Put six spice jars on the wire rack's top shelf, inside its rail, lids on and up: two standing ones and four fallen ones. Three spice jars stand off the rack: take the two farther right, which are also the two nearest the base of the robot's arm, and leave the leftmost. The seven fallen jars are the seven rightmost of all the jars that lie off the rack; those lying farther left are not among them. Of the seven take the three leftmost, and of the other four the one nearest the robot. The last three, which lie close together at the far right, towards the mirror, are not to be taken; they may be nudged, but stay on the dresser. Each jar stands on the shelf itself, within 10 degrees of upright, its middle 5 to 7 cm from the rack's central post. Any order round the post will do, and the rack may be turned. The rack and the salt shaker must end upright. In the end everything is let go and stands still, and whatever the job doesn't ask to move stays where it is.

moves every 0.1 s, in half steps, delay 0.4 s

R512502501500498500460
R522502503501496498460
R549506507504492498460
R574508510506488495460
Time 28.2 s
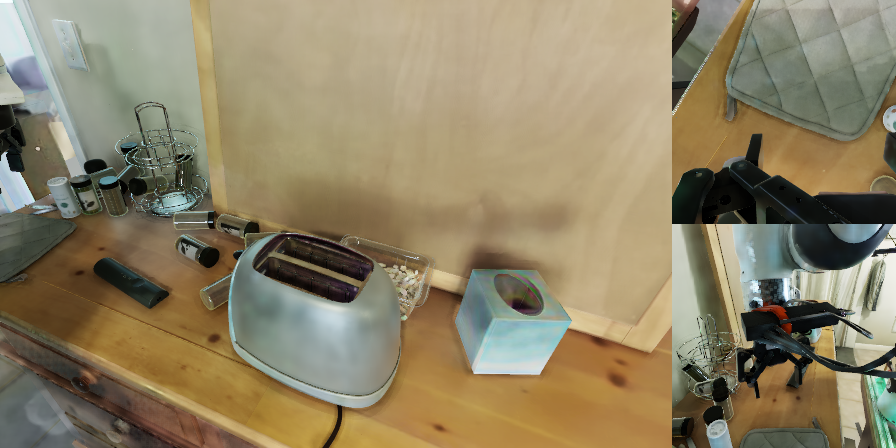C534 R344594405486599496477501597088e358489294

R607510515510480493460
R627512518514474490460
R648510519519464487460
R661510521522456483463
R667508520524450480472
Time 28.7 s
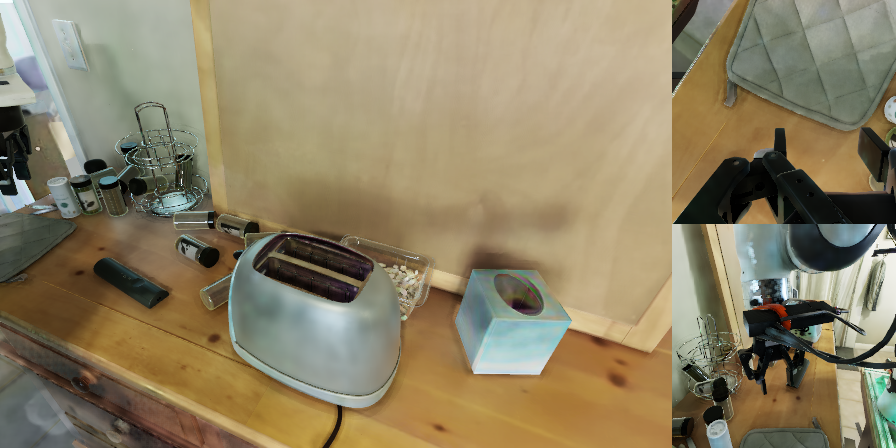C534 R350594406488599497473500596052e359489294

R667508520523448477481
R665510519523446475491
R663514519522444472500
R663522522520444472500
R663528522518444471500
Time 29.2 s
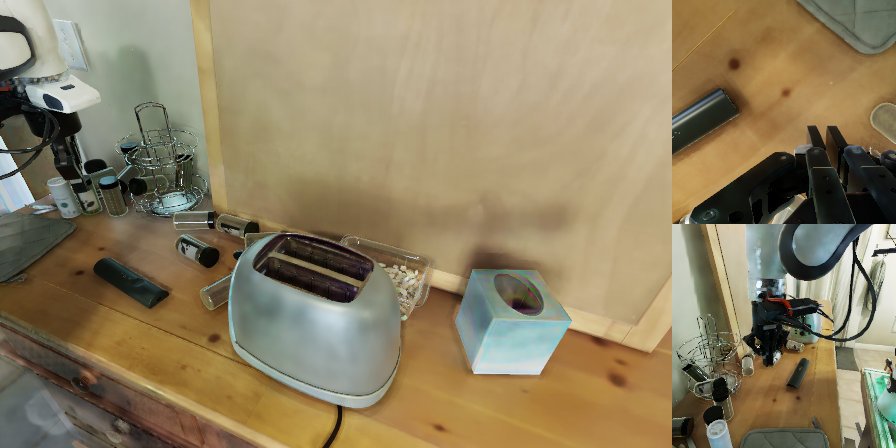C534 R375596409495600506453493588009e361489294

R665536526515446472500
R667542530512448472500
R658546533509456477500
R647546538507464480500
R623542545505476486500
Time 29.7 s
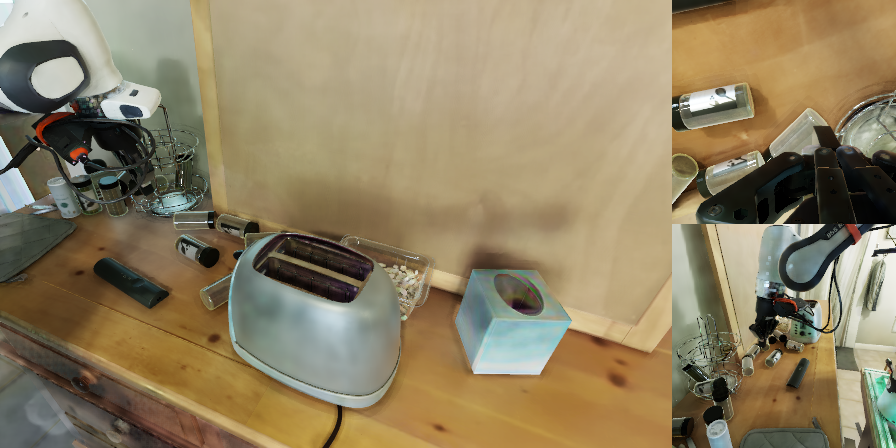C534 R409599414507597522423492563000e366489298

R603540548503484492500
R575532546501490496500
R559524542502494497500
R539512532
R525502523
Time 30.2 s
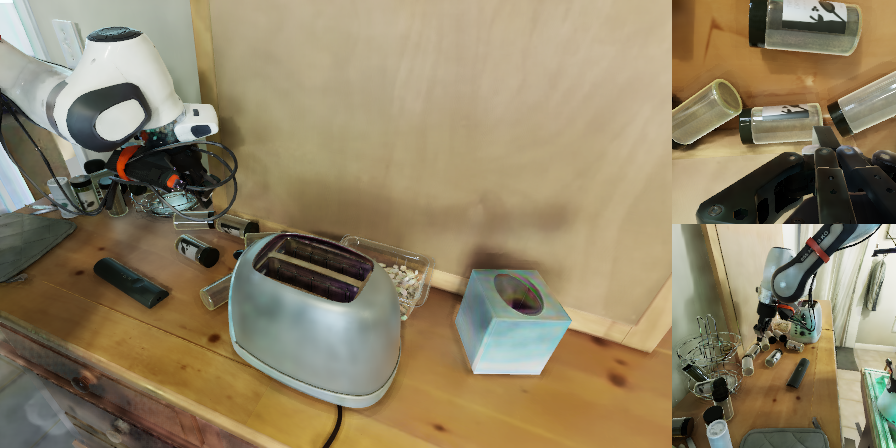C534 R436607417514595529410499543000e374490309

R516496516
R512492511
R510492510
R511494508
R510496507
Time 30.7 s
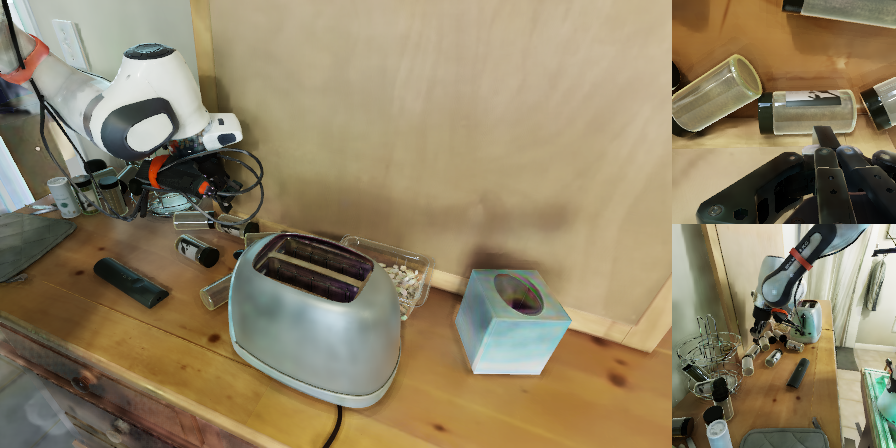C534 R443612421514594530409501541000e378493318

R507498505
R505500503
hold
hold
hold
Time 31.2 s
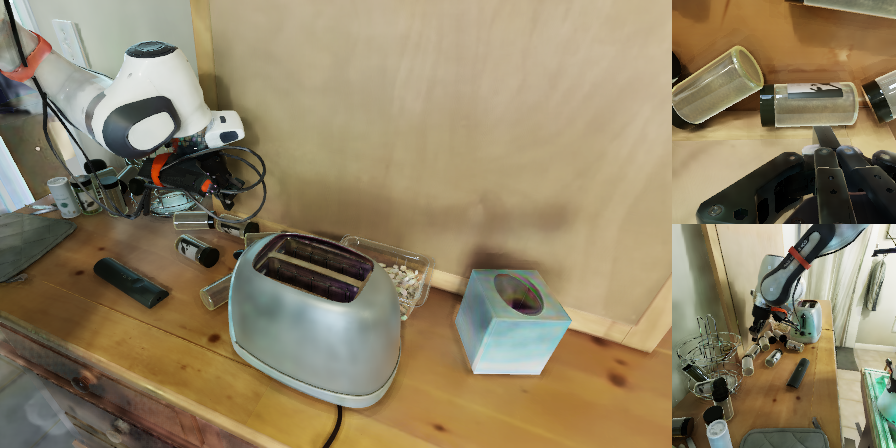C534 R444611422514594531409501540000e379493318

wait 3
R503504500
R507508500
R512512501
R513516502
R515516503
R515516506500498500500
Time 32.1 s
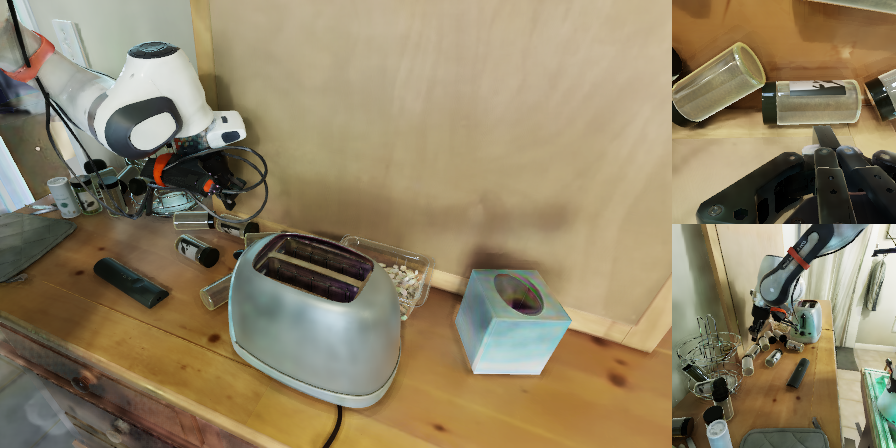C534 R445611423514594531408501540000e379493319

R511512505
R510512507
R506514509
R505516511
R505518511500498500500
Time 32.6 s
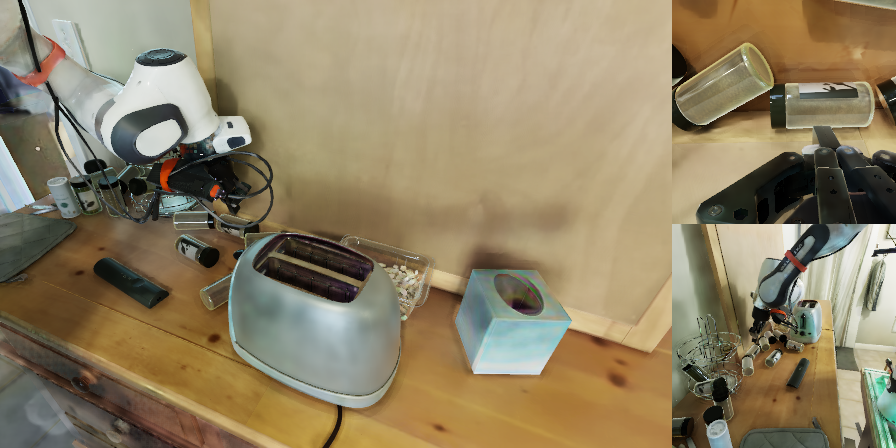C534 R447613423514594531408501540000e380494321

R505518511
R503514510
R502514511
R499516512
R497512510
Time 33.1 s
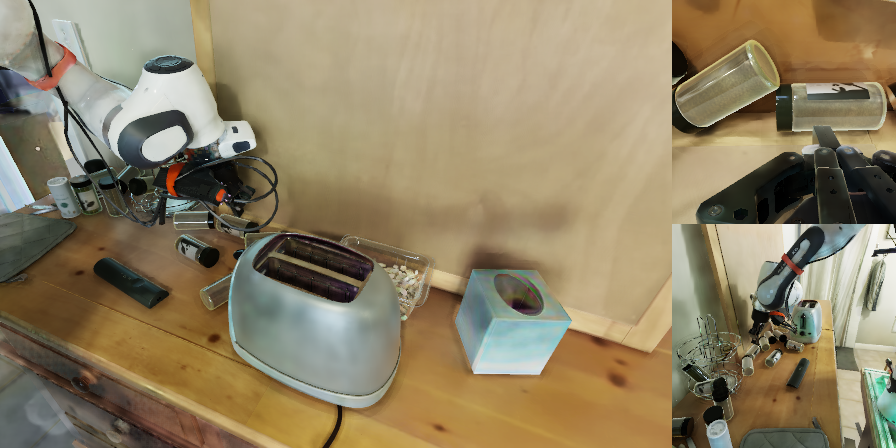C534 R449616424514594531408501540000e381495323

R497514510
R499514509
R500516510
R500516510
R497512508
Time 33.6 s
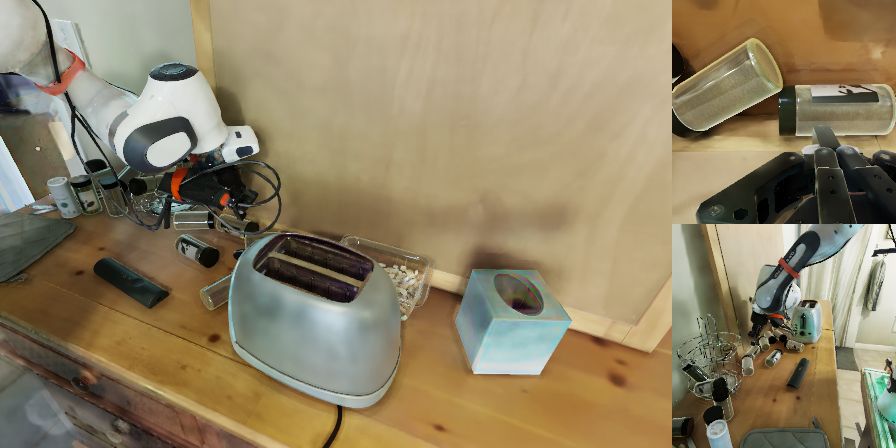C534 R450619425514594531408501539000e383496326

R497512505
R495512504
R493512503
R493512503
R493512503
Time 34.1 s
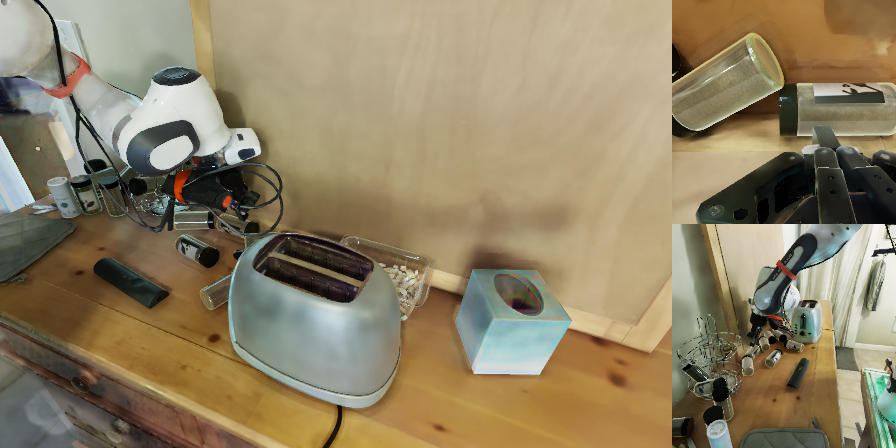C534 R450620426515594531408501539000e383497327

R493512500
R500500500500500500500
hold
hold
hold
R500500497
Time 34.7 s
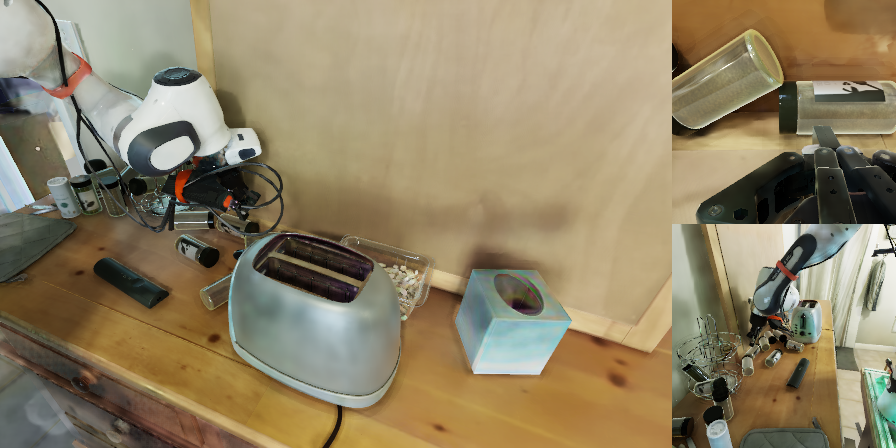C534 R450620426515594532408501539000e384497327

R498500496496498502500
R497500490
R493502485
R491502479
R488504472
R485506462
R481506455
R476508447
R476508441
R472508439
R474510440
R475508445
R476508451
R477506457
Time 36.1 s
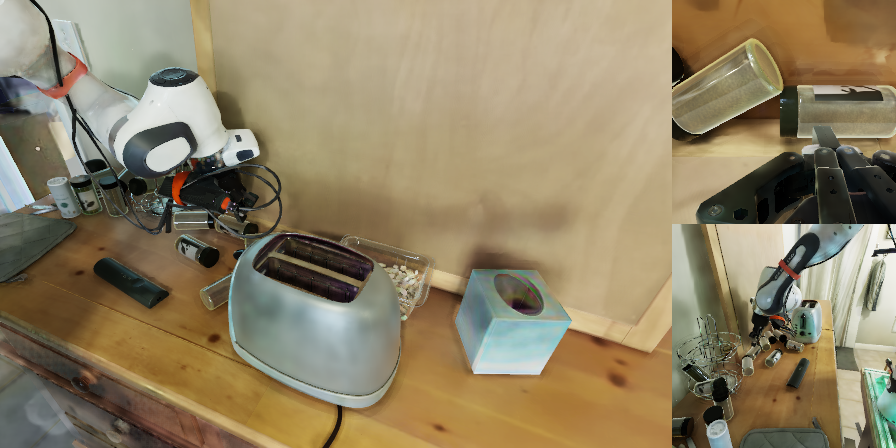C534 R450620424514594532408501538000e383496325

R479504461
R479502463
R479502463
R481500467
R482498470
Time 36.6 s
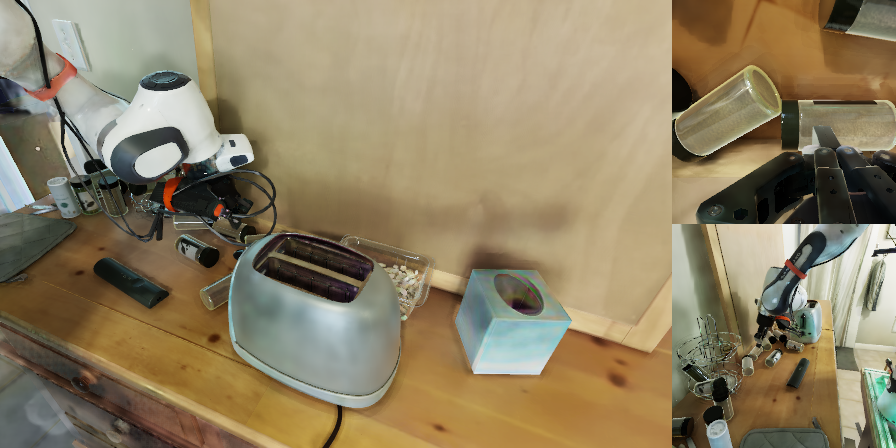C534 R448620418514594531408501538000e382495322

R484498474
R486496478
R487496481
R487494484
R487494484
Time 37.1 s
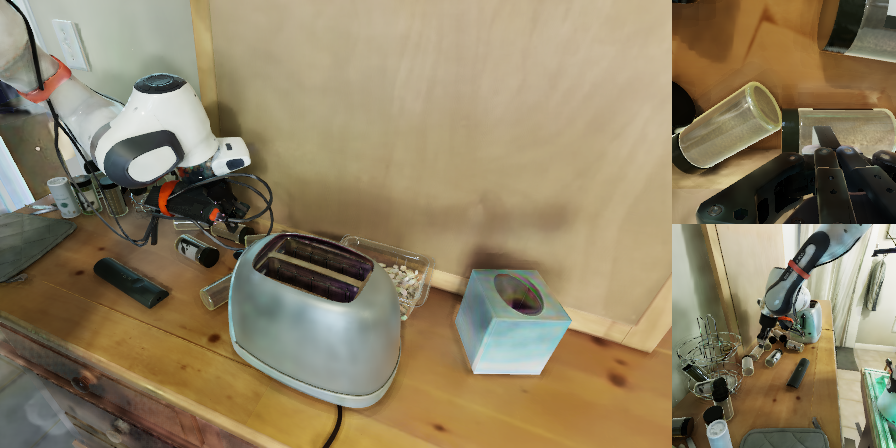C534 R447621415514594530408501538000e381494321

R489492485
R500500500
R500500500
R504498505
R504496505
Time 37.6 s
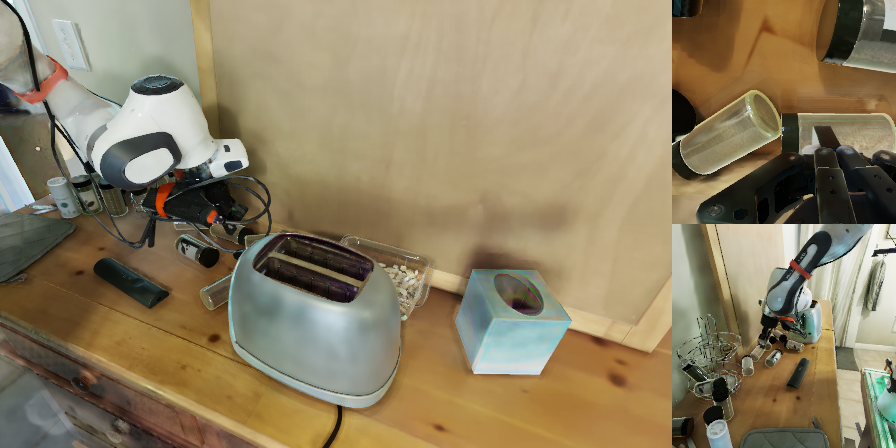C534 R446622414513595530408501538000e381494320

R504494508
R506492509
R507492510
R507492510
R506492509
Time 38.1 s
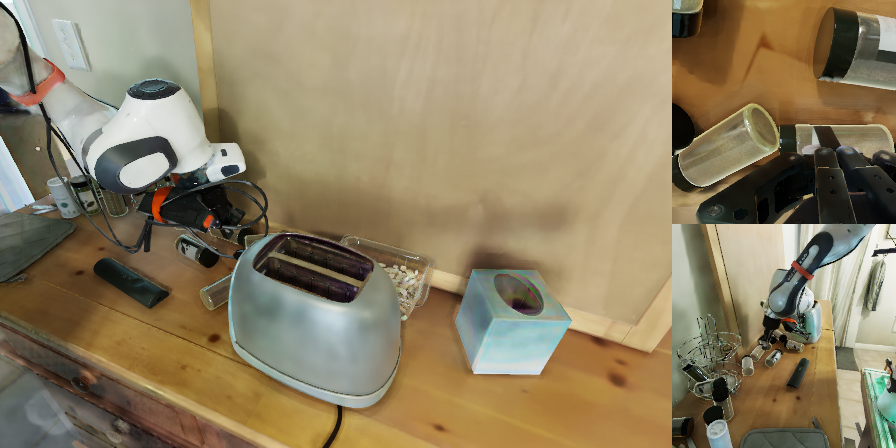C534 R445623412513595529408501538000e380494319

R504494508
R504494508
R504496505
R502498504
hold
hold
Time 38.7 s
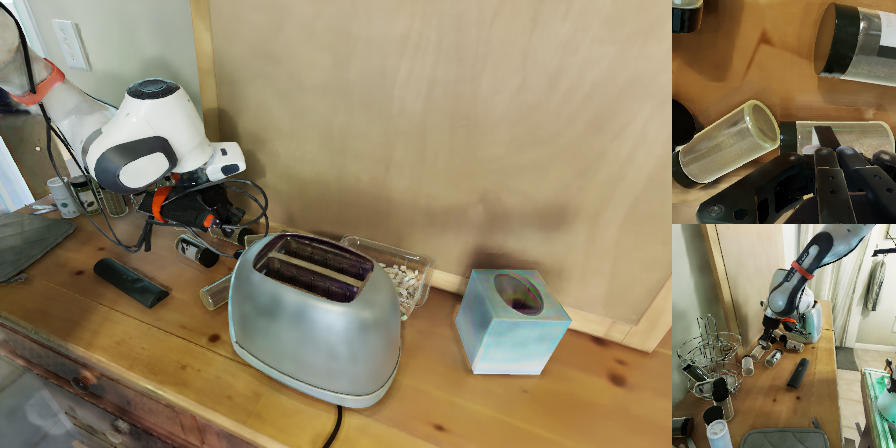C534 R445622413513594530408501538000e380494319

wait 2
R501492496
R501484491
R501478488498510506540
R500472486497520510540
R499470484500538517540
R500470483501552523540
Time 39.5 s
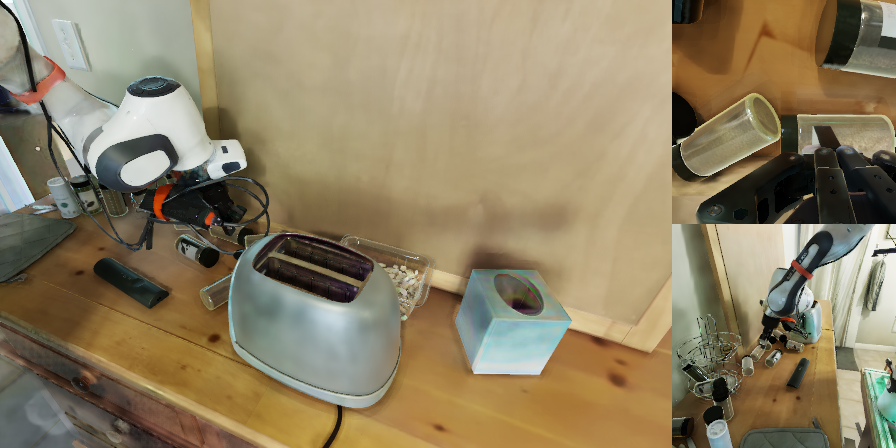C534 R446621413514594531408501538000e380494319

R499470480502566528540
R499472480503576534531
R498472482502584538522
R497472483504586540513
R500474490503588541500
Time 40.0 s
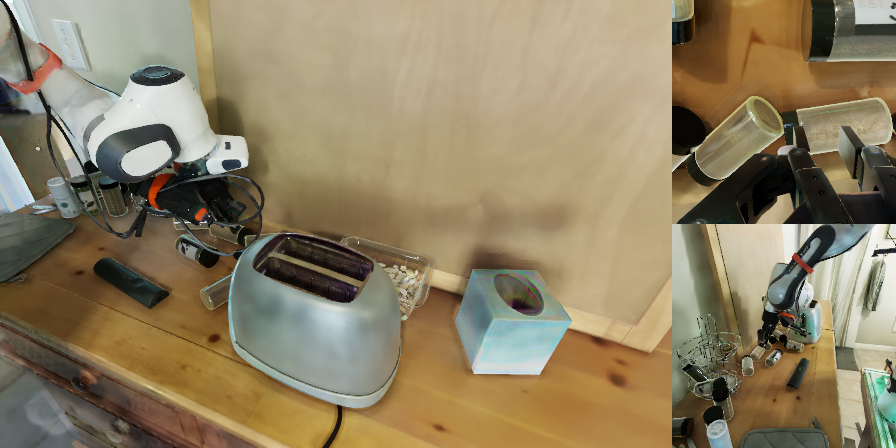C534 R446617412511595530417493555033e379493317

R501474496503590541500
R503476502502590543500
R505478506502588543500
R507490507499582539500
R510502507499576536500
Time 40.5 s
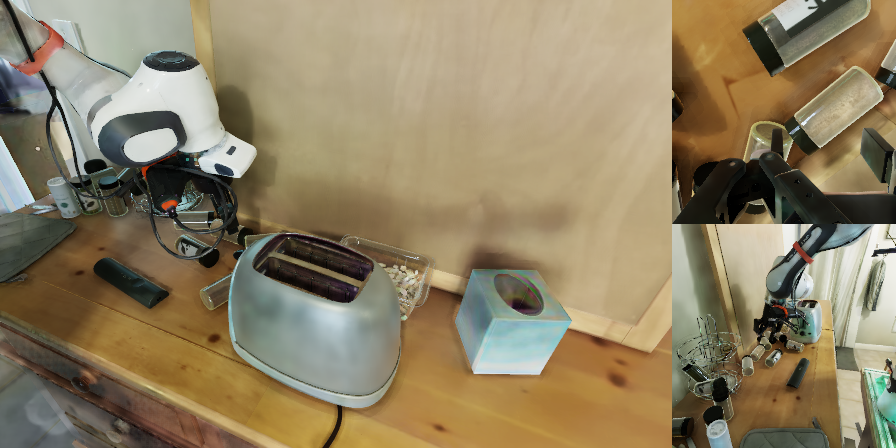C534 R446613410504596529458475587060e379492314

R508514506498566530500
R508524506498556528500
R509530504496540519500
R509532501495526514500
R509526501496516509500
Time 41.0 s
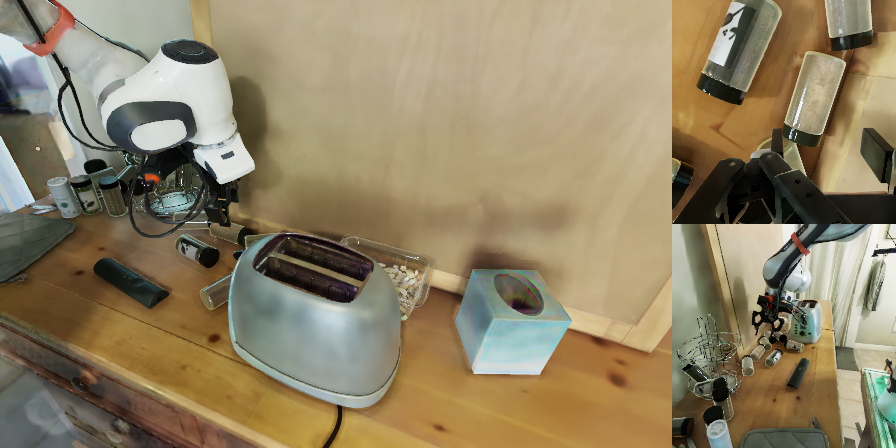C534 R447609412497595531508469595060e379492313

R509518501497512505500
R507512500497508505500
R507510500496508502500
R507508500496506502500
R506508499496506502500
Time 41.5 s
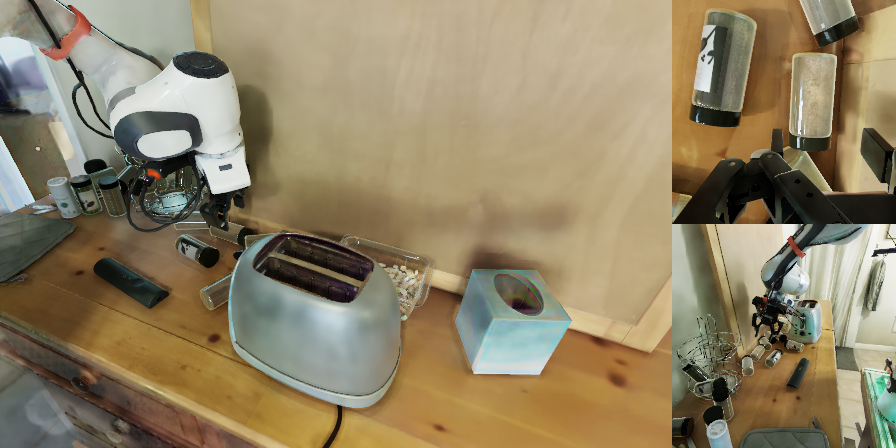C534 R447612412494594533533471590060e381493316

R506508499
R503508500
R500504500
hold
hold
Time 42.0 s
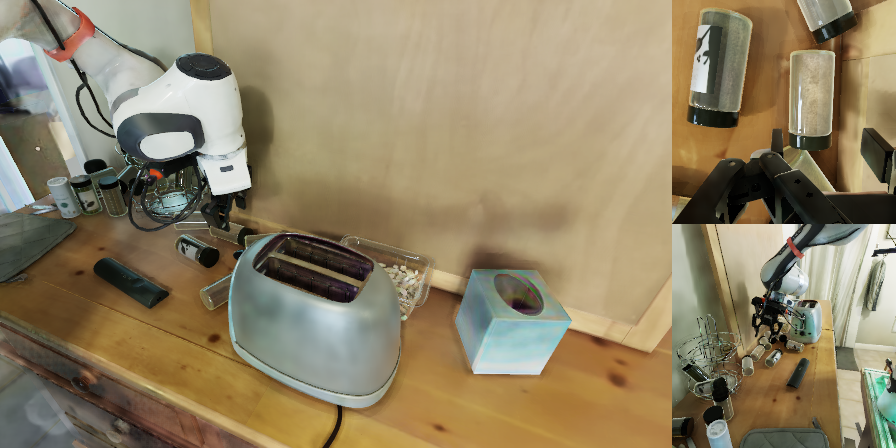C534 R448613413494594533536472589060e382493317

hold
hold
hold
hold
hold
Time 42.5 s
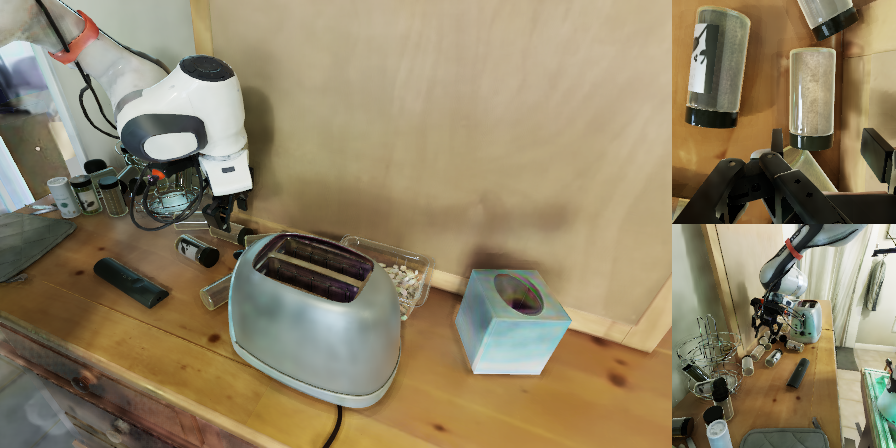C534 R448614413494595531537473589060e382494318

hold
R497506500
R496512502
R491530509
R490546515503500500500
R491560520
R494566525505502496500
R500562524505500496500
R501556523505500496500
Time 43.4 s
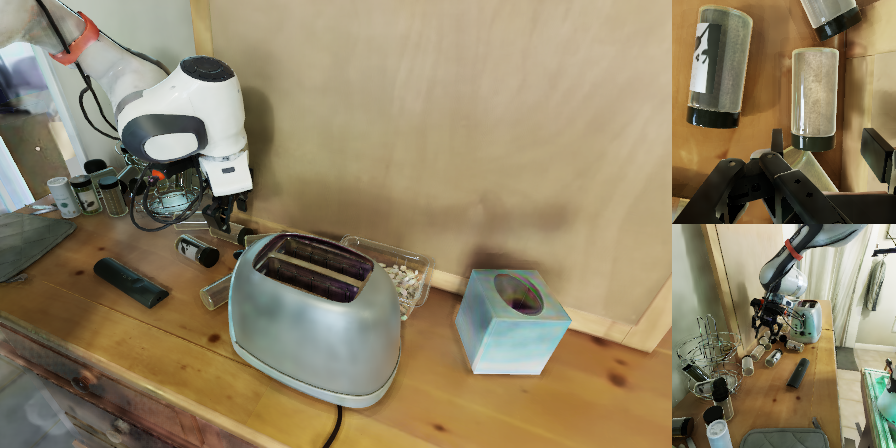C534 R448615413493595530537474589060e382494319

R505542521505500496500
R508530520506500495500
R509518519506500495500
R508510516505500496500
R508506513505500496500
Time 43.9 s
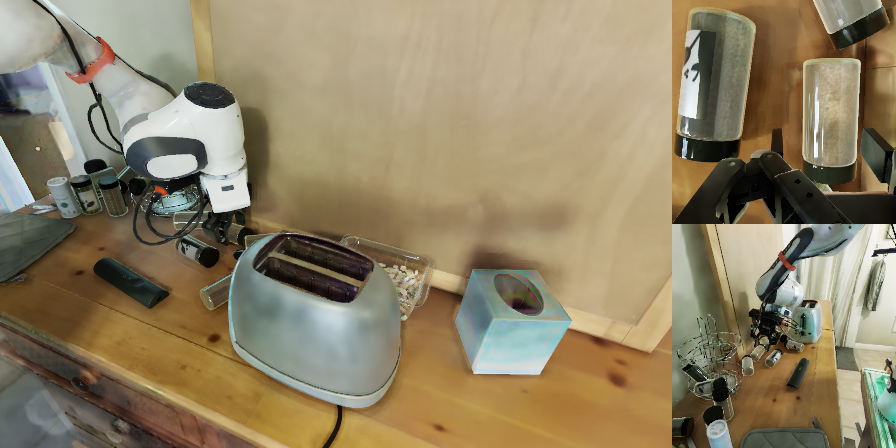C534 R446625415492595530538475589060e385496324

R506504512507500497500
R506504509505500496460
R506506509505500496460
R505506506505500496460
R505506503504500498460
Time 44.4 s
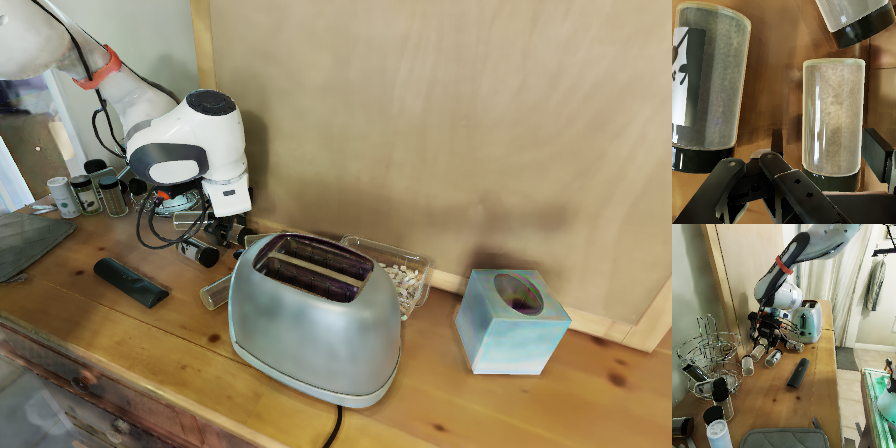C534 R446627416493595530537475589060e385498327

R503506500501500498460
R502506497500500500460
R501506496500500500460
R501506496
R501506496
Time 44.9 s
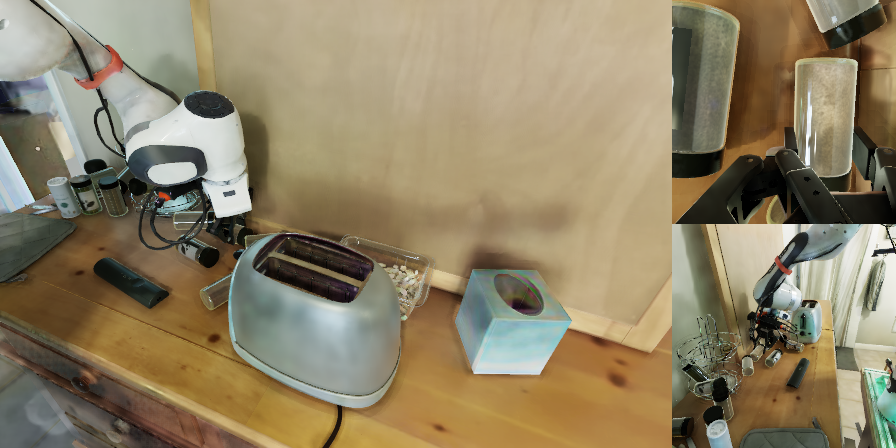C534 R446627418494594533537472588043e386498327

R501506496
R501506496
R499498492501496498490
R495490489502494497490
R488478482506488495490
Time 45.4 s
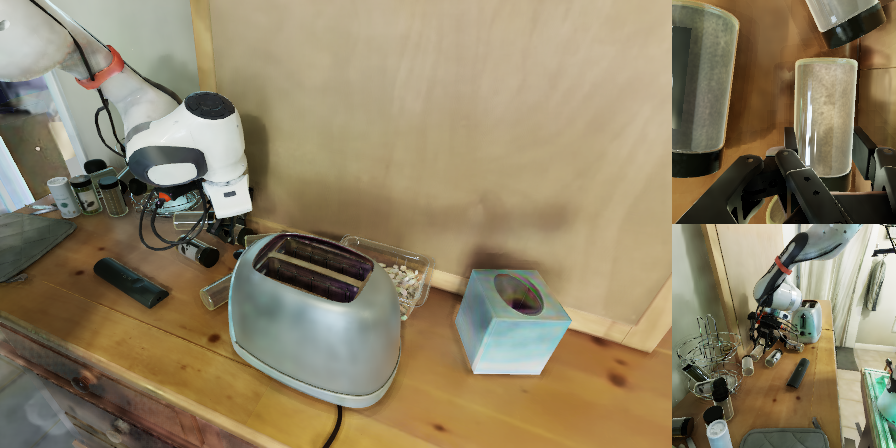C534 R447627418494594533537471588043e386498327

R481466475510484493490
R473450466516476487490
R464432460522470486490
R456414459530460482490
R450400457537454479490
R446392459543448474490
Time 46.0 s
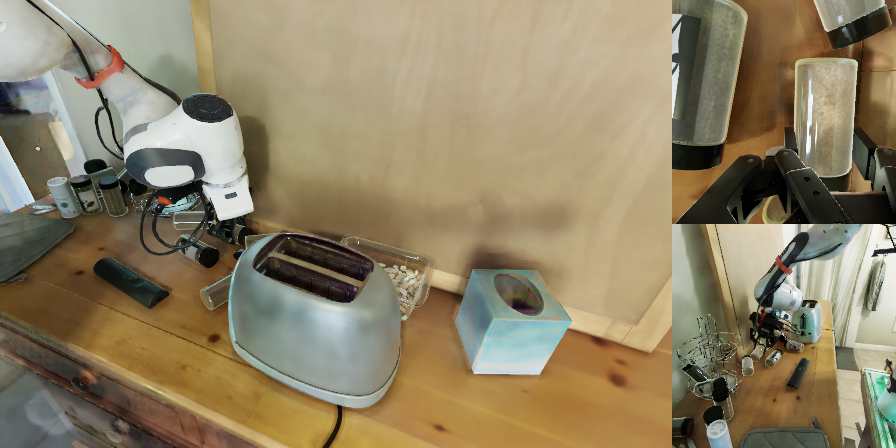C534 R446627417495593536530467590043e385497325

R443388460547442472490
R437386468551440470490
R434386475555436470490
R434386483559436468490
R438386488560436467490
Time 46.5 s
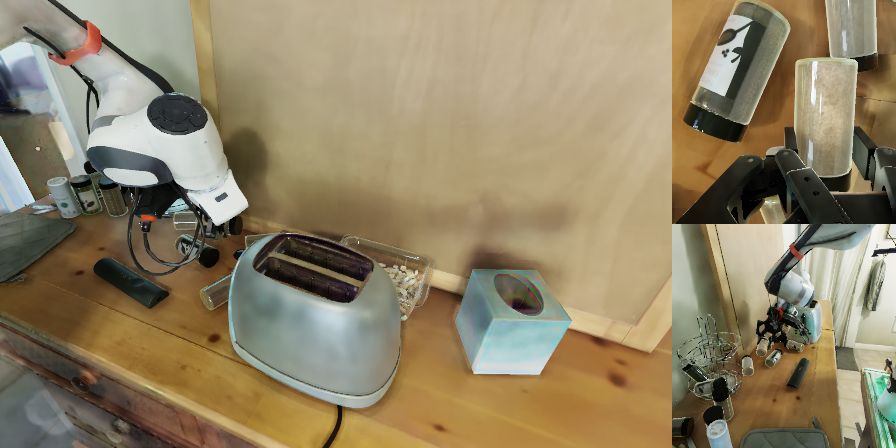C534 R442616413495585552502448585043e380492314

R439386493563440466490
R438386501564440465490
R439386506564442462490
R439388511565444460490
R440388516564448457490
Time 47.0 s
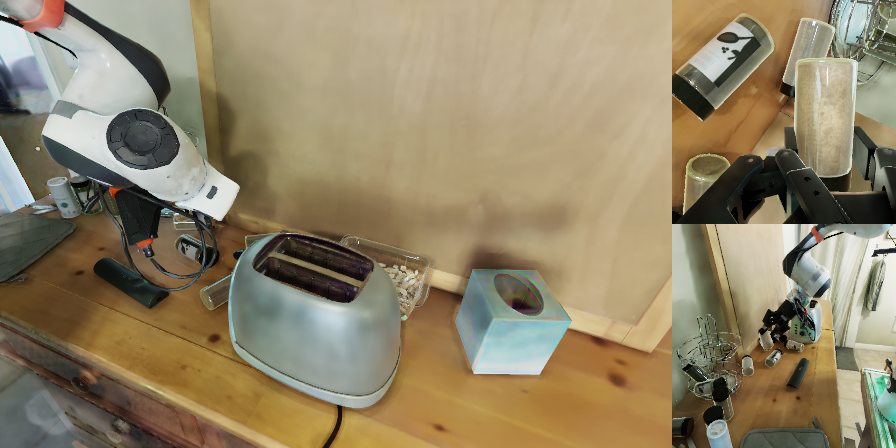C534 R434601410487567573459429557043e372489301

R441390522563450456490
R439390531562450453490
R441390539561452452490
R444394551557454450490
R447400561553456452490
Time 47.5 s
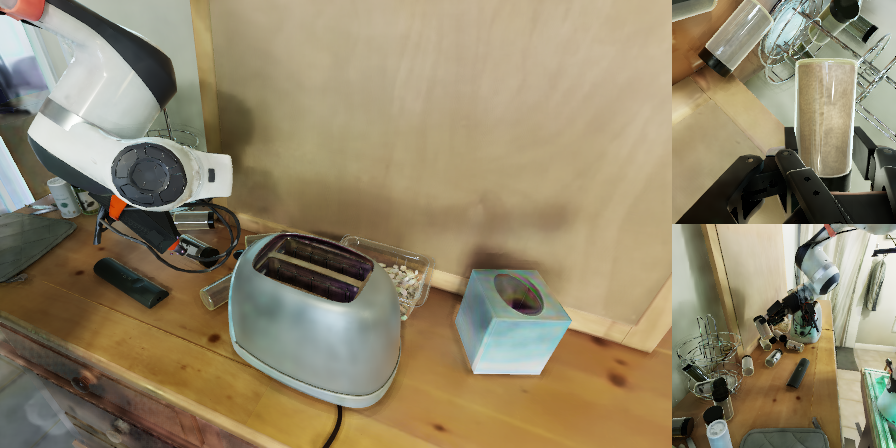C534 R426585413472542586428432510043e370489294

R452416569547460455490
R454430575542462458490
R460452577533468464490
R461468576529470469490
R467486567523474475490
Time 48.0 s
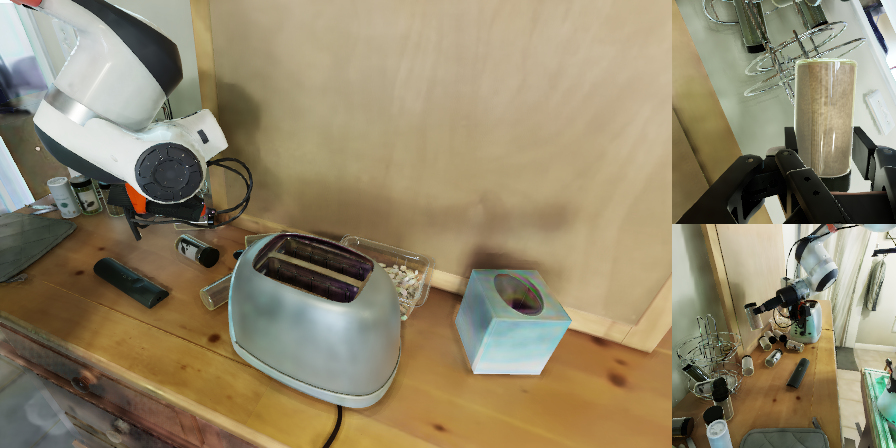C534 R416570421458523588413462468043e371489295

R472498556519478479490
R480502542515484486490
R484498530513486492490
R486488520510490497490
R489480512507492500490
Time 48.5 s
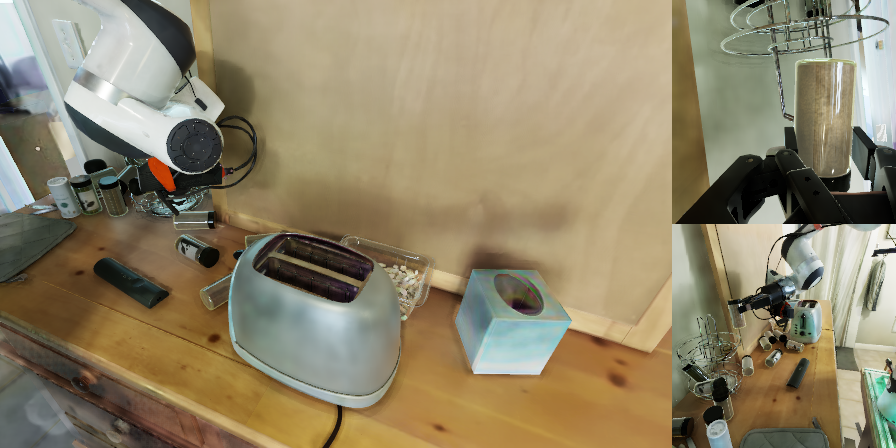C534 R410565433449519584414490450043e375489303

R487474508506492502490
R487470505506492502490
R485470504504494501490
R486472502503494502490
R489476502503494502490
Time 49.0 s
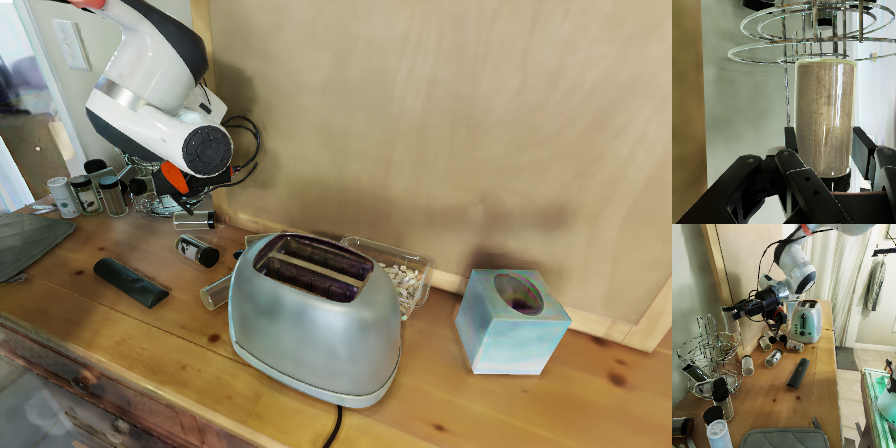C534 R410569438446519582416497446043e378491309

R491484499
R496490495
R499498494
R499500494
R499500494
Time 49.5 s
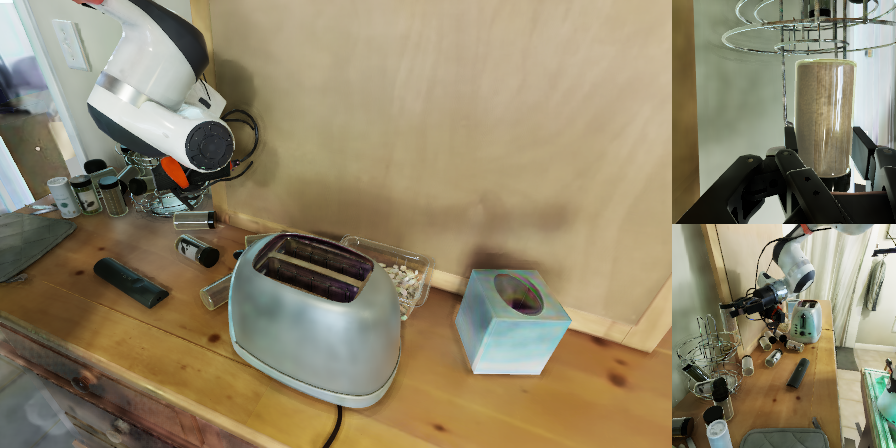C534 R408566439444517581417498444043e378491309

R498500496
R498500496
hold
hold
hold
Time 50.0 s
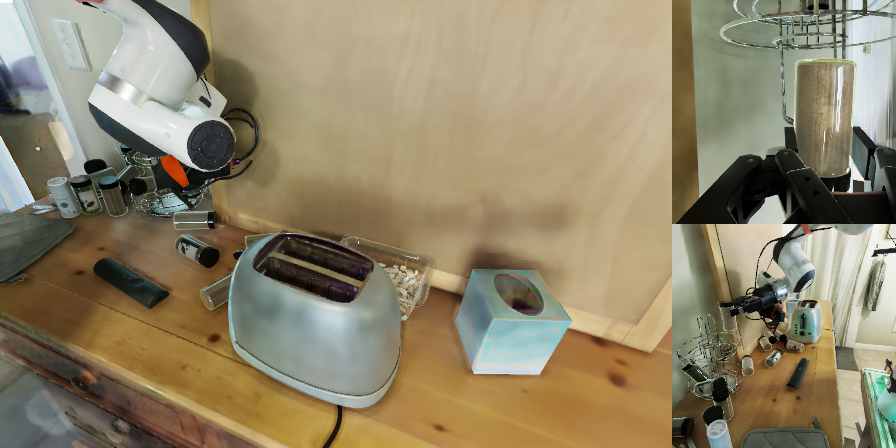C534 R408566439444516581418497443043e378491309

hold
hold
hold
hold
hold
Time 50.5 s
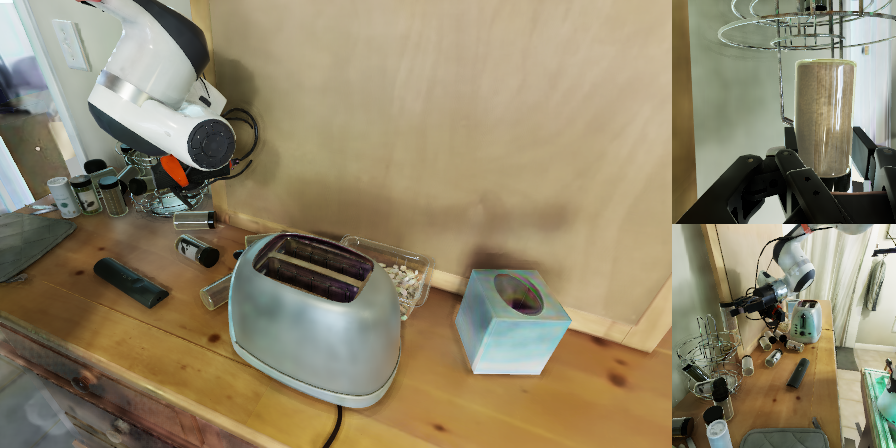C534 R408566438443517581418497443043e378491309

R499504502
R495508504
R490514510503502500490
R487520515
R488534516506502499490
R493546517506502499490
R498558516506504499490
R501562516506504499490
R501556516506504499490
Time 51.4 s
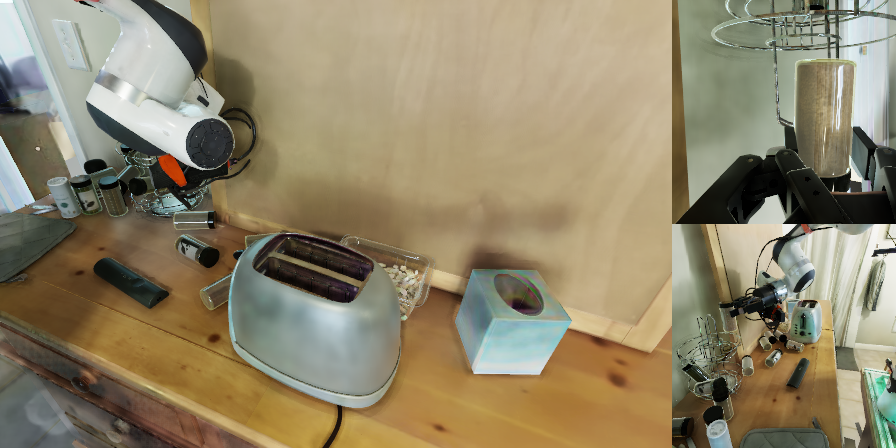C534 R407566438443517580418497442043e378491309

R502548514506502499490
R501536513506502499490
R501526513506502499490
R502518511506502499490
R502512511506502499490
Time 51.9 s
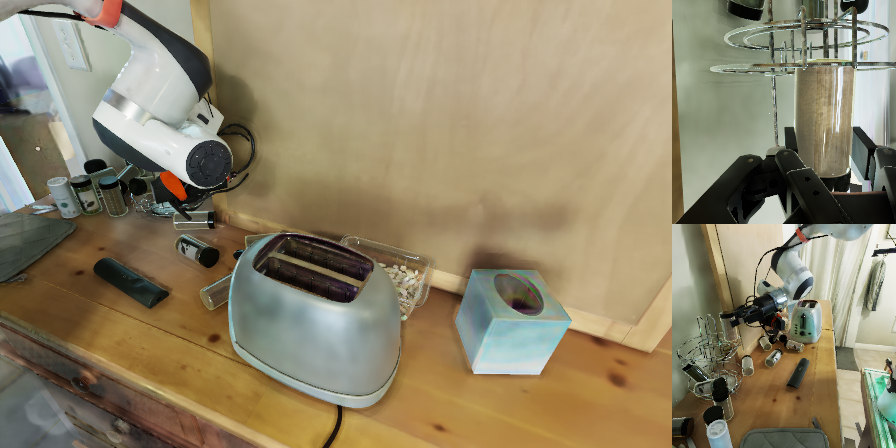C534 R406574439443517580418497443043e379492313

R502508511507502500523
R502508511507502500523
R504508512506504499523
R503510510503502500517
R503510507503502500508
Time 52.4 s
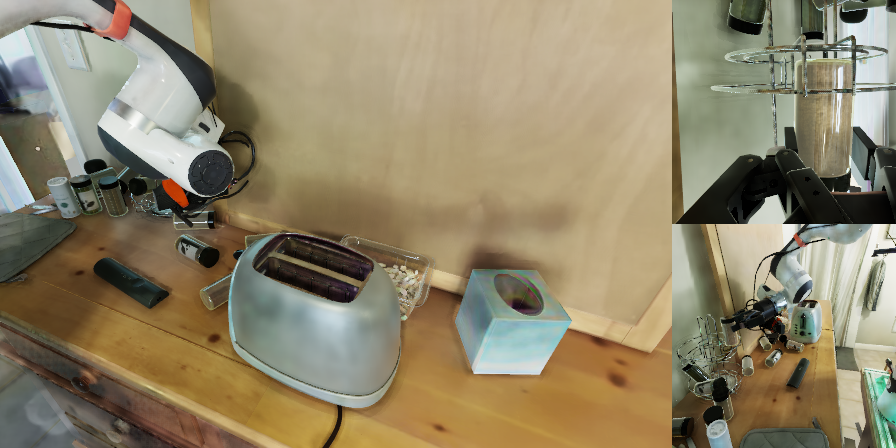C534 R405578439443517580418497442043e380492315

R502506504
R503502502
R504498501
R503496500
R503496500
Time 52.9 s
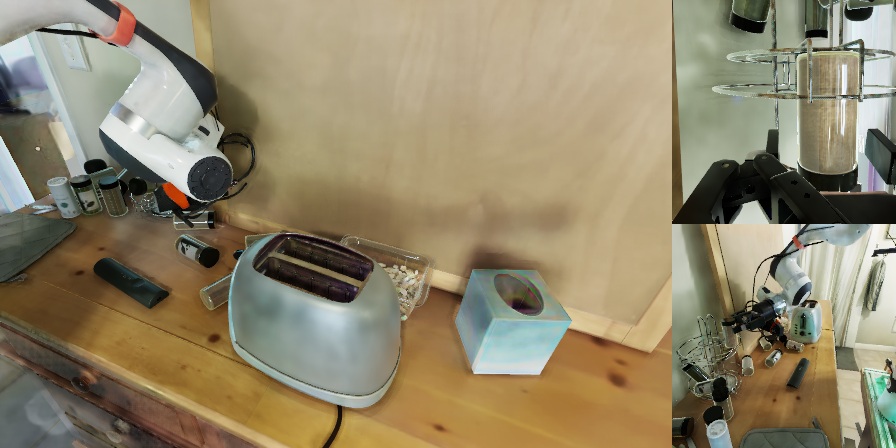C534 R405578440444515581418499443066e381493316

hold
hold
R503496492
R506496485
R516494467
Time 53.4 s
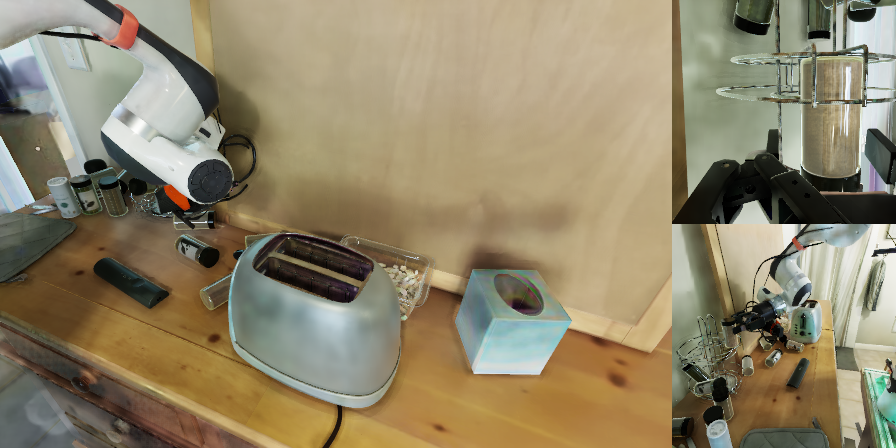C534 R406579441444515582417499444066e381493316

R522492452
R529492435492502504500
R532492420489506509500
R530494416475516522500
R526496418465524532500
R524504424455532539500
R525512427447540543500
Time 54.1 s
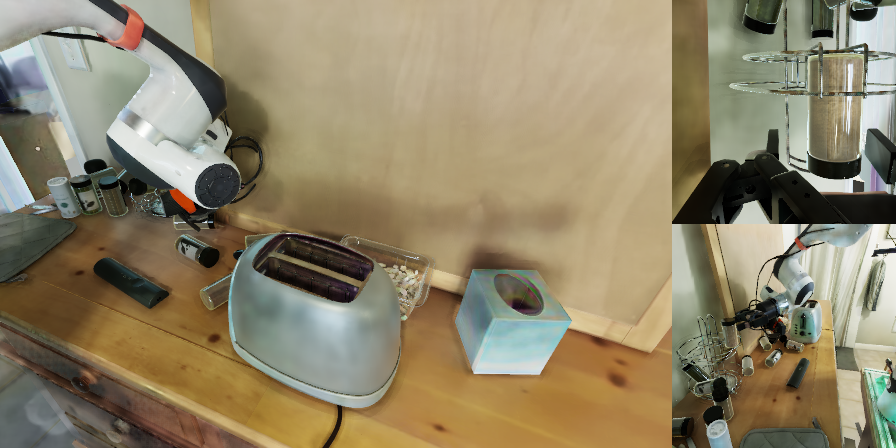C534 R411578437445514582417499445066e382493315

R526520432442544547500
R525524434441546549500
R523528440438548549500
R521532446437550548500
R519534449438550547500
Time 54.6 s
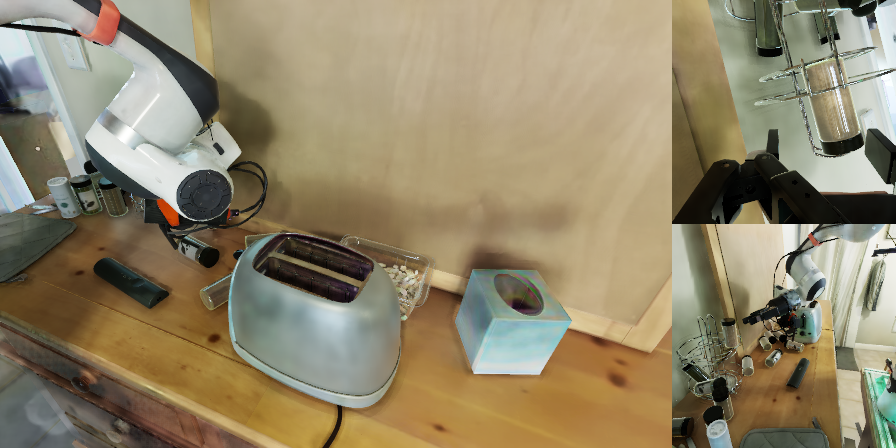C534 R419579427454520587412474460066e379491307

R519534452436552545500
R518534454437554544500
R520534455437556544500
R521534456438558542500
R522536455440558541500
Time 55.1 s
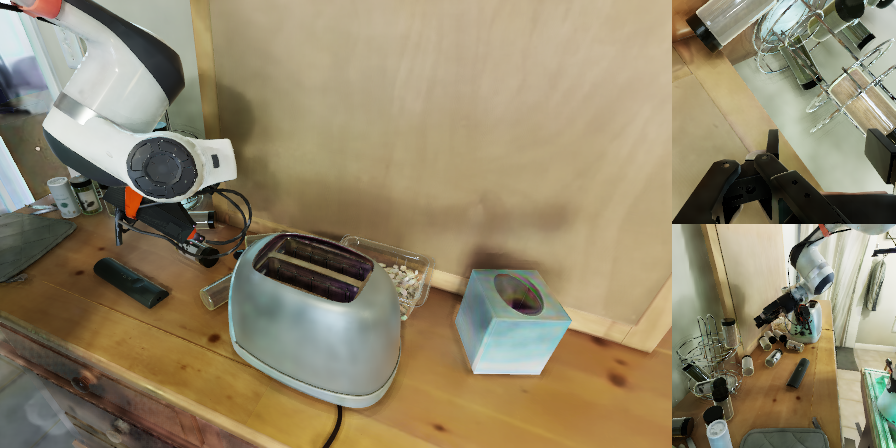C534 R426586418472544585422437507066e372489297

R525536454441560539500
R527534458441562539500
R529534459442564537500
R531534463443566536500
R530540468445566537500
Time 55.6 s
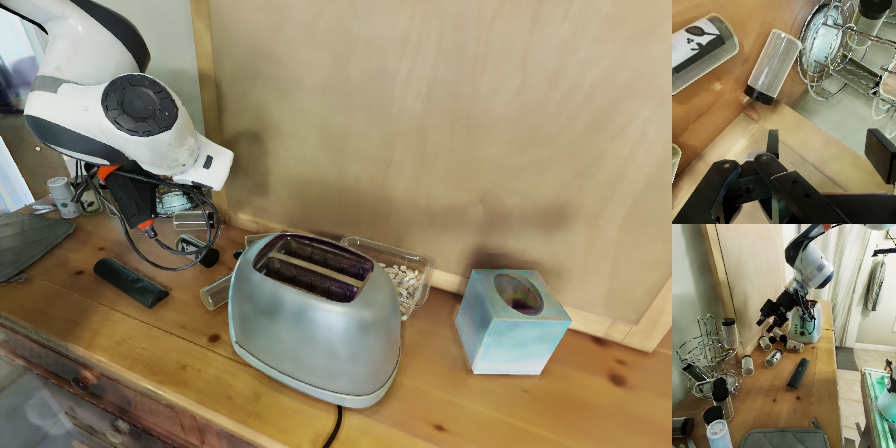C534 R429593411482569570452432555066e369489296

R528544468445566540500
R526548470447564541500
R526550470447564541500
R522552472451558539500
R519552477453554535500
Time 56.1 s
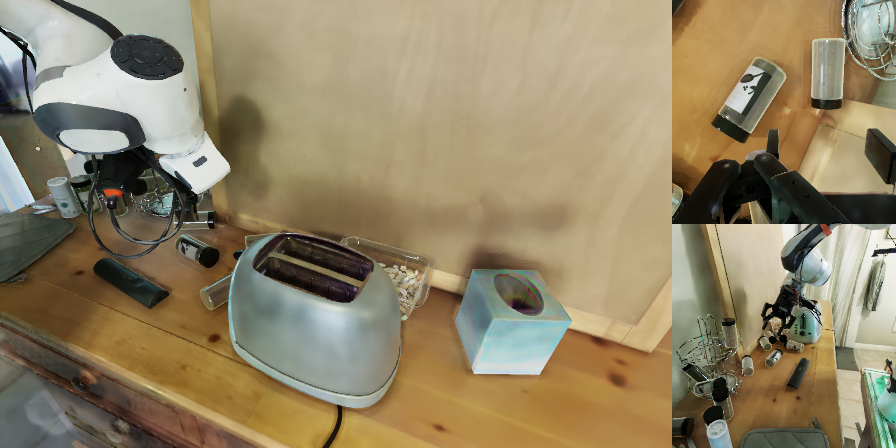C534 R433599403485587547495452588066e369489298

R513550485462546529500
R509546491465538525500
R503536495475528519500
R502528497481522513500
R504514498487514508500
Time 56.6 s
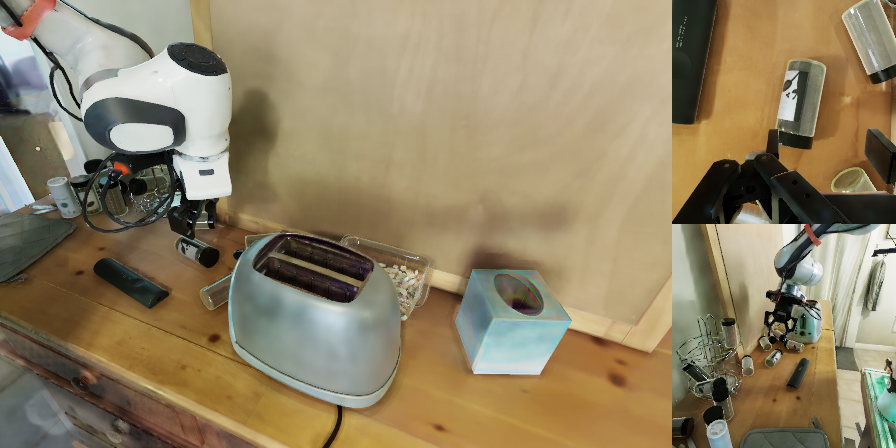C534 R435607397477593528534481592066e375490305

R504506498489508505500
R505498496492504501500
R503496495493504500500
R503498495494504501500
R502498494494502501500
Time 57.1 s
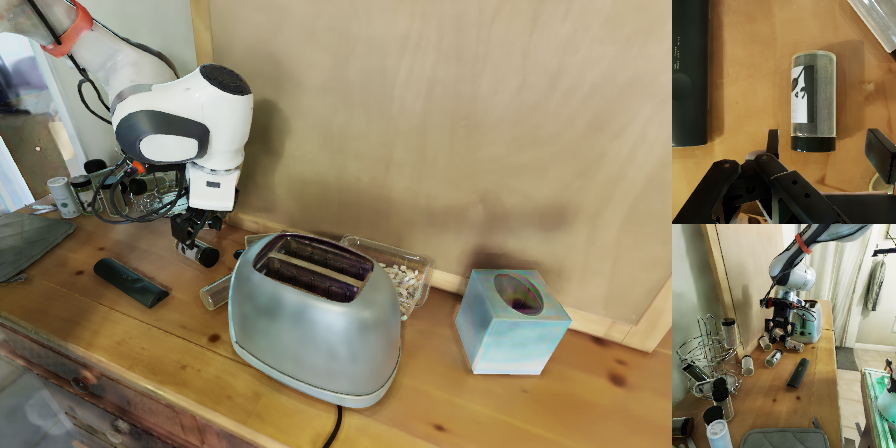C534 R436615397470593520551498586066e382492311

R501498496
hold
hold
hold
hold
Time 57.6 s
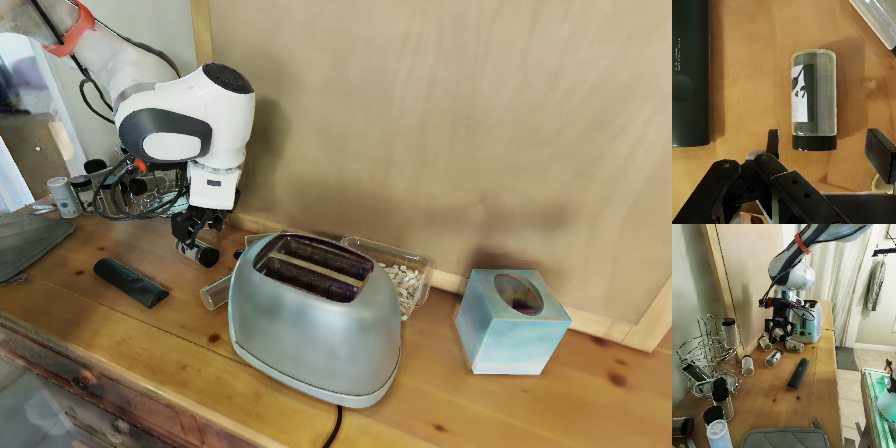C534 R436614396470594518552500585066e382492312

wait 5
R498506503
R494512505
R489530509
R484544513
R483556517
R482564519
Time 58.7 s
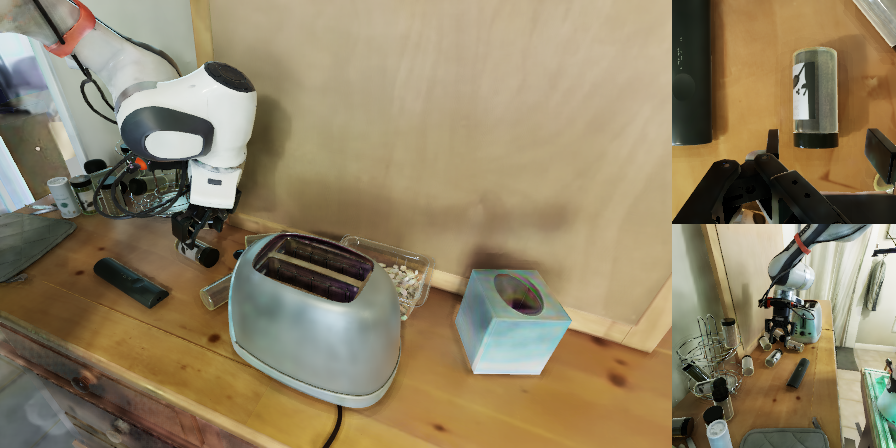C534 R436615396470594517553501585066e382492312

R483560517505502496500
R484554516507502497500
R486540512507502497500
R490528510507502497500
R493516510508502496500
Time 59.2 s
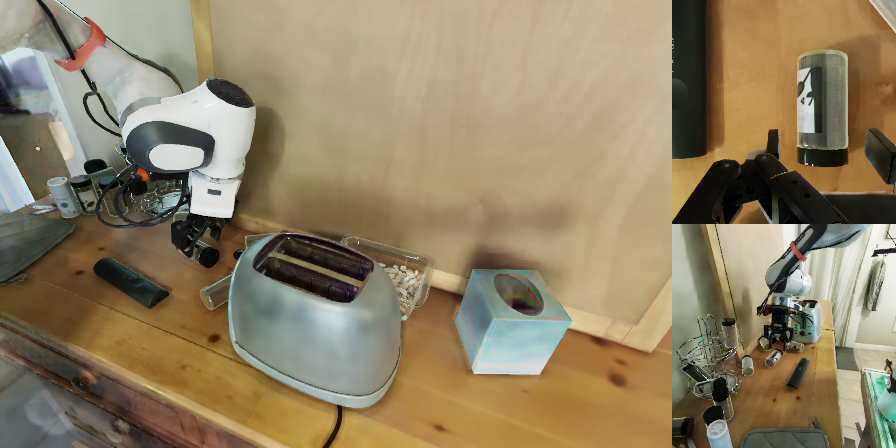C534 R433622397469594515552504586066e385494316

R494510508508502496500
R495506507508502496500
R495504504507500497500
R495504504507500497460
R495504504507500497460
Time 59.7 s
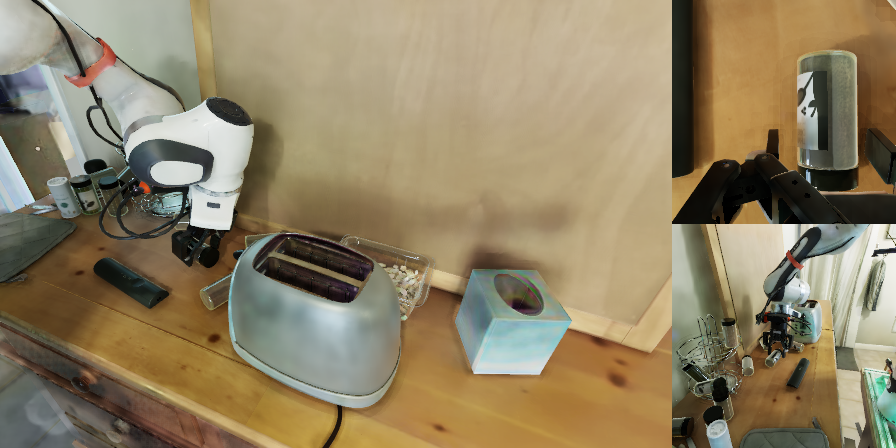C534 R432628399469594515552504585066e387495319

R496504502505502496460
R497502500504502498460
R497498498503500500460
R498498496501500498460
R498498496500500500460
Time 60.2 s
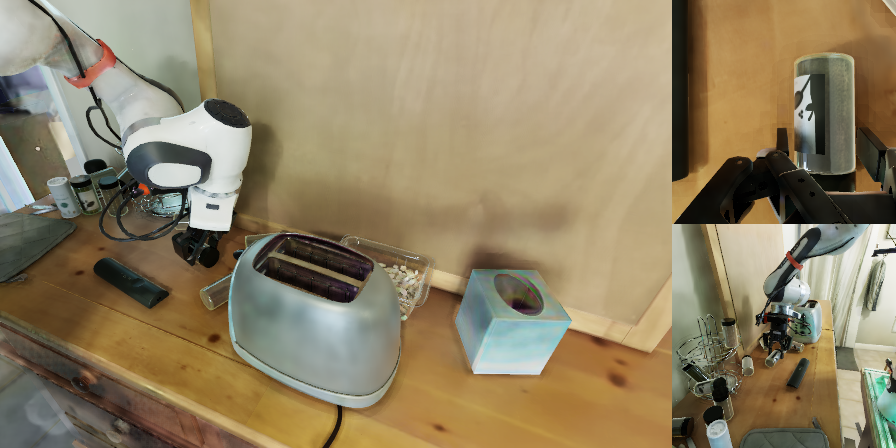C534 R432629400469594516552502585049e387495319

R498498496
R498498496
hold
hold
R499488494
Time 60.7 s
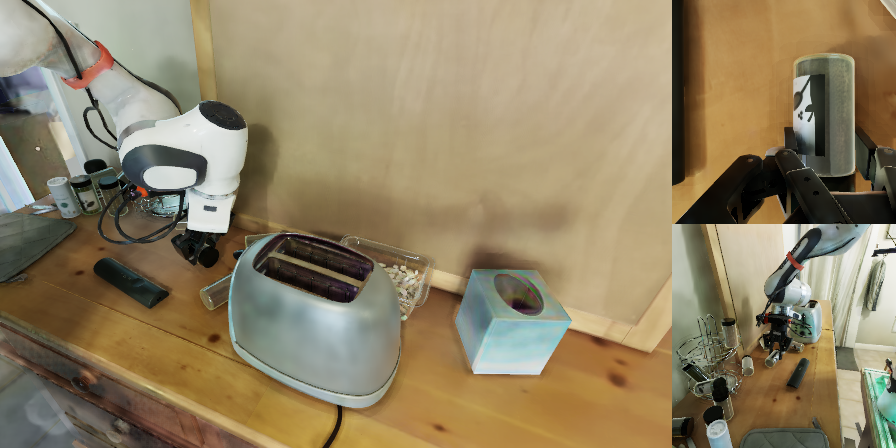C534 R431629400470594518553500585043e386495319

R500478490
R497458483
R495440479
R486414475
R479396471
R467378477489500487490
R456368483481502475490
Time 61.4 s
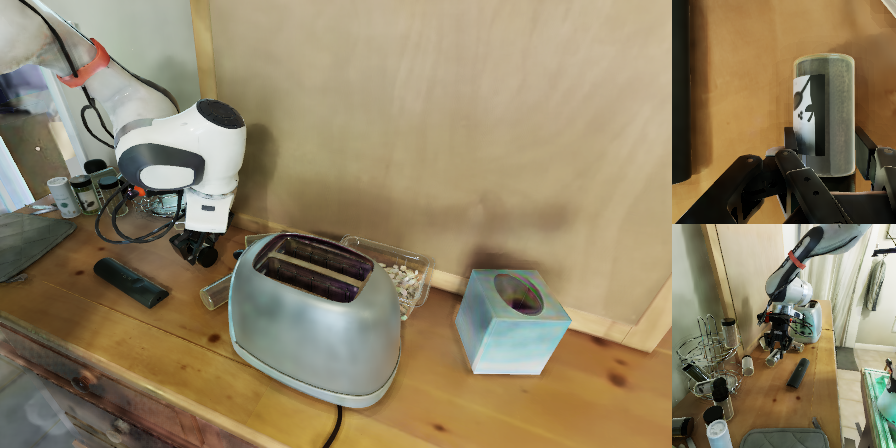C534 R431627399470594519553500585043e385494317

R436366504473500459490
R419366521467498450490
R411376535466490441490
R417386542463484437490
R430396551467474435490
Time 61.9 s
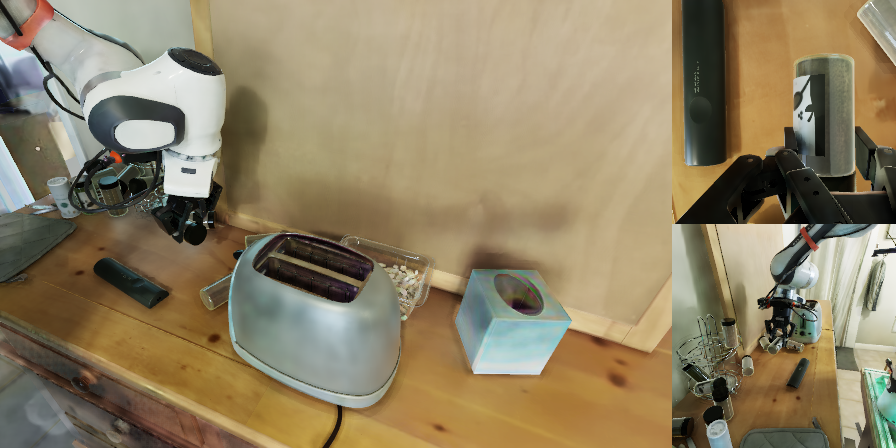C534 R428609397477596515552499586043e375490307

R441404556472466436490
R449412562481458437490
R452418564485452438490
R452424564491446440490
R452428564497442439490
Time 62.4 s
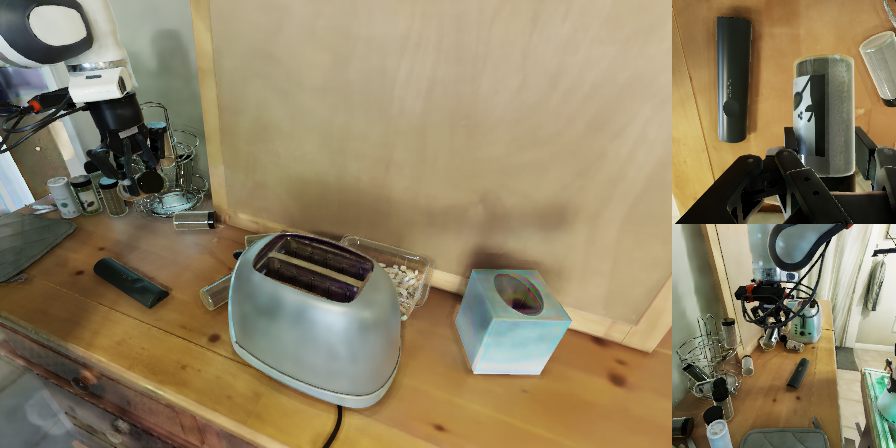C534 R410589403515599494539499592043e361489298

R451432563504440439490
R448436566510438441490
R447446568516438443490
R445450567518438444490
R450458567519444449490
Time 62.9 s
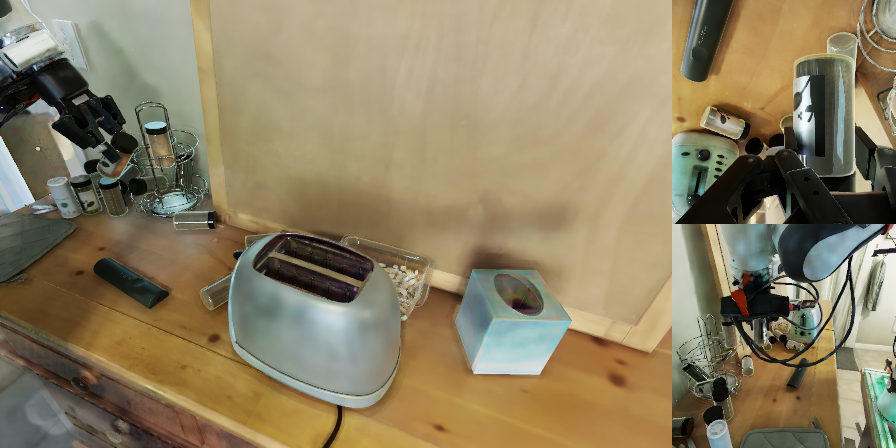C534 R399577414554584500503498600043e356489298

R451462566520448455490
R466468569519456462490
R479472571519460467490
R501478564517468473490
R514486559513474478490
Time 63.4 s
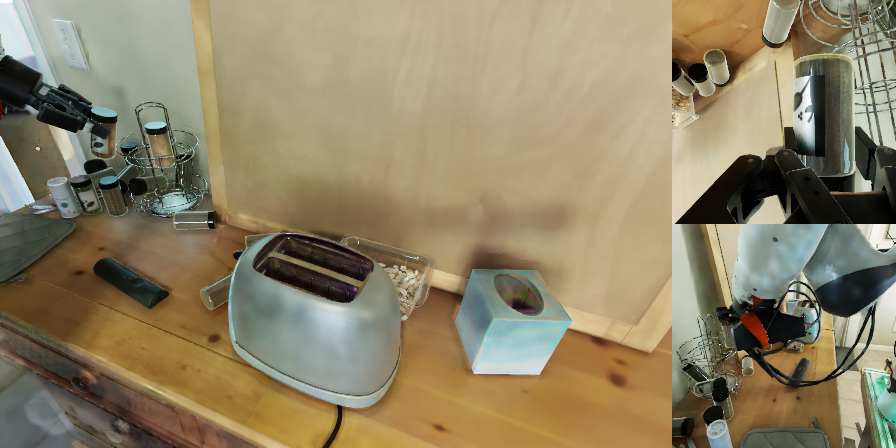C534 R388569426574559531463497593043e351490293

R519492550510480485490
R515494545509486491490
R506492536507490497490
R498490530507492500490
R493488527506494502490
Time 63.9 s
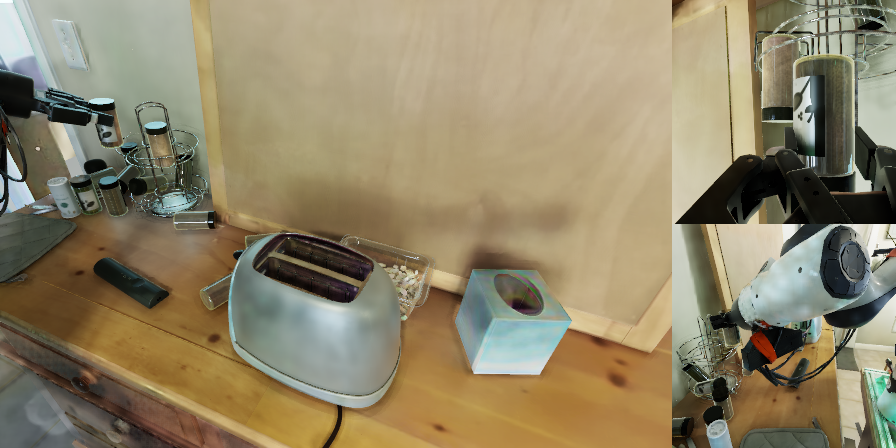C534 R387567434576540552443500582043e349490294

R493486524506496502490
R493486524506496502490
R493486524506496502490
R494488523504496501490
R496490519
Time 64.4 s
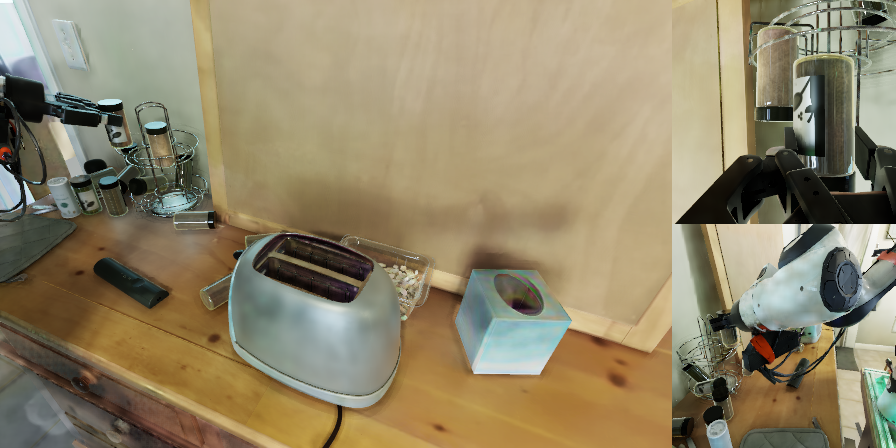C534 R389568436575537555441501580043e350490295

R500496514
R500500510
R501502506
hold
hold
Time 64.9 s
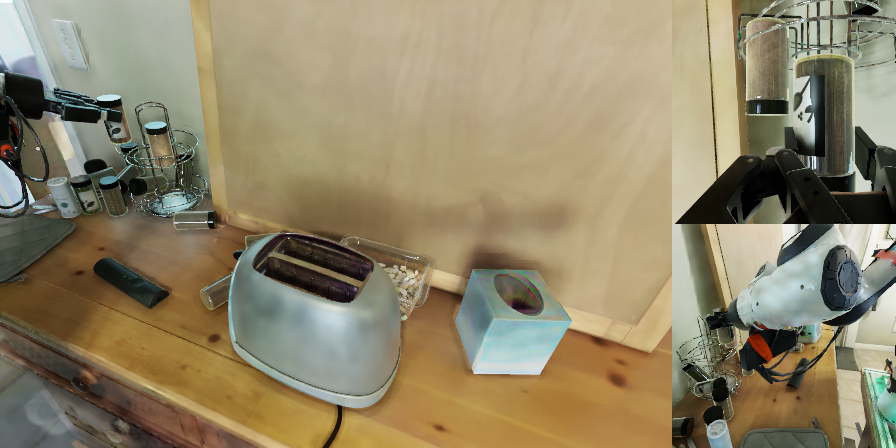C534 R388566438574535557439499579043e351490296

hold
R501498496
R501498496
R501498496
R501498496
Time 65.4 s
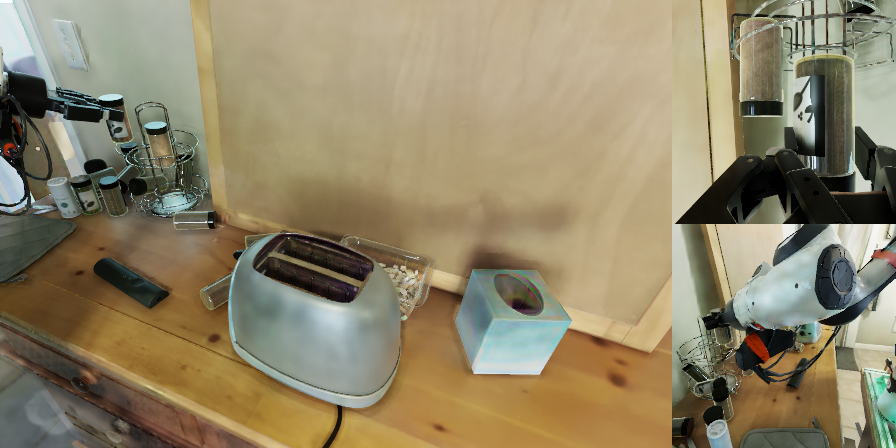C534 R388566440574536557439499579043e352490297

R501498496
R501498496
R501498496
R501498496
R501498496
R501498496
R501498496
R503500500
R504504501
R510512507
R515518513
R517534514
R514548518
R510560514
R505562513
R502556511
R500548510
R501538508
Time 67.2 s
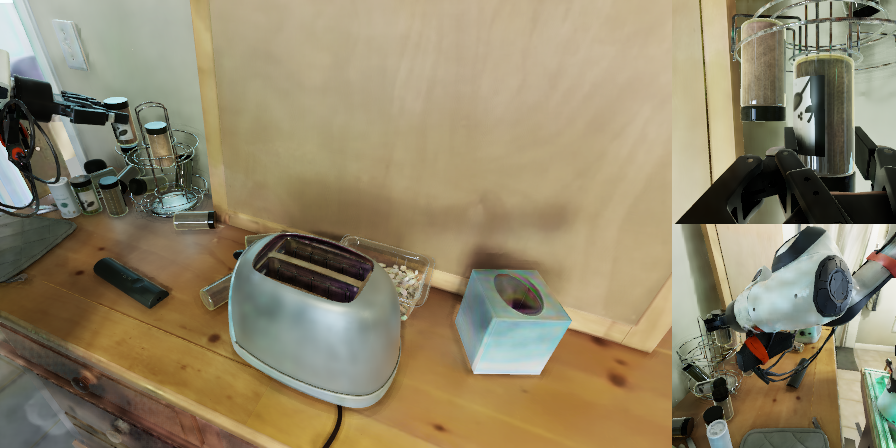C534 R390569440574535558438499579043e353490299

R501530508
R501520506
R501514506
R501508506503504500523
R501506506503504500523
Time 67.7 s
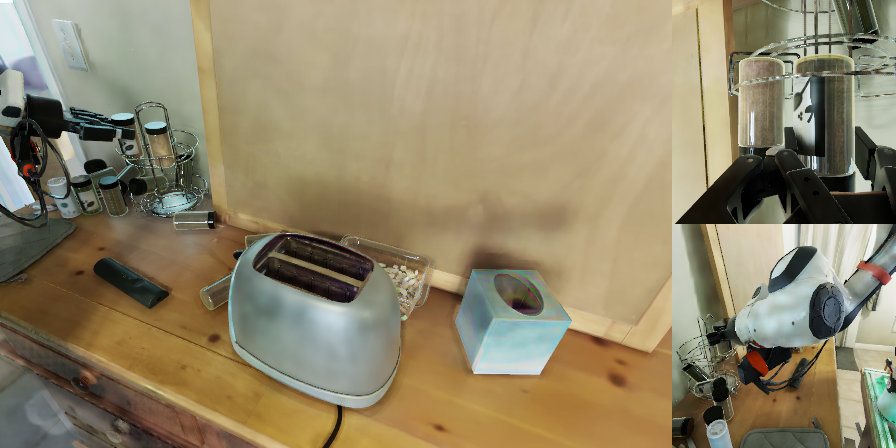C534 R391577441573536558438499578043e356490304

R501508506501504498523
R501508506501502498517
R500508507500502500508
R500508507
R501504506
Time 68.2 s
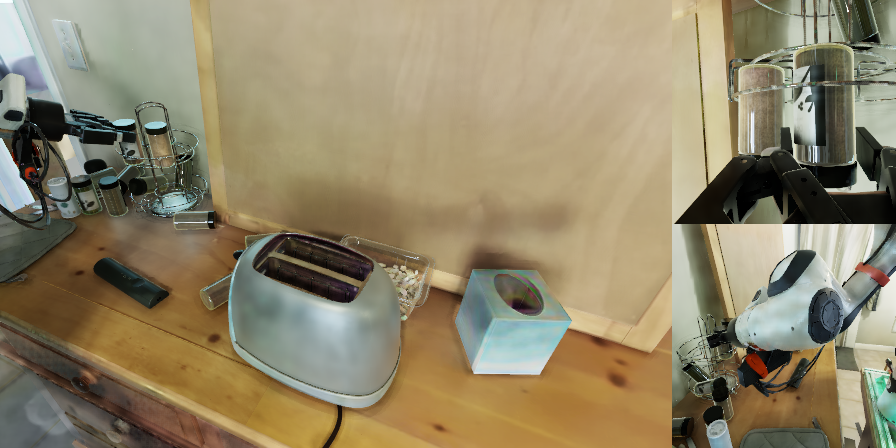C534 R391578441573536558438499579053e357490305

R501502506
R499500504
hold
hold
hold
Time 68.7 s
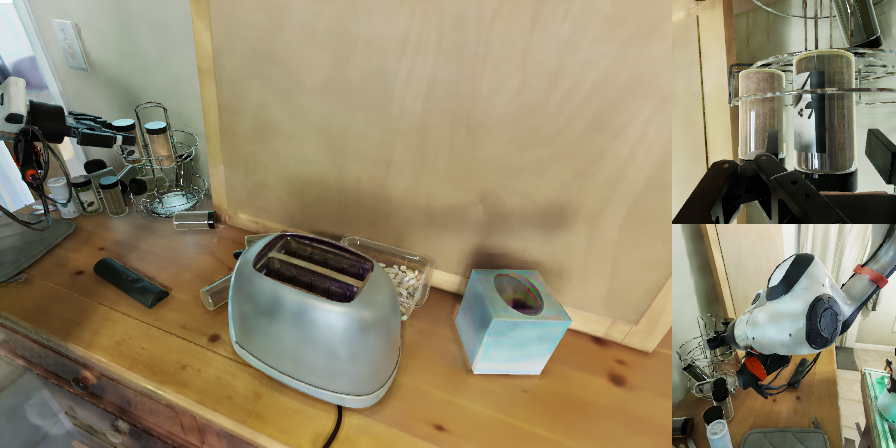C534 R391579441574535557439499579066e357490307

R495496494
R488494489
R475488480
R466482469
R451478455499504504500
R439474444498506506500
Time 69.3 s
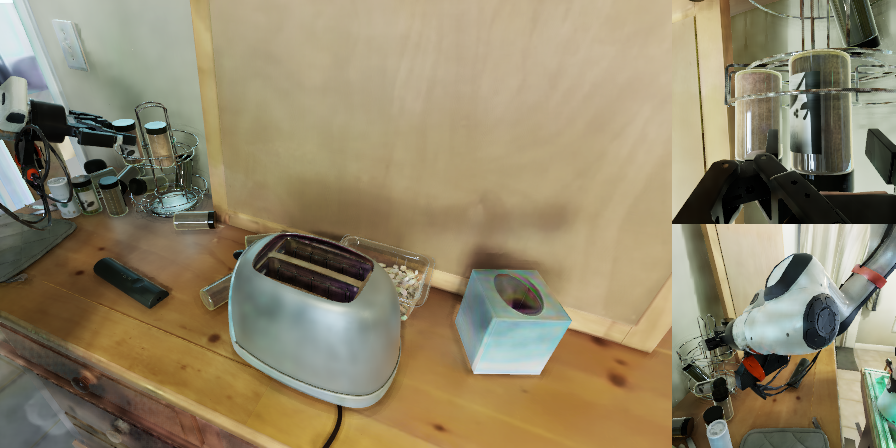C534 R390579442574536557439499579066e358490307

R430484443495512518500
R429494448491520530500
R433512460484526543500
R436524479482530553500
R440538499477534560500
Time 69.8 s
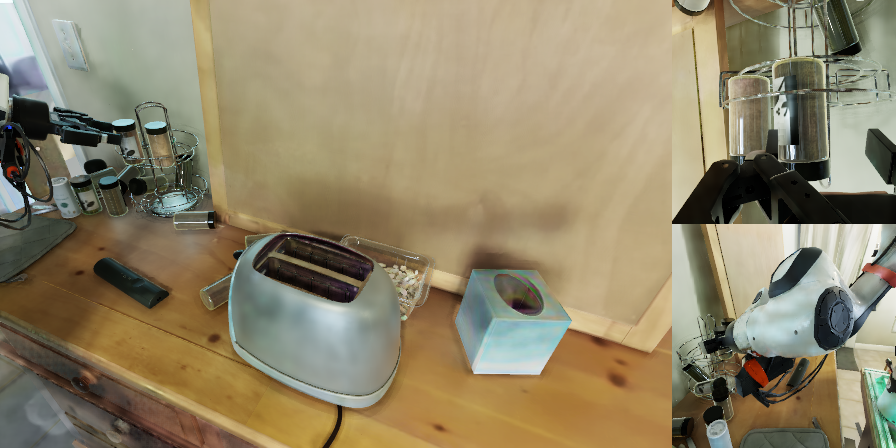C534 R382578440573539556440496580066e355490305

R442550516474536565500
R443564528468536566500
R446574538464536565500
R455580539464534561500
R460582540466530555500
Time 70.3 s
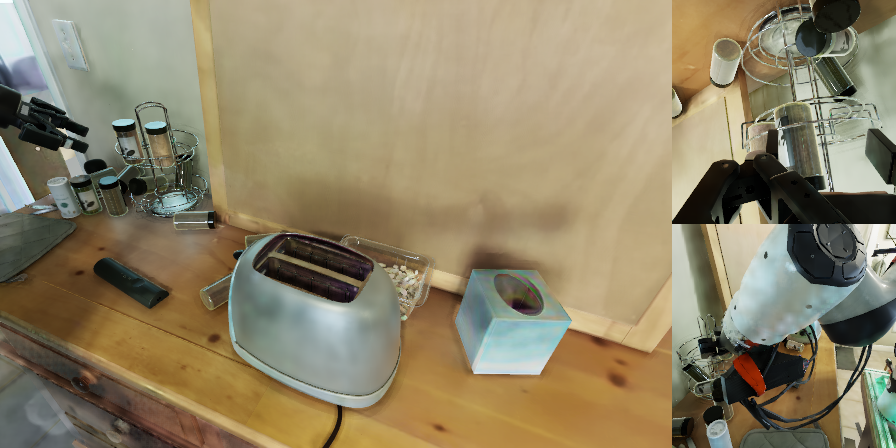C534 R370581434566564539459487590066e354490303

R474580533472524544500
R484574526476520534500
R492558519482512522500
R495542511488506514500
R492520504494502508500
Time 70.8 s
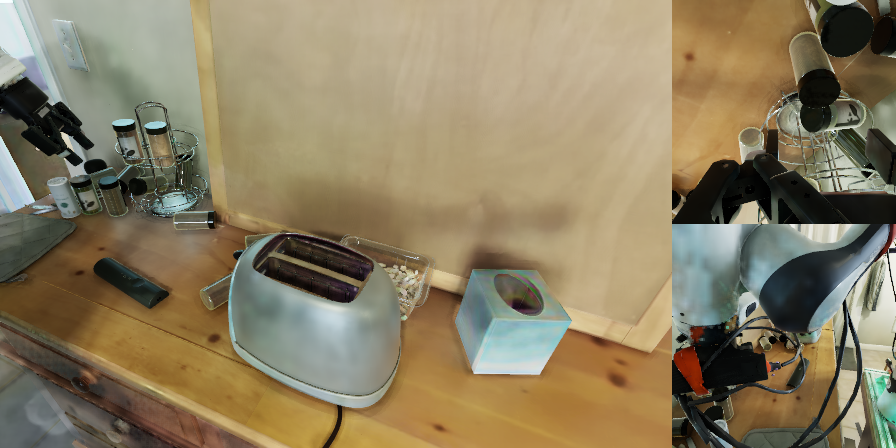C534 R363593438544589513485493599066e364493320

R491506499497500505500
R491496499
R491492499
R491492499
R492494497
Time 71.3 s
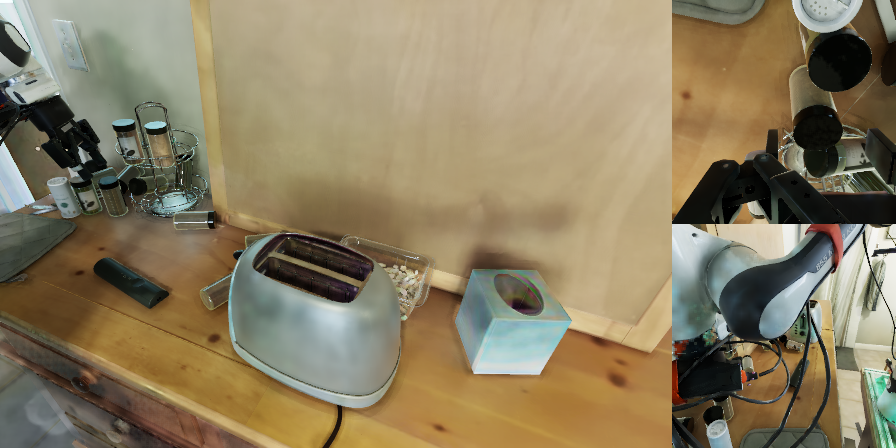C534 R363604442535594503492500600066e370497332

R493494495
R498496496
R501494496
R503494495
R503494495
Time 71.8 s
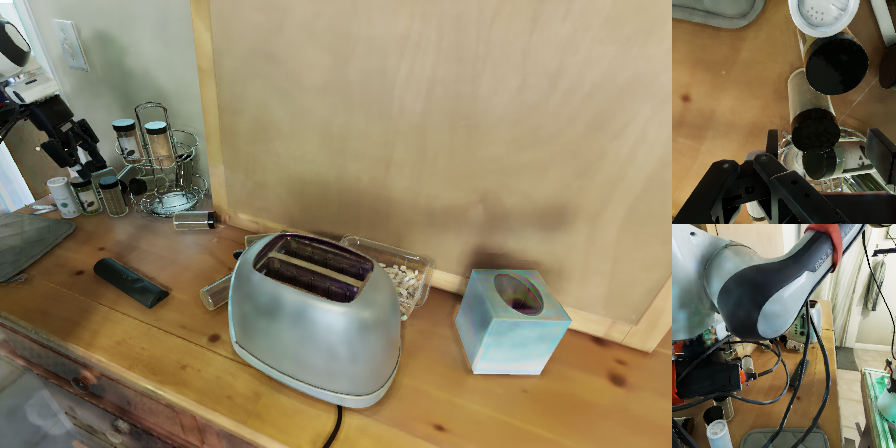C534 R362604442534594503492500600066e370497332

R503496495
R502498497
hold
hold
R500502497
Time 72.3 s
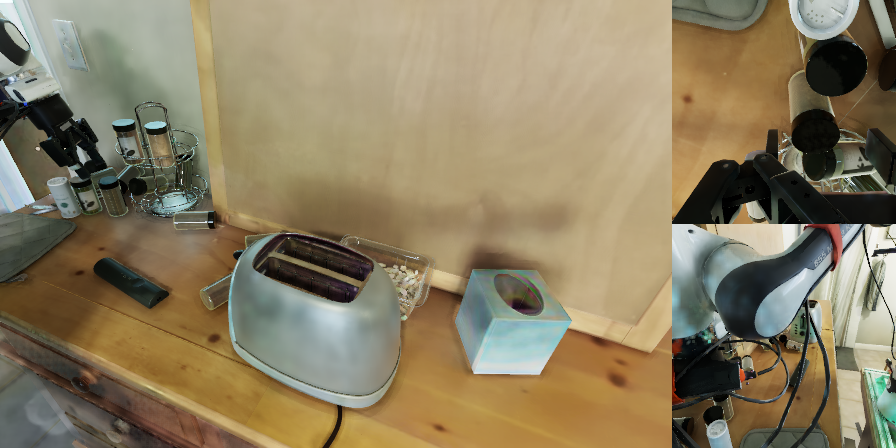C534 R362603442533594502491500600066e370497332

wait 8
R502508501
R504514501
R509532504
R513548506
R516562512
R517570517
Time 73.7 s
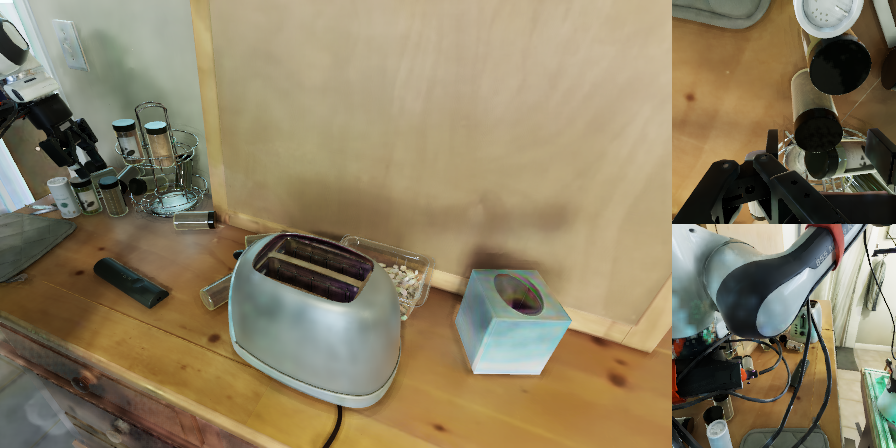C534 R362603441534594502491501600066e370497331

R515568520
R511564523
R506554519
R503544520
R499530519
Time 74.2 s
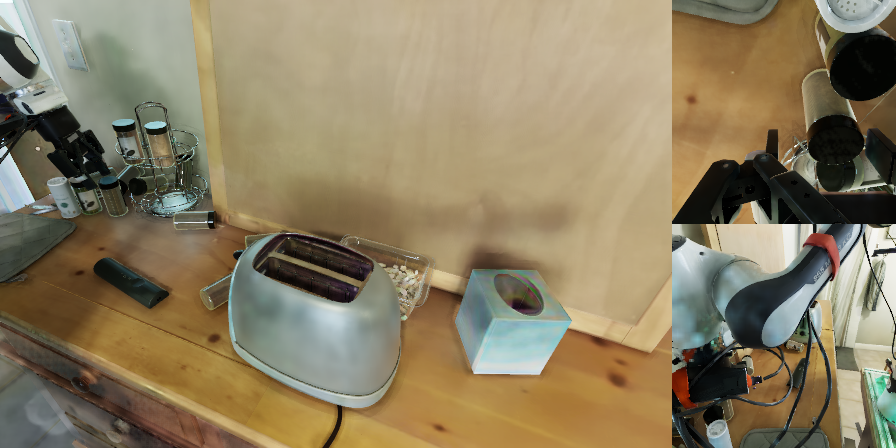C534 R366610439534594501491502600066e371498333

R498522520
R496516519
R496516519
R496516519506500499460
R496516519506500499460
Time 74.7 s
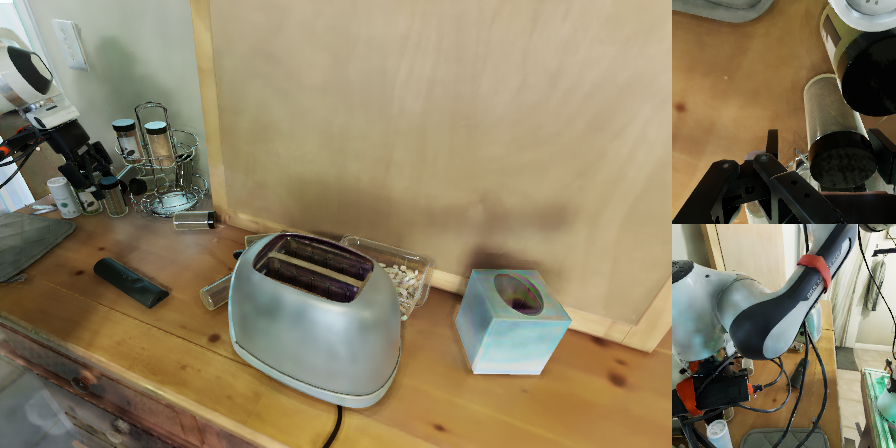C534 R368616439534594500491503600066e372500335

R496514517504500501460
R496512512502500501460
R499506509502500501460
R498504506499500502460
R498504506499500502460
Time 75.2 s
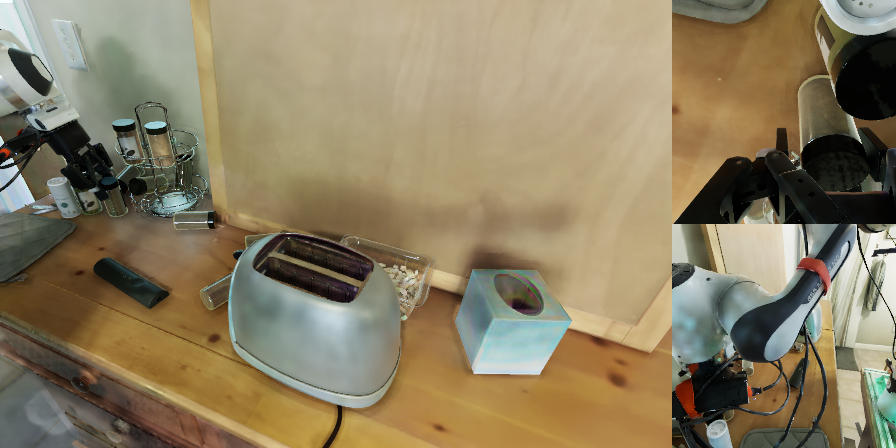C534 R367617441534594502491501600050e373500336

R498504506499500502460
R499504504
R498504503
R499504502
R499504502
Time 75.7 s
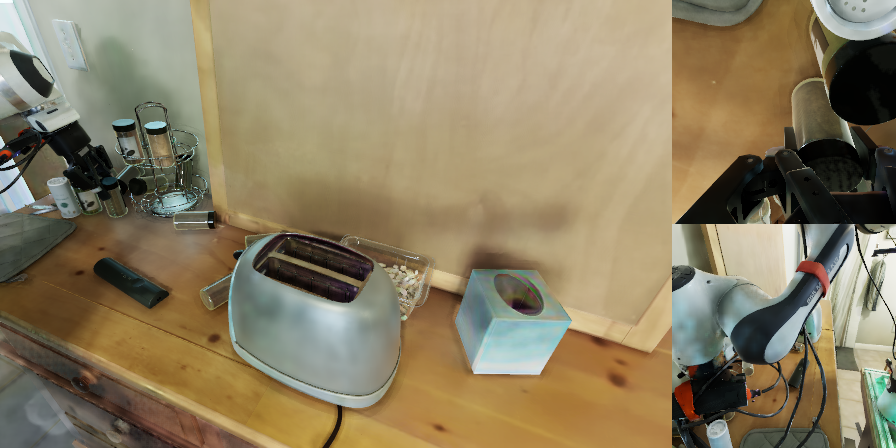C534 R367617441534594503491500600043e373500337

R498494499
R498484499
R498464496
R498442496
R498412489
R498384479
R500354458
R500336441
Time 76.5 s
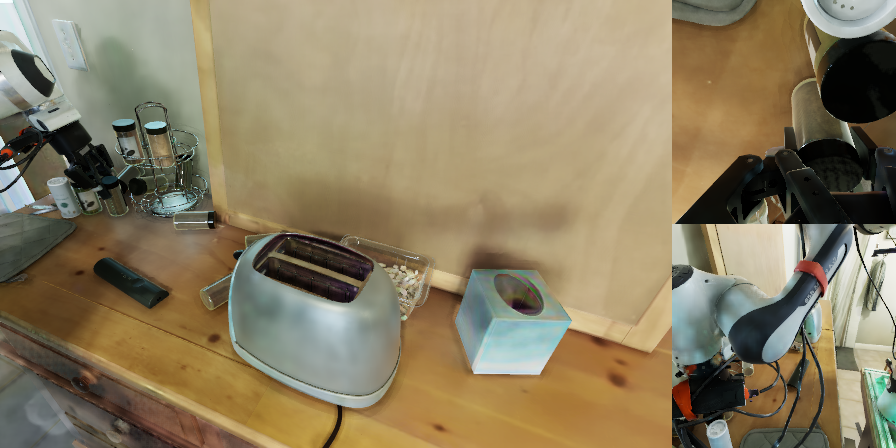C534 R367617443534594503492500600043e373500336

R503326426495512494490
R506322419493526490490
R504344439493534490490
R497368466495538494490
R494398513497544500490
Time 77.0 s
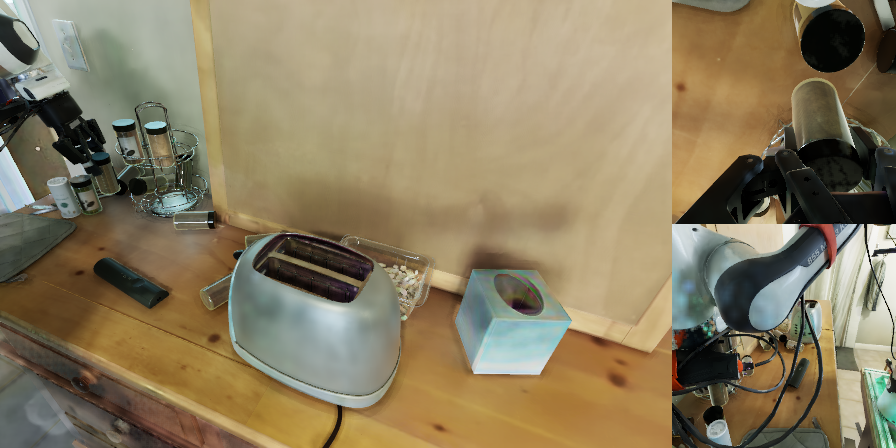C534 R367599442533594503493499600043e369497330

R490418549497552508490
R498440579498550513490
R508456599498546516490
R531476591498532513490
R546484574496520509490
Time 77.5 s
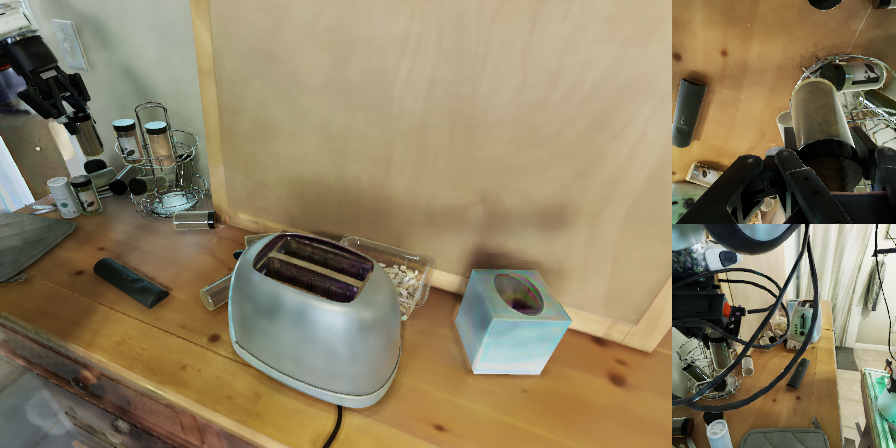C534 R368574437538592495515499599043e366494324

R552488544494510505490
R551486521495506504490
R538480505
R528476495
R515472489
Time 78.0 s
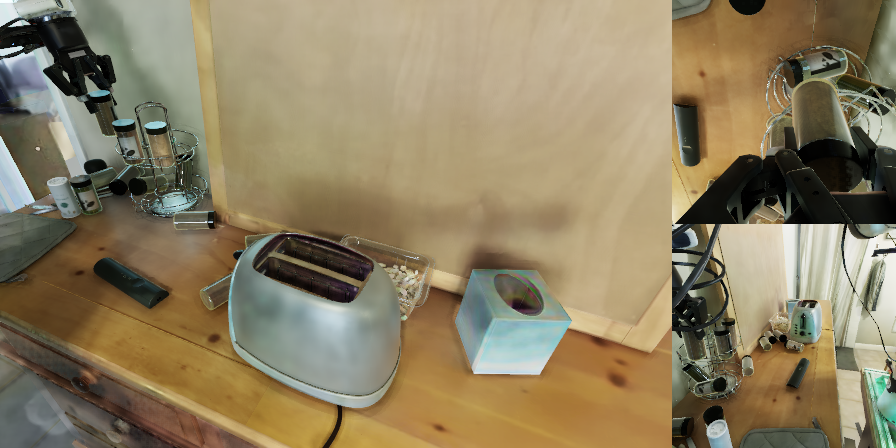C534 R374569453531595489537499593043e372503341

R508472486496496502490
R503472485494496501490
R502474484494496501490
R500474486494496501490
R500476486496496502490
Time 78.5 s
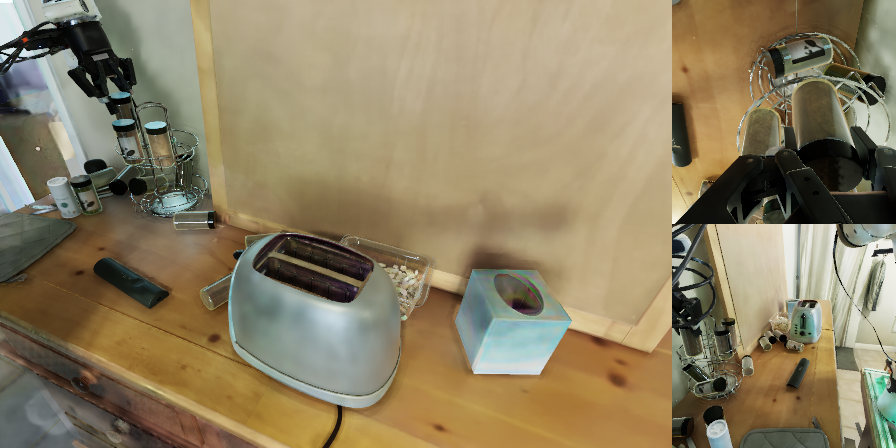C534 R381571456529595488540499592043e374507346

R498478489
R495484489
R494490491
R495496494
R497498493
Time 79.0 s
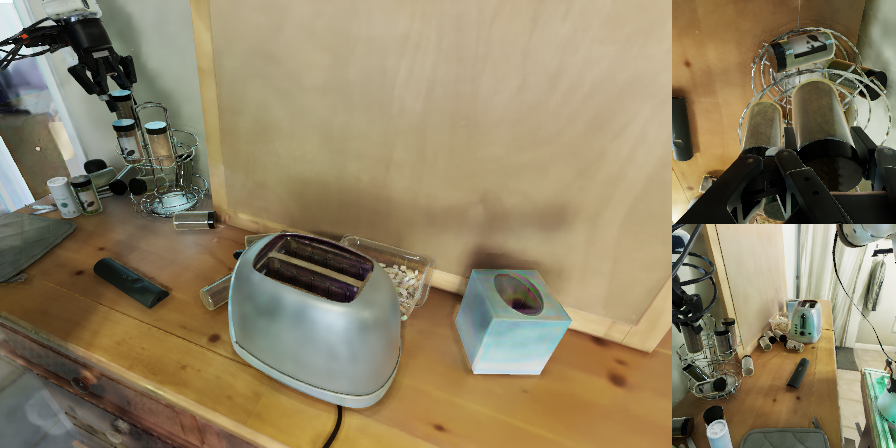C534 R382569456530595487539500592043e374507346

R499500494
R499500494
R499500494
R499502494
R501502496
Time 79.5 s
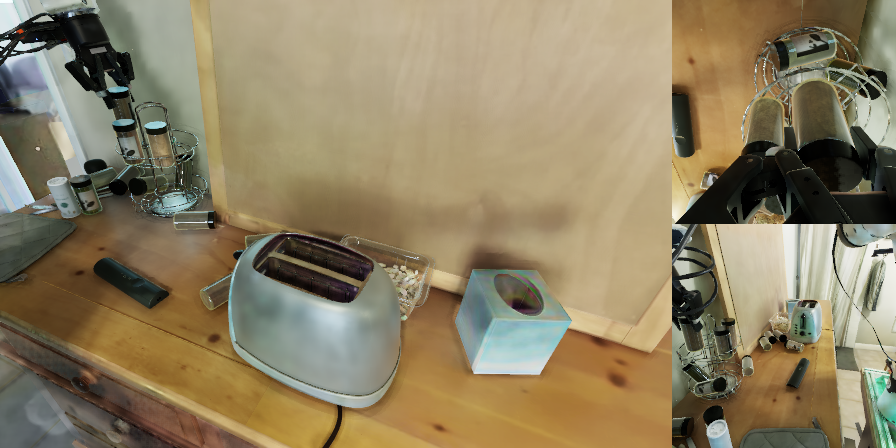C534 R381568455529595487538501592043e374506346

R501504496
hold
hold
hold
hold
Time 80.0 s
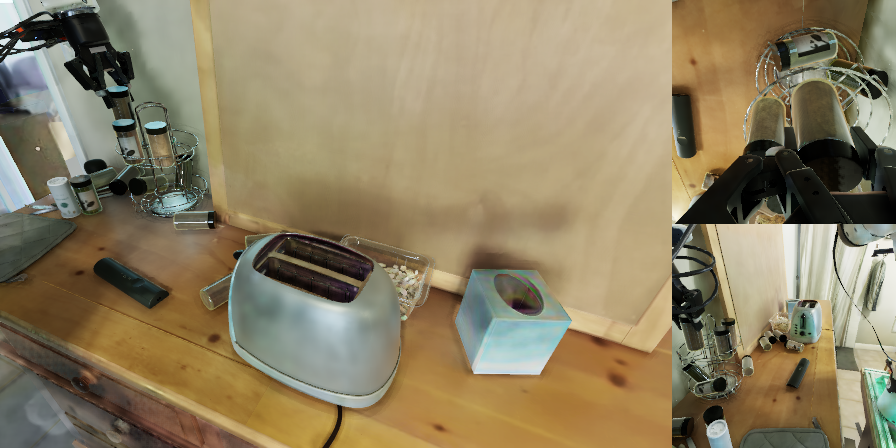C534 R381567455529595487538501592043e374506345

R499500504
R499500504
R499500504
R499500504
R502504504
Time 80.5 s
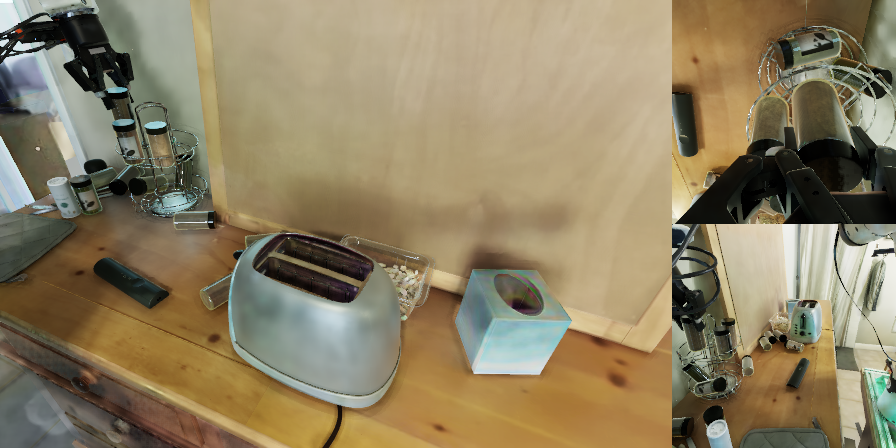C534 R381568454529595486538502592043e374506345

R505506503
R510512500
R517516497
R515528496
R512536496500498497490
R508542496
R504544498
R504538498
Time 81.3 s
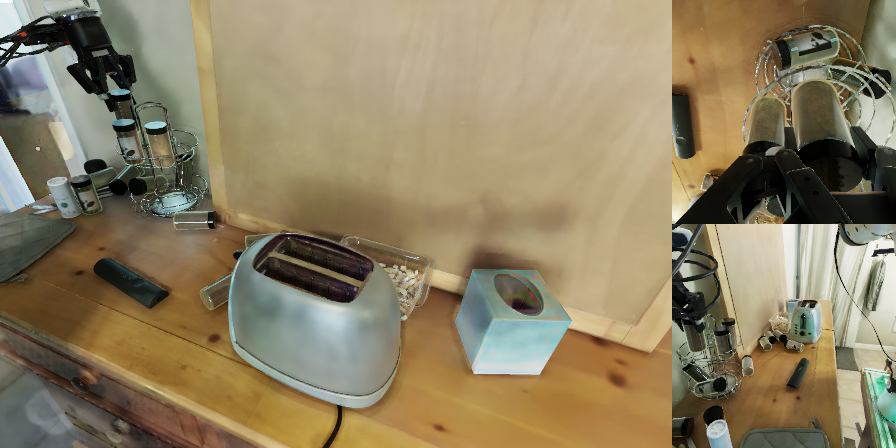C534 R382569454529595487539501592043e375506344

R506532499
R506522499
R507516500
R507508500
R507502500
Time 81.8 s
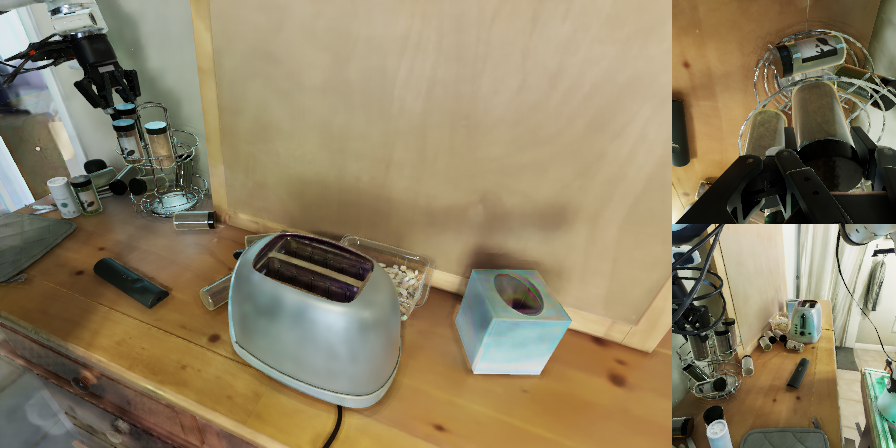C534 R383577454528595486537502593043e375506344

R506500502502504497523
R506498502502504497523
R506498502502504497523
R504500501502502497517
R502500501501502498508
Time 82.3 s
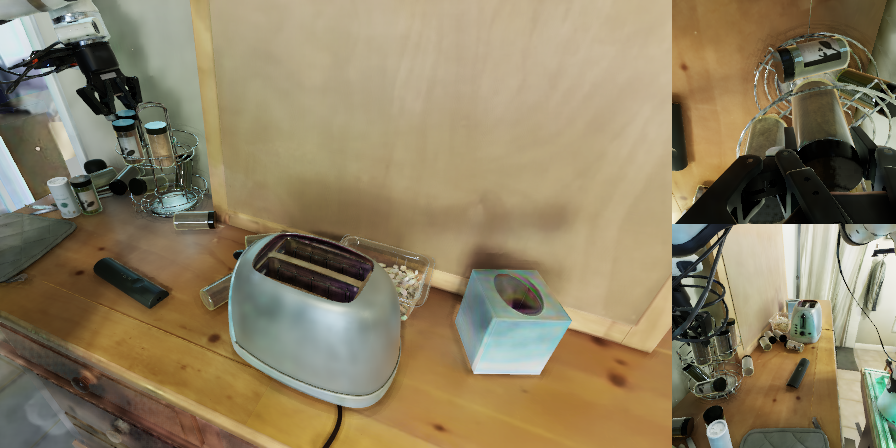C534 R383580453528595486536503593043e376505344

hold
hold
hold
hold
hold
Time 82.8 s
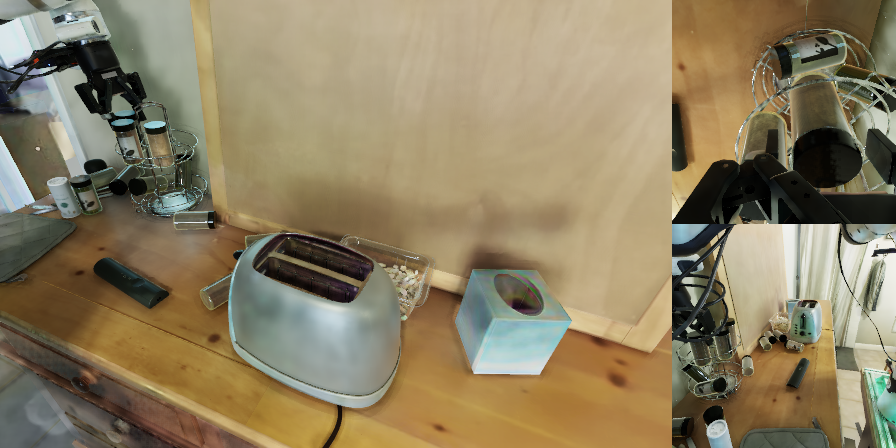C534 R384579454529595487538501592066e376505343

hold
hold
R499492502
R496484502
R492464501
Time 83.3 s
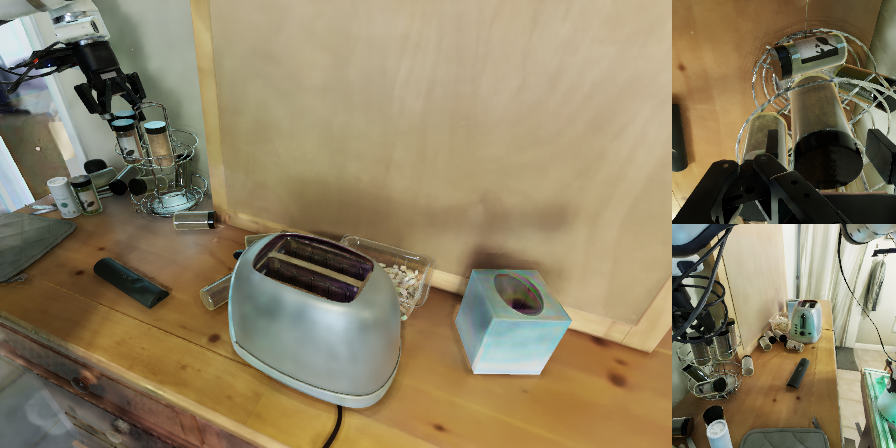C534 R384580454529595487538501592066e375505343

R489446502
R488434499496492499500
R488428496491482499500
R491436496485464497500
R496446495479450495500
R501454496475436494500
R502458497470426494500
R503460495467418494480
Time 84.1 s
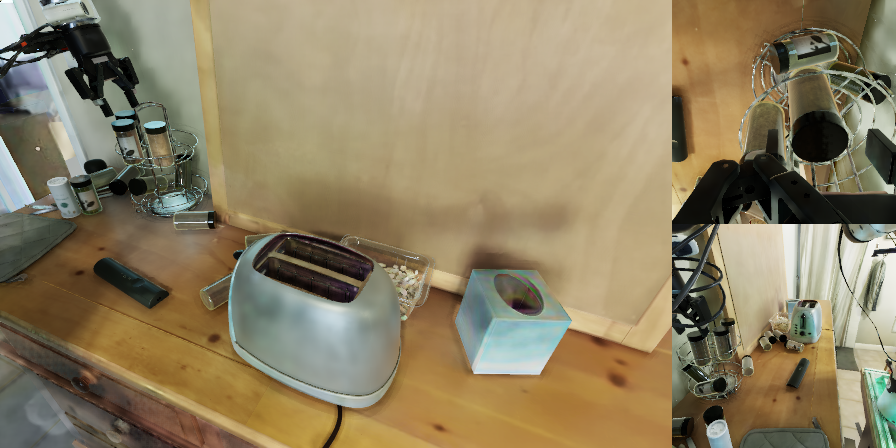C534 R381571454531595489534500594066e374504343

R506458495466414493480
R507460493464412492482
R510460490464412492492
R512462486464412492500
R514466483464412492500
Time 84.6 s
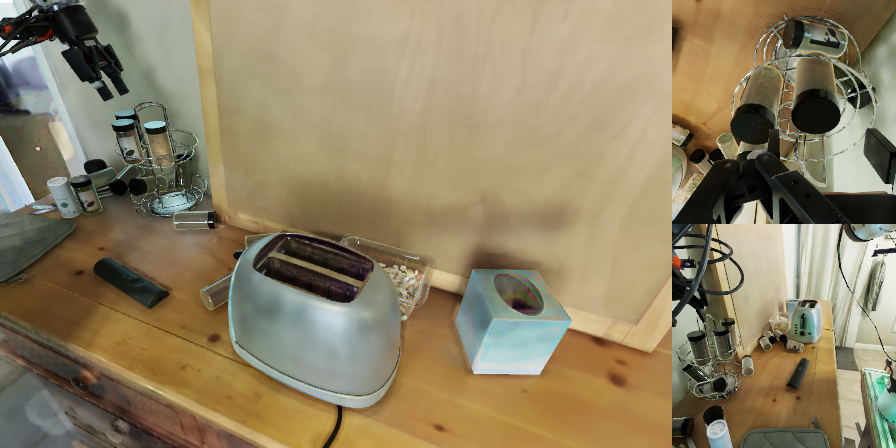C534 R381563455539592492492512599060e371504342

R519468484464410492500
R521472488467410491500
R523474489467410491500
R523476489467410491500
R523476489470408491500
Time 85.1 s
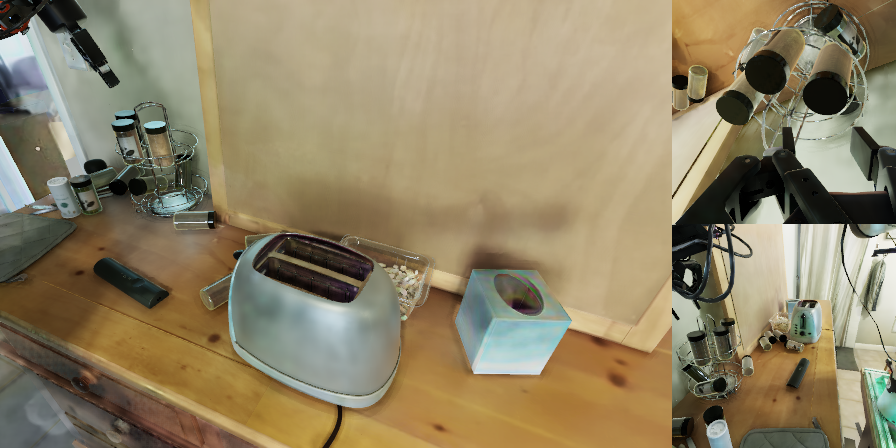C534 R381556455546589497443532576046e370502339

R521476488470408491500
R522478483469408492500
R518480481467410494500
R519482479467410494500
R520484482467410494500
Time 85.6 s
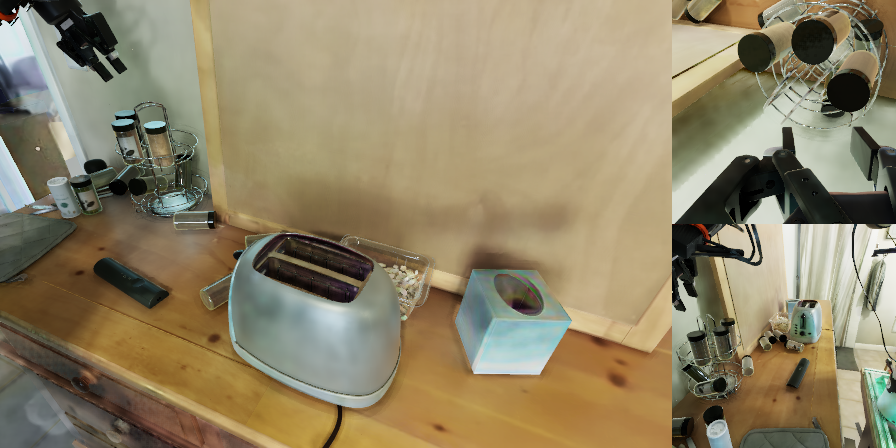C534 R384551455549587507415545527046e370498332

R523490482467410494500
R522494483469410495500
R522500483469410495500
R523504485469410495500
R523510485469410495500
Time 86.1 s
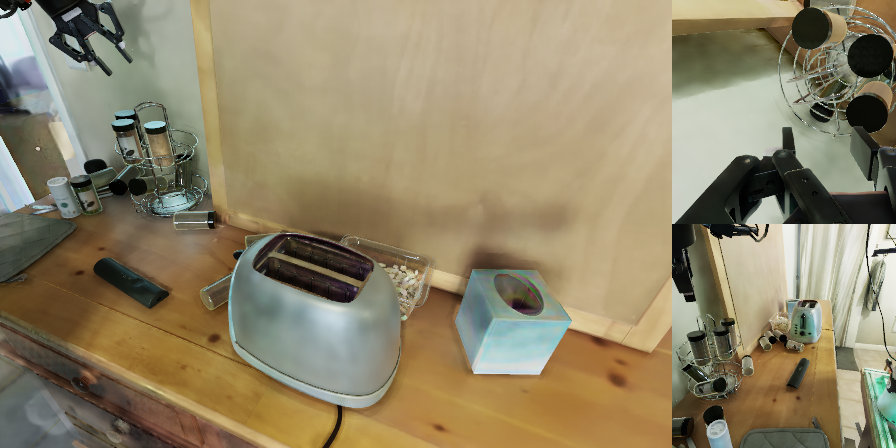C534 R388547454545588517418548469046e369494323

R522516486471410496500
R520520489471410496500
R517524493472410498500
R513528495472410498500
R511530498472410498500
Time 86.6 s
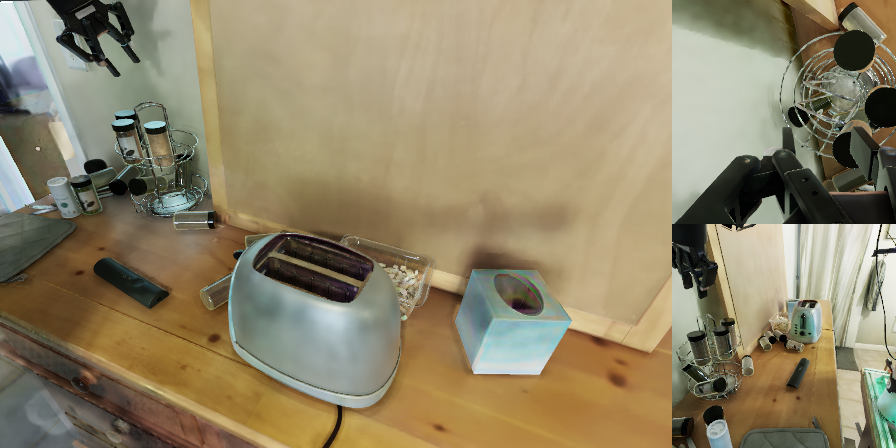C534 R392548452536591522451538422046e367492317

R507532500474414499500
R505532503477420501500
R503532510482432502500
R502532511483440503500
R501526513488454504500
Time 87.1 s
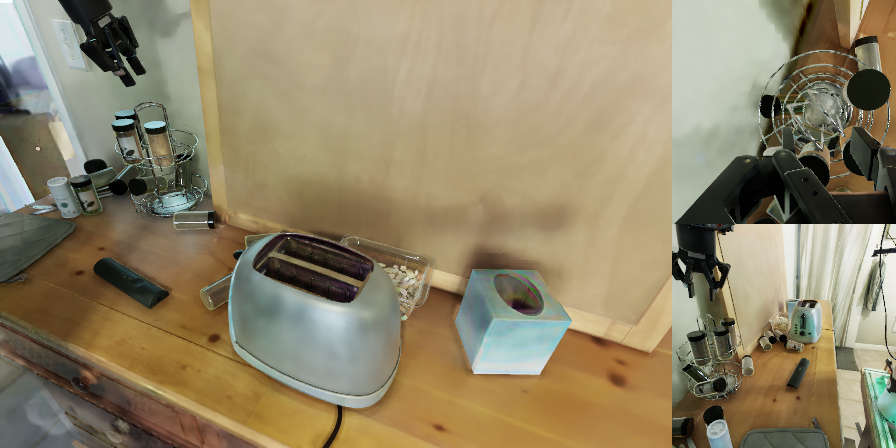C534 R396552450526594521502522402046e368491316

R500522514490464503500
R498514513495476504500
R495506514497486505500
R495502514499490504500
R495500514501492506500
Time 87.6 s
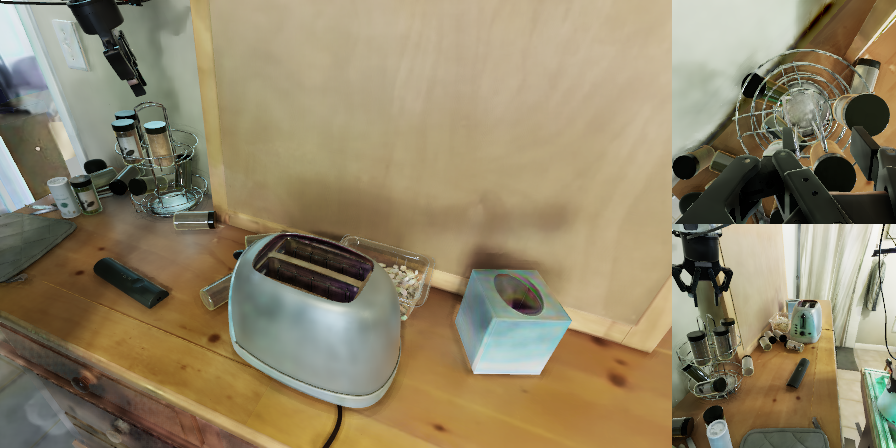C534 R397558449520596518538509408046e370492317

R495500514501494506500
R495500514501494506500
R496500512501496506500
R497500510
R496500509
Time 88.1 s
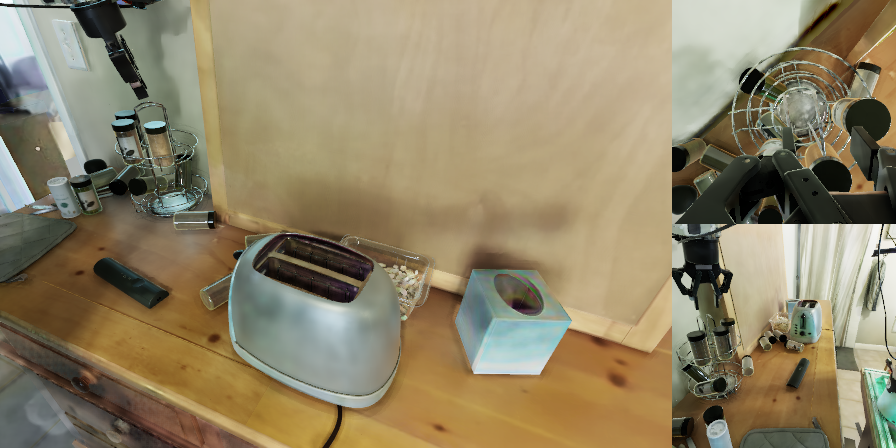C534 R397559449519597518544508410046e370492318

R498498506
R498498503
hold
hold
hold
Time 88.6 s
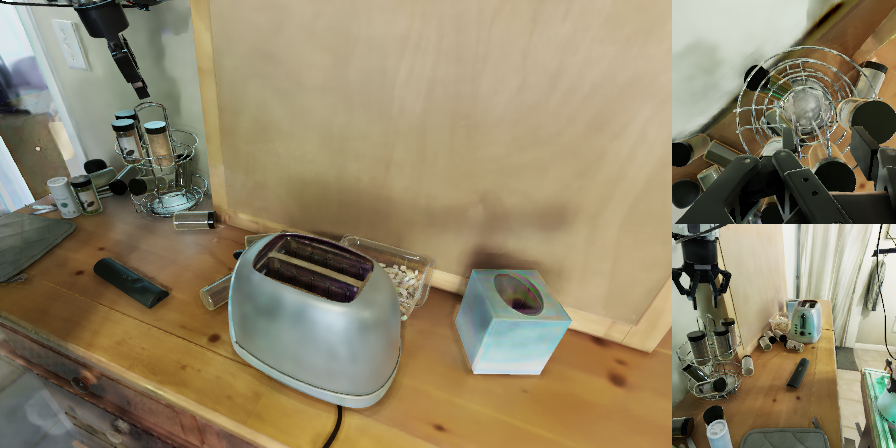C534 R397559450516597518545509411046e371492318

hold
R501500496
R501500496
R501500496
R500500497
R500500497
R500500497
R500500497
R500500497
R500500497
R500500497
R501506498
R503512502
R506528509500498503500
R510544514
R510554514500496500500
R508558516501496496500
R510550514502496494500
R508540513502498494500
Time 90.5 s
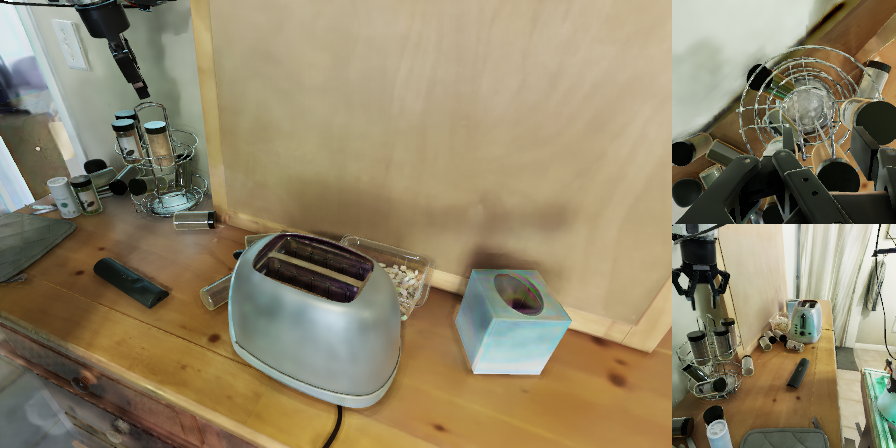C534 R397560451515597518545509411046e372492319

R506524512505508496500
R505514511507518497500
R505508511510534500500
R505506511513548502500
R506506509514562505500
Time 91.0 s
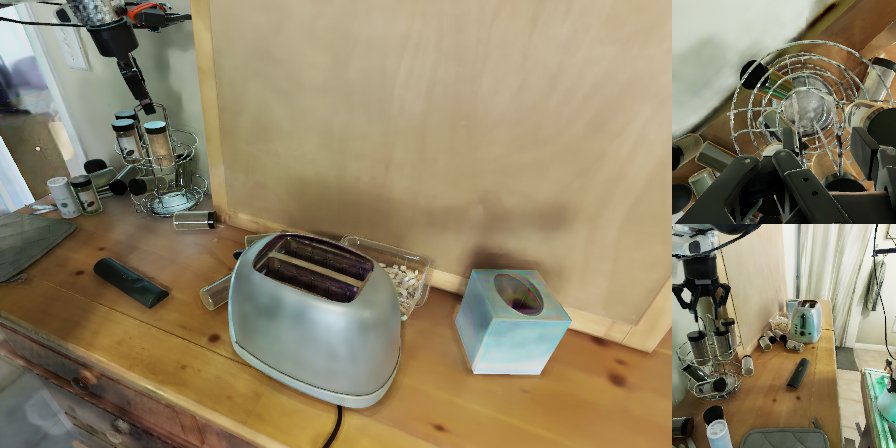C534 R398568452514598516546508412046e374493321

R509506509515572506500
R511506505514578508500
R512506504514580508500
R512504501513582509500
R512504501513582509500
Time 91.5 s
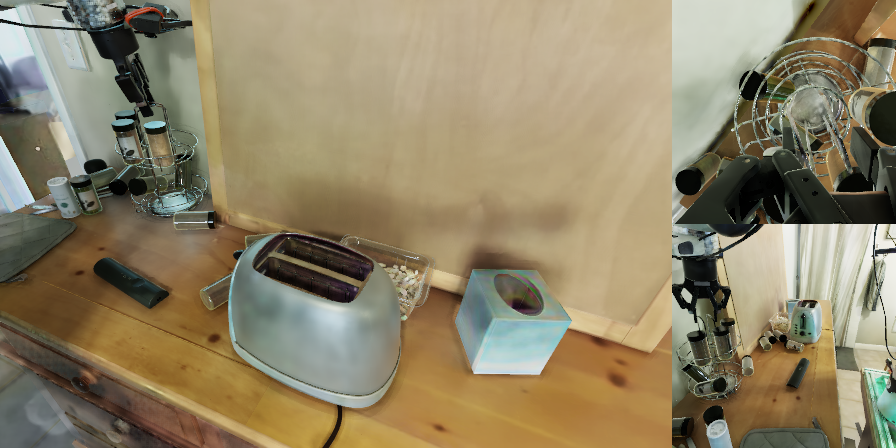C534 R397569452514598516521513403046e374493322

R510504497512582511500
R508504496510584510500
R507502493509584511500
R504502491508584513500
R503502490506584512500
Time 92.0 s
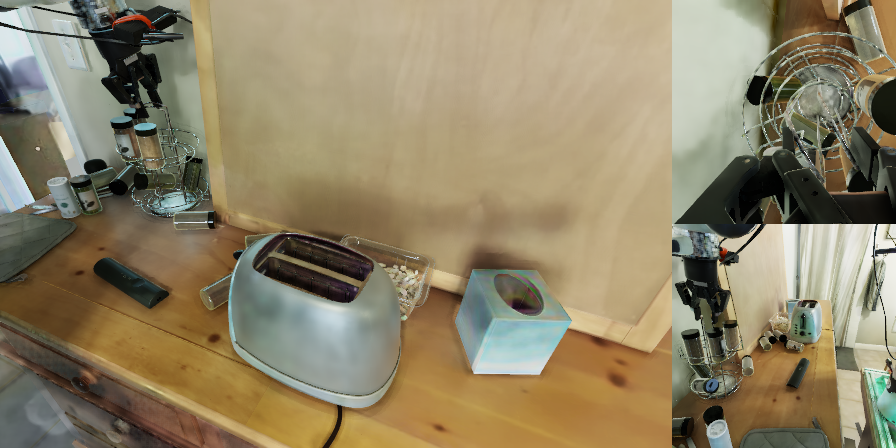C534 R399569452515598516471520407046e374494322

R500502490505584513500
R498502489506584512500
R497504490506584512500
R496504492507584510500
R494504491509584511500
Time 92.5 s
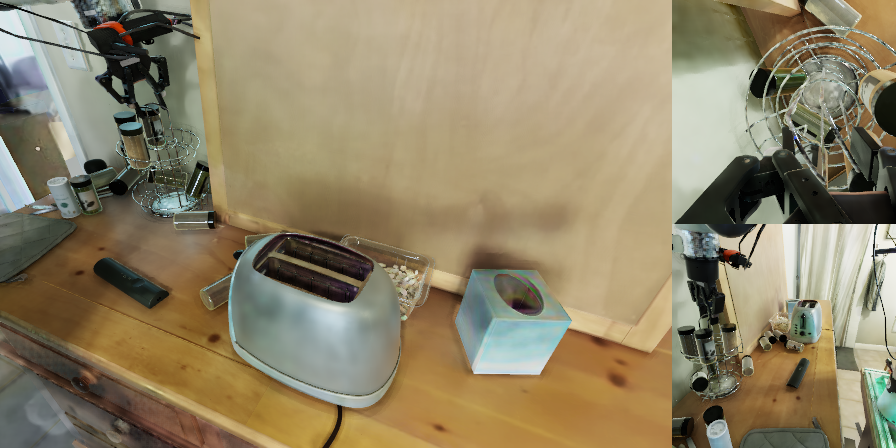C534 R400569450515598514426521436046e374494322

R493504490509584511500
R493502490509584511500
R493502490510584510500
R491500489509584509500
R491500489510584507500
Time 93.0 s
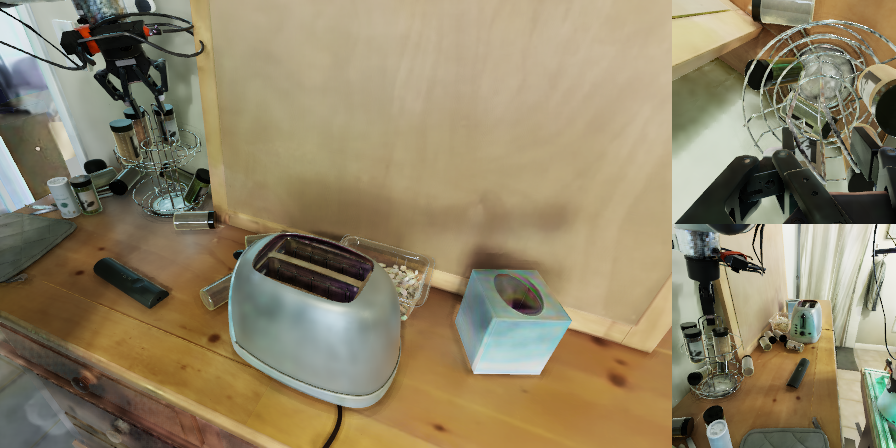C534 R400570449514598512403516483046e374494322

R491500489510584507500
R489500487511584508500
R489500487511584508500
R489500487510580507500
R491500489510576507500
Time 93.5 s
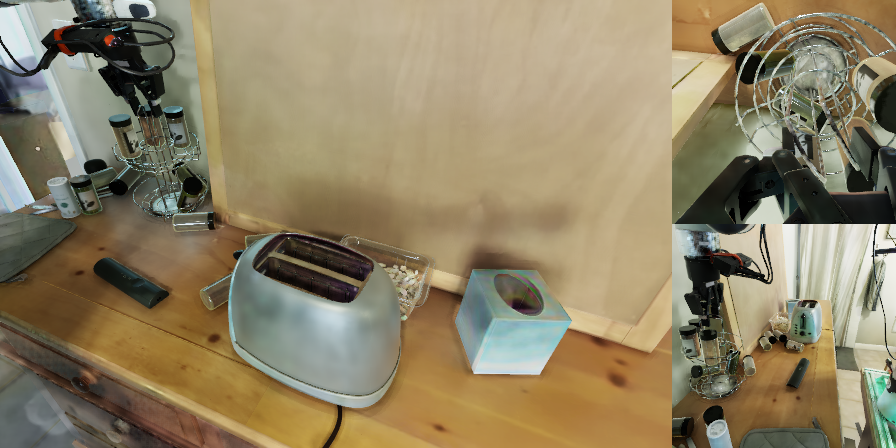C534 R399570449513598511407508536047e374494322

R491500489508566506500
R491502489508558506500
R494502488507548505500
R494502488506540502500
R495502489503526500500
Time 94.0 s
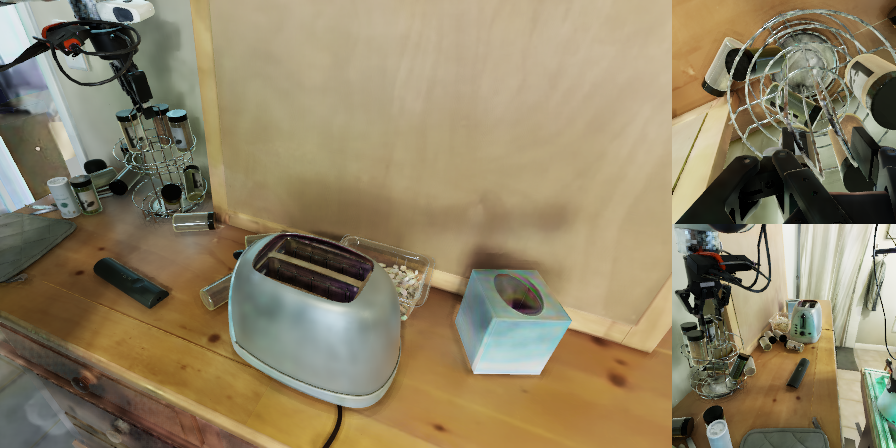C534 R397570448513599511433501574047e373494322

R495502489503514500500
R496494488501496496520
R498486489501482496520
R498466486501482496518
R497448483501488496508
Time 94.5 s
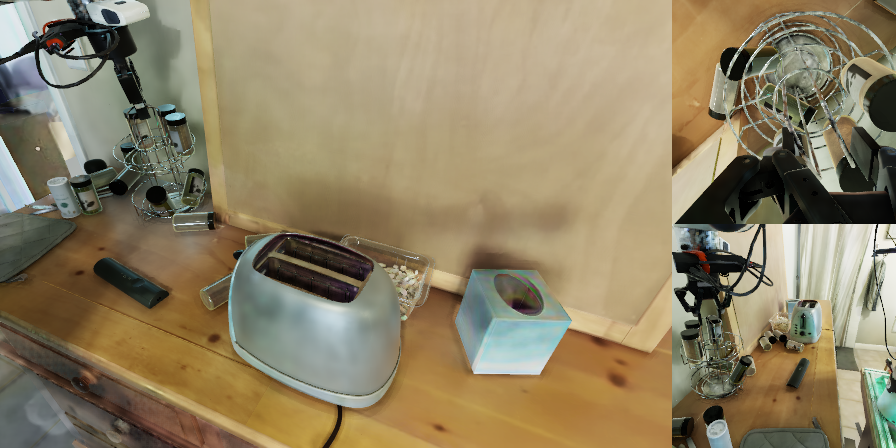C534 R396570448512599511456495590046e373493322

R498434482500494497500
R498428482
R499442484
R501458488
R501480491
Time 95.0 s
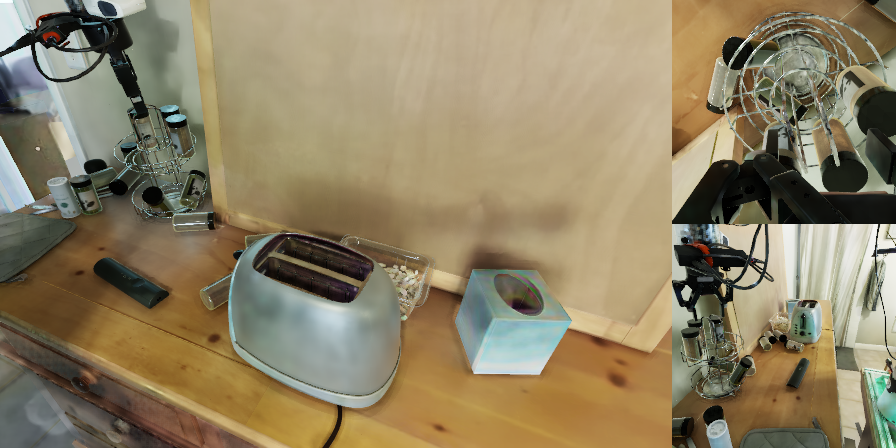C534 R396565448513598512452495587066e372493320

R502492494
R502498494
R502498494
R503498495
R503498495
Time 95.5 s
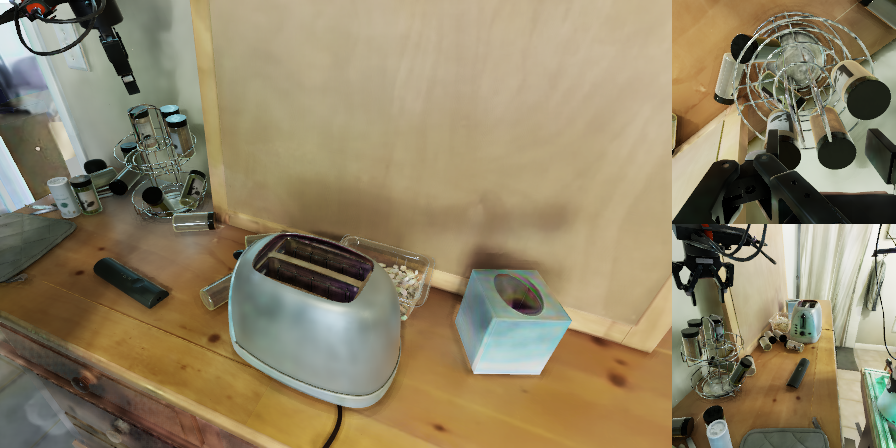C534 R395556446513598513451495587066e370492318

R502498497
hold
hold
hold
hold
hold
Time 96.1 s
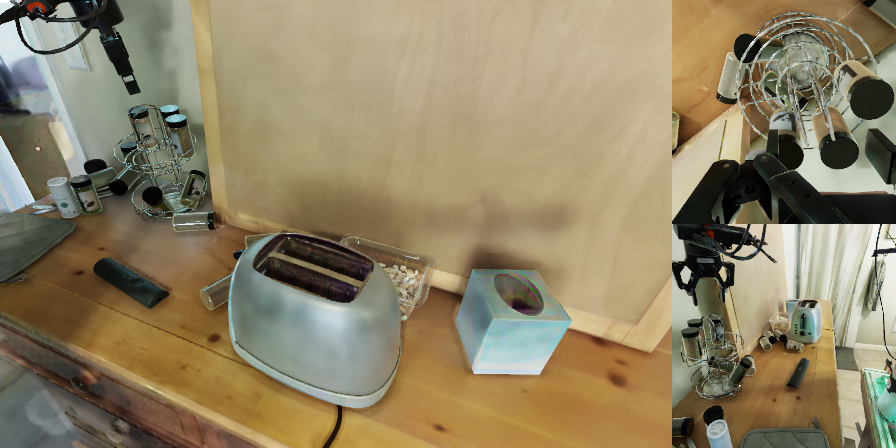C534 R396556446513598512451496587066e370492318

R501504491500500500492
R504506483500500500492
R507510459500500500494
R509514435
R509516401506504502500
R509518377509506504500
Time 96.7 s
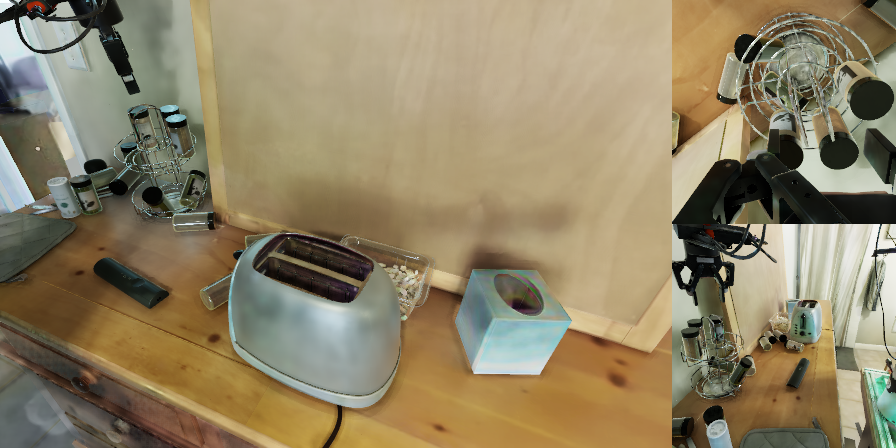C534 R396556445513598512450496587061e370492318

R515526351515510506500
R522536334520514507500
R531554345521516508500
R539570361521516508500
R550596398520516509500
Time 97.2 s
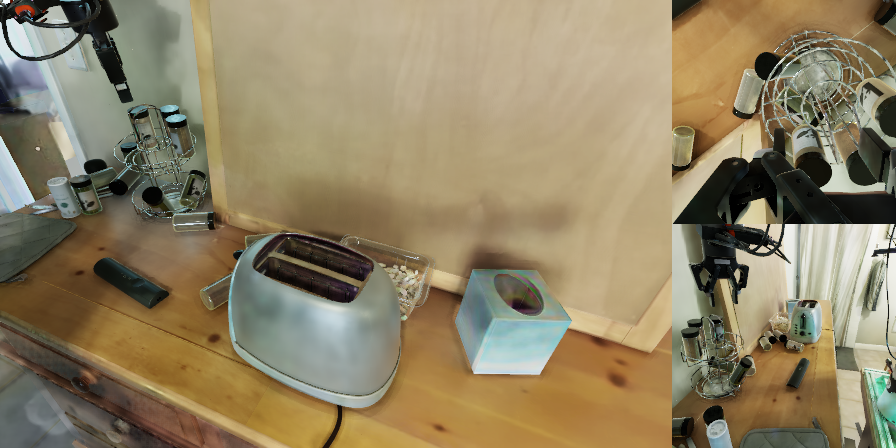C534 R396557434508599512452494587058e366490308

R562614429518518513500
R576636468517520517500
R587650495515520520500
R591658523511520523500
R595662543508520523500
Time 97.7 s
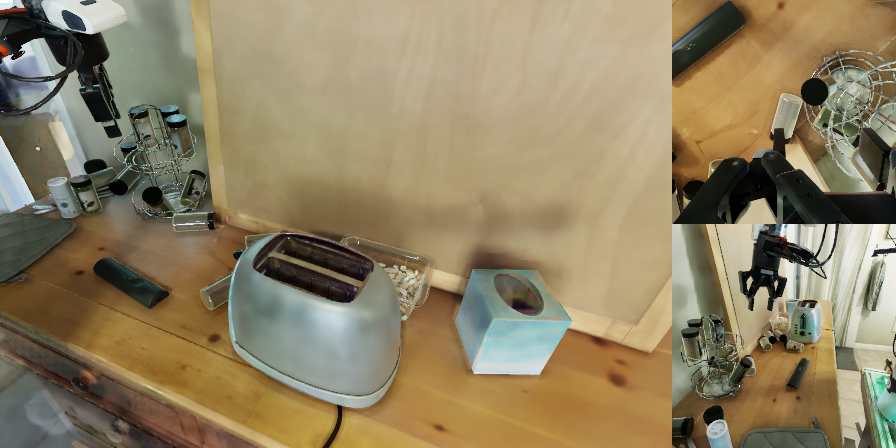C534 R401566411500598521460481590058e356489288

R585652560505518521500
R577642571503516517500
R559616576501512513500
R546594577501510508500
R534568566501506506500
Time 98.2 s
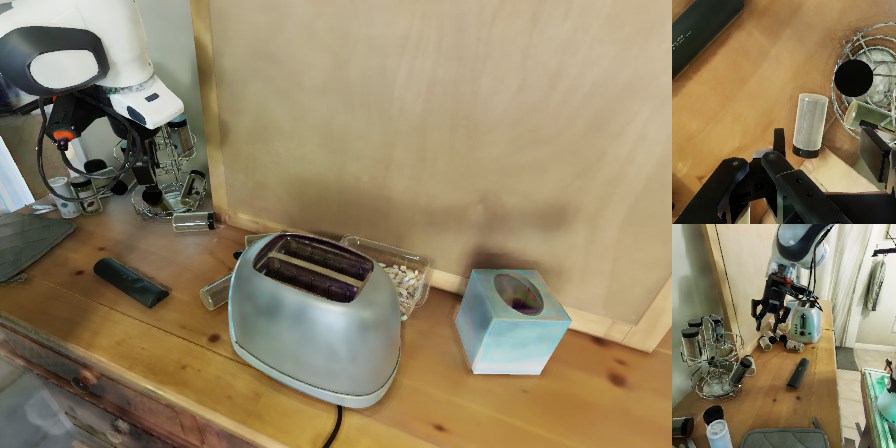C534 R415591410487594530475468591058e364489295

R526550553
R521530537
R514518525
R510510517
R509508511502504497500
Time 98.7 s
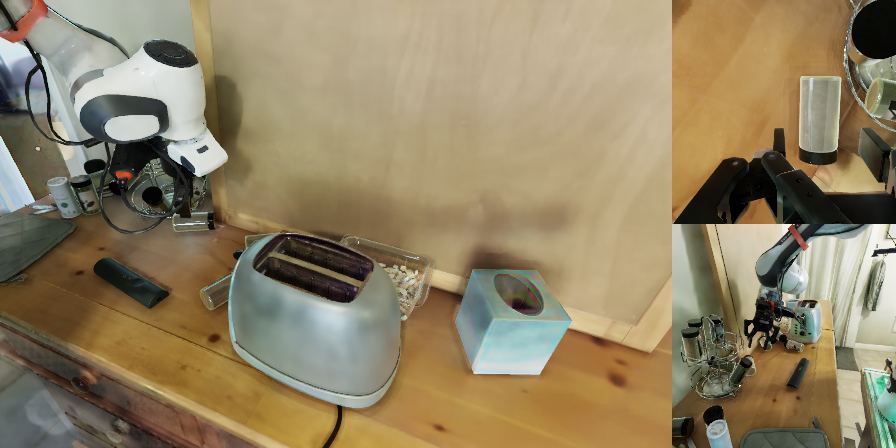C534 R422610420479593531484465592058e376491313

R507510510
R507510507
R505510506
R502510504
R502506501
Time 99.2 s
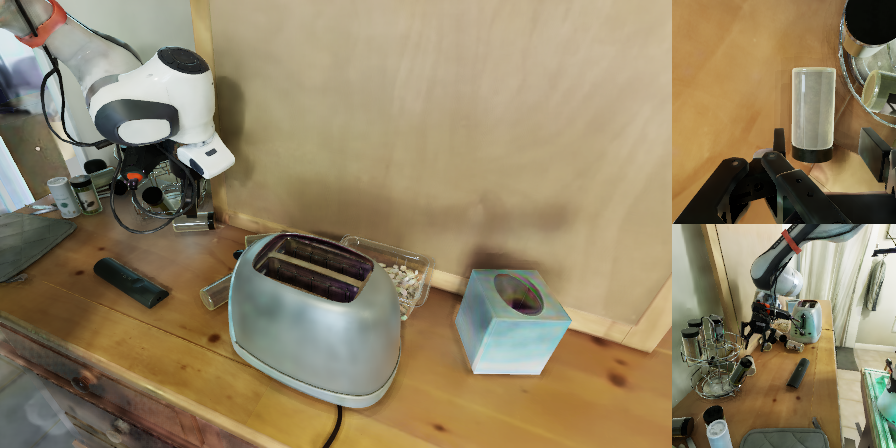C534 R424612422479593531484465592058e379493317

hold
hold
R502498497
R501498496
hold
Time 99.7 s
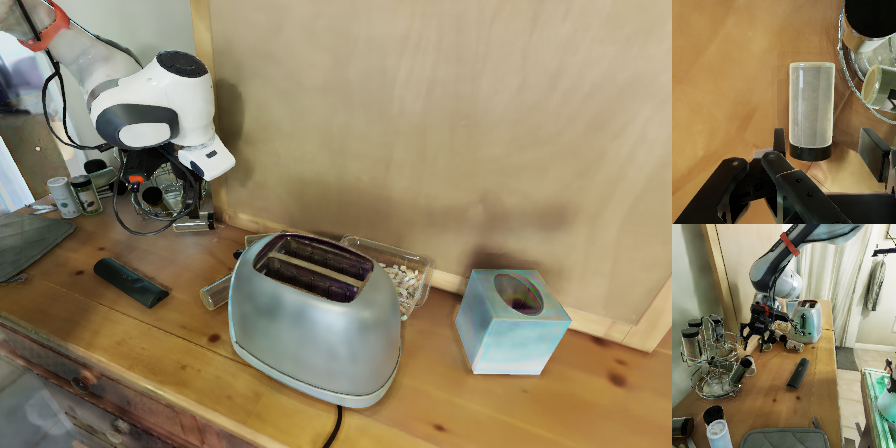C534 R424613424480593532484465592058e379493318

hold
hold
R497498498
hold
hold
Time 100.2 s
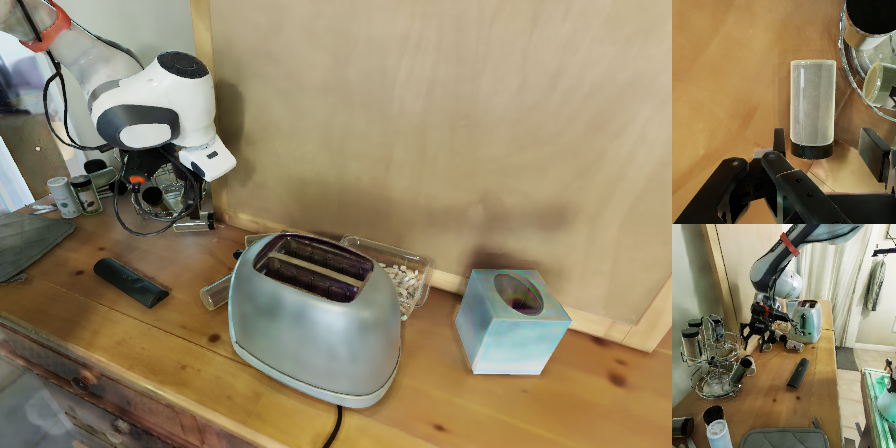C534 R425613424481593532485465592058e380493318

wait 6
R497504500
R496510502
R491528509
R488544516
R488558524
R490570527
R495568528
R498564528
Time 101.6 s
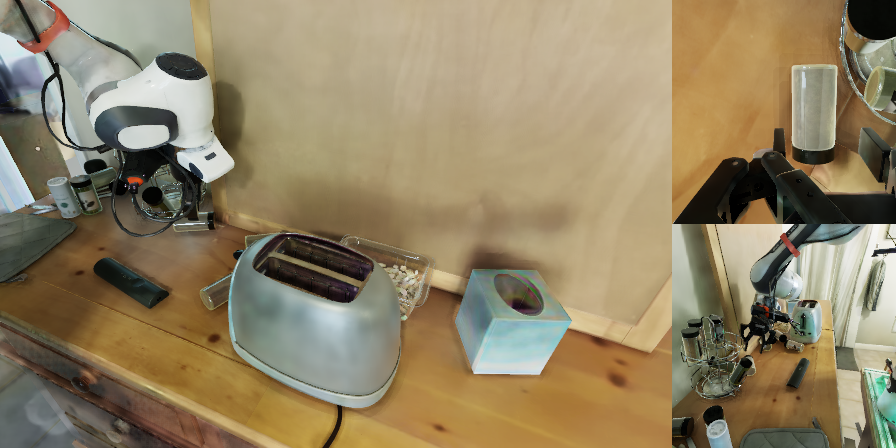C534 R423614423480593532486465592058e380493319

R499550526
R502538526
R504524525
R507516522
R508514520
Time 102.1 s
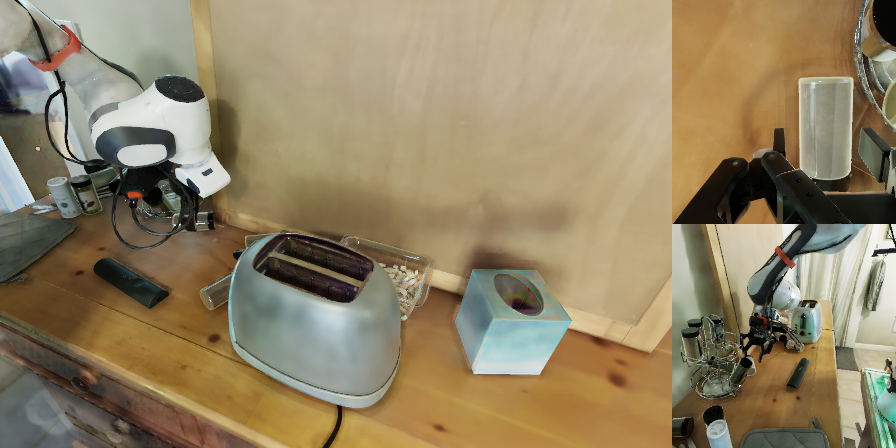C534 R421623425480593532487465593058e382495323

R508514520
R508514520502496497460
R508514520502496497460
R506512516501496498460
R505516506498498499460
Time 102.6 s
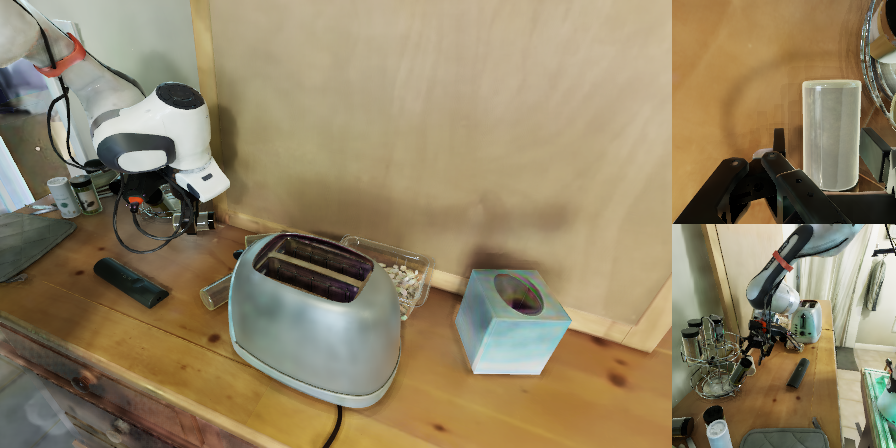C534 R420626426480593532487465593058e382496325

R507518497497498500460
R507518497497498500460
R507518497497498500460
R507518497
R507518497
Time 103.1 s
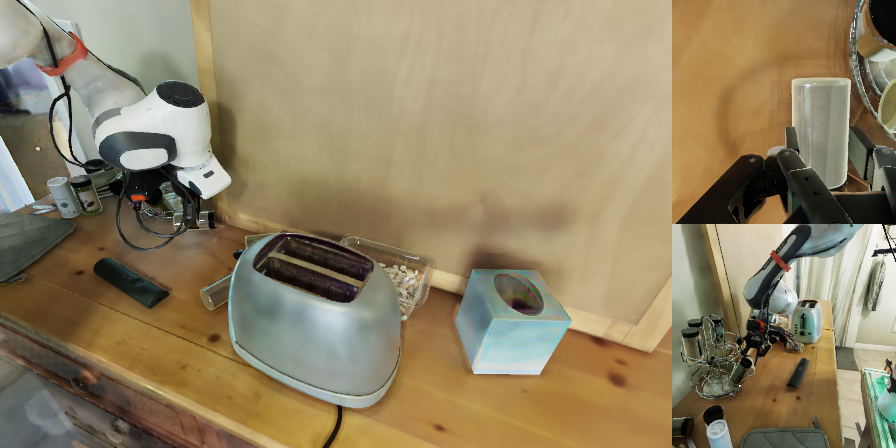C534 R420625429481592533486464592041e383497326

R507518497
R507518497
R507510490
R508502481
R510486468
R512472452
R511448429
R503426409
R488404389487504498490
R477394373476510493490
R454400364457518484490
R435408363443526480490
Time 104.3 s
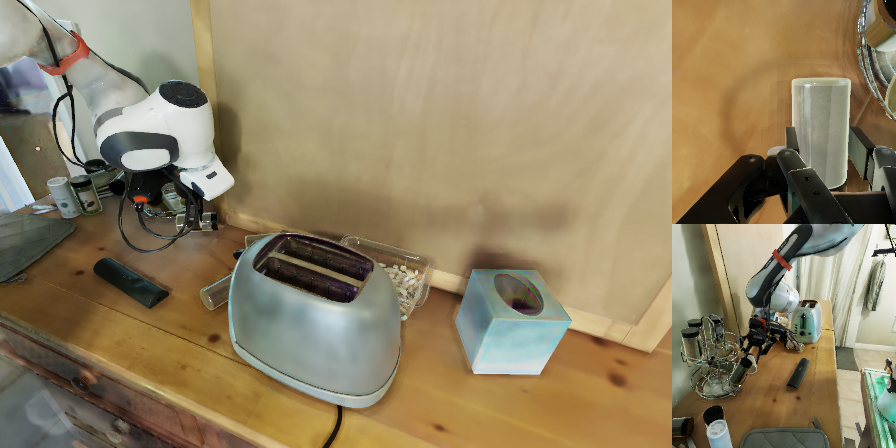C534 R423624426481592533486464592041e382496324

R415426374435526471490
R404440386429526465490
R398448408432518454490
R399450431436510445490
R408440467451500434490
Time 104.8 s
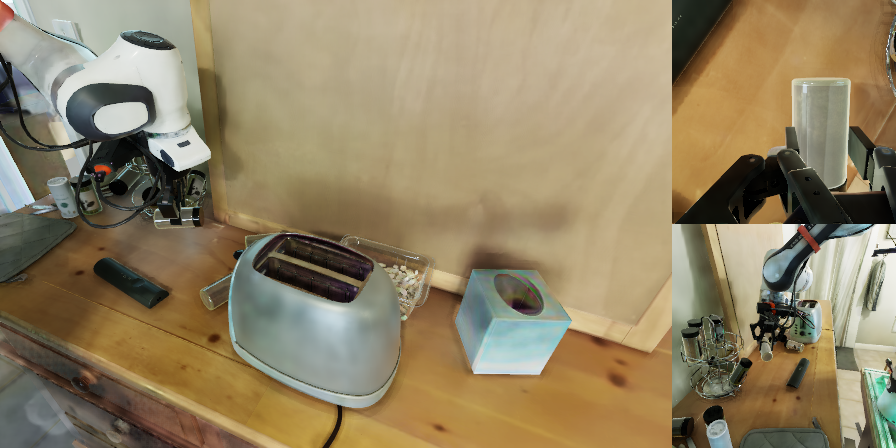C534 R418609408489598514490485598041e372490309

R417430496463490425490
R435424523483484420490
R450422540497480417490
R467426550512478418490
R476426554522478417490
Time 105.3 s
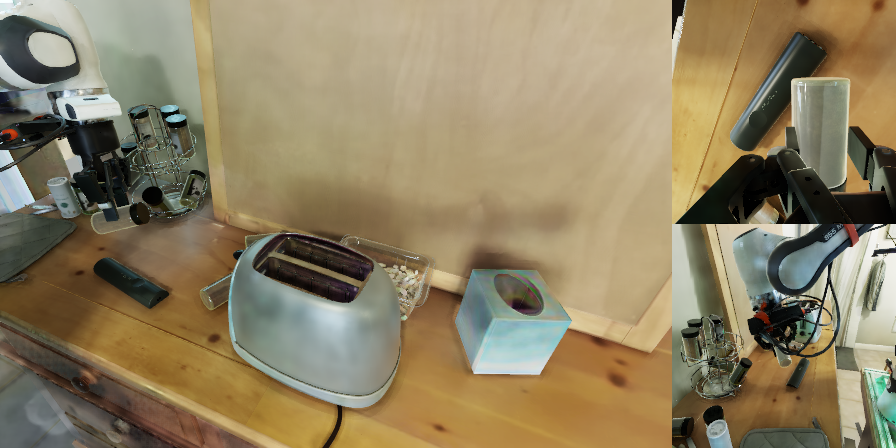C534 R396601396519595476496525597041e363489304

R484428557530480416490
R486426561536482418490
R485426566542484420490
R485426570547484420490
R481422579550486423490
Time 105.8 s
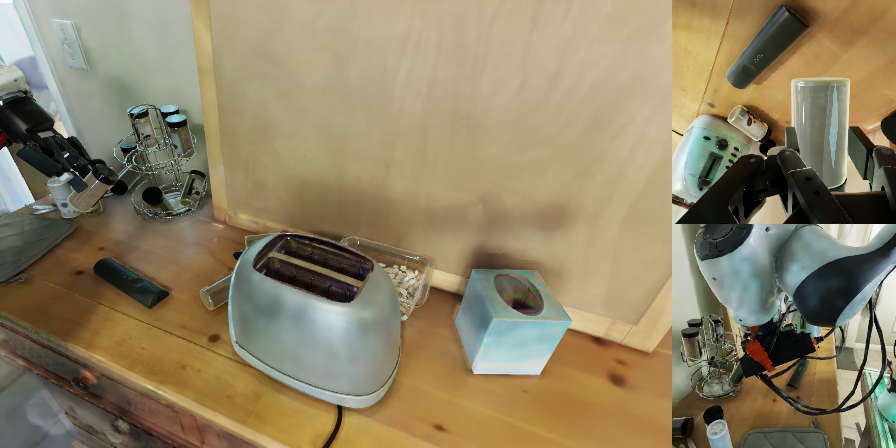C534 R384589405566574486492525596041e358490307

R478422587552488427490
R473418604544494445490
R470416616535498461490
R478420621523502477490
R486424620515504486490
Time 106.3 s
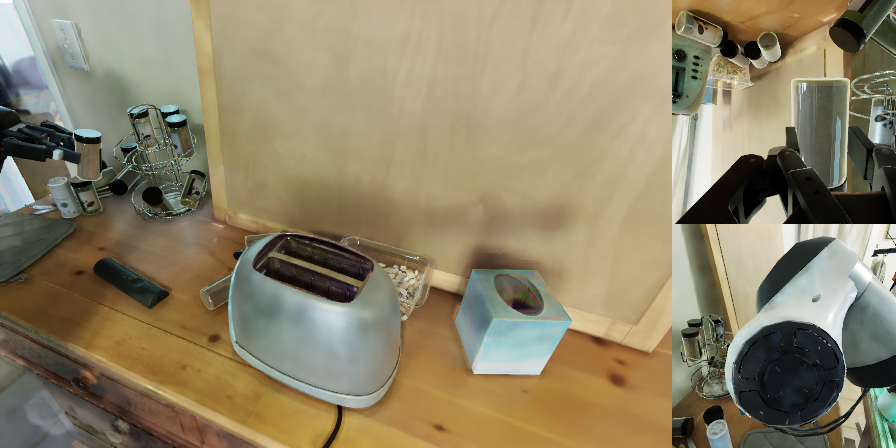C534 R379578416594533511486505599041e357492316

R504450598510506493490
R519470577505506493490
R532492552503504492490
R540506533503504492490
R536504518503502492490
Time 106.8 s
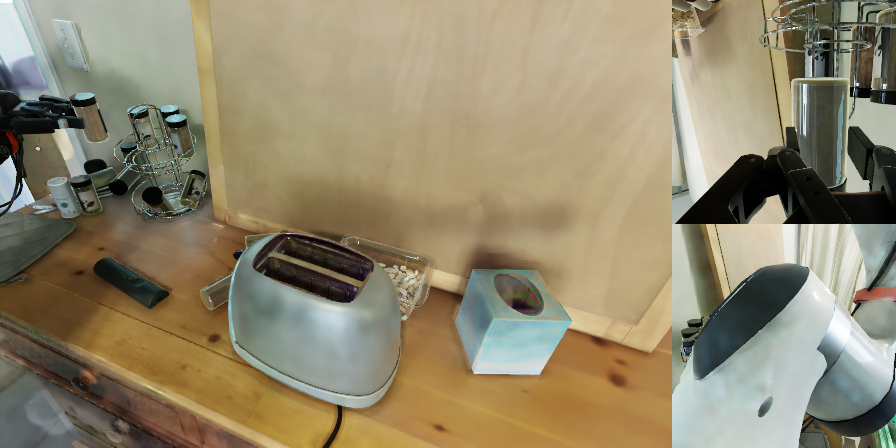C534 R374567436597513519482492598041e358498333

R531500512505502493490
R520488509506500495490
R513480509506498495490
R510474510509498494490
R510474510509498494490
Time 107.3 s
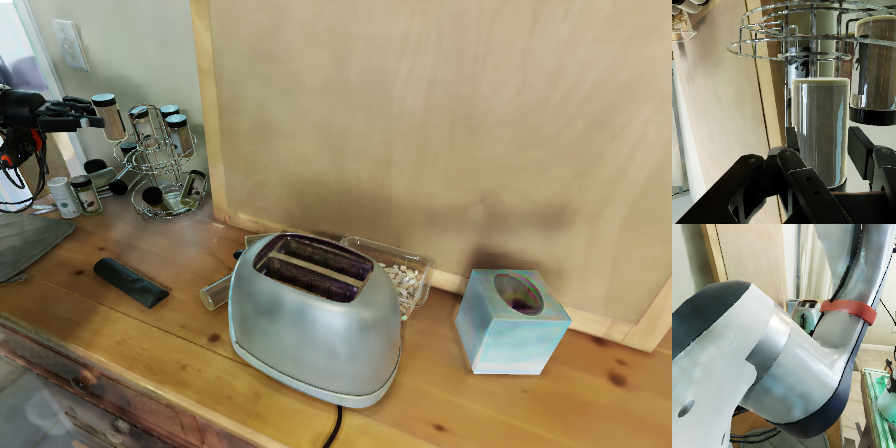C534 R379571443598512517484494599041e360503341

R510474510508498496490
R509474509506498495490
R508478506506500495490
R508482503
R506486499
R502490497
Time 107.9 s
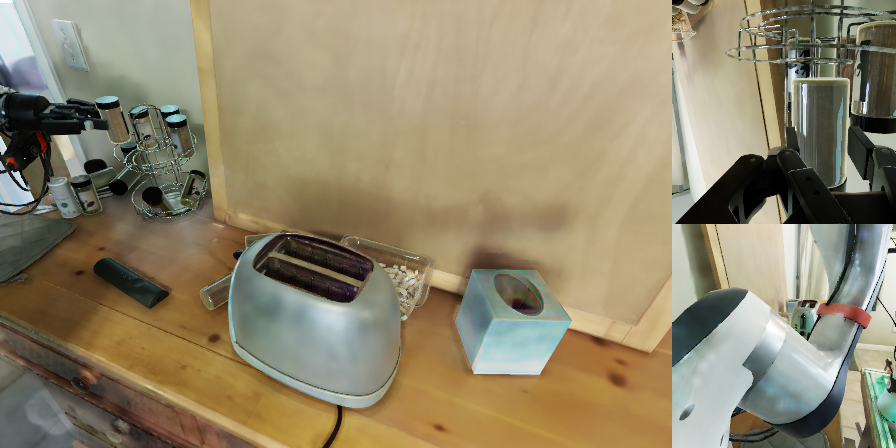C534 R380572444598511517484493598041e360503342

R499492494
R499494494
R499496494
R498498496
R498500496
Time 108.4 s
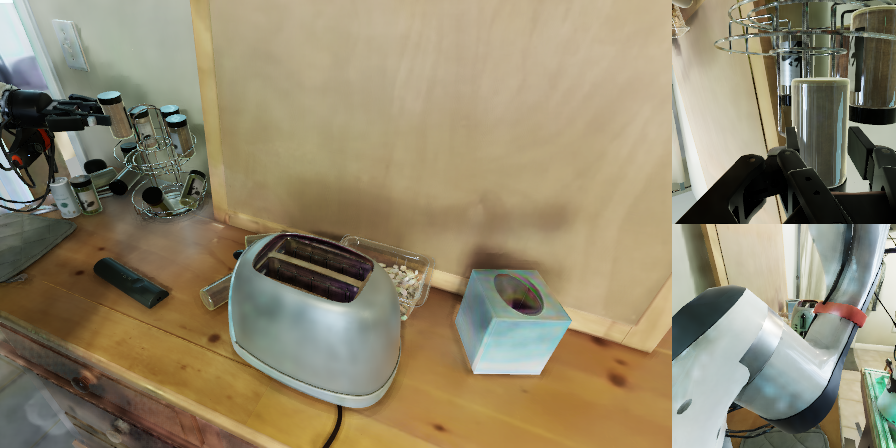C534 R381570445598510517484491598041e361503342

R497500498
R497502498
R497502498
hold
hold
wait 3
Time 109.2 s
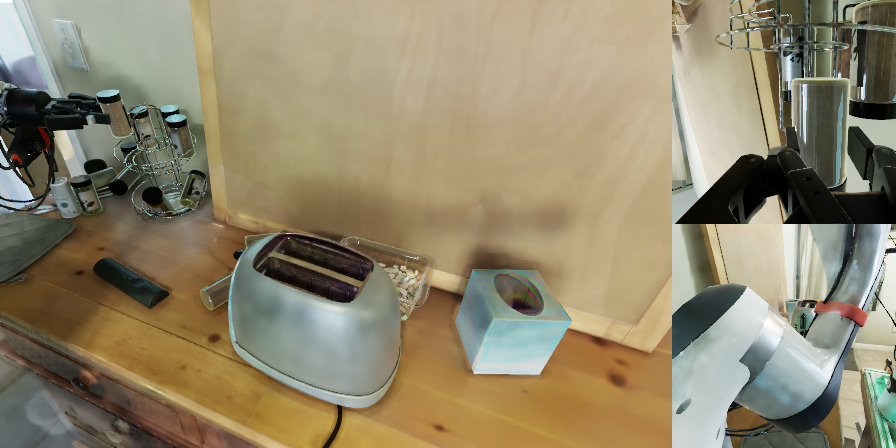C534 R381569445598509517484491598041e360503341

R500508497
R498514499
R497528500501500498490
R498544503
R498554506
R500560510
R501554513
R501548516
R501536516
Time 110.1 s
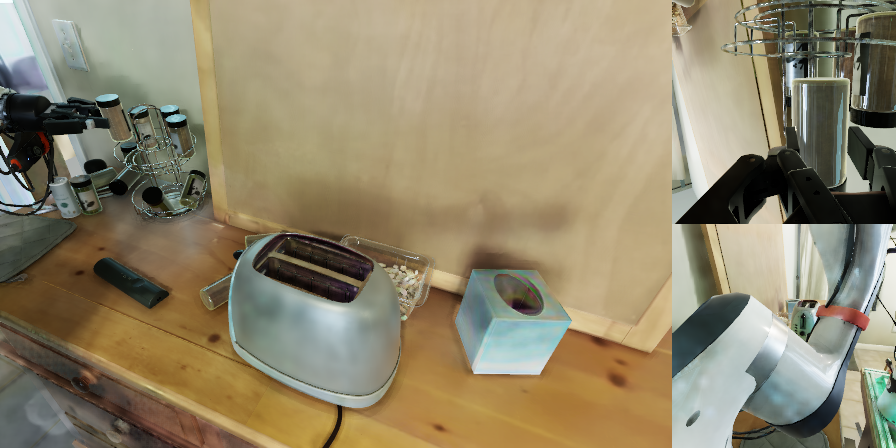C534 R380572444598509517483491598041e360504342

R501528516
R500516514
R500510514
R500506514504500498525
R500506514504500498525
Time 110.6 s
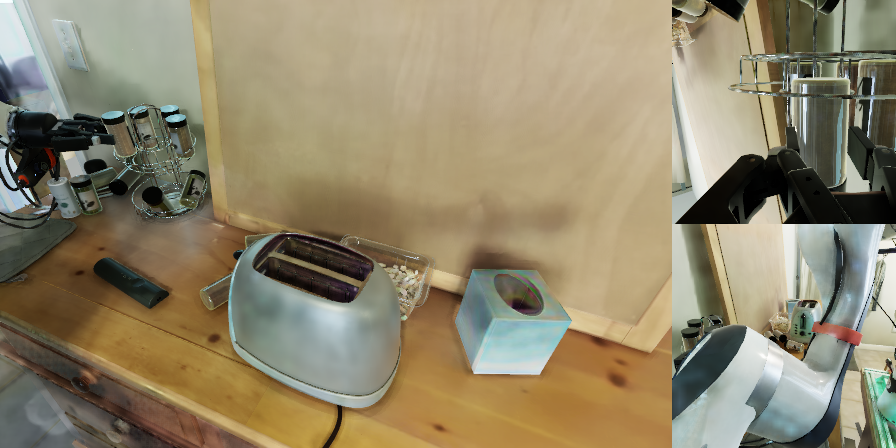C534 R381580444598509517484492598041e360506346

R500506514503500500525
R498508513503500500519
R499508509502502501510
R498506506
R499504504
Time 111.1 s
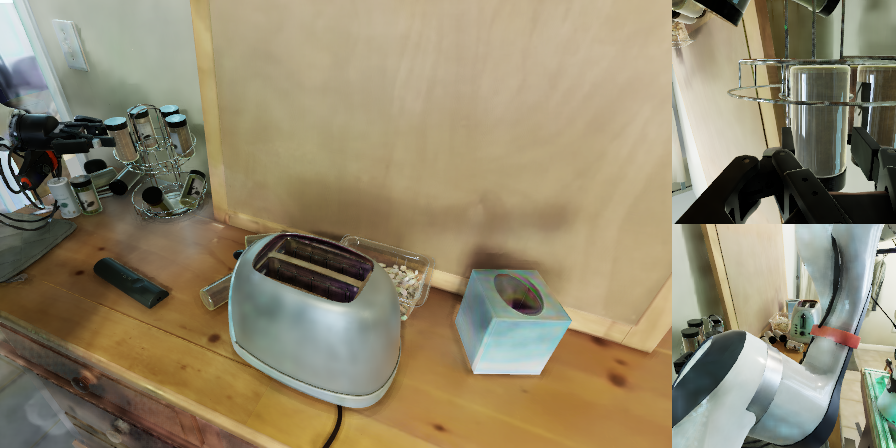C534 R381581444598508518483491598051e360507347

hold
hold
hold
hold
hold
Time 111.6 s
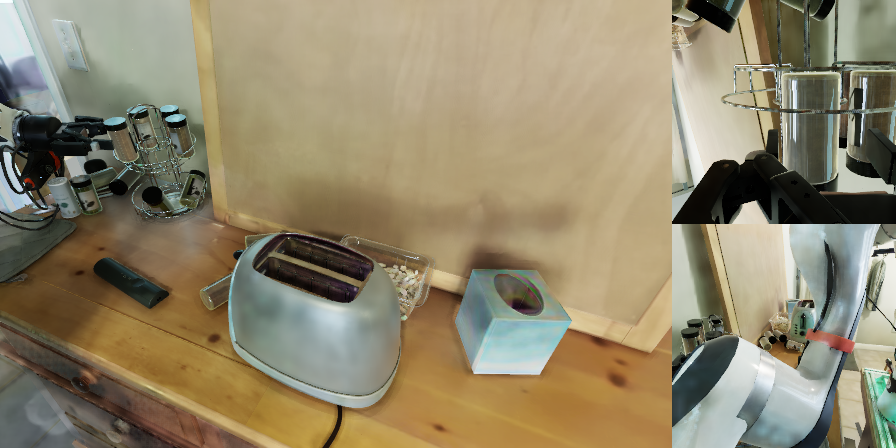C534 R381582446598508517484490598066e360509349

hold
R492496497
R483494496
R466488493
R450484491
R439488489497502505500
R432496486493504510500
R449518489488508521500
R470538491484512530500
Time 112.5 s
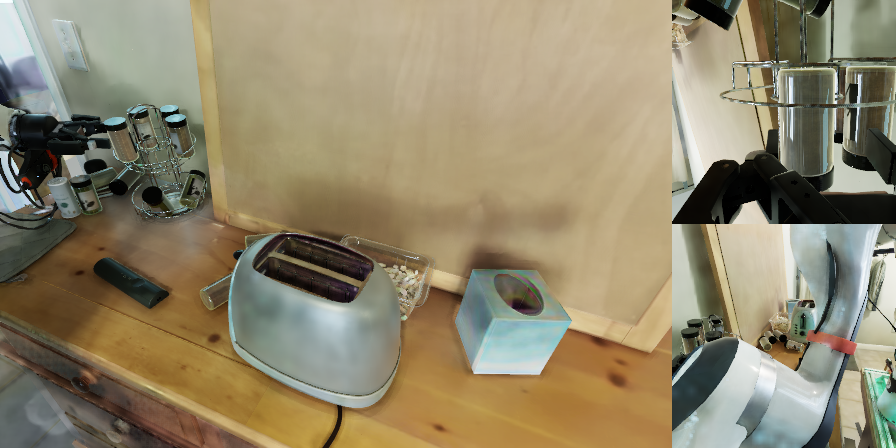C534 R378581446598507518483490598066e359509349

R483554496480516545500
R487566501478516555500
R469562502476508571500
R451550500477500581500
R438532498478488587500
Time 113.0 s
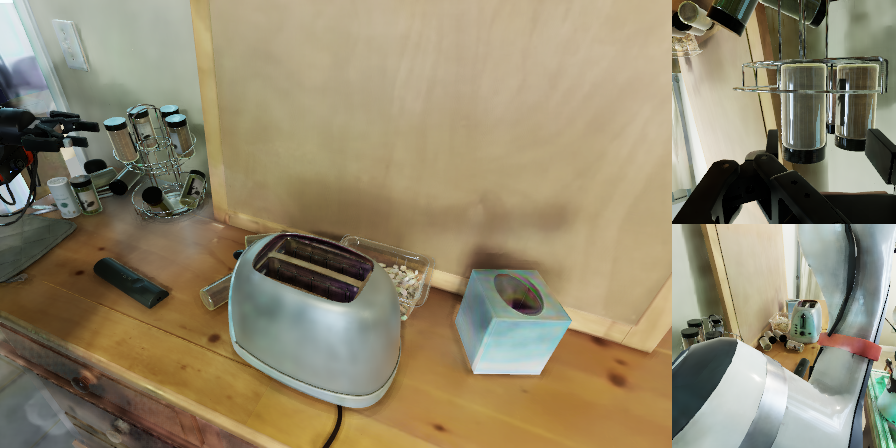C534 R368581443598515514487491599066e356509348

R433510491479476588500
R433498487482464585500
R438494481483456579500
R444500472485454570500
R444506468486454561500
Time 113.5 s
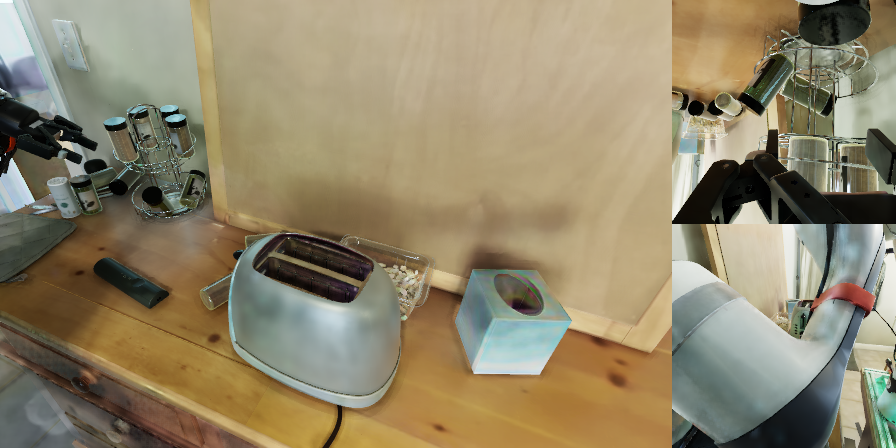C534 R361593444582557506492501600066e362506346

R456518469490464545500
R464526472495474528500
R483542478498484513500
R497554483500490507500
R508552489501494506500
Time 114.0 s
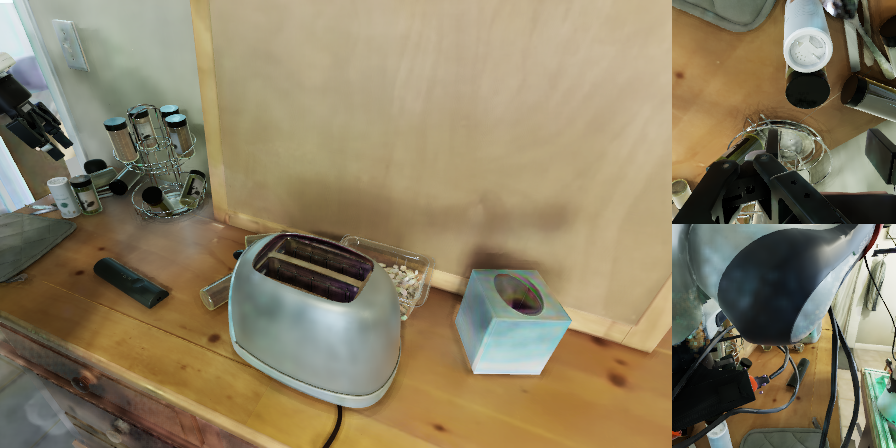C534 R348593444541590512467503594066e368497332

R518546495
R517530500
R512518504
R506508502
R503504502
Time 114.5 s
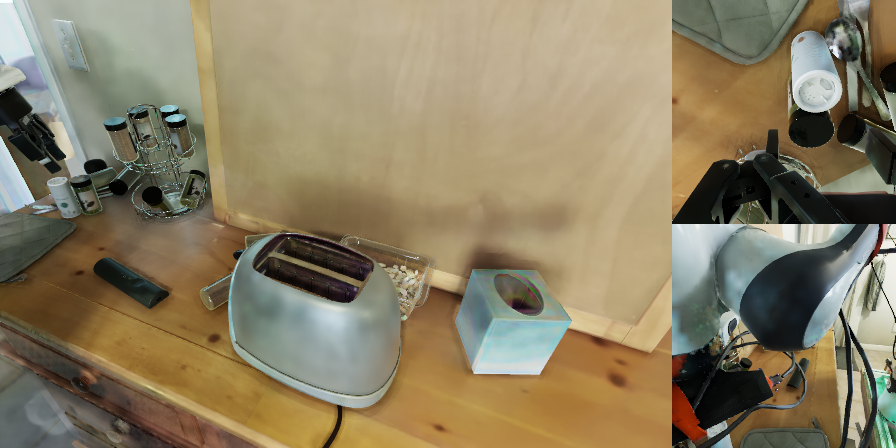C534 R345601441532594512459502591066e369496330

hold
R503502502
R506502499
R504500498
R502498497
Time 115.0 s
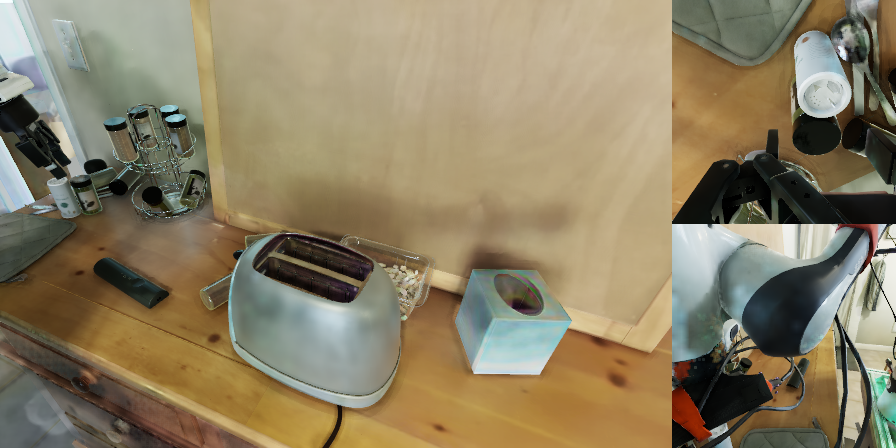C534 R346603441531594512459502591066e370497331

R501494496
R501494496
R501494496
R501496498
hold
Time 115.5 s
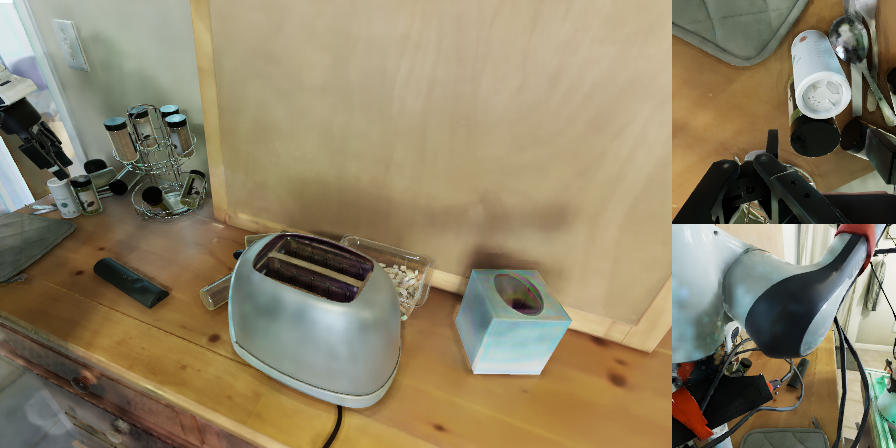C534 R346604442530594513458501591066e370497331

hold
hold
hold
R504502498
R507502497500500503500
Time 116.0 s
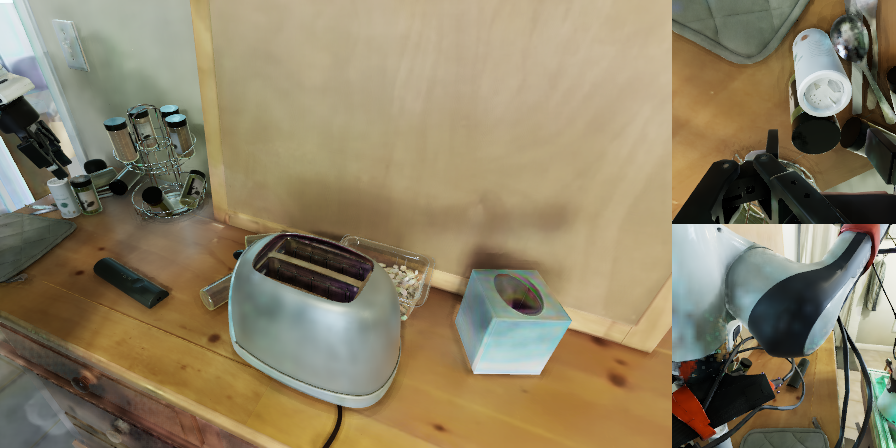C534 R347604441531594514458501591066e370496330

R509518501502496511500
R508534506502492518500
R509546504496496519500
R512554504491500520500
R507552505487504515500
R500552507485506514500
R495546511489506512500
R492538514491506509500
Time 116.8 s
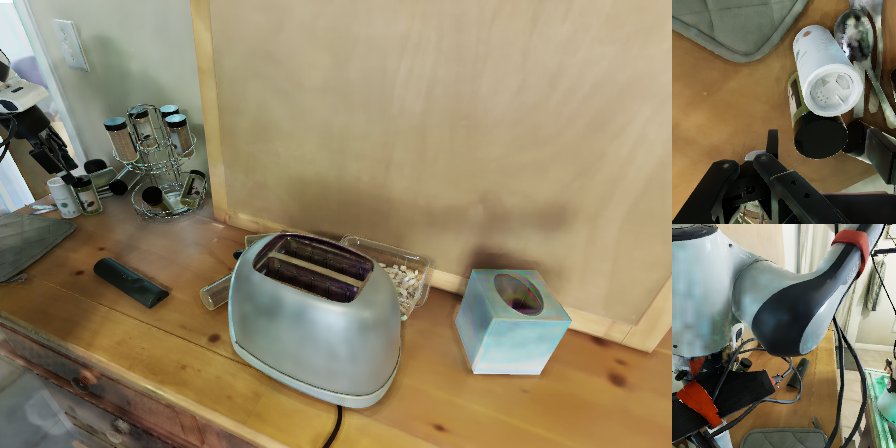C534 R350608442525596515455497589066e372496329

R490526515493504507500
R490516515494502505500
R488510514
R489508512
R490508510
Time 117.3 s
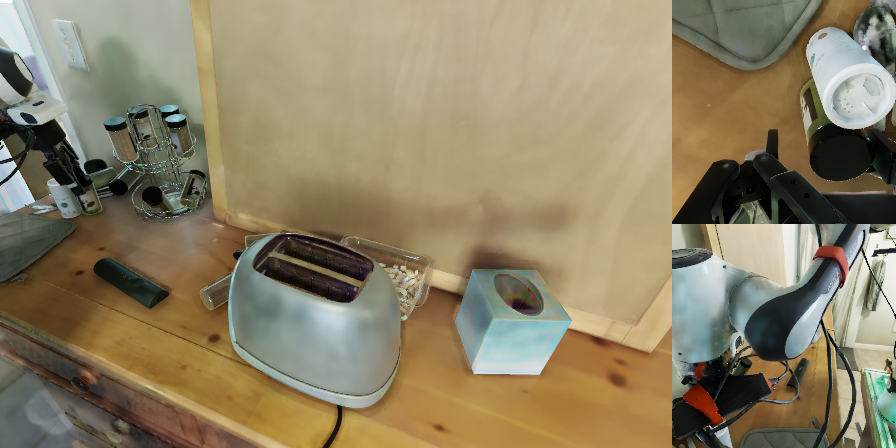C534 R352615441521597510457500590066e376499333

R490508510
R491508509496502502460
R495506504496502502460
R497504500497502500460
R498500499498502499460
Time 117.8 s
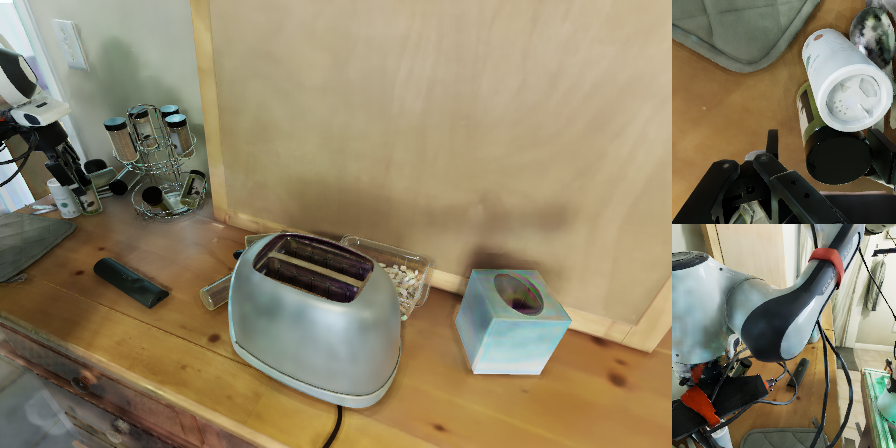C534 R352615442520598510457500590066e376500335

R500498497500502500460
R500498497500502500460
R501498496500502500460
R501498496500502500460
hold
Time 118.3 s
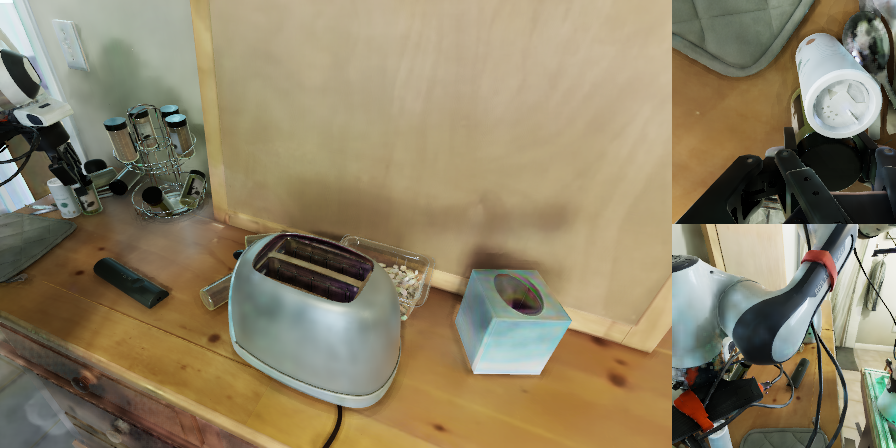C534 R351617443519598508458501591044e377501337

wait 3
R502488497
R502478497
R507458497
R510440497
R518416488
R525400478502496497490
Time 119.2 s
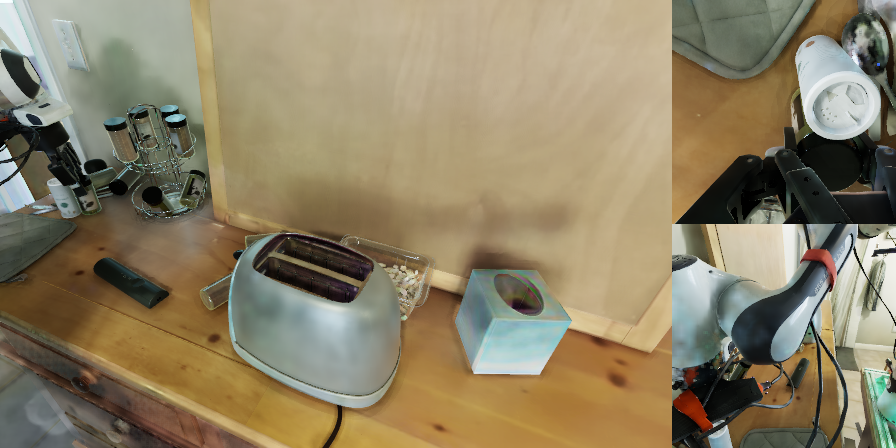C534 R350616443518598507459501591044e377501336

R542394454500490503490
R557394433500484507490
R575400418500474514490
R571428430501476508490
R580426429504468512490
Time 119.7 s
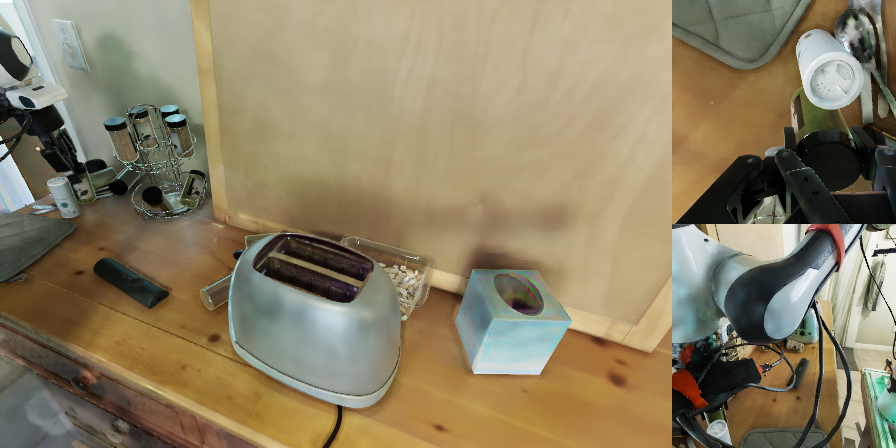C534 R351606442516598506460501592044e373497330

R579422443509452511490
R587406456515436510490
R589402475521426498490
R581408486524420487490
R566422493522418479490
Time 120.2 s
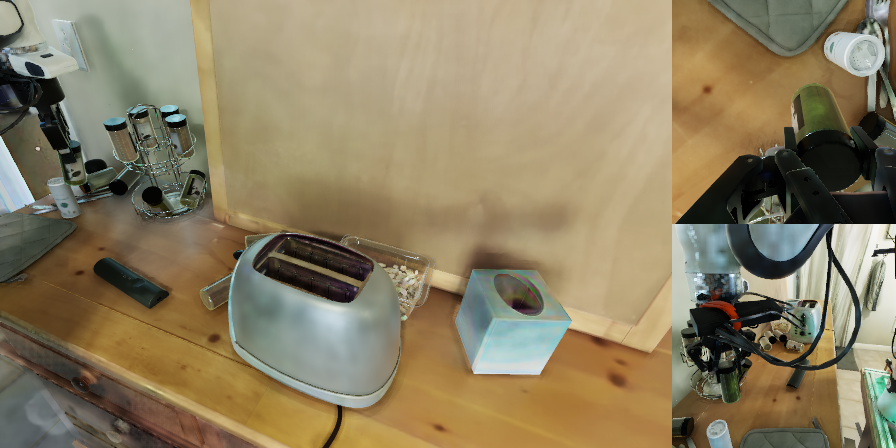C534 R359589432501600507447495585044e362491312

R558434497521420473490
R558448502520426472490
R560456506517432473490
R565478509516440474490
R567496513516448474490
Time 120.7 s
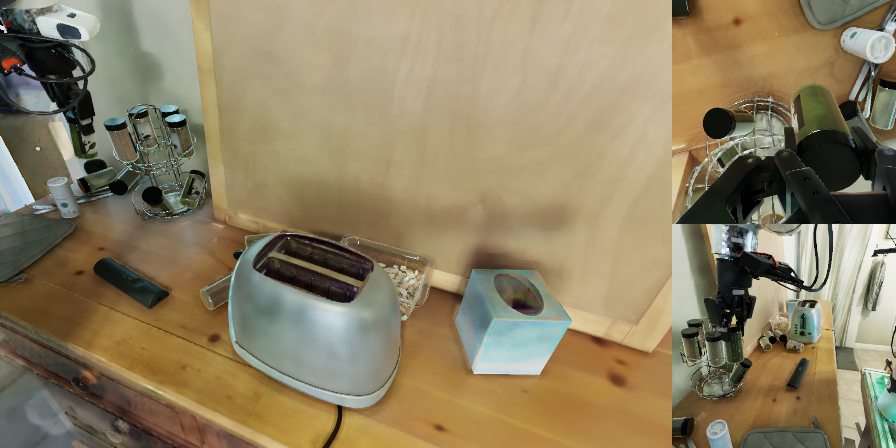C534 R373571430495598518415487551044e353490301

R562516512512456476490
R557528509511464478490
R549530507507472480490
R541528507506480485490
R533520506505486486490
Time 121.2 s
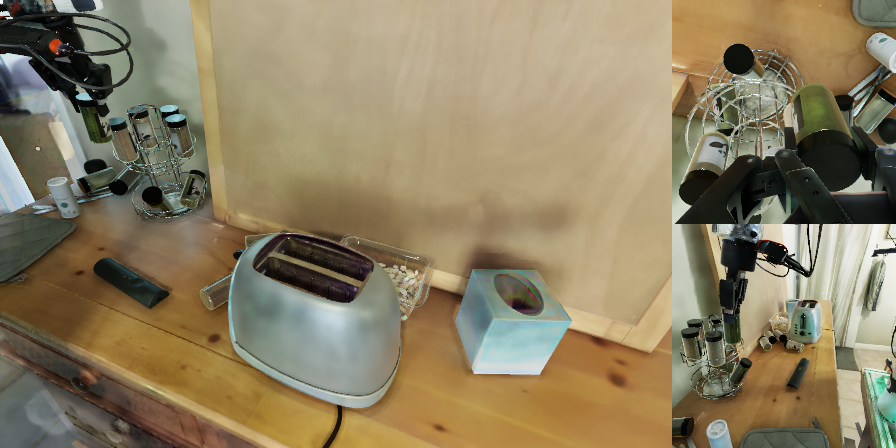C534 R381564431499596527401495513044e352490297

R527516507504492488490
R523512509503494490490
R521510508503496490490
R521510508503496492490
R523508509503496492490
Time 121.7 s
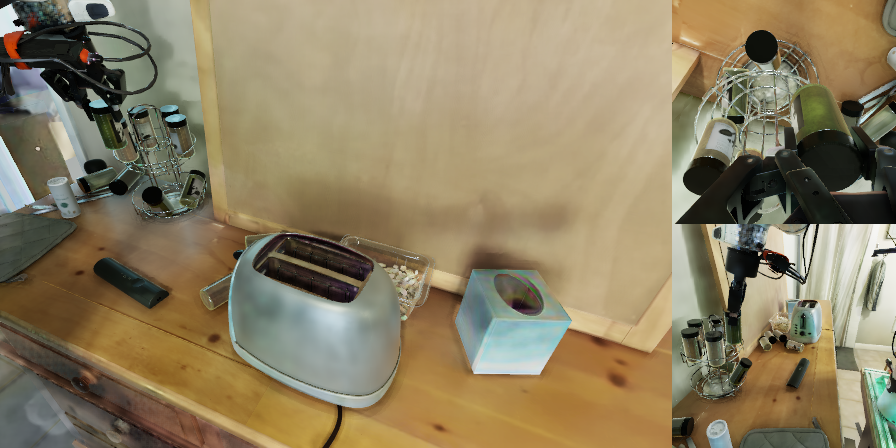C534 R386567431500596530400500499044e353490297

R520508507502498494490
R514508505
R507504505
R502502501
hold
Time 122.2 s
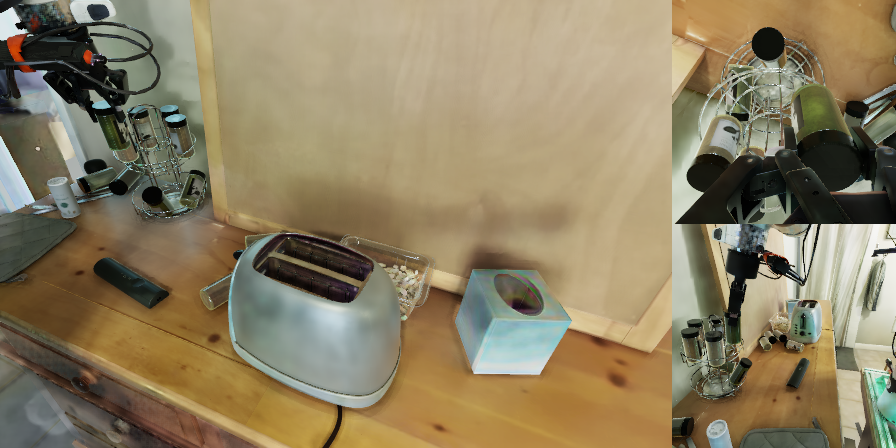C534 R388567431502595531400503497044e353489297

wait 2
R502500501
R502502504
R507510510503498500490
R512516514
R512532514
R511542513502498501490
R507548510
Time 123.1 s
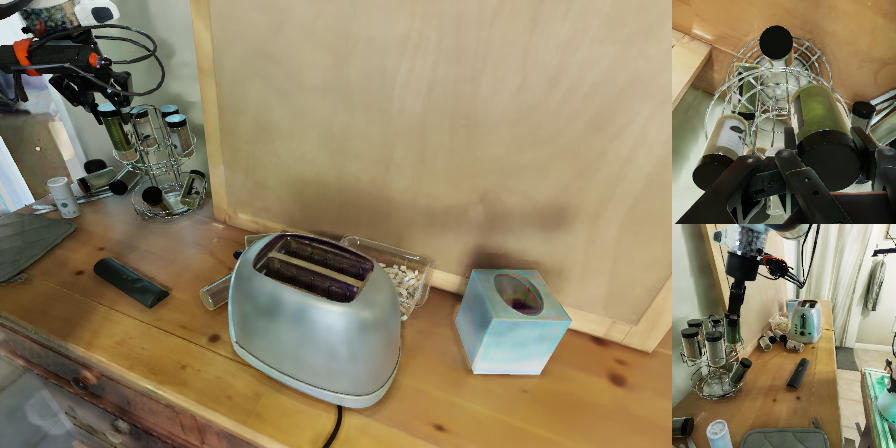C534 R389568432503595531400505497044e354489298

R504550508
R501544506
R499538504
R498528503
R498520503
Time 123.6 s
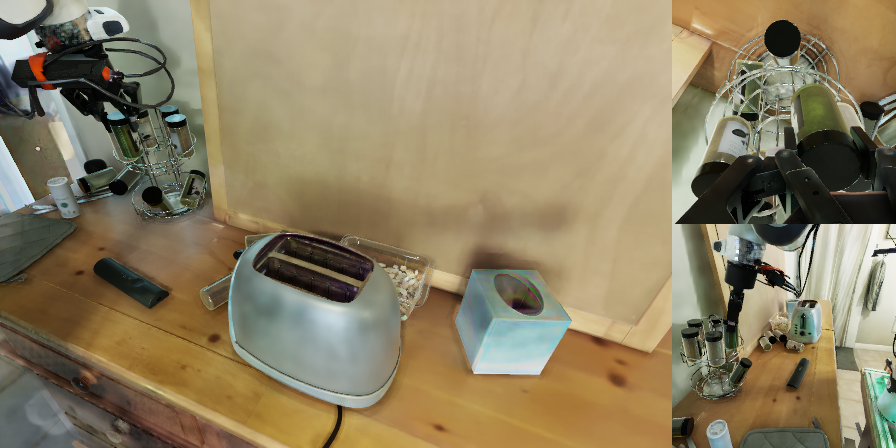C534 R391574434503594533400505496044e356489300

R498512503
R496506502
R497504500500500500522
R497502500500500500522
R497502500500500500522
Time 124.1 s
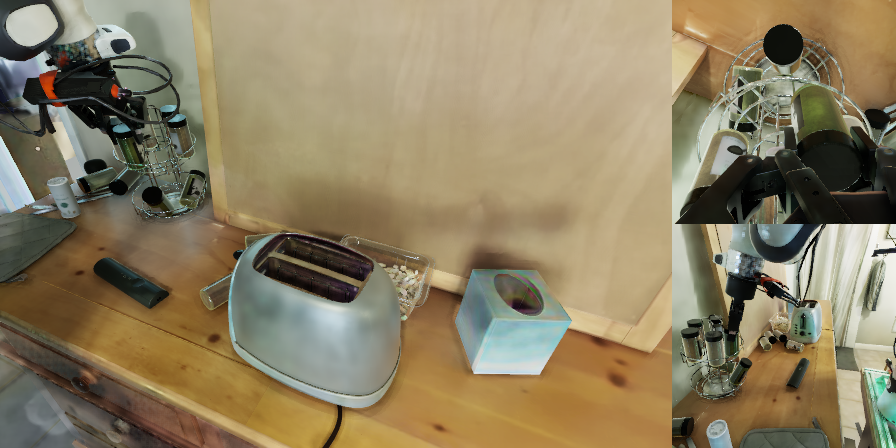C534 R391580435503594533400504495044e358489302

R497502500500500500517
R497502500500500500508
hold
hold
hold
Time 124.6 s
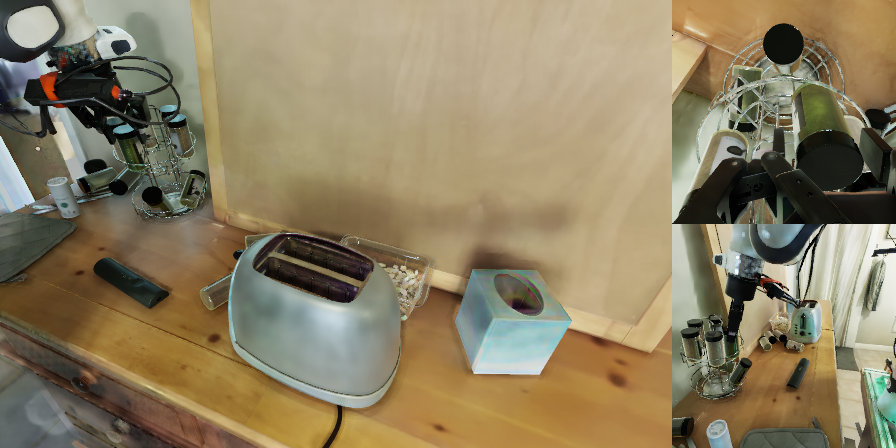C534 R391580435503594533400504495062e358489303

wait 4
R502492497
R502484494
R502464487
R502444480
R512430462497502500500
R520422448494504501500
R542440430492512501500
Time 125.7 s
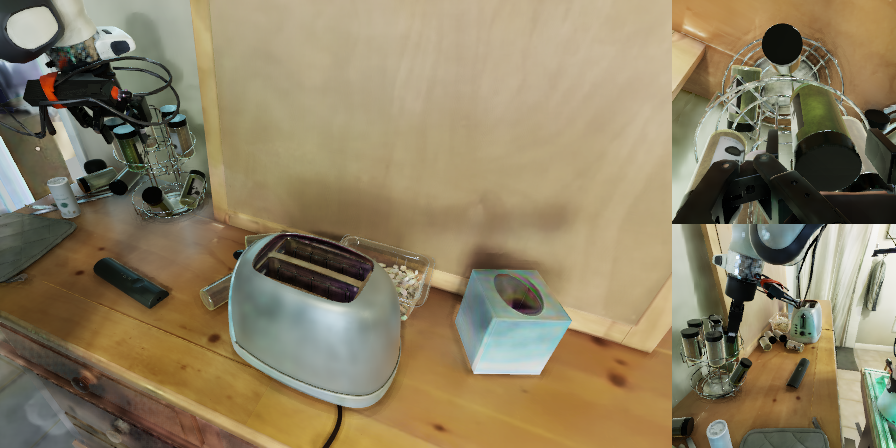C534 R391581435503594533400504495066e358489303

R562460419489518502500
R586494406482528502487
R602522398476538500487
R612546393470548501489
R613556396466554500500
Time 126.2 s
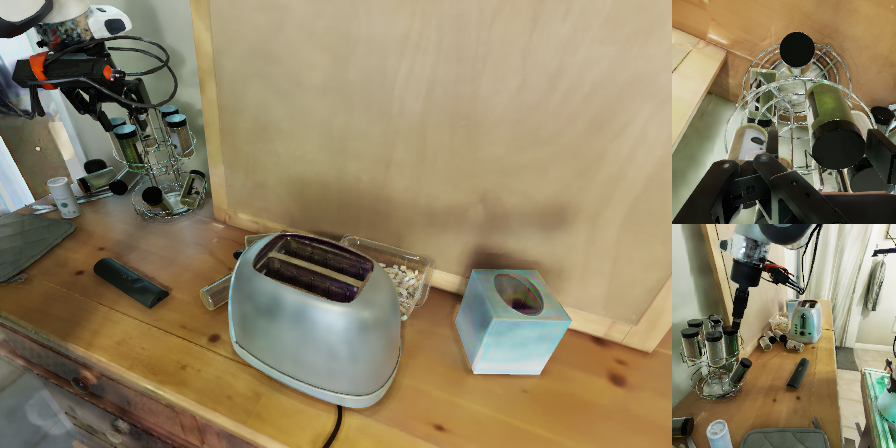C534 R396571430506595532400506499066e355489298

R611564402464556502500
R608570410462558502500
R604576415462558502500
R604578422460558504500
R602582428460556504500
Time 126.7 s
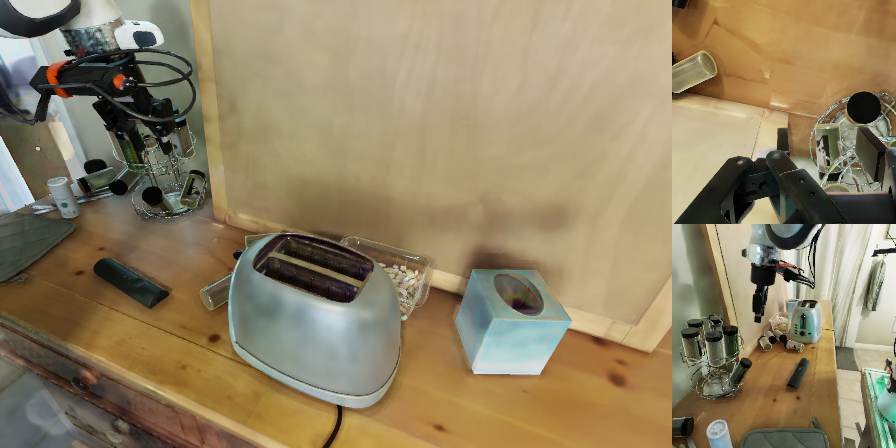C534 R417577412513598515403509524053e355489298

R604586429462554505500
R597586436467546506500
R590586439469540505500
R572576450478528504500
R554568458485518504500
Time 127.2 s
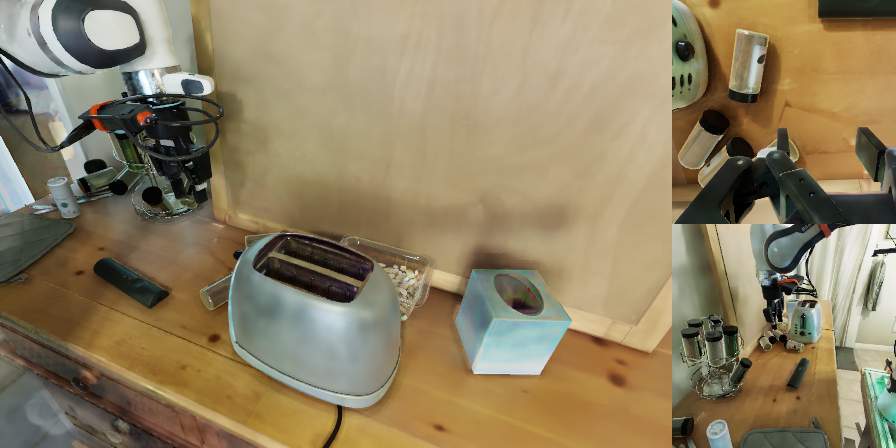C534 R437593394515598487417519552053e367490306

R535548471490512503500
R524534480494506501500
R516514492
R510504497
R508496499
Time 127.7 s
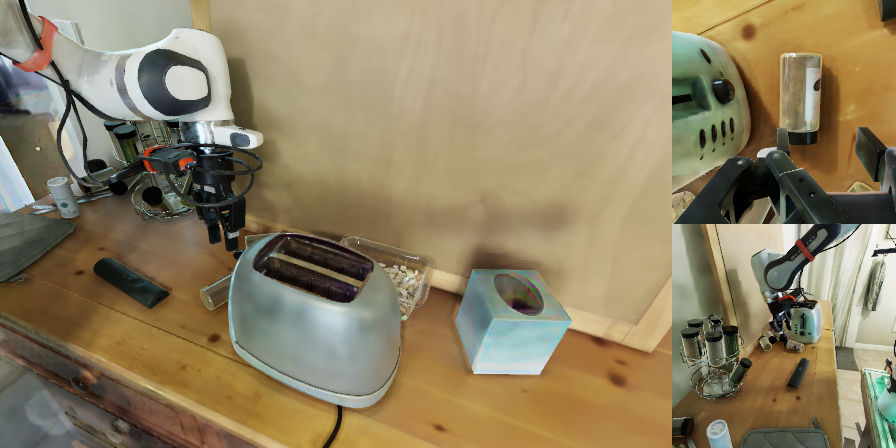C534 R451610383508595471428525564053e384493314

R508496499
R508496499
R508496499
R506496499
R504496501
hold
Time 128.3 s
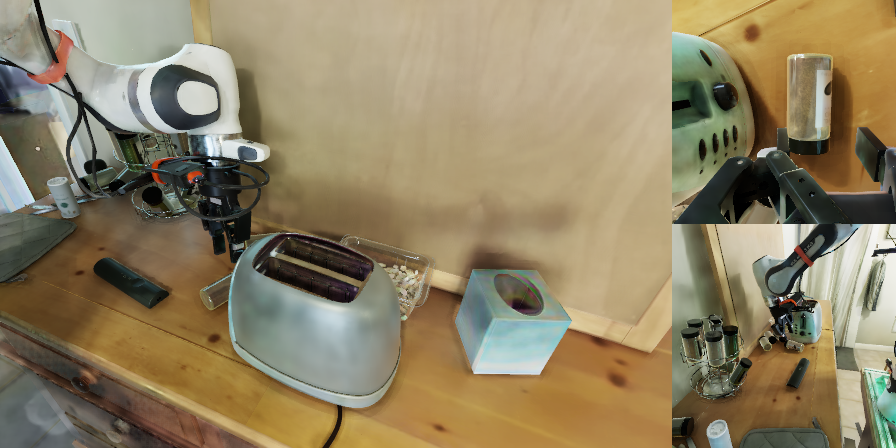C534 R453614382507595470428525564053e387494315

hold
hold
hold
hold
R498500496
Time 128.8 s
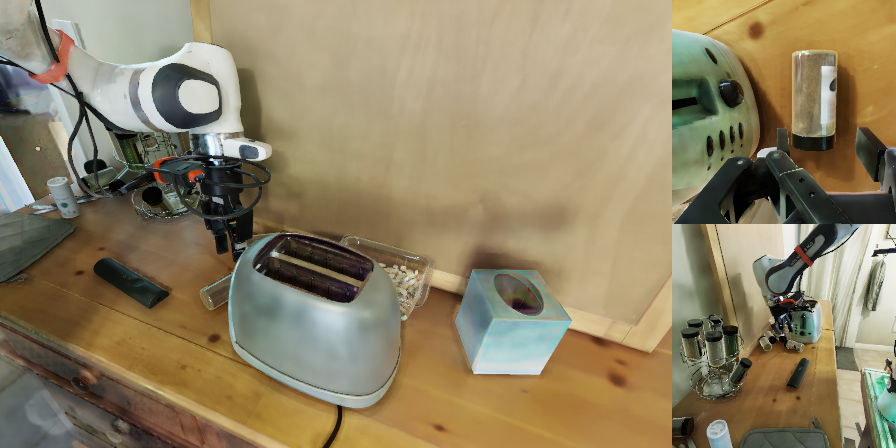C534 R454613381508595470429526565053e387494315

R498500496
hold
hold
hold
hold
hold
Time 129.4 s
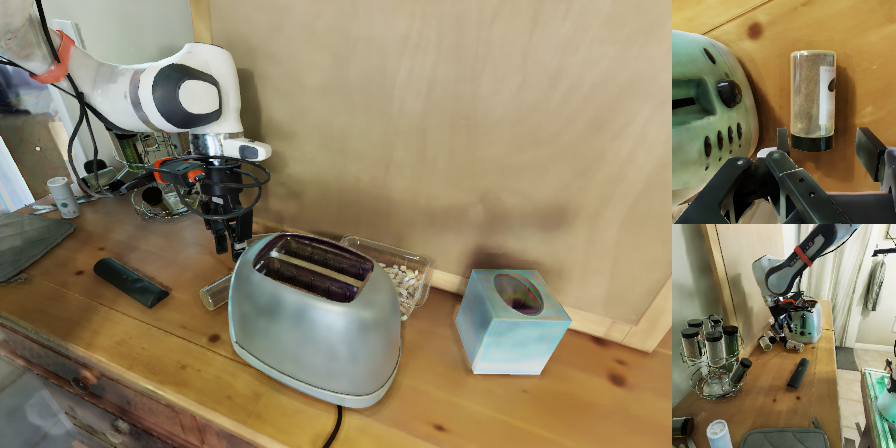C534 R454613382507595470429526565053e387494315

R501506498500500500506
R501512496500500500506
R503530490500500500505
R503546485
R505560482
R504568483
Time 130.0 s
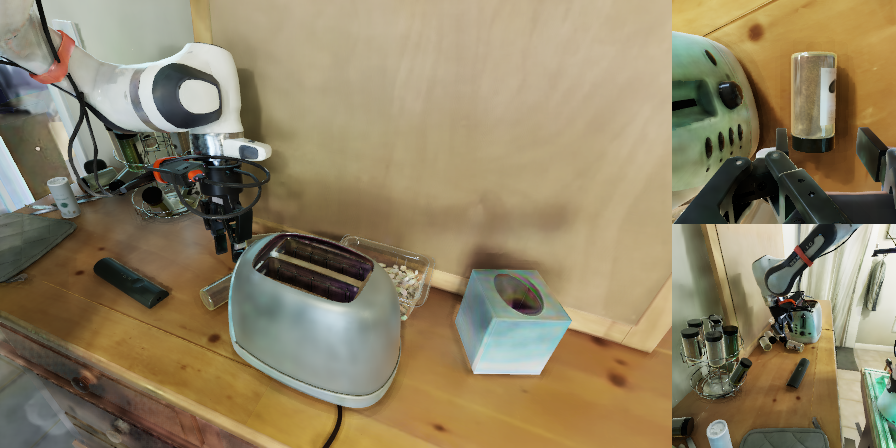C534 R454613381507595469429527565057e387494315

R503562485
R502556487
R501542491505500496500
R502530494505500496500
R500518497507500497500
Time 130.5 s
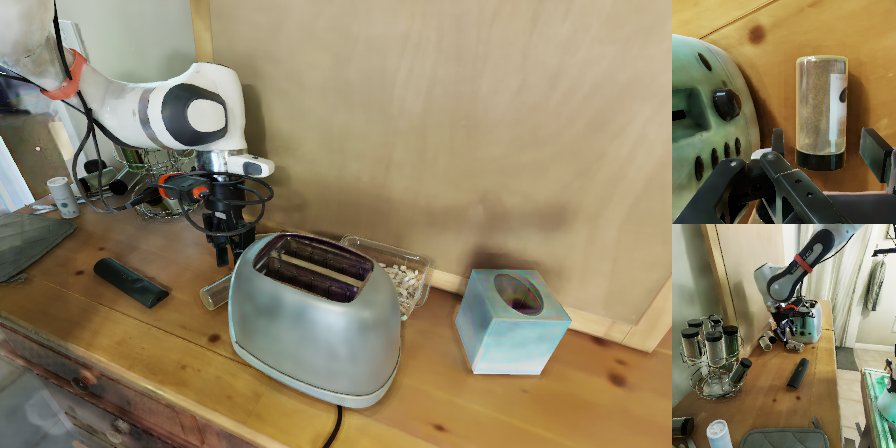C534 R455621378506594467429527565059e390496317

R500512500507498497500
R500508500507498497500
R498508499507498497500
R498506499506498499460
R498506499506498499460
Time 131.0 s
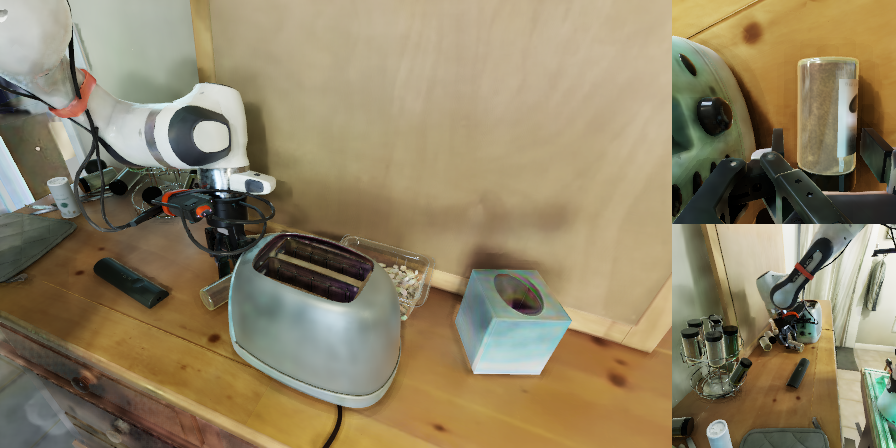C534 R455627377506594467429528565059e393497318

R498504499504500498460
R498500496503500500460
R498500496501500498460
R498500496501500498460
R498500496500500500460
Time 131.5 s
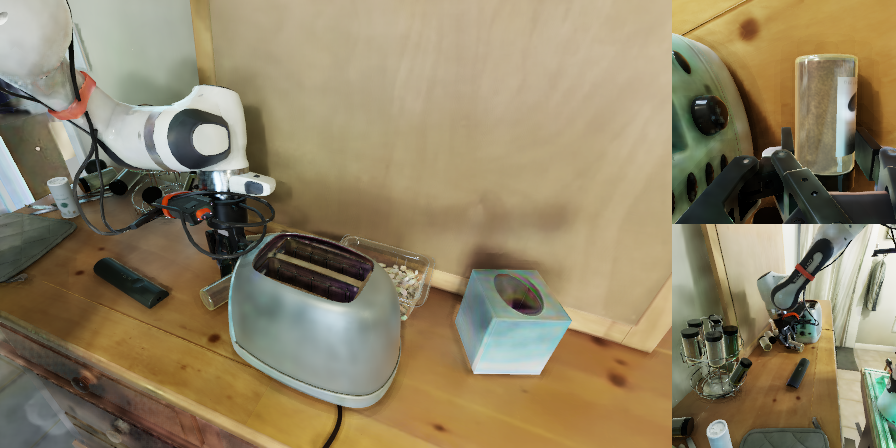C534 R455627377507595468429527565047e393497318

hold
hold
hold
hold
R498490499
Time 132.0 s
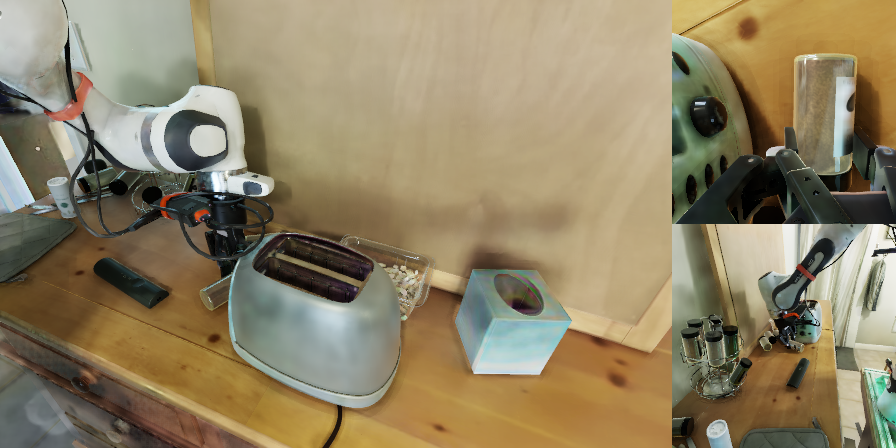C534 R455628377507595469429527565043e392496317

R497480500
R493460503
R490440507
R482414512502500501490
R473394518502498504490
R465382529515488506490
R461376538527476510490
R456376545544466511490
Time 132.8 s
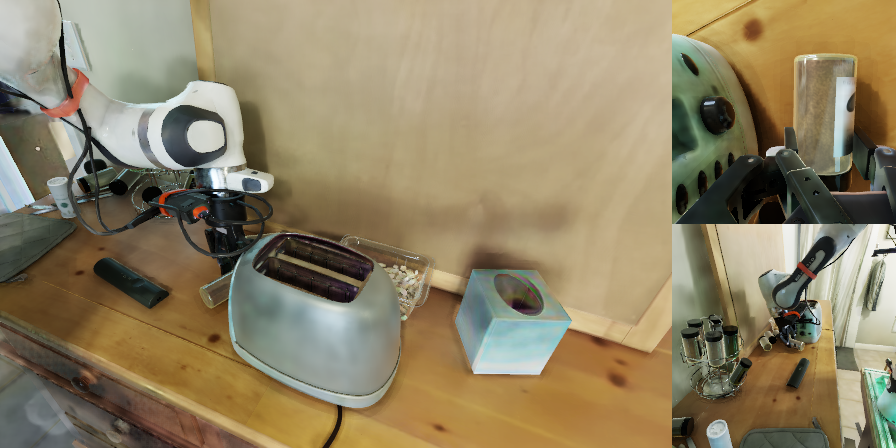C534 R455625377508595470430527566043e390495316

R453380545555460512490
R452390547564454511490
R455396546567452509490
R455404549571452506490
R452410554574450506490
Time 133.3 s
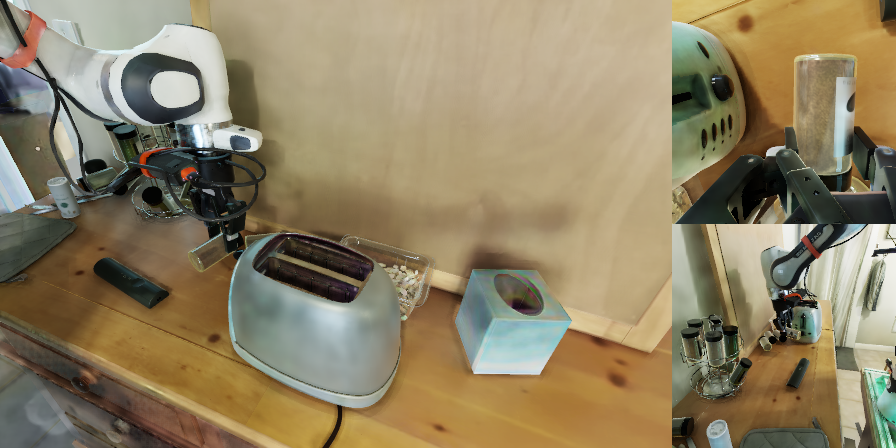C534 R450606384506599486422514561043e378491309

R450416560575450504490
R448418563575450504490
R446422570575450502490
R445422574576450500490
R440428578576450497490
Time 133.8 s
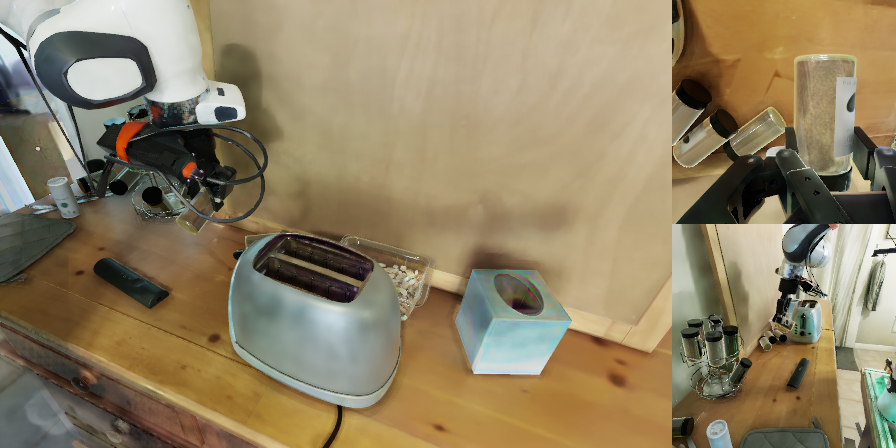C534 R443589393497595530408485536043e362489297

R433430580576448497490
R427436583576446497490
R423442588576444497490
R424456591574446496490
R426470595571448494490
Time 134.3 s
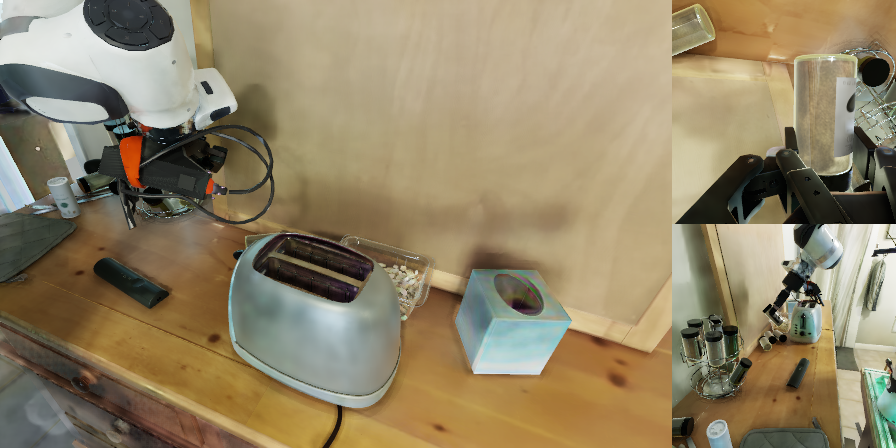C534 R434577404481572567403476498043e360489290

R431480594563452493490
R437484593558456494490
R446480590550462496490
R452476586545468495490
R460472577537474497490
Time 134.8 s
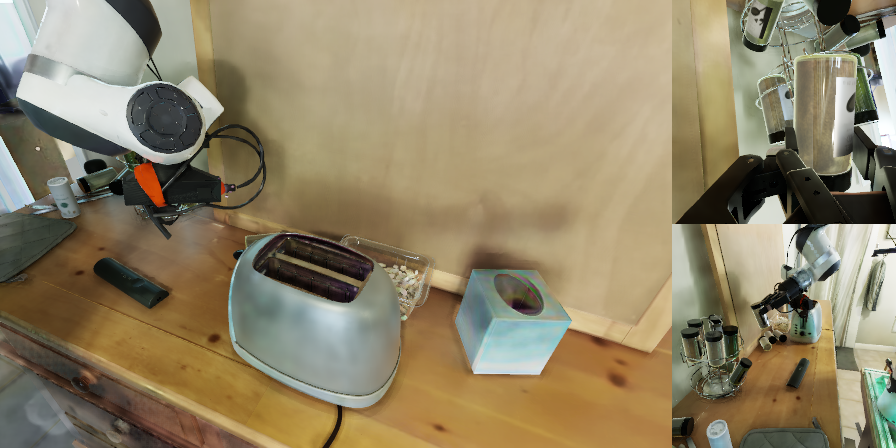C534 R418571416458539582410488459043e367489292

R466466569531478498490
R476464559526482498490
R481464551521486498490
R490468542517490500490
R495472535514492500490
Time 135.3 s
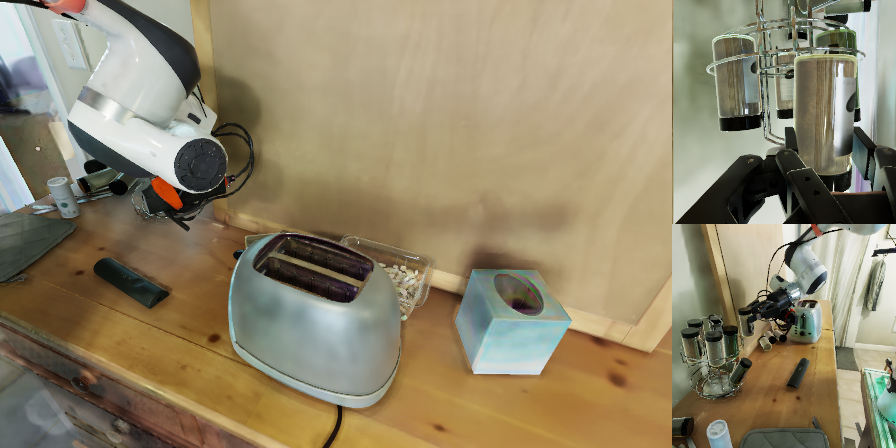C534 R407572426442520579420502440043e375490303

R498474530512494501490
R499476529510496500490
R499474529509496501490
R499474529509496501490
R498480523509496501490
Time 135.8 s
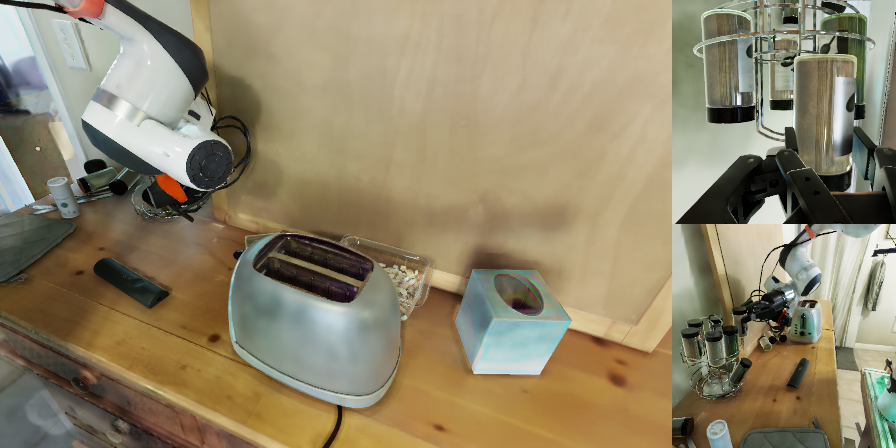C534 R404570430438516577423507437043e377490307

R500490517504496501490
R500498510
hold
hold
hold
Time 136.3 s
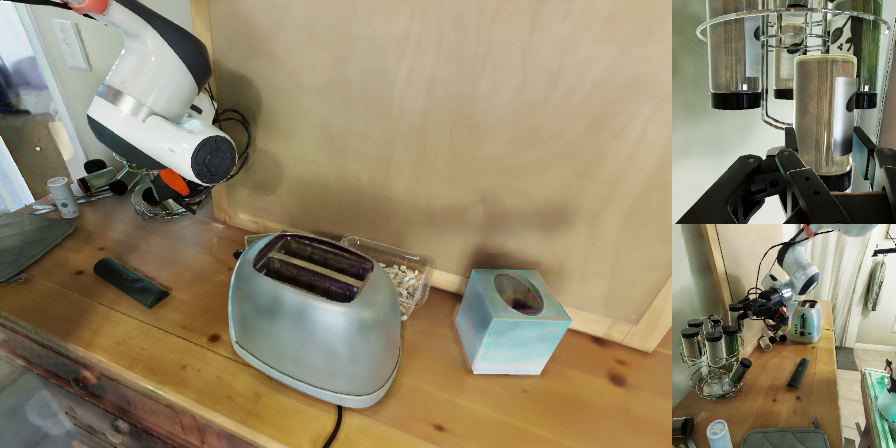C534 R404567432437513577424509436043e378491308

R498498496
R498498496
R498498496
R498498496
R498498496
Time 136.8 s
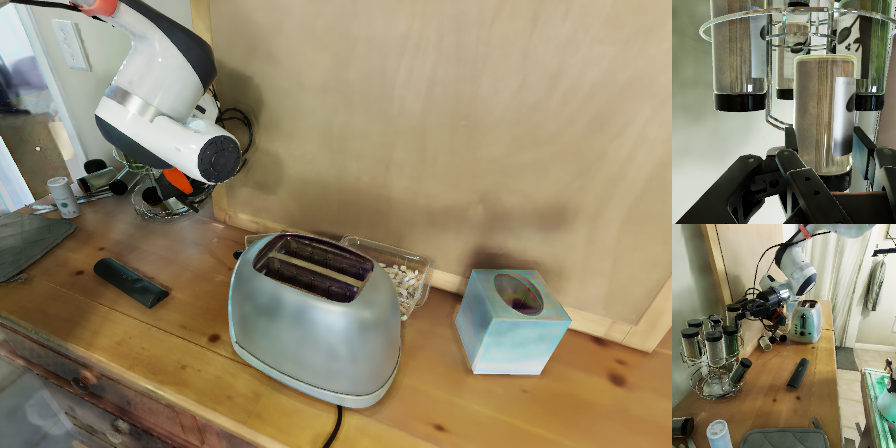C534 R404567434436512576424509435043e379491310

R498498496
R498498496
R498498496
R498498496
R498498496
R498498496
R498500496
R498502496
R500502497
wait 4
R500504503
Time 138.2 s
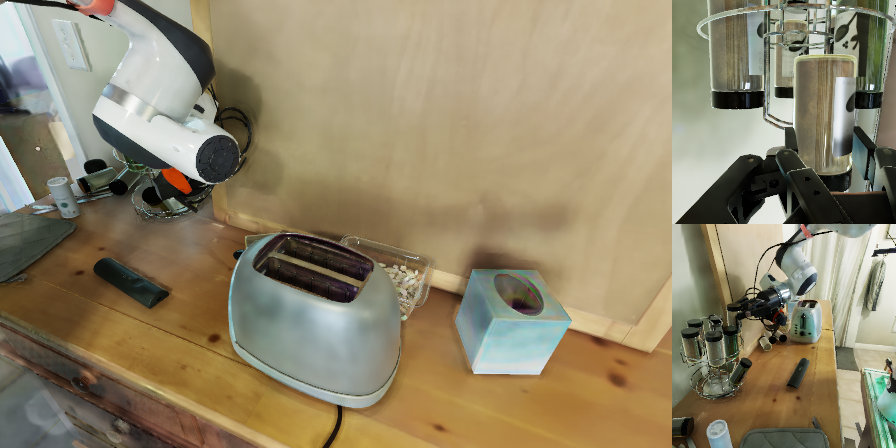C534 R403567433436512576424509435043e379491309

R499506504
R497512510
R497520515
R497534518
R499546522
R504556522
R505560523
R507556522
R507550522
R507540522
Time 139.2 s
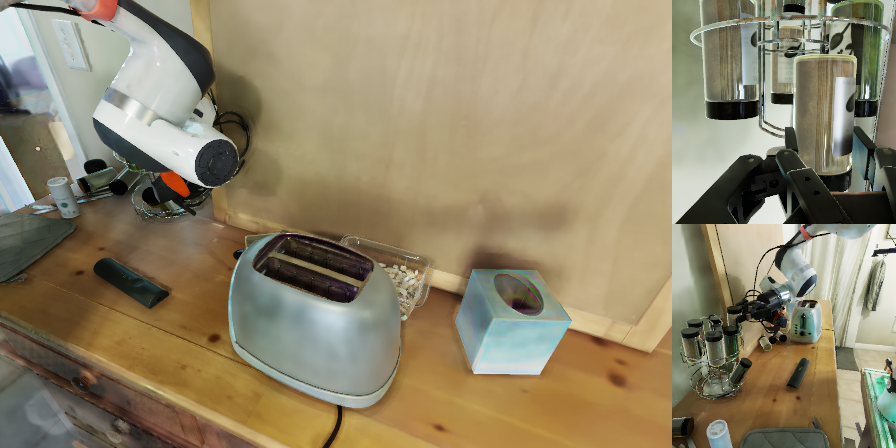C534 R402569433436512576425509435043e379491310

R506536519
R506528519
R507520517
R507516517502502497523
R507514517502502497523
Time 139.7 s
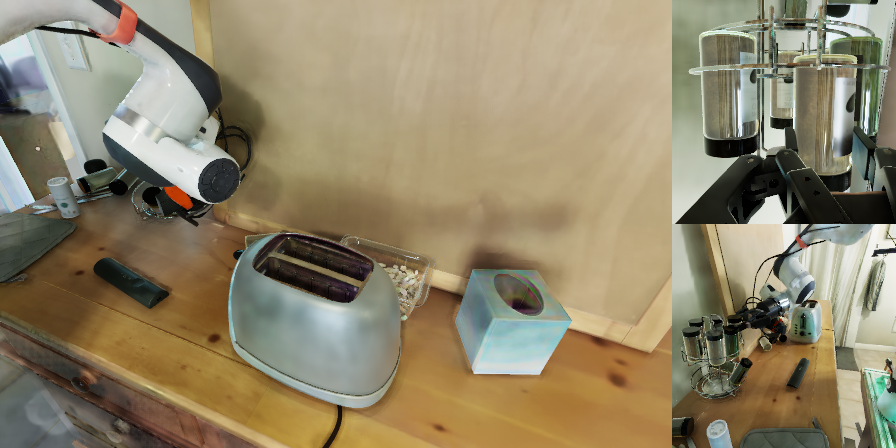C534 R402576434436512576424508435043e382492314

R508512516501500498523
R505512513501500498517
R505508511501500498508
R501504506
hold
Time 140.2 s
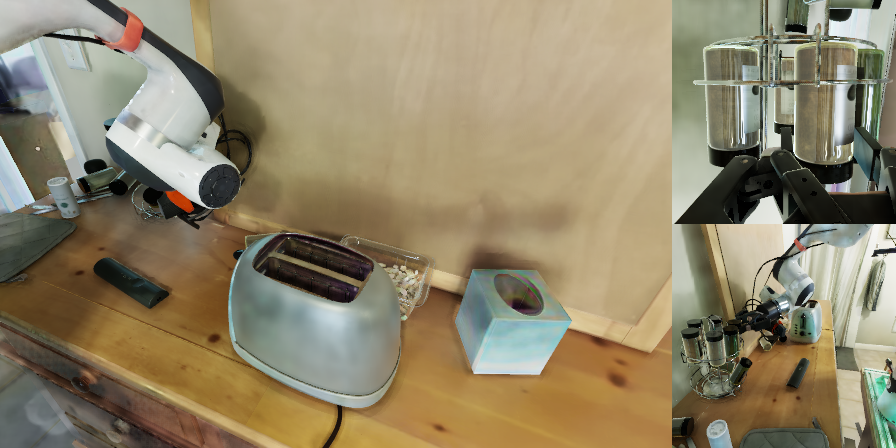C534 R403578435436512576424509435053e383493316

hold
hold
hold
hold
hold
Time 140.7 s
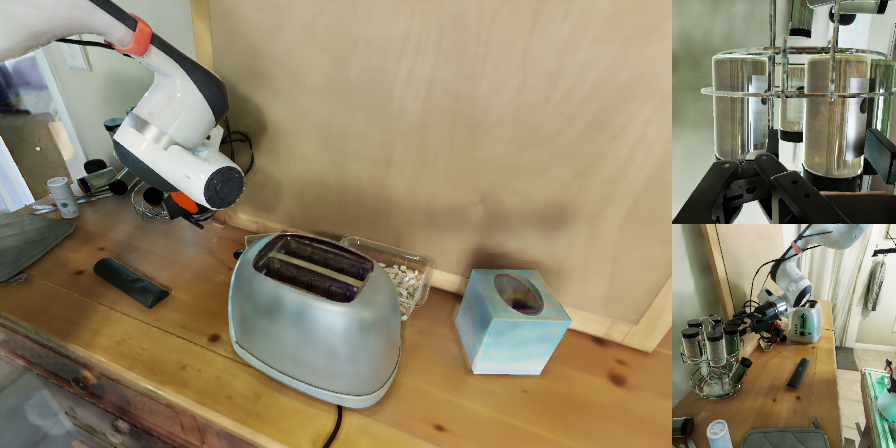C534 R403579437436512576424510435066e384494317

R505496489
R510494483
R523488467
R535484451
R548474426
R554464406
R559448390500496503522
R557436381499496504522
R546434390498496506520
R532434403498496506511
R514450424495496507500
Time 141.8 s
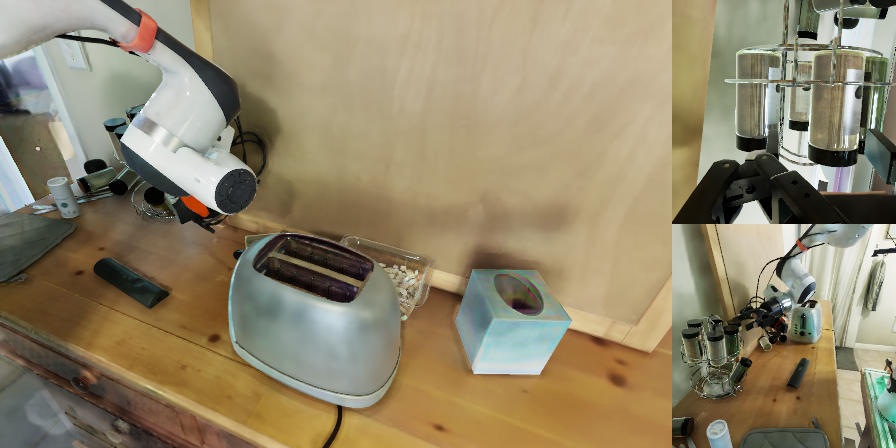C534 R411578432438513577423512437066e385493315

R501464440495494507500
R490480456495494507500
R484488467495494507500
R482494473498494506500
R481494475498494506500
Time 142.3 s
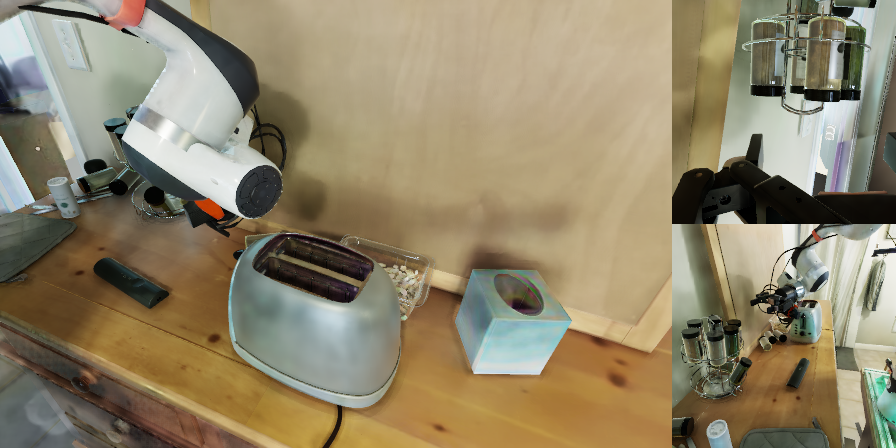C534 R423568416439512578423513438088e383491307

R484494474498494506500
R486494475498494506500
R489494477497496505500
R493494485
R496496492
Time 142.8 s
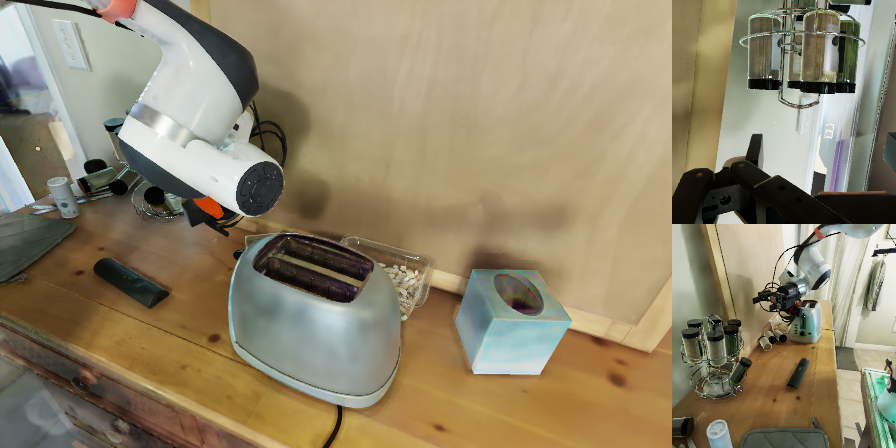C534 R424566413438513578423512437088e382491305

R497496498
hold
hold
hold
R502504501
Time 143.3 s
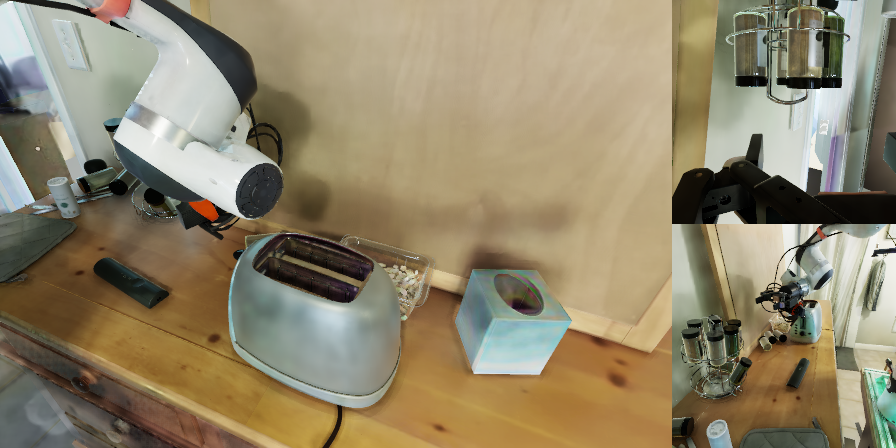C534 R422565410436512576424510435088e382491304

hold
hold
hold
hold
hold
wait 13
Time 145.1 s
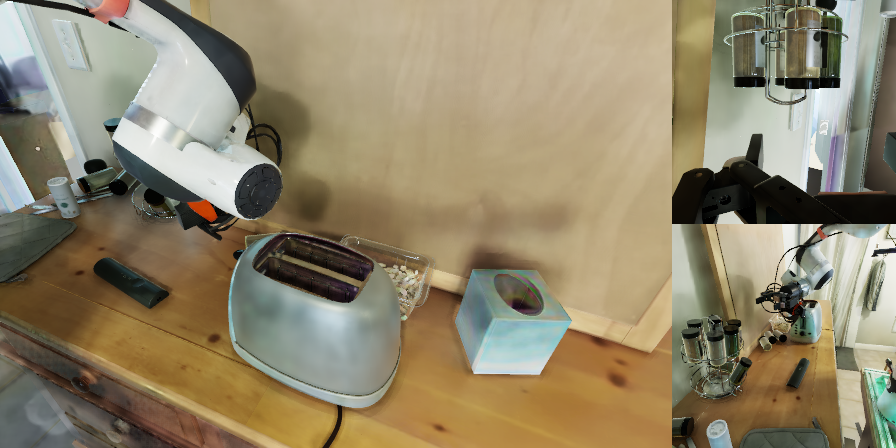C534 R422565410436512576424509435088e382491304

hold
hold
hold
hold
hold
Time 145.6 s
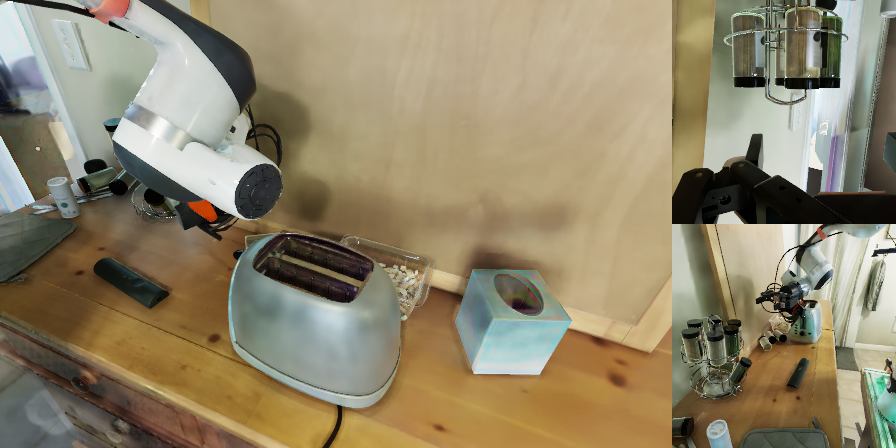C534 R422565410436512576424509435088e382491304

hold
hold
hold
hold
hold
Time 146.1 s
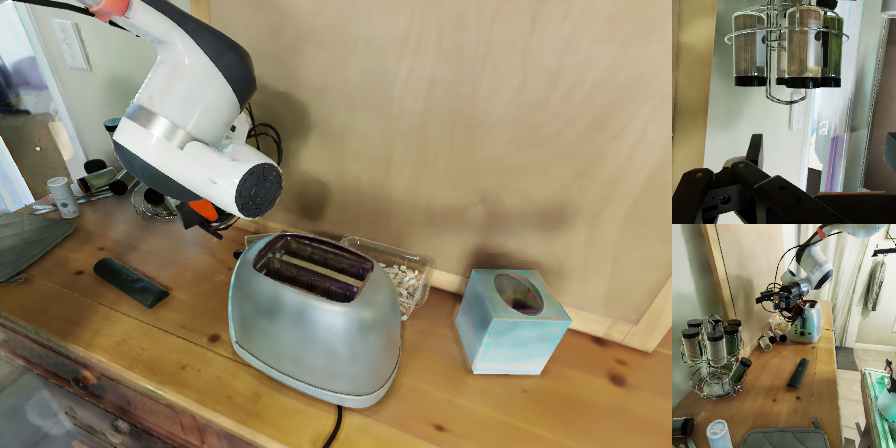C534 R422565410436512576424509435088e382491304

done
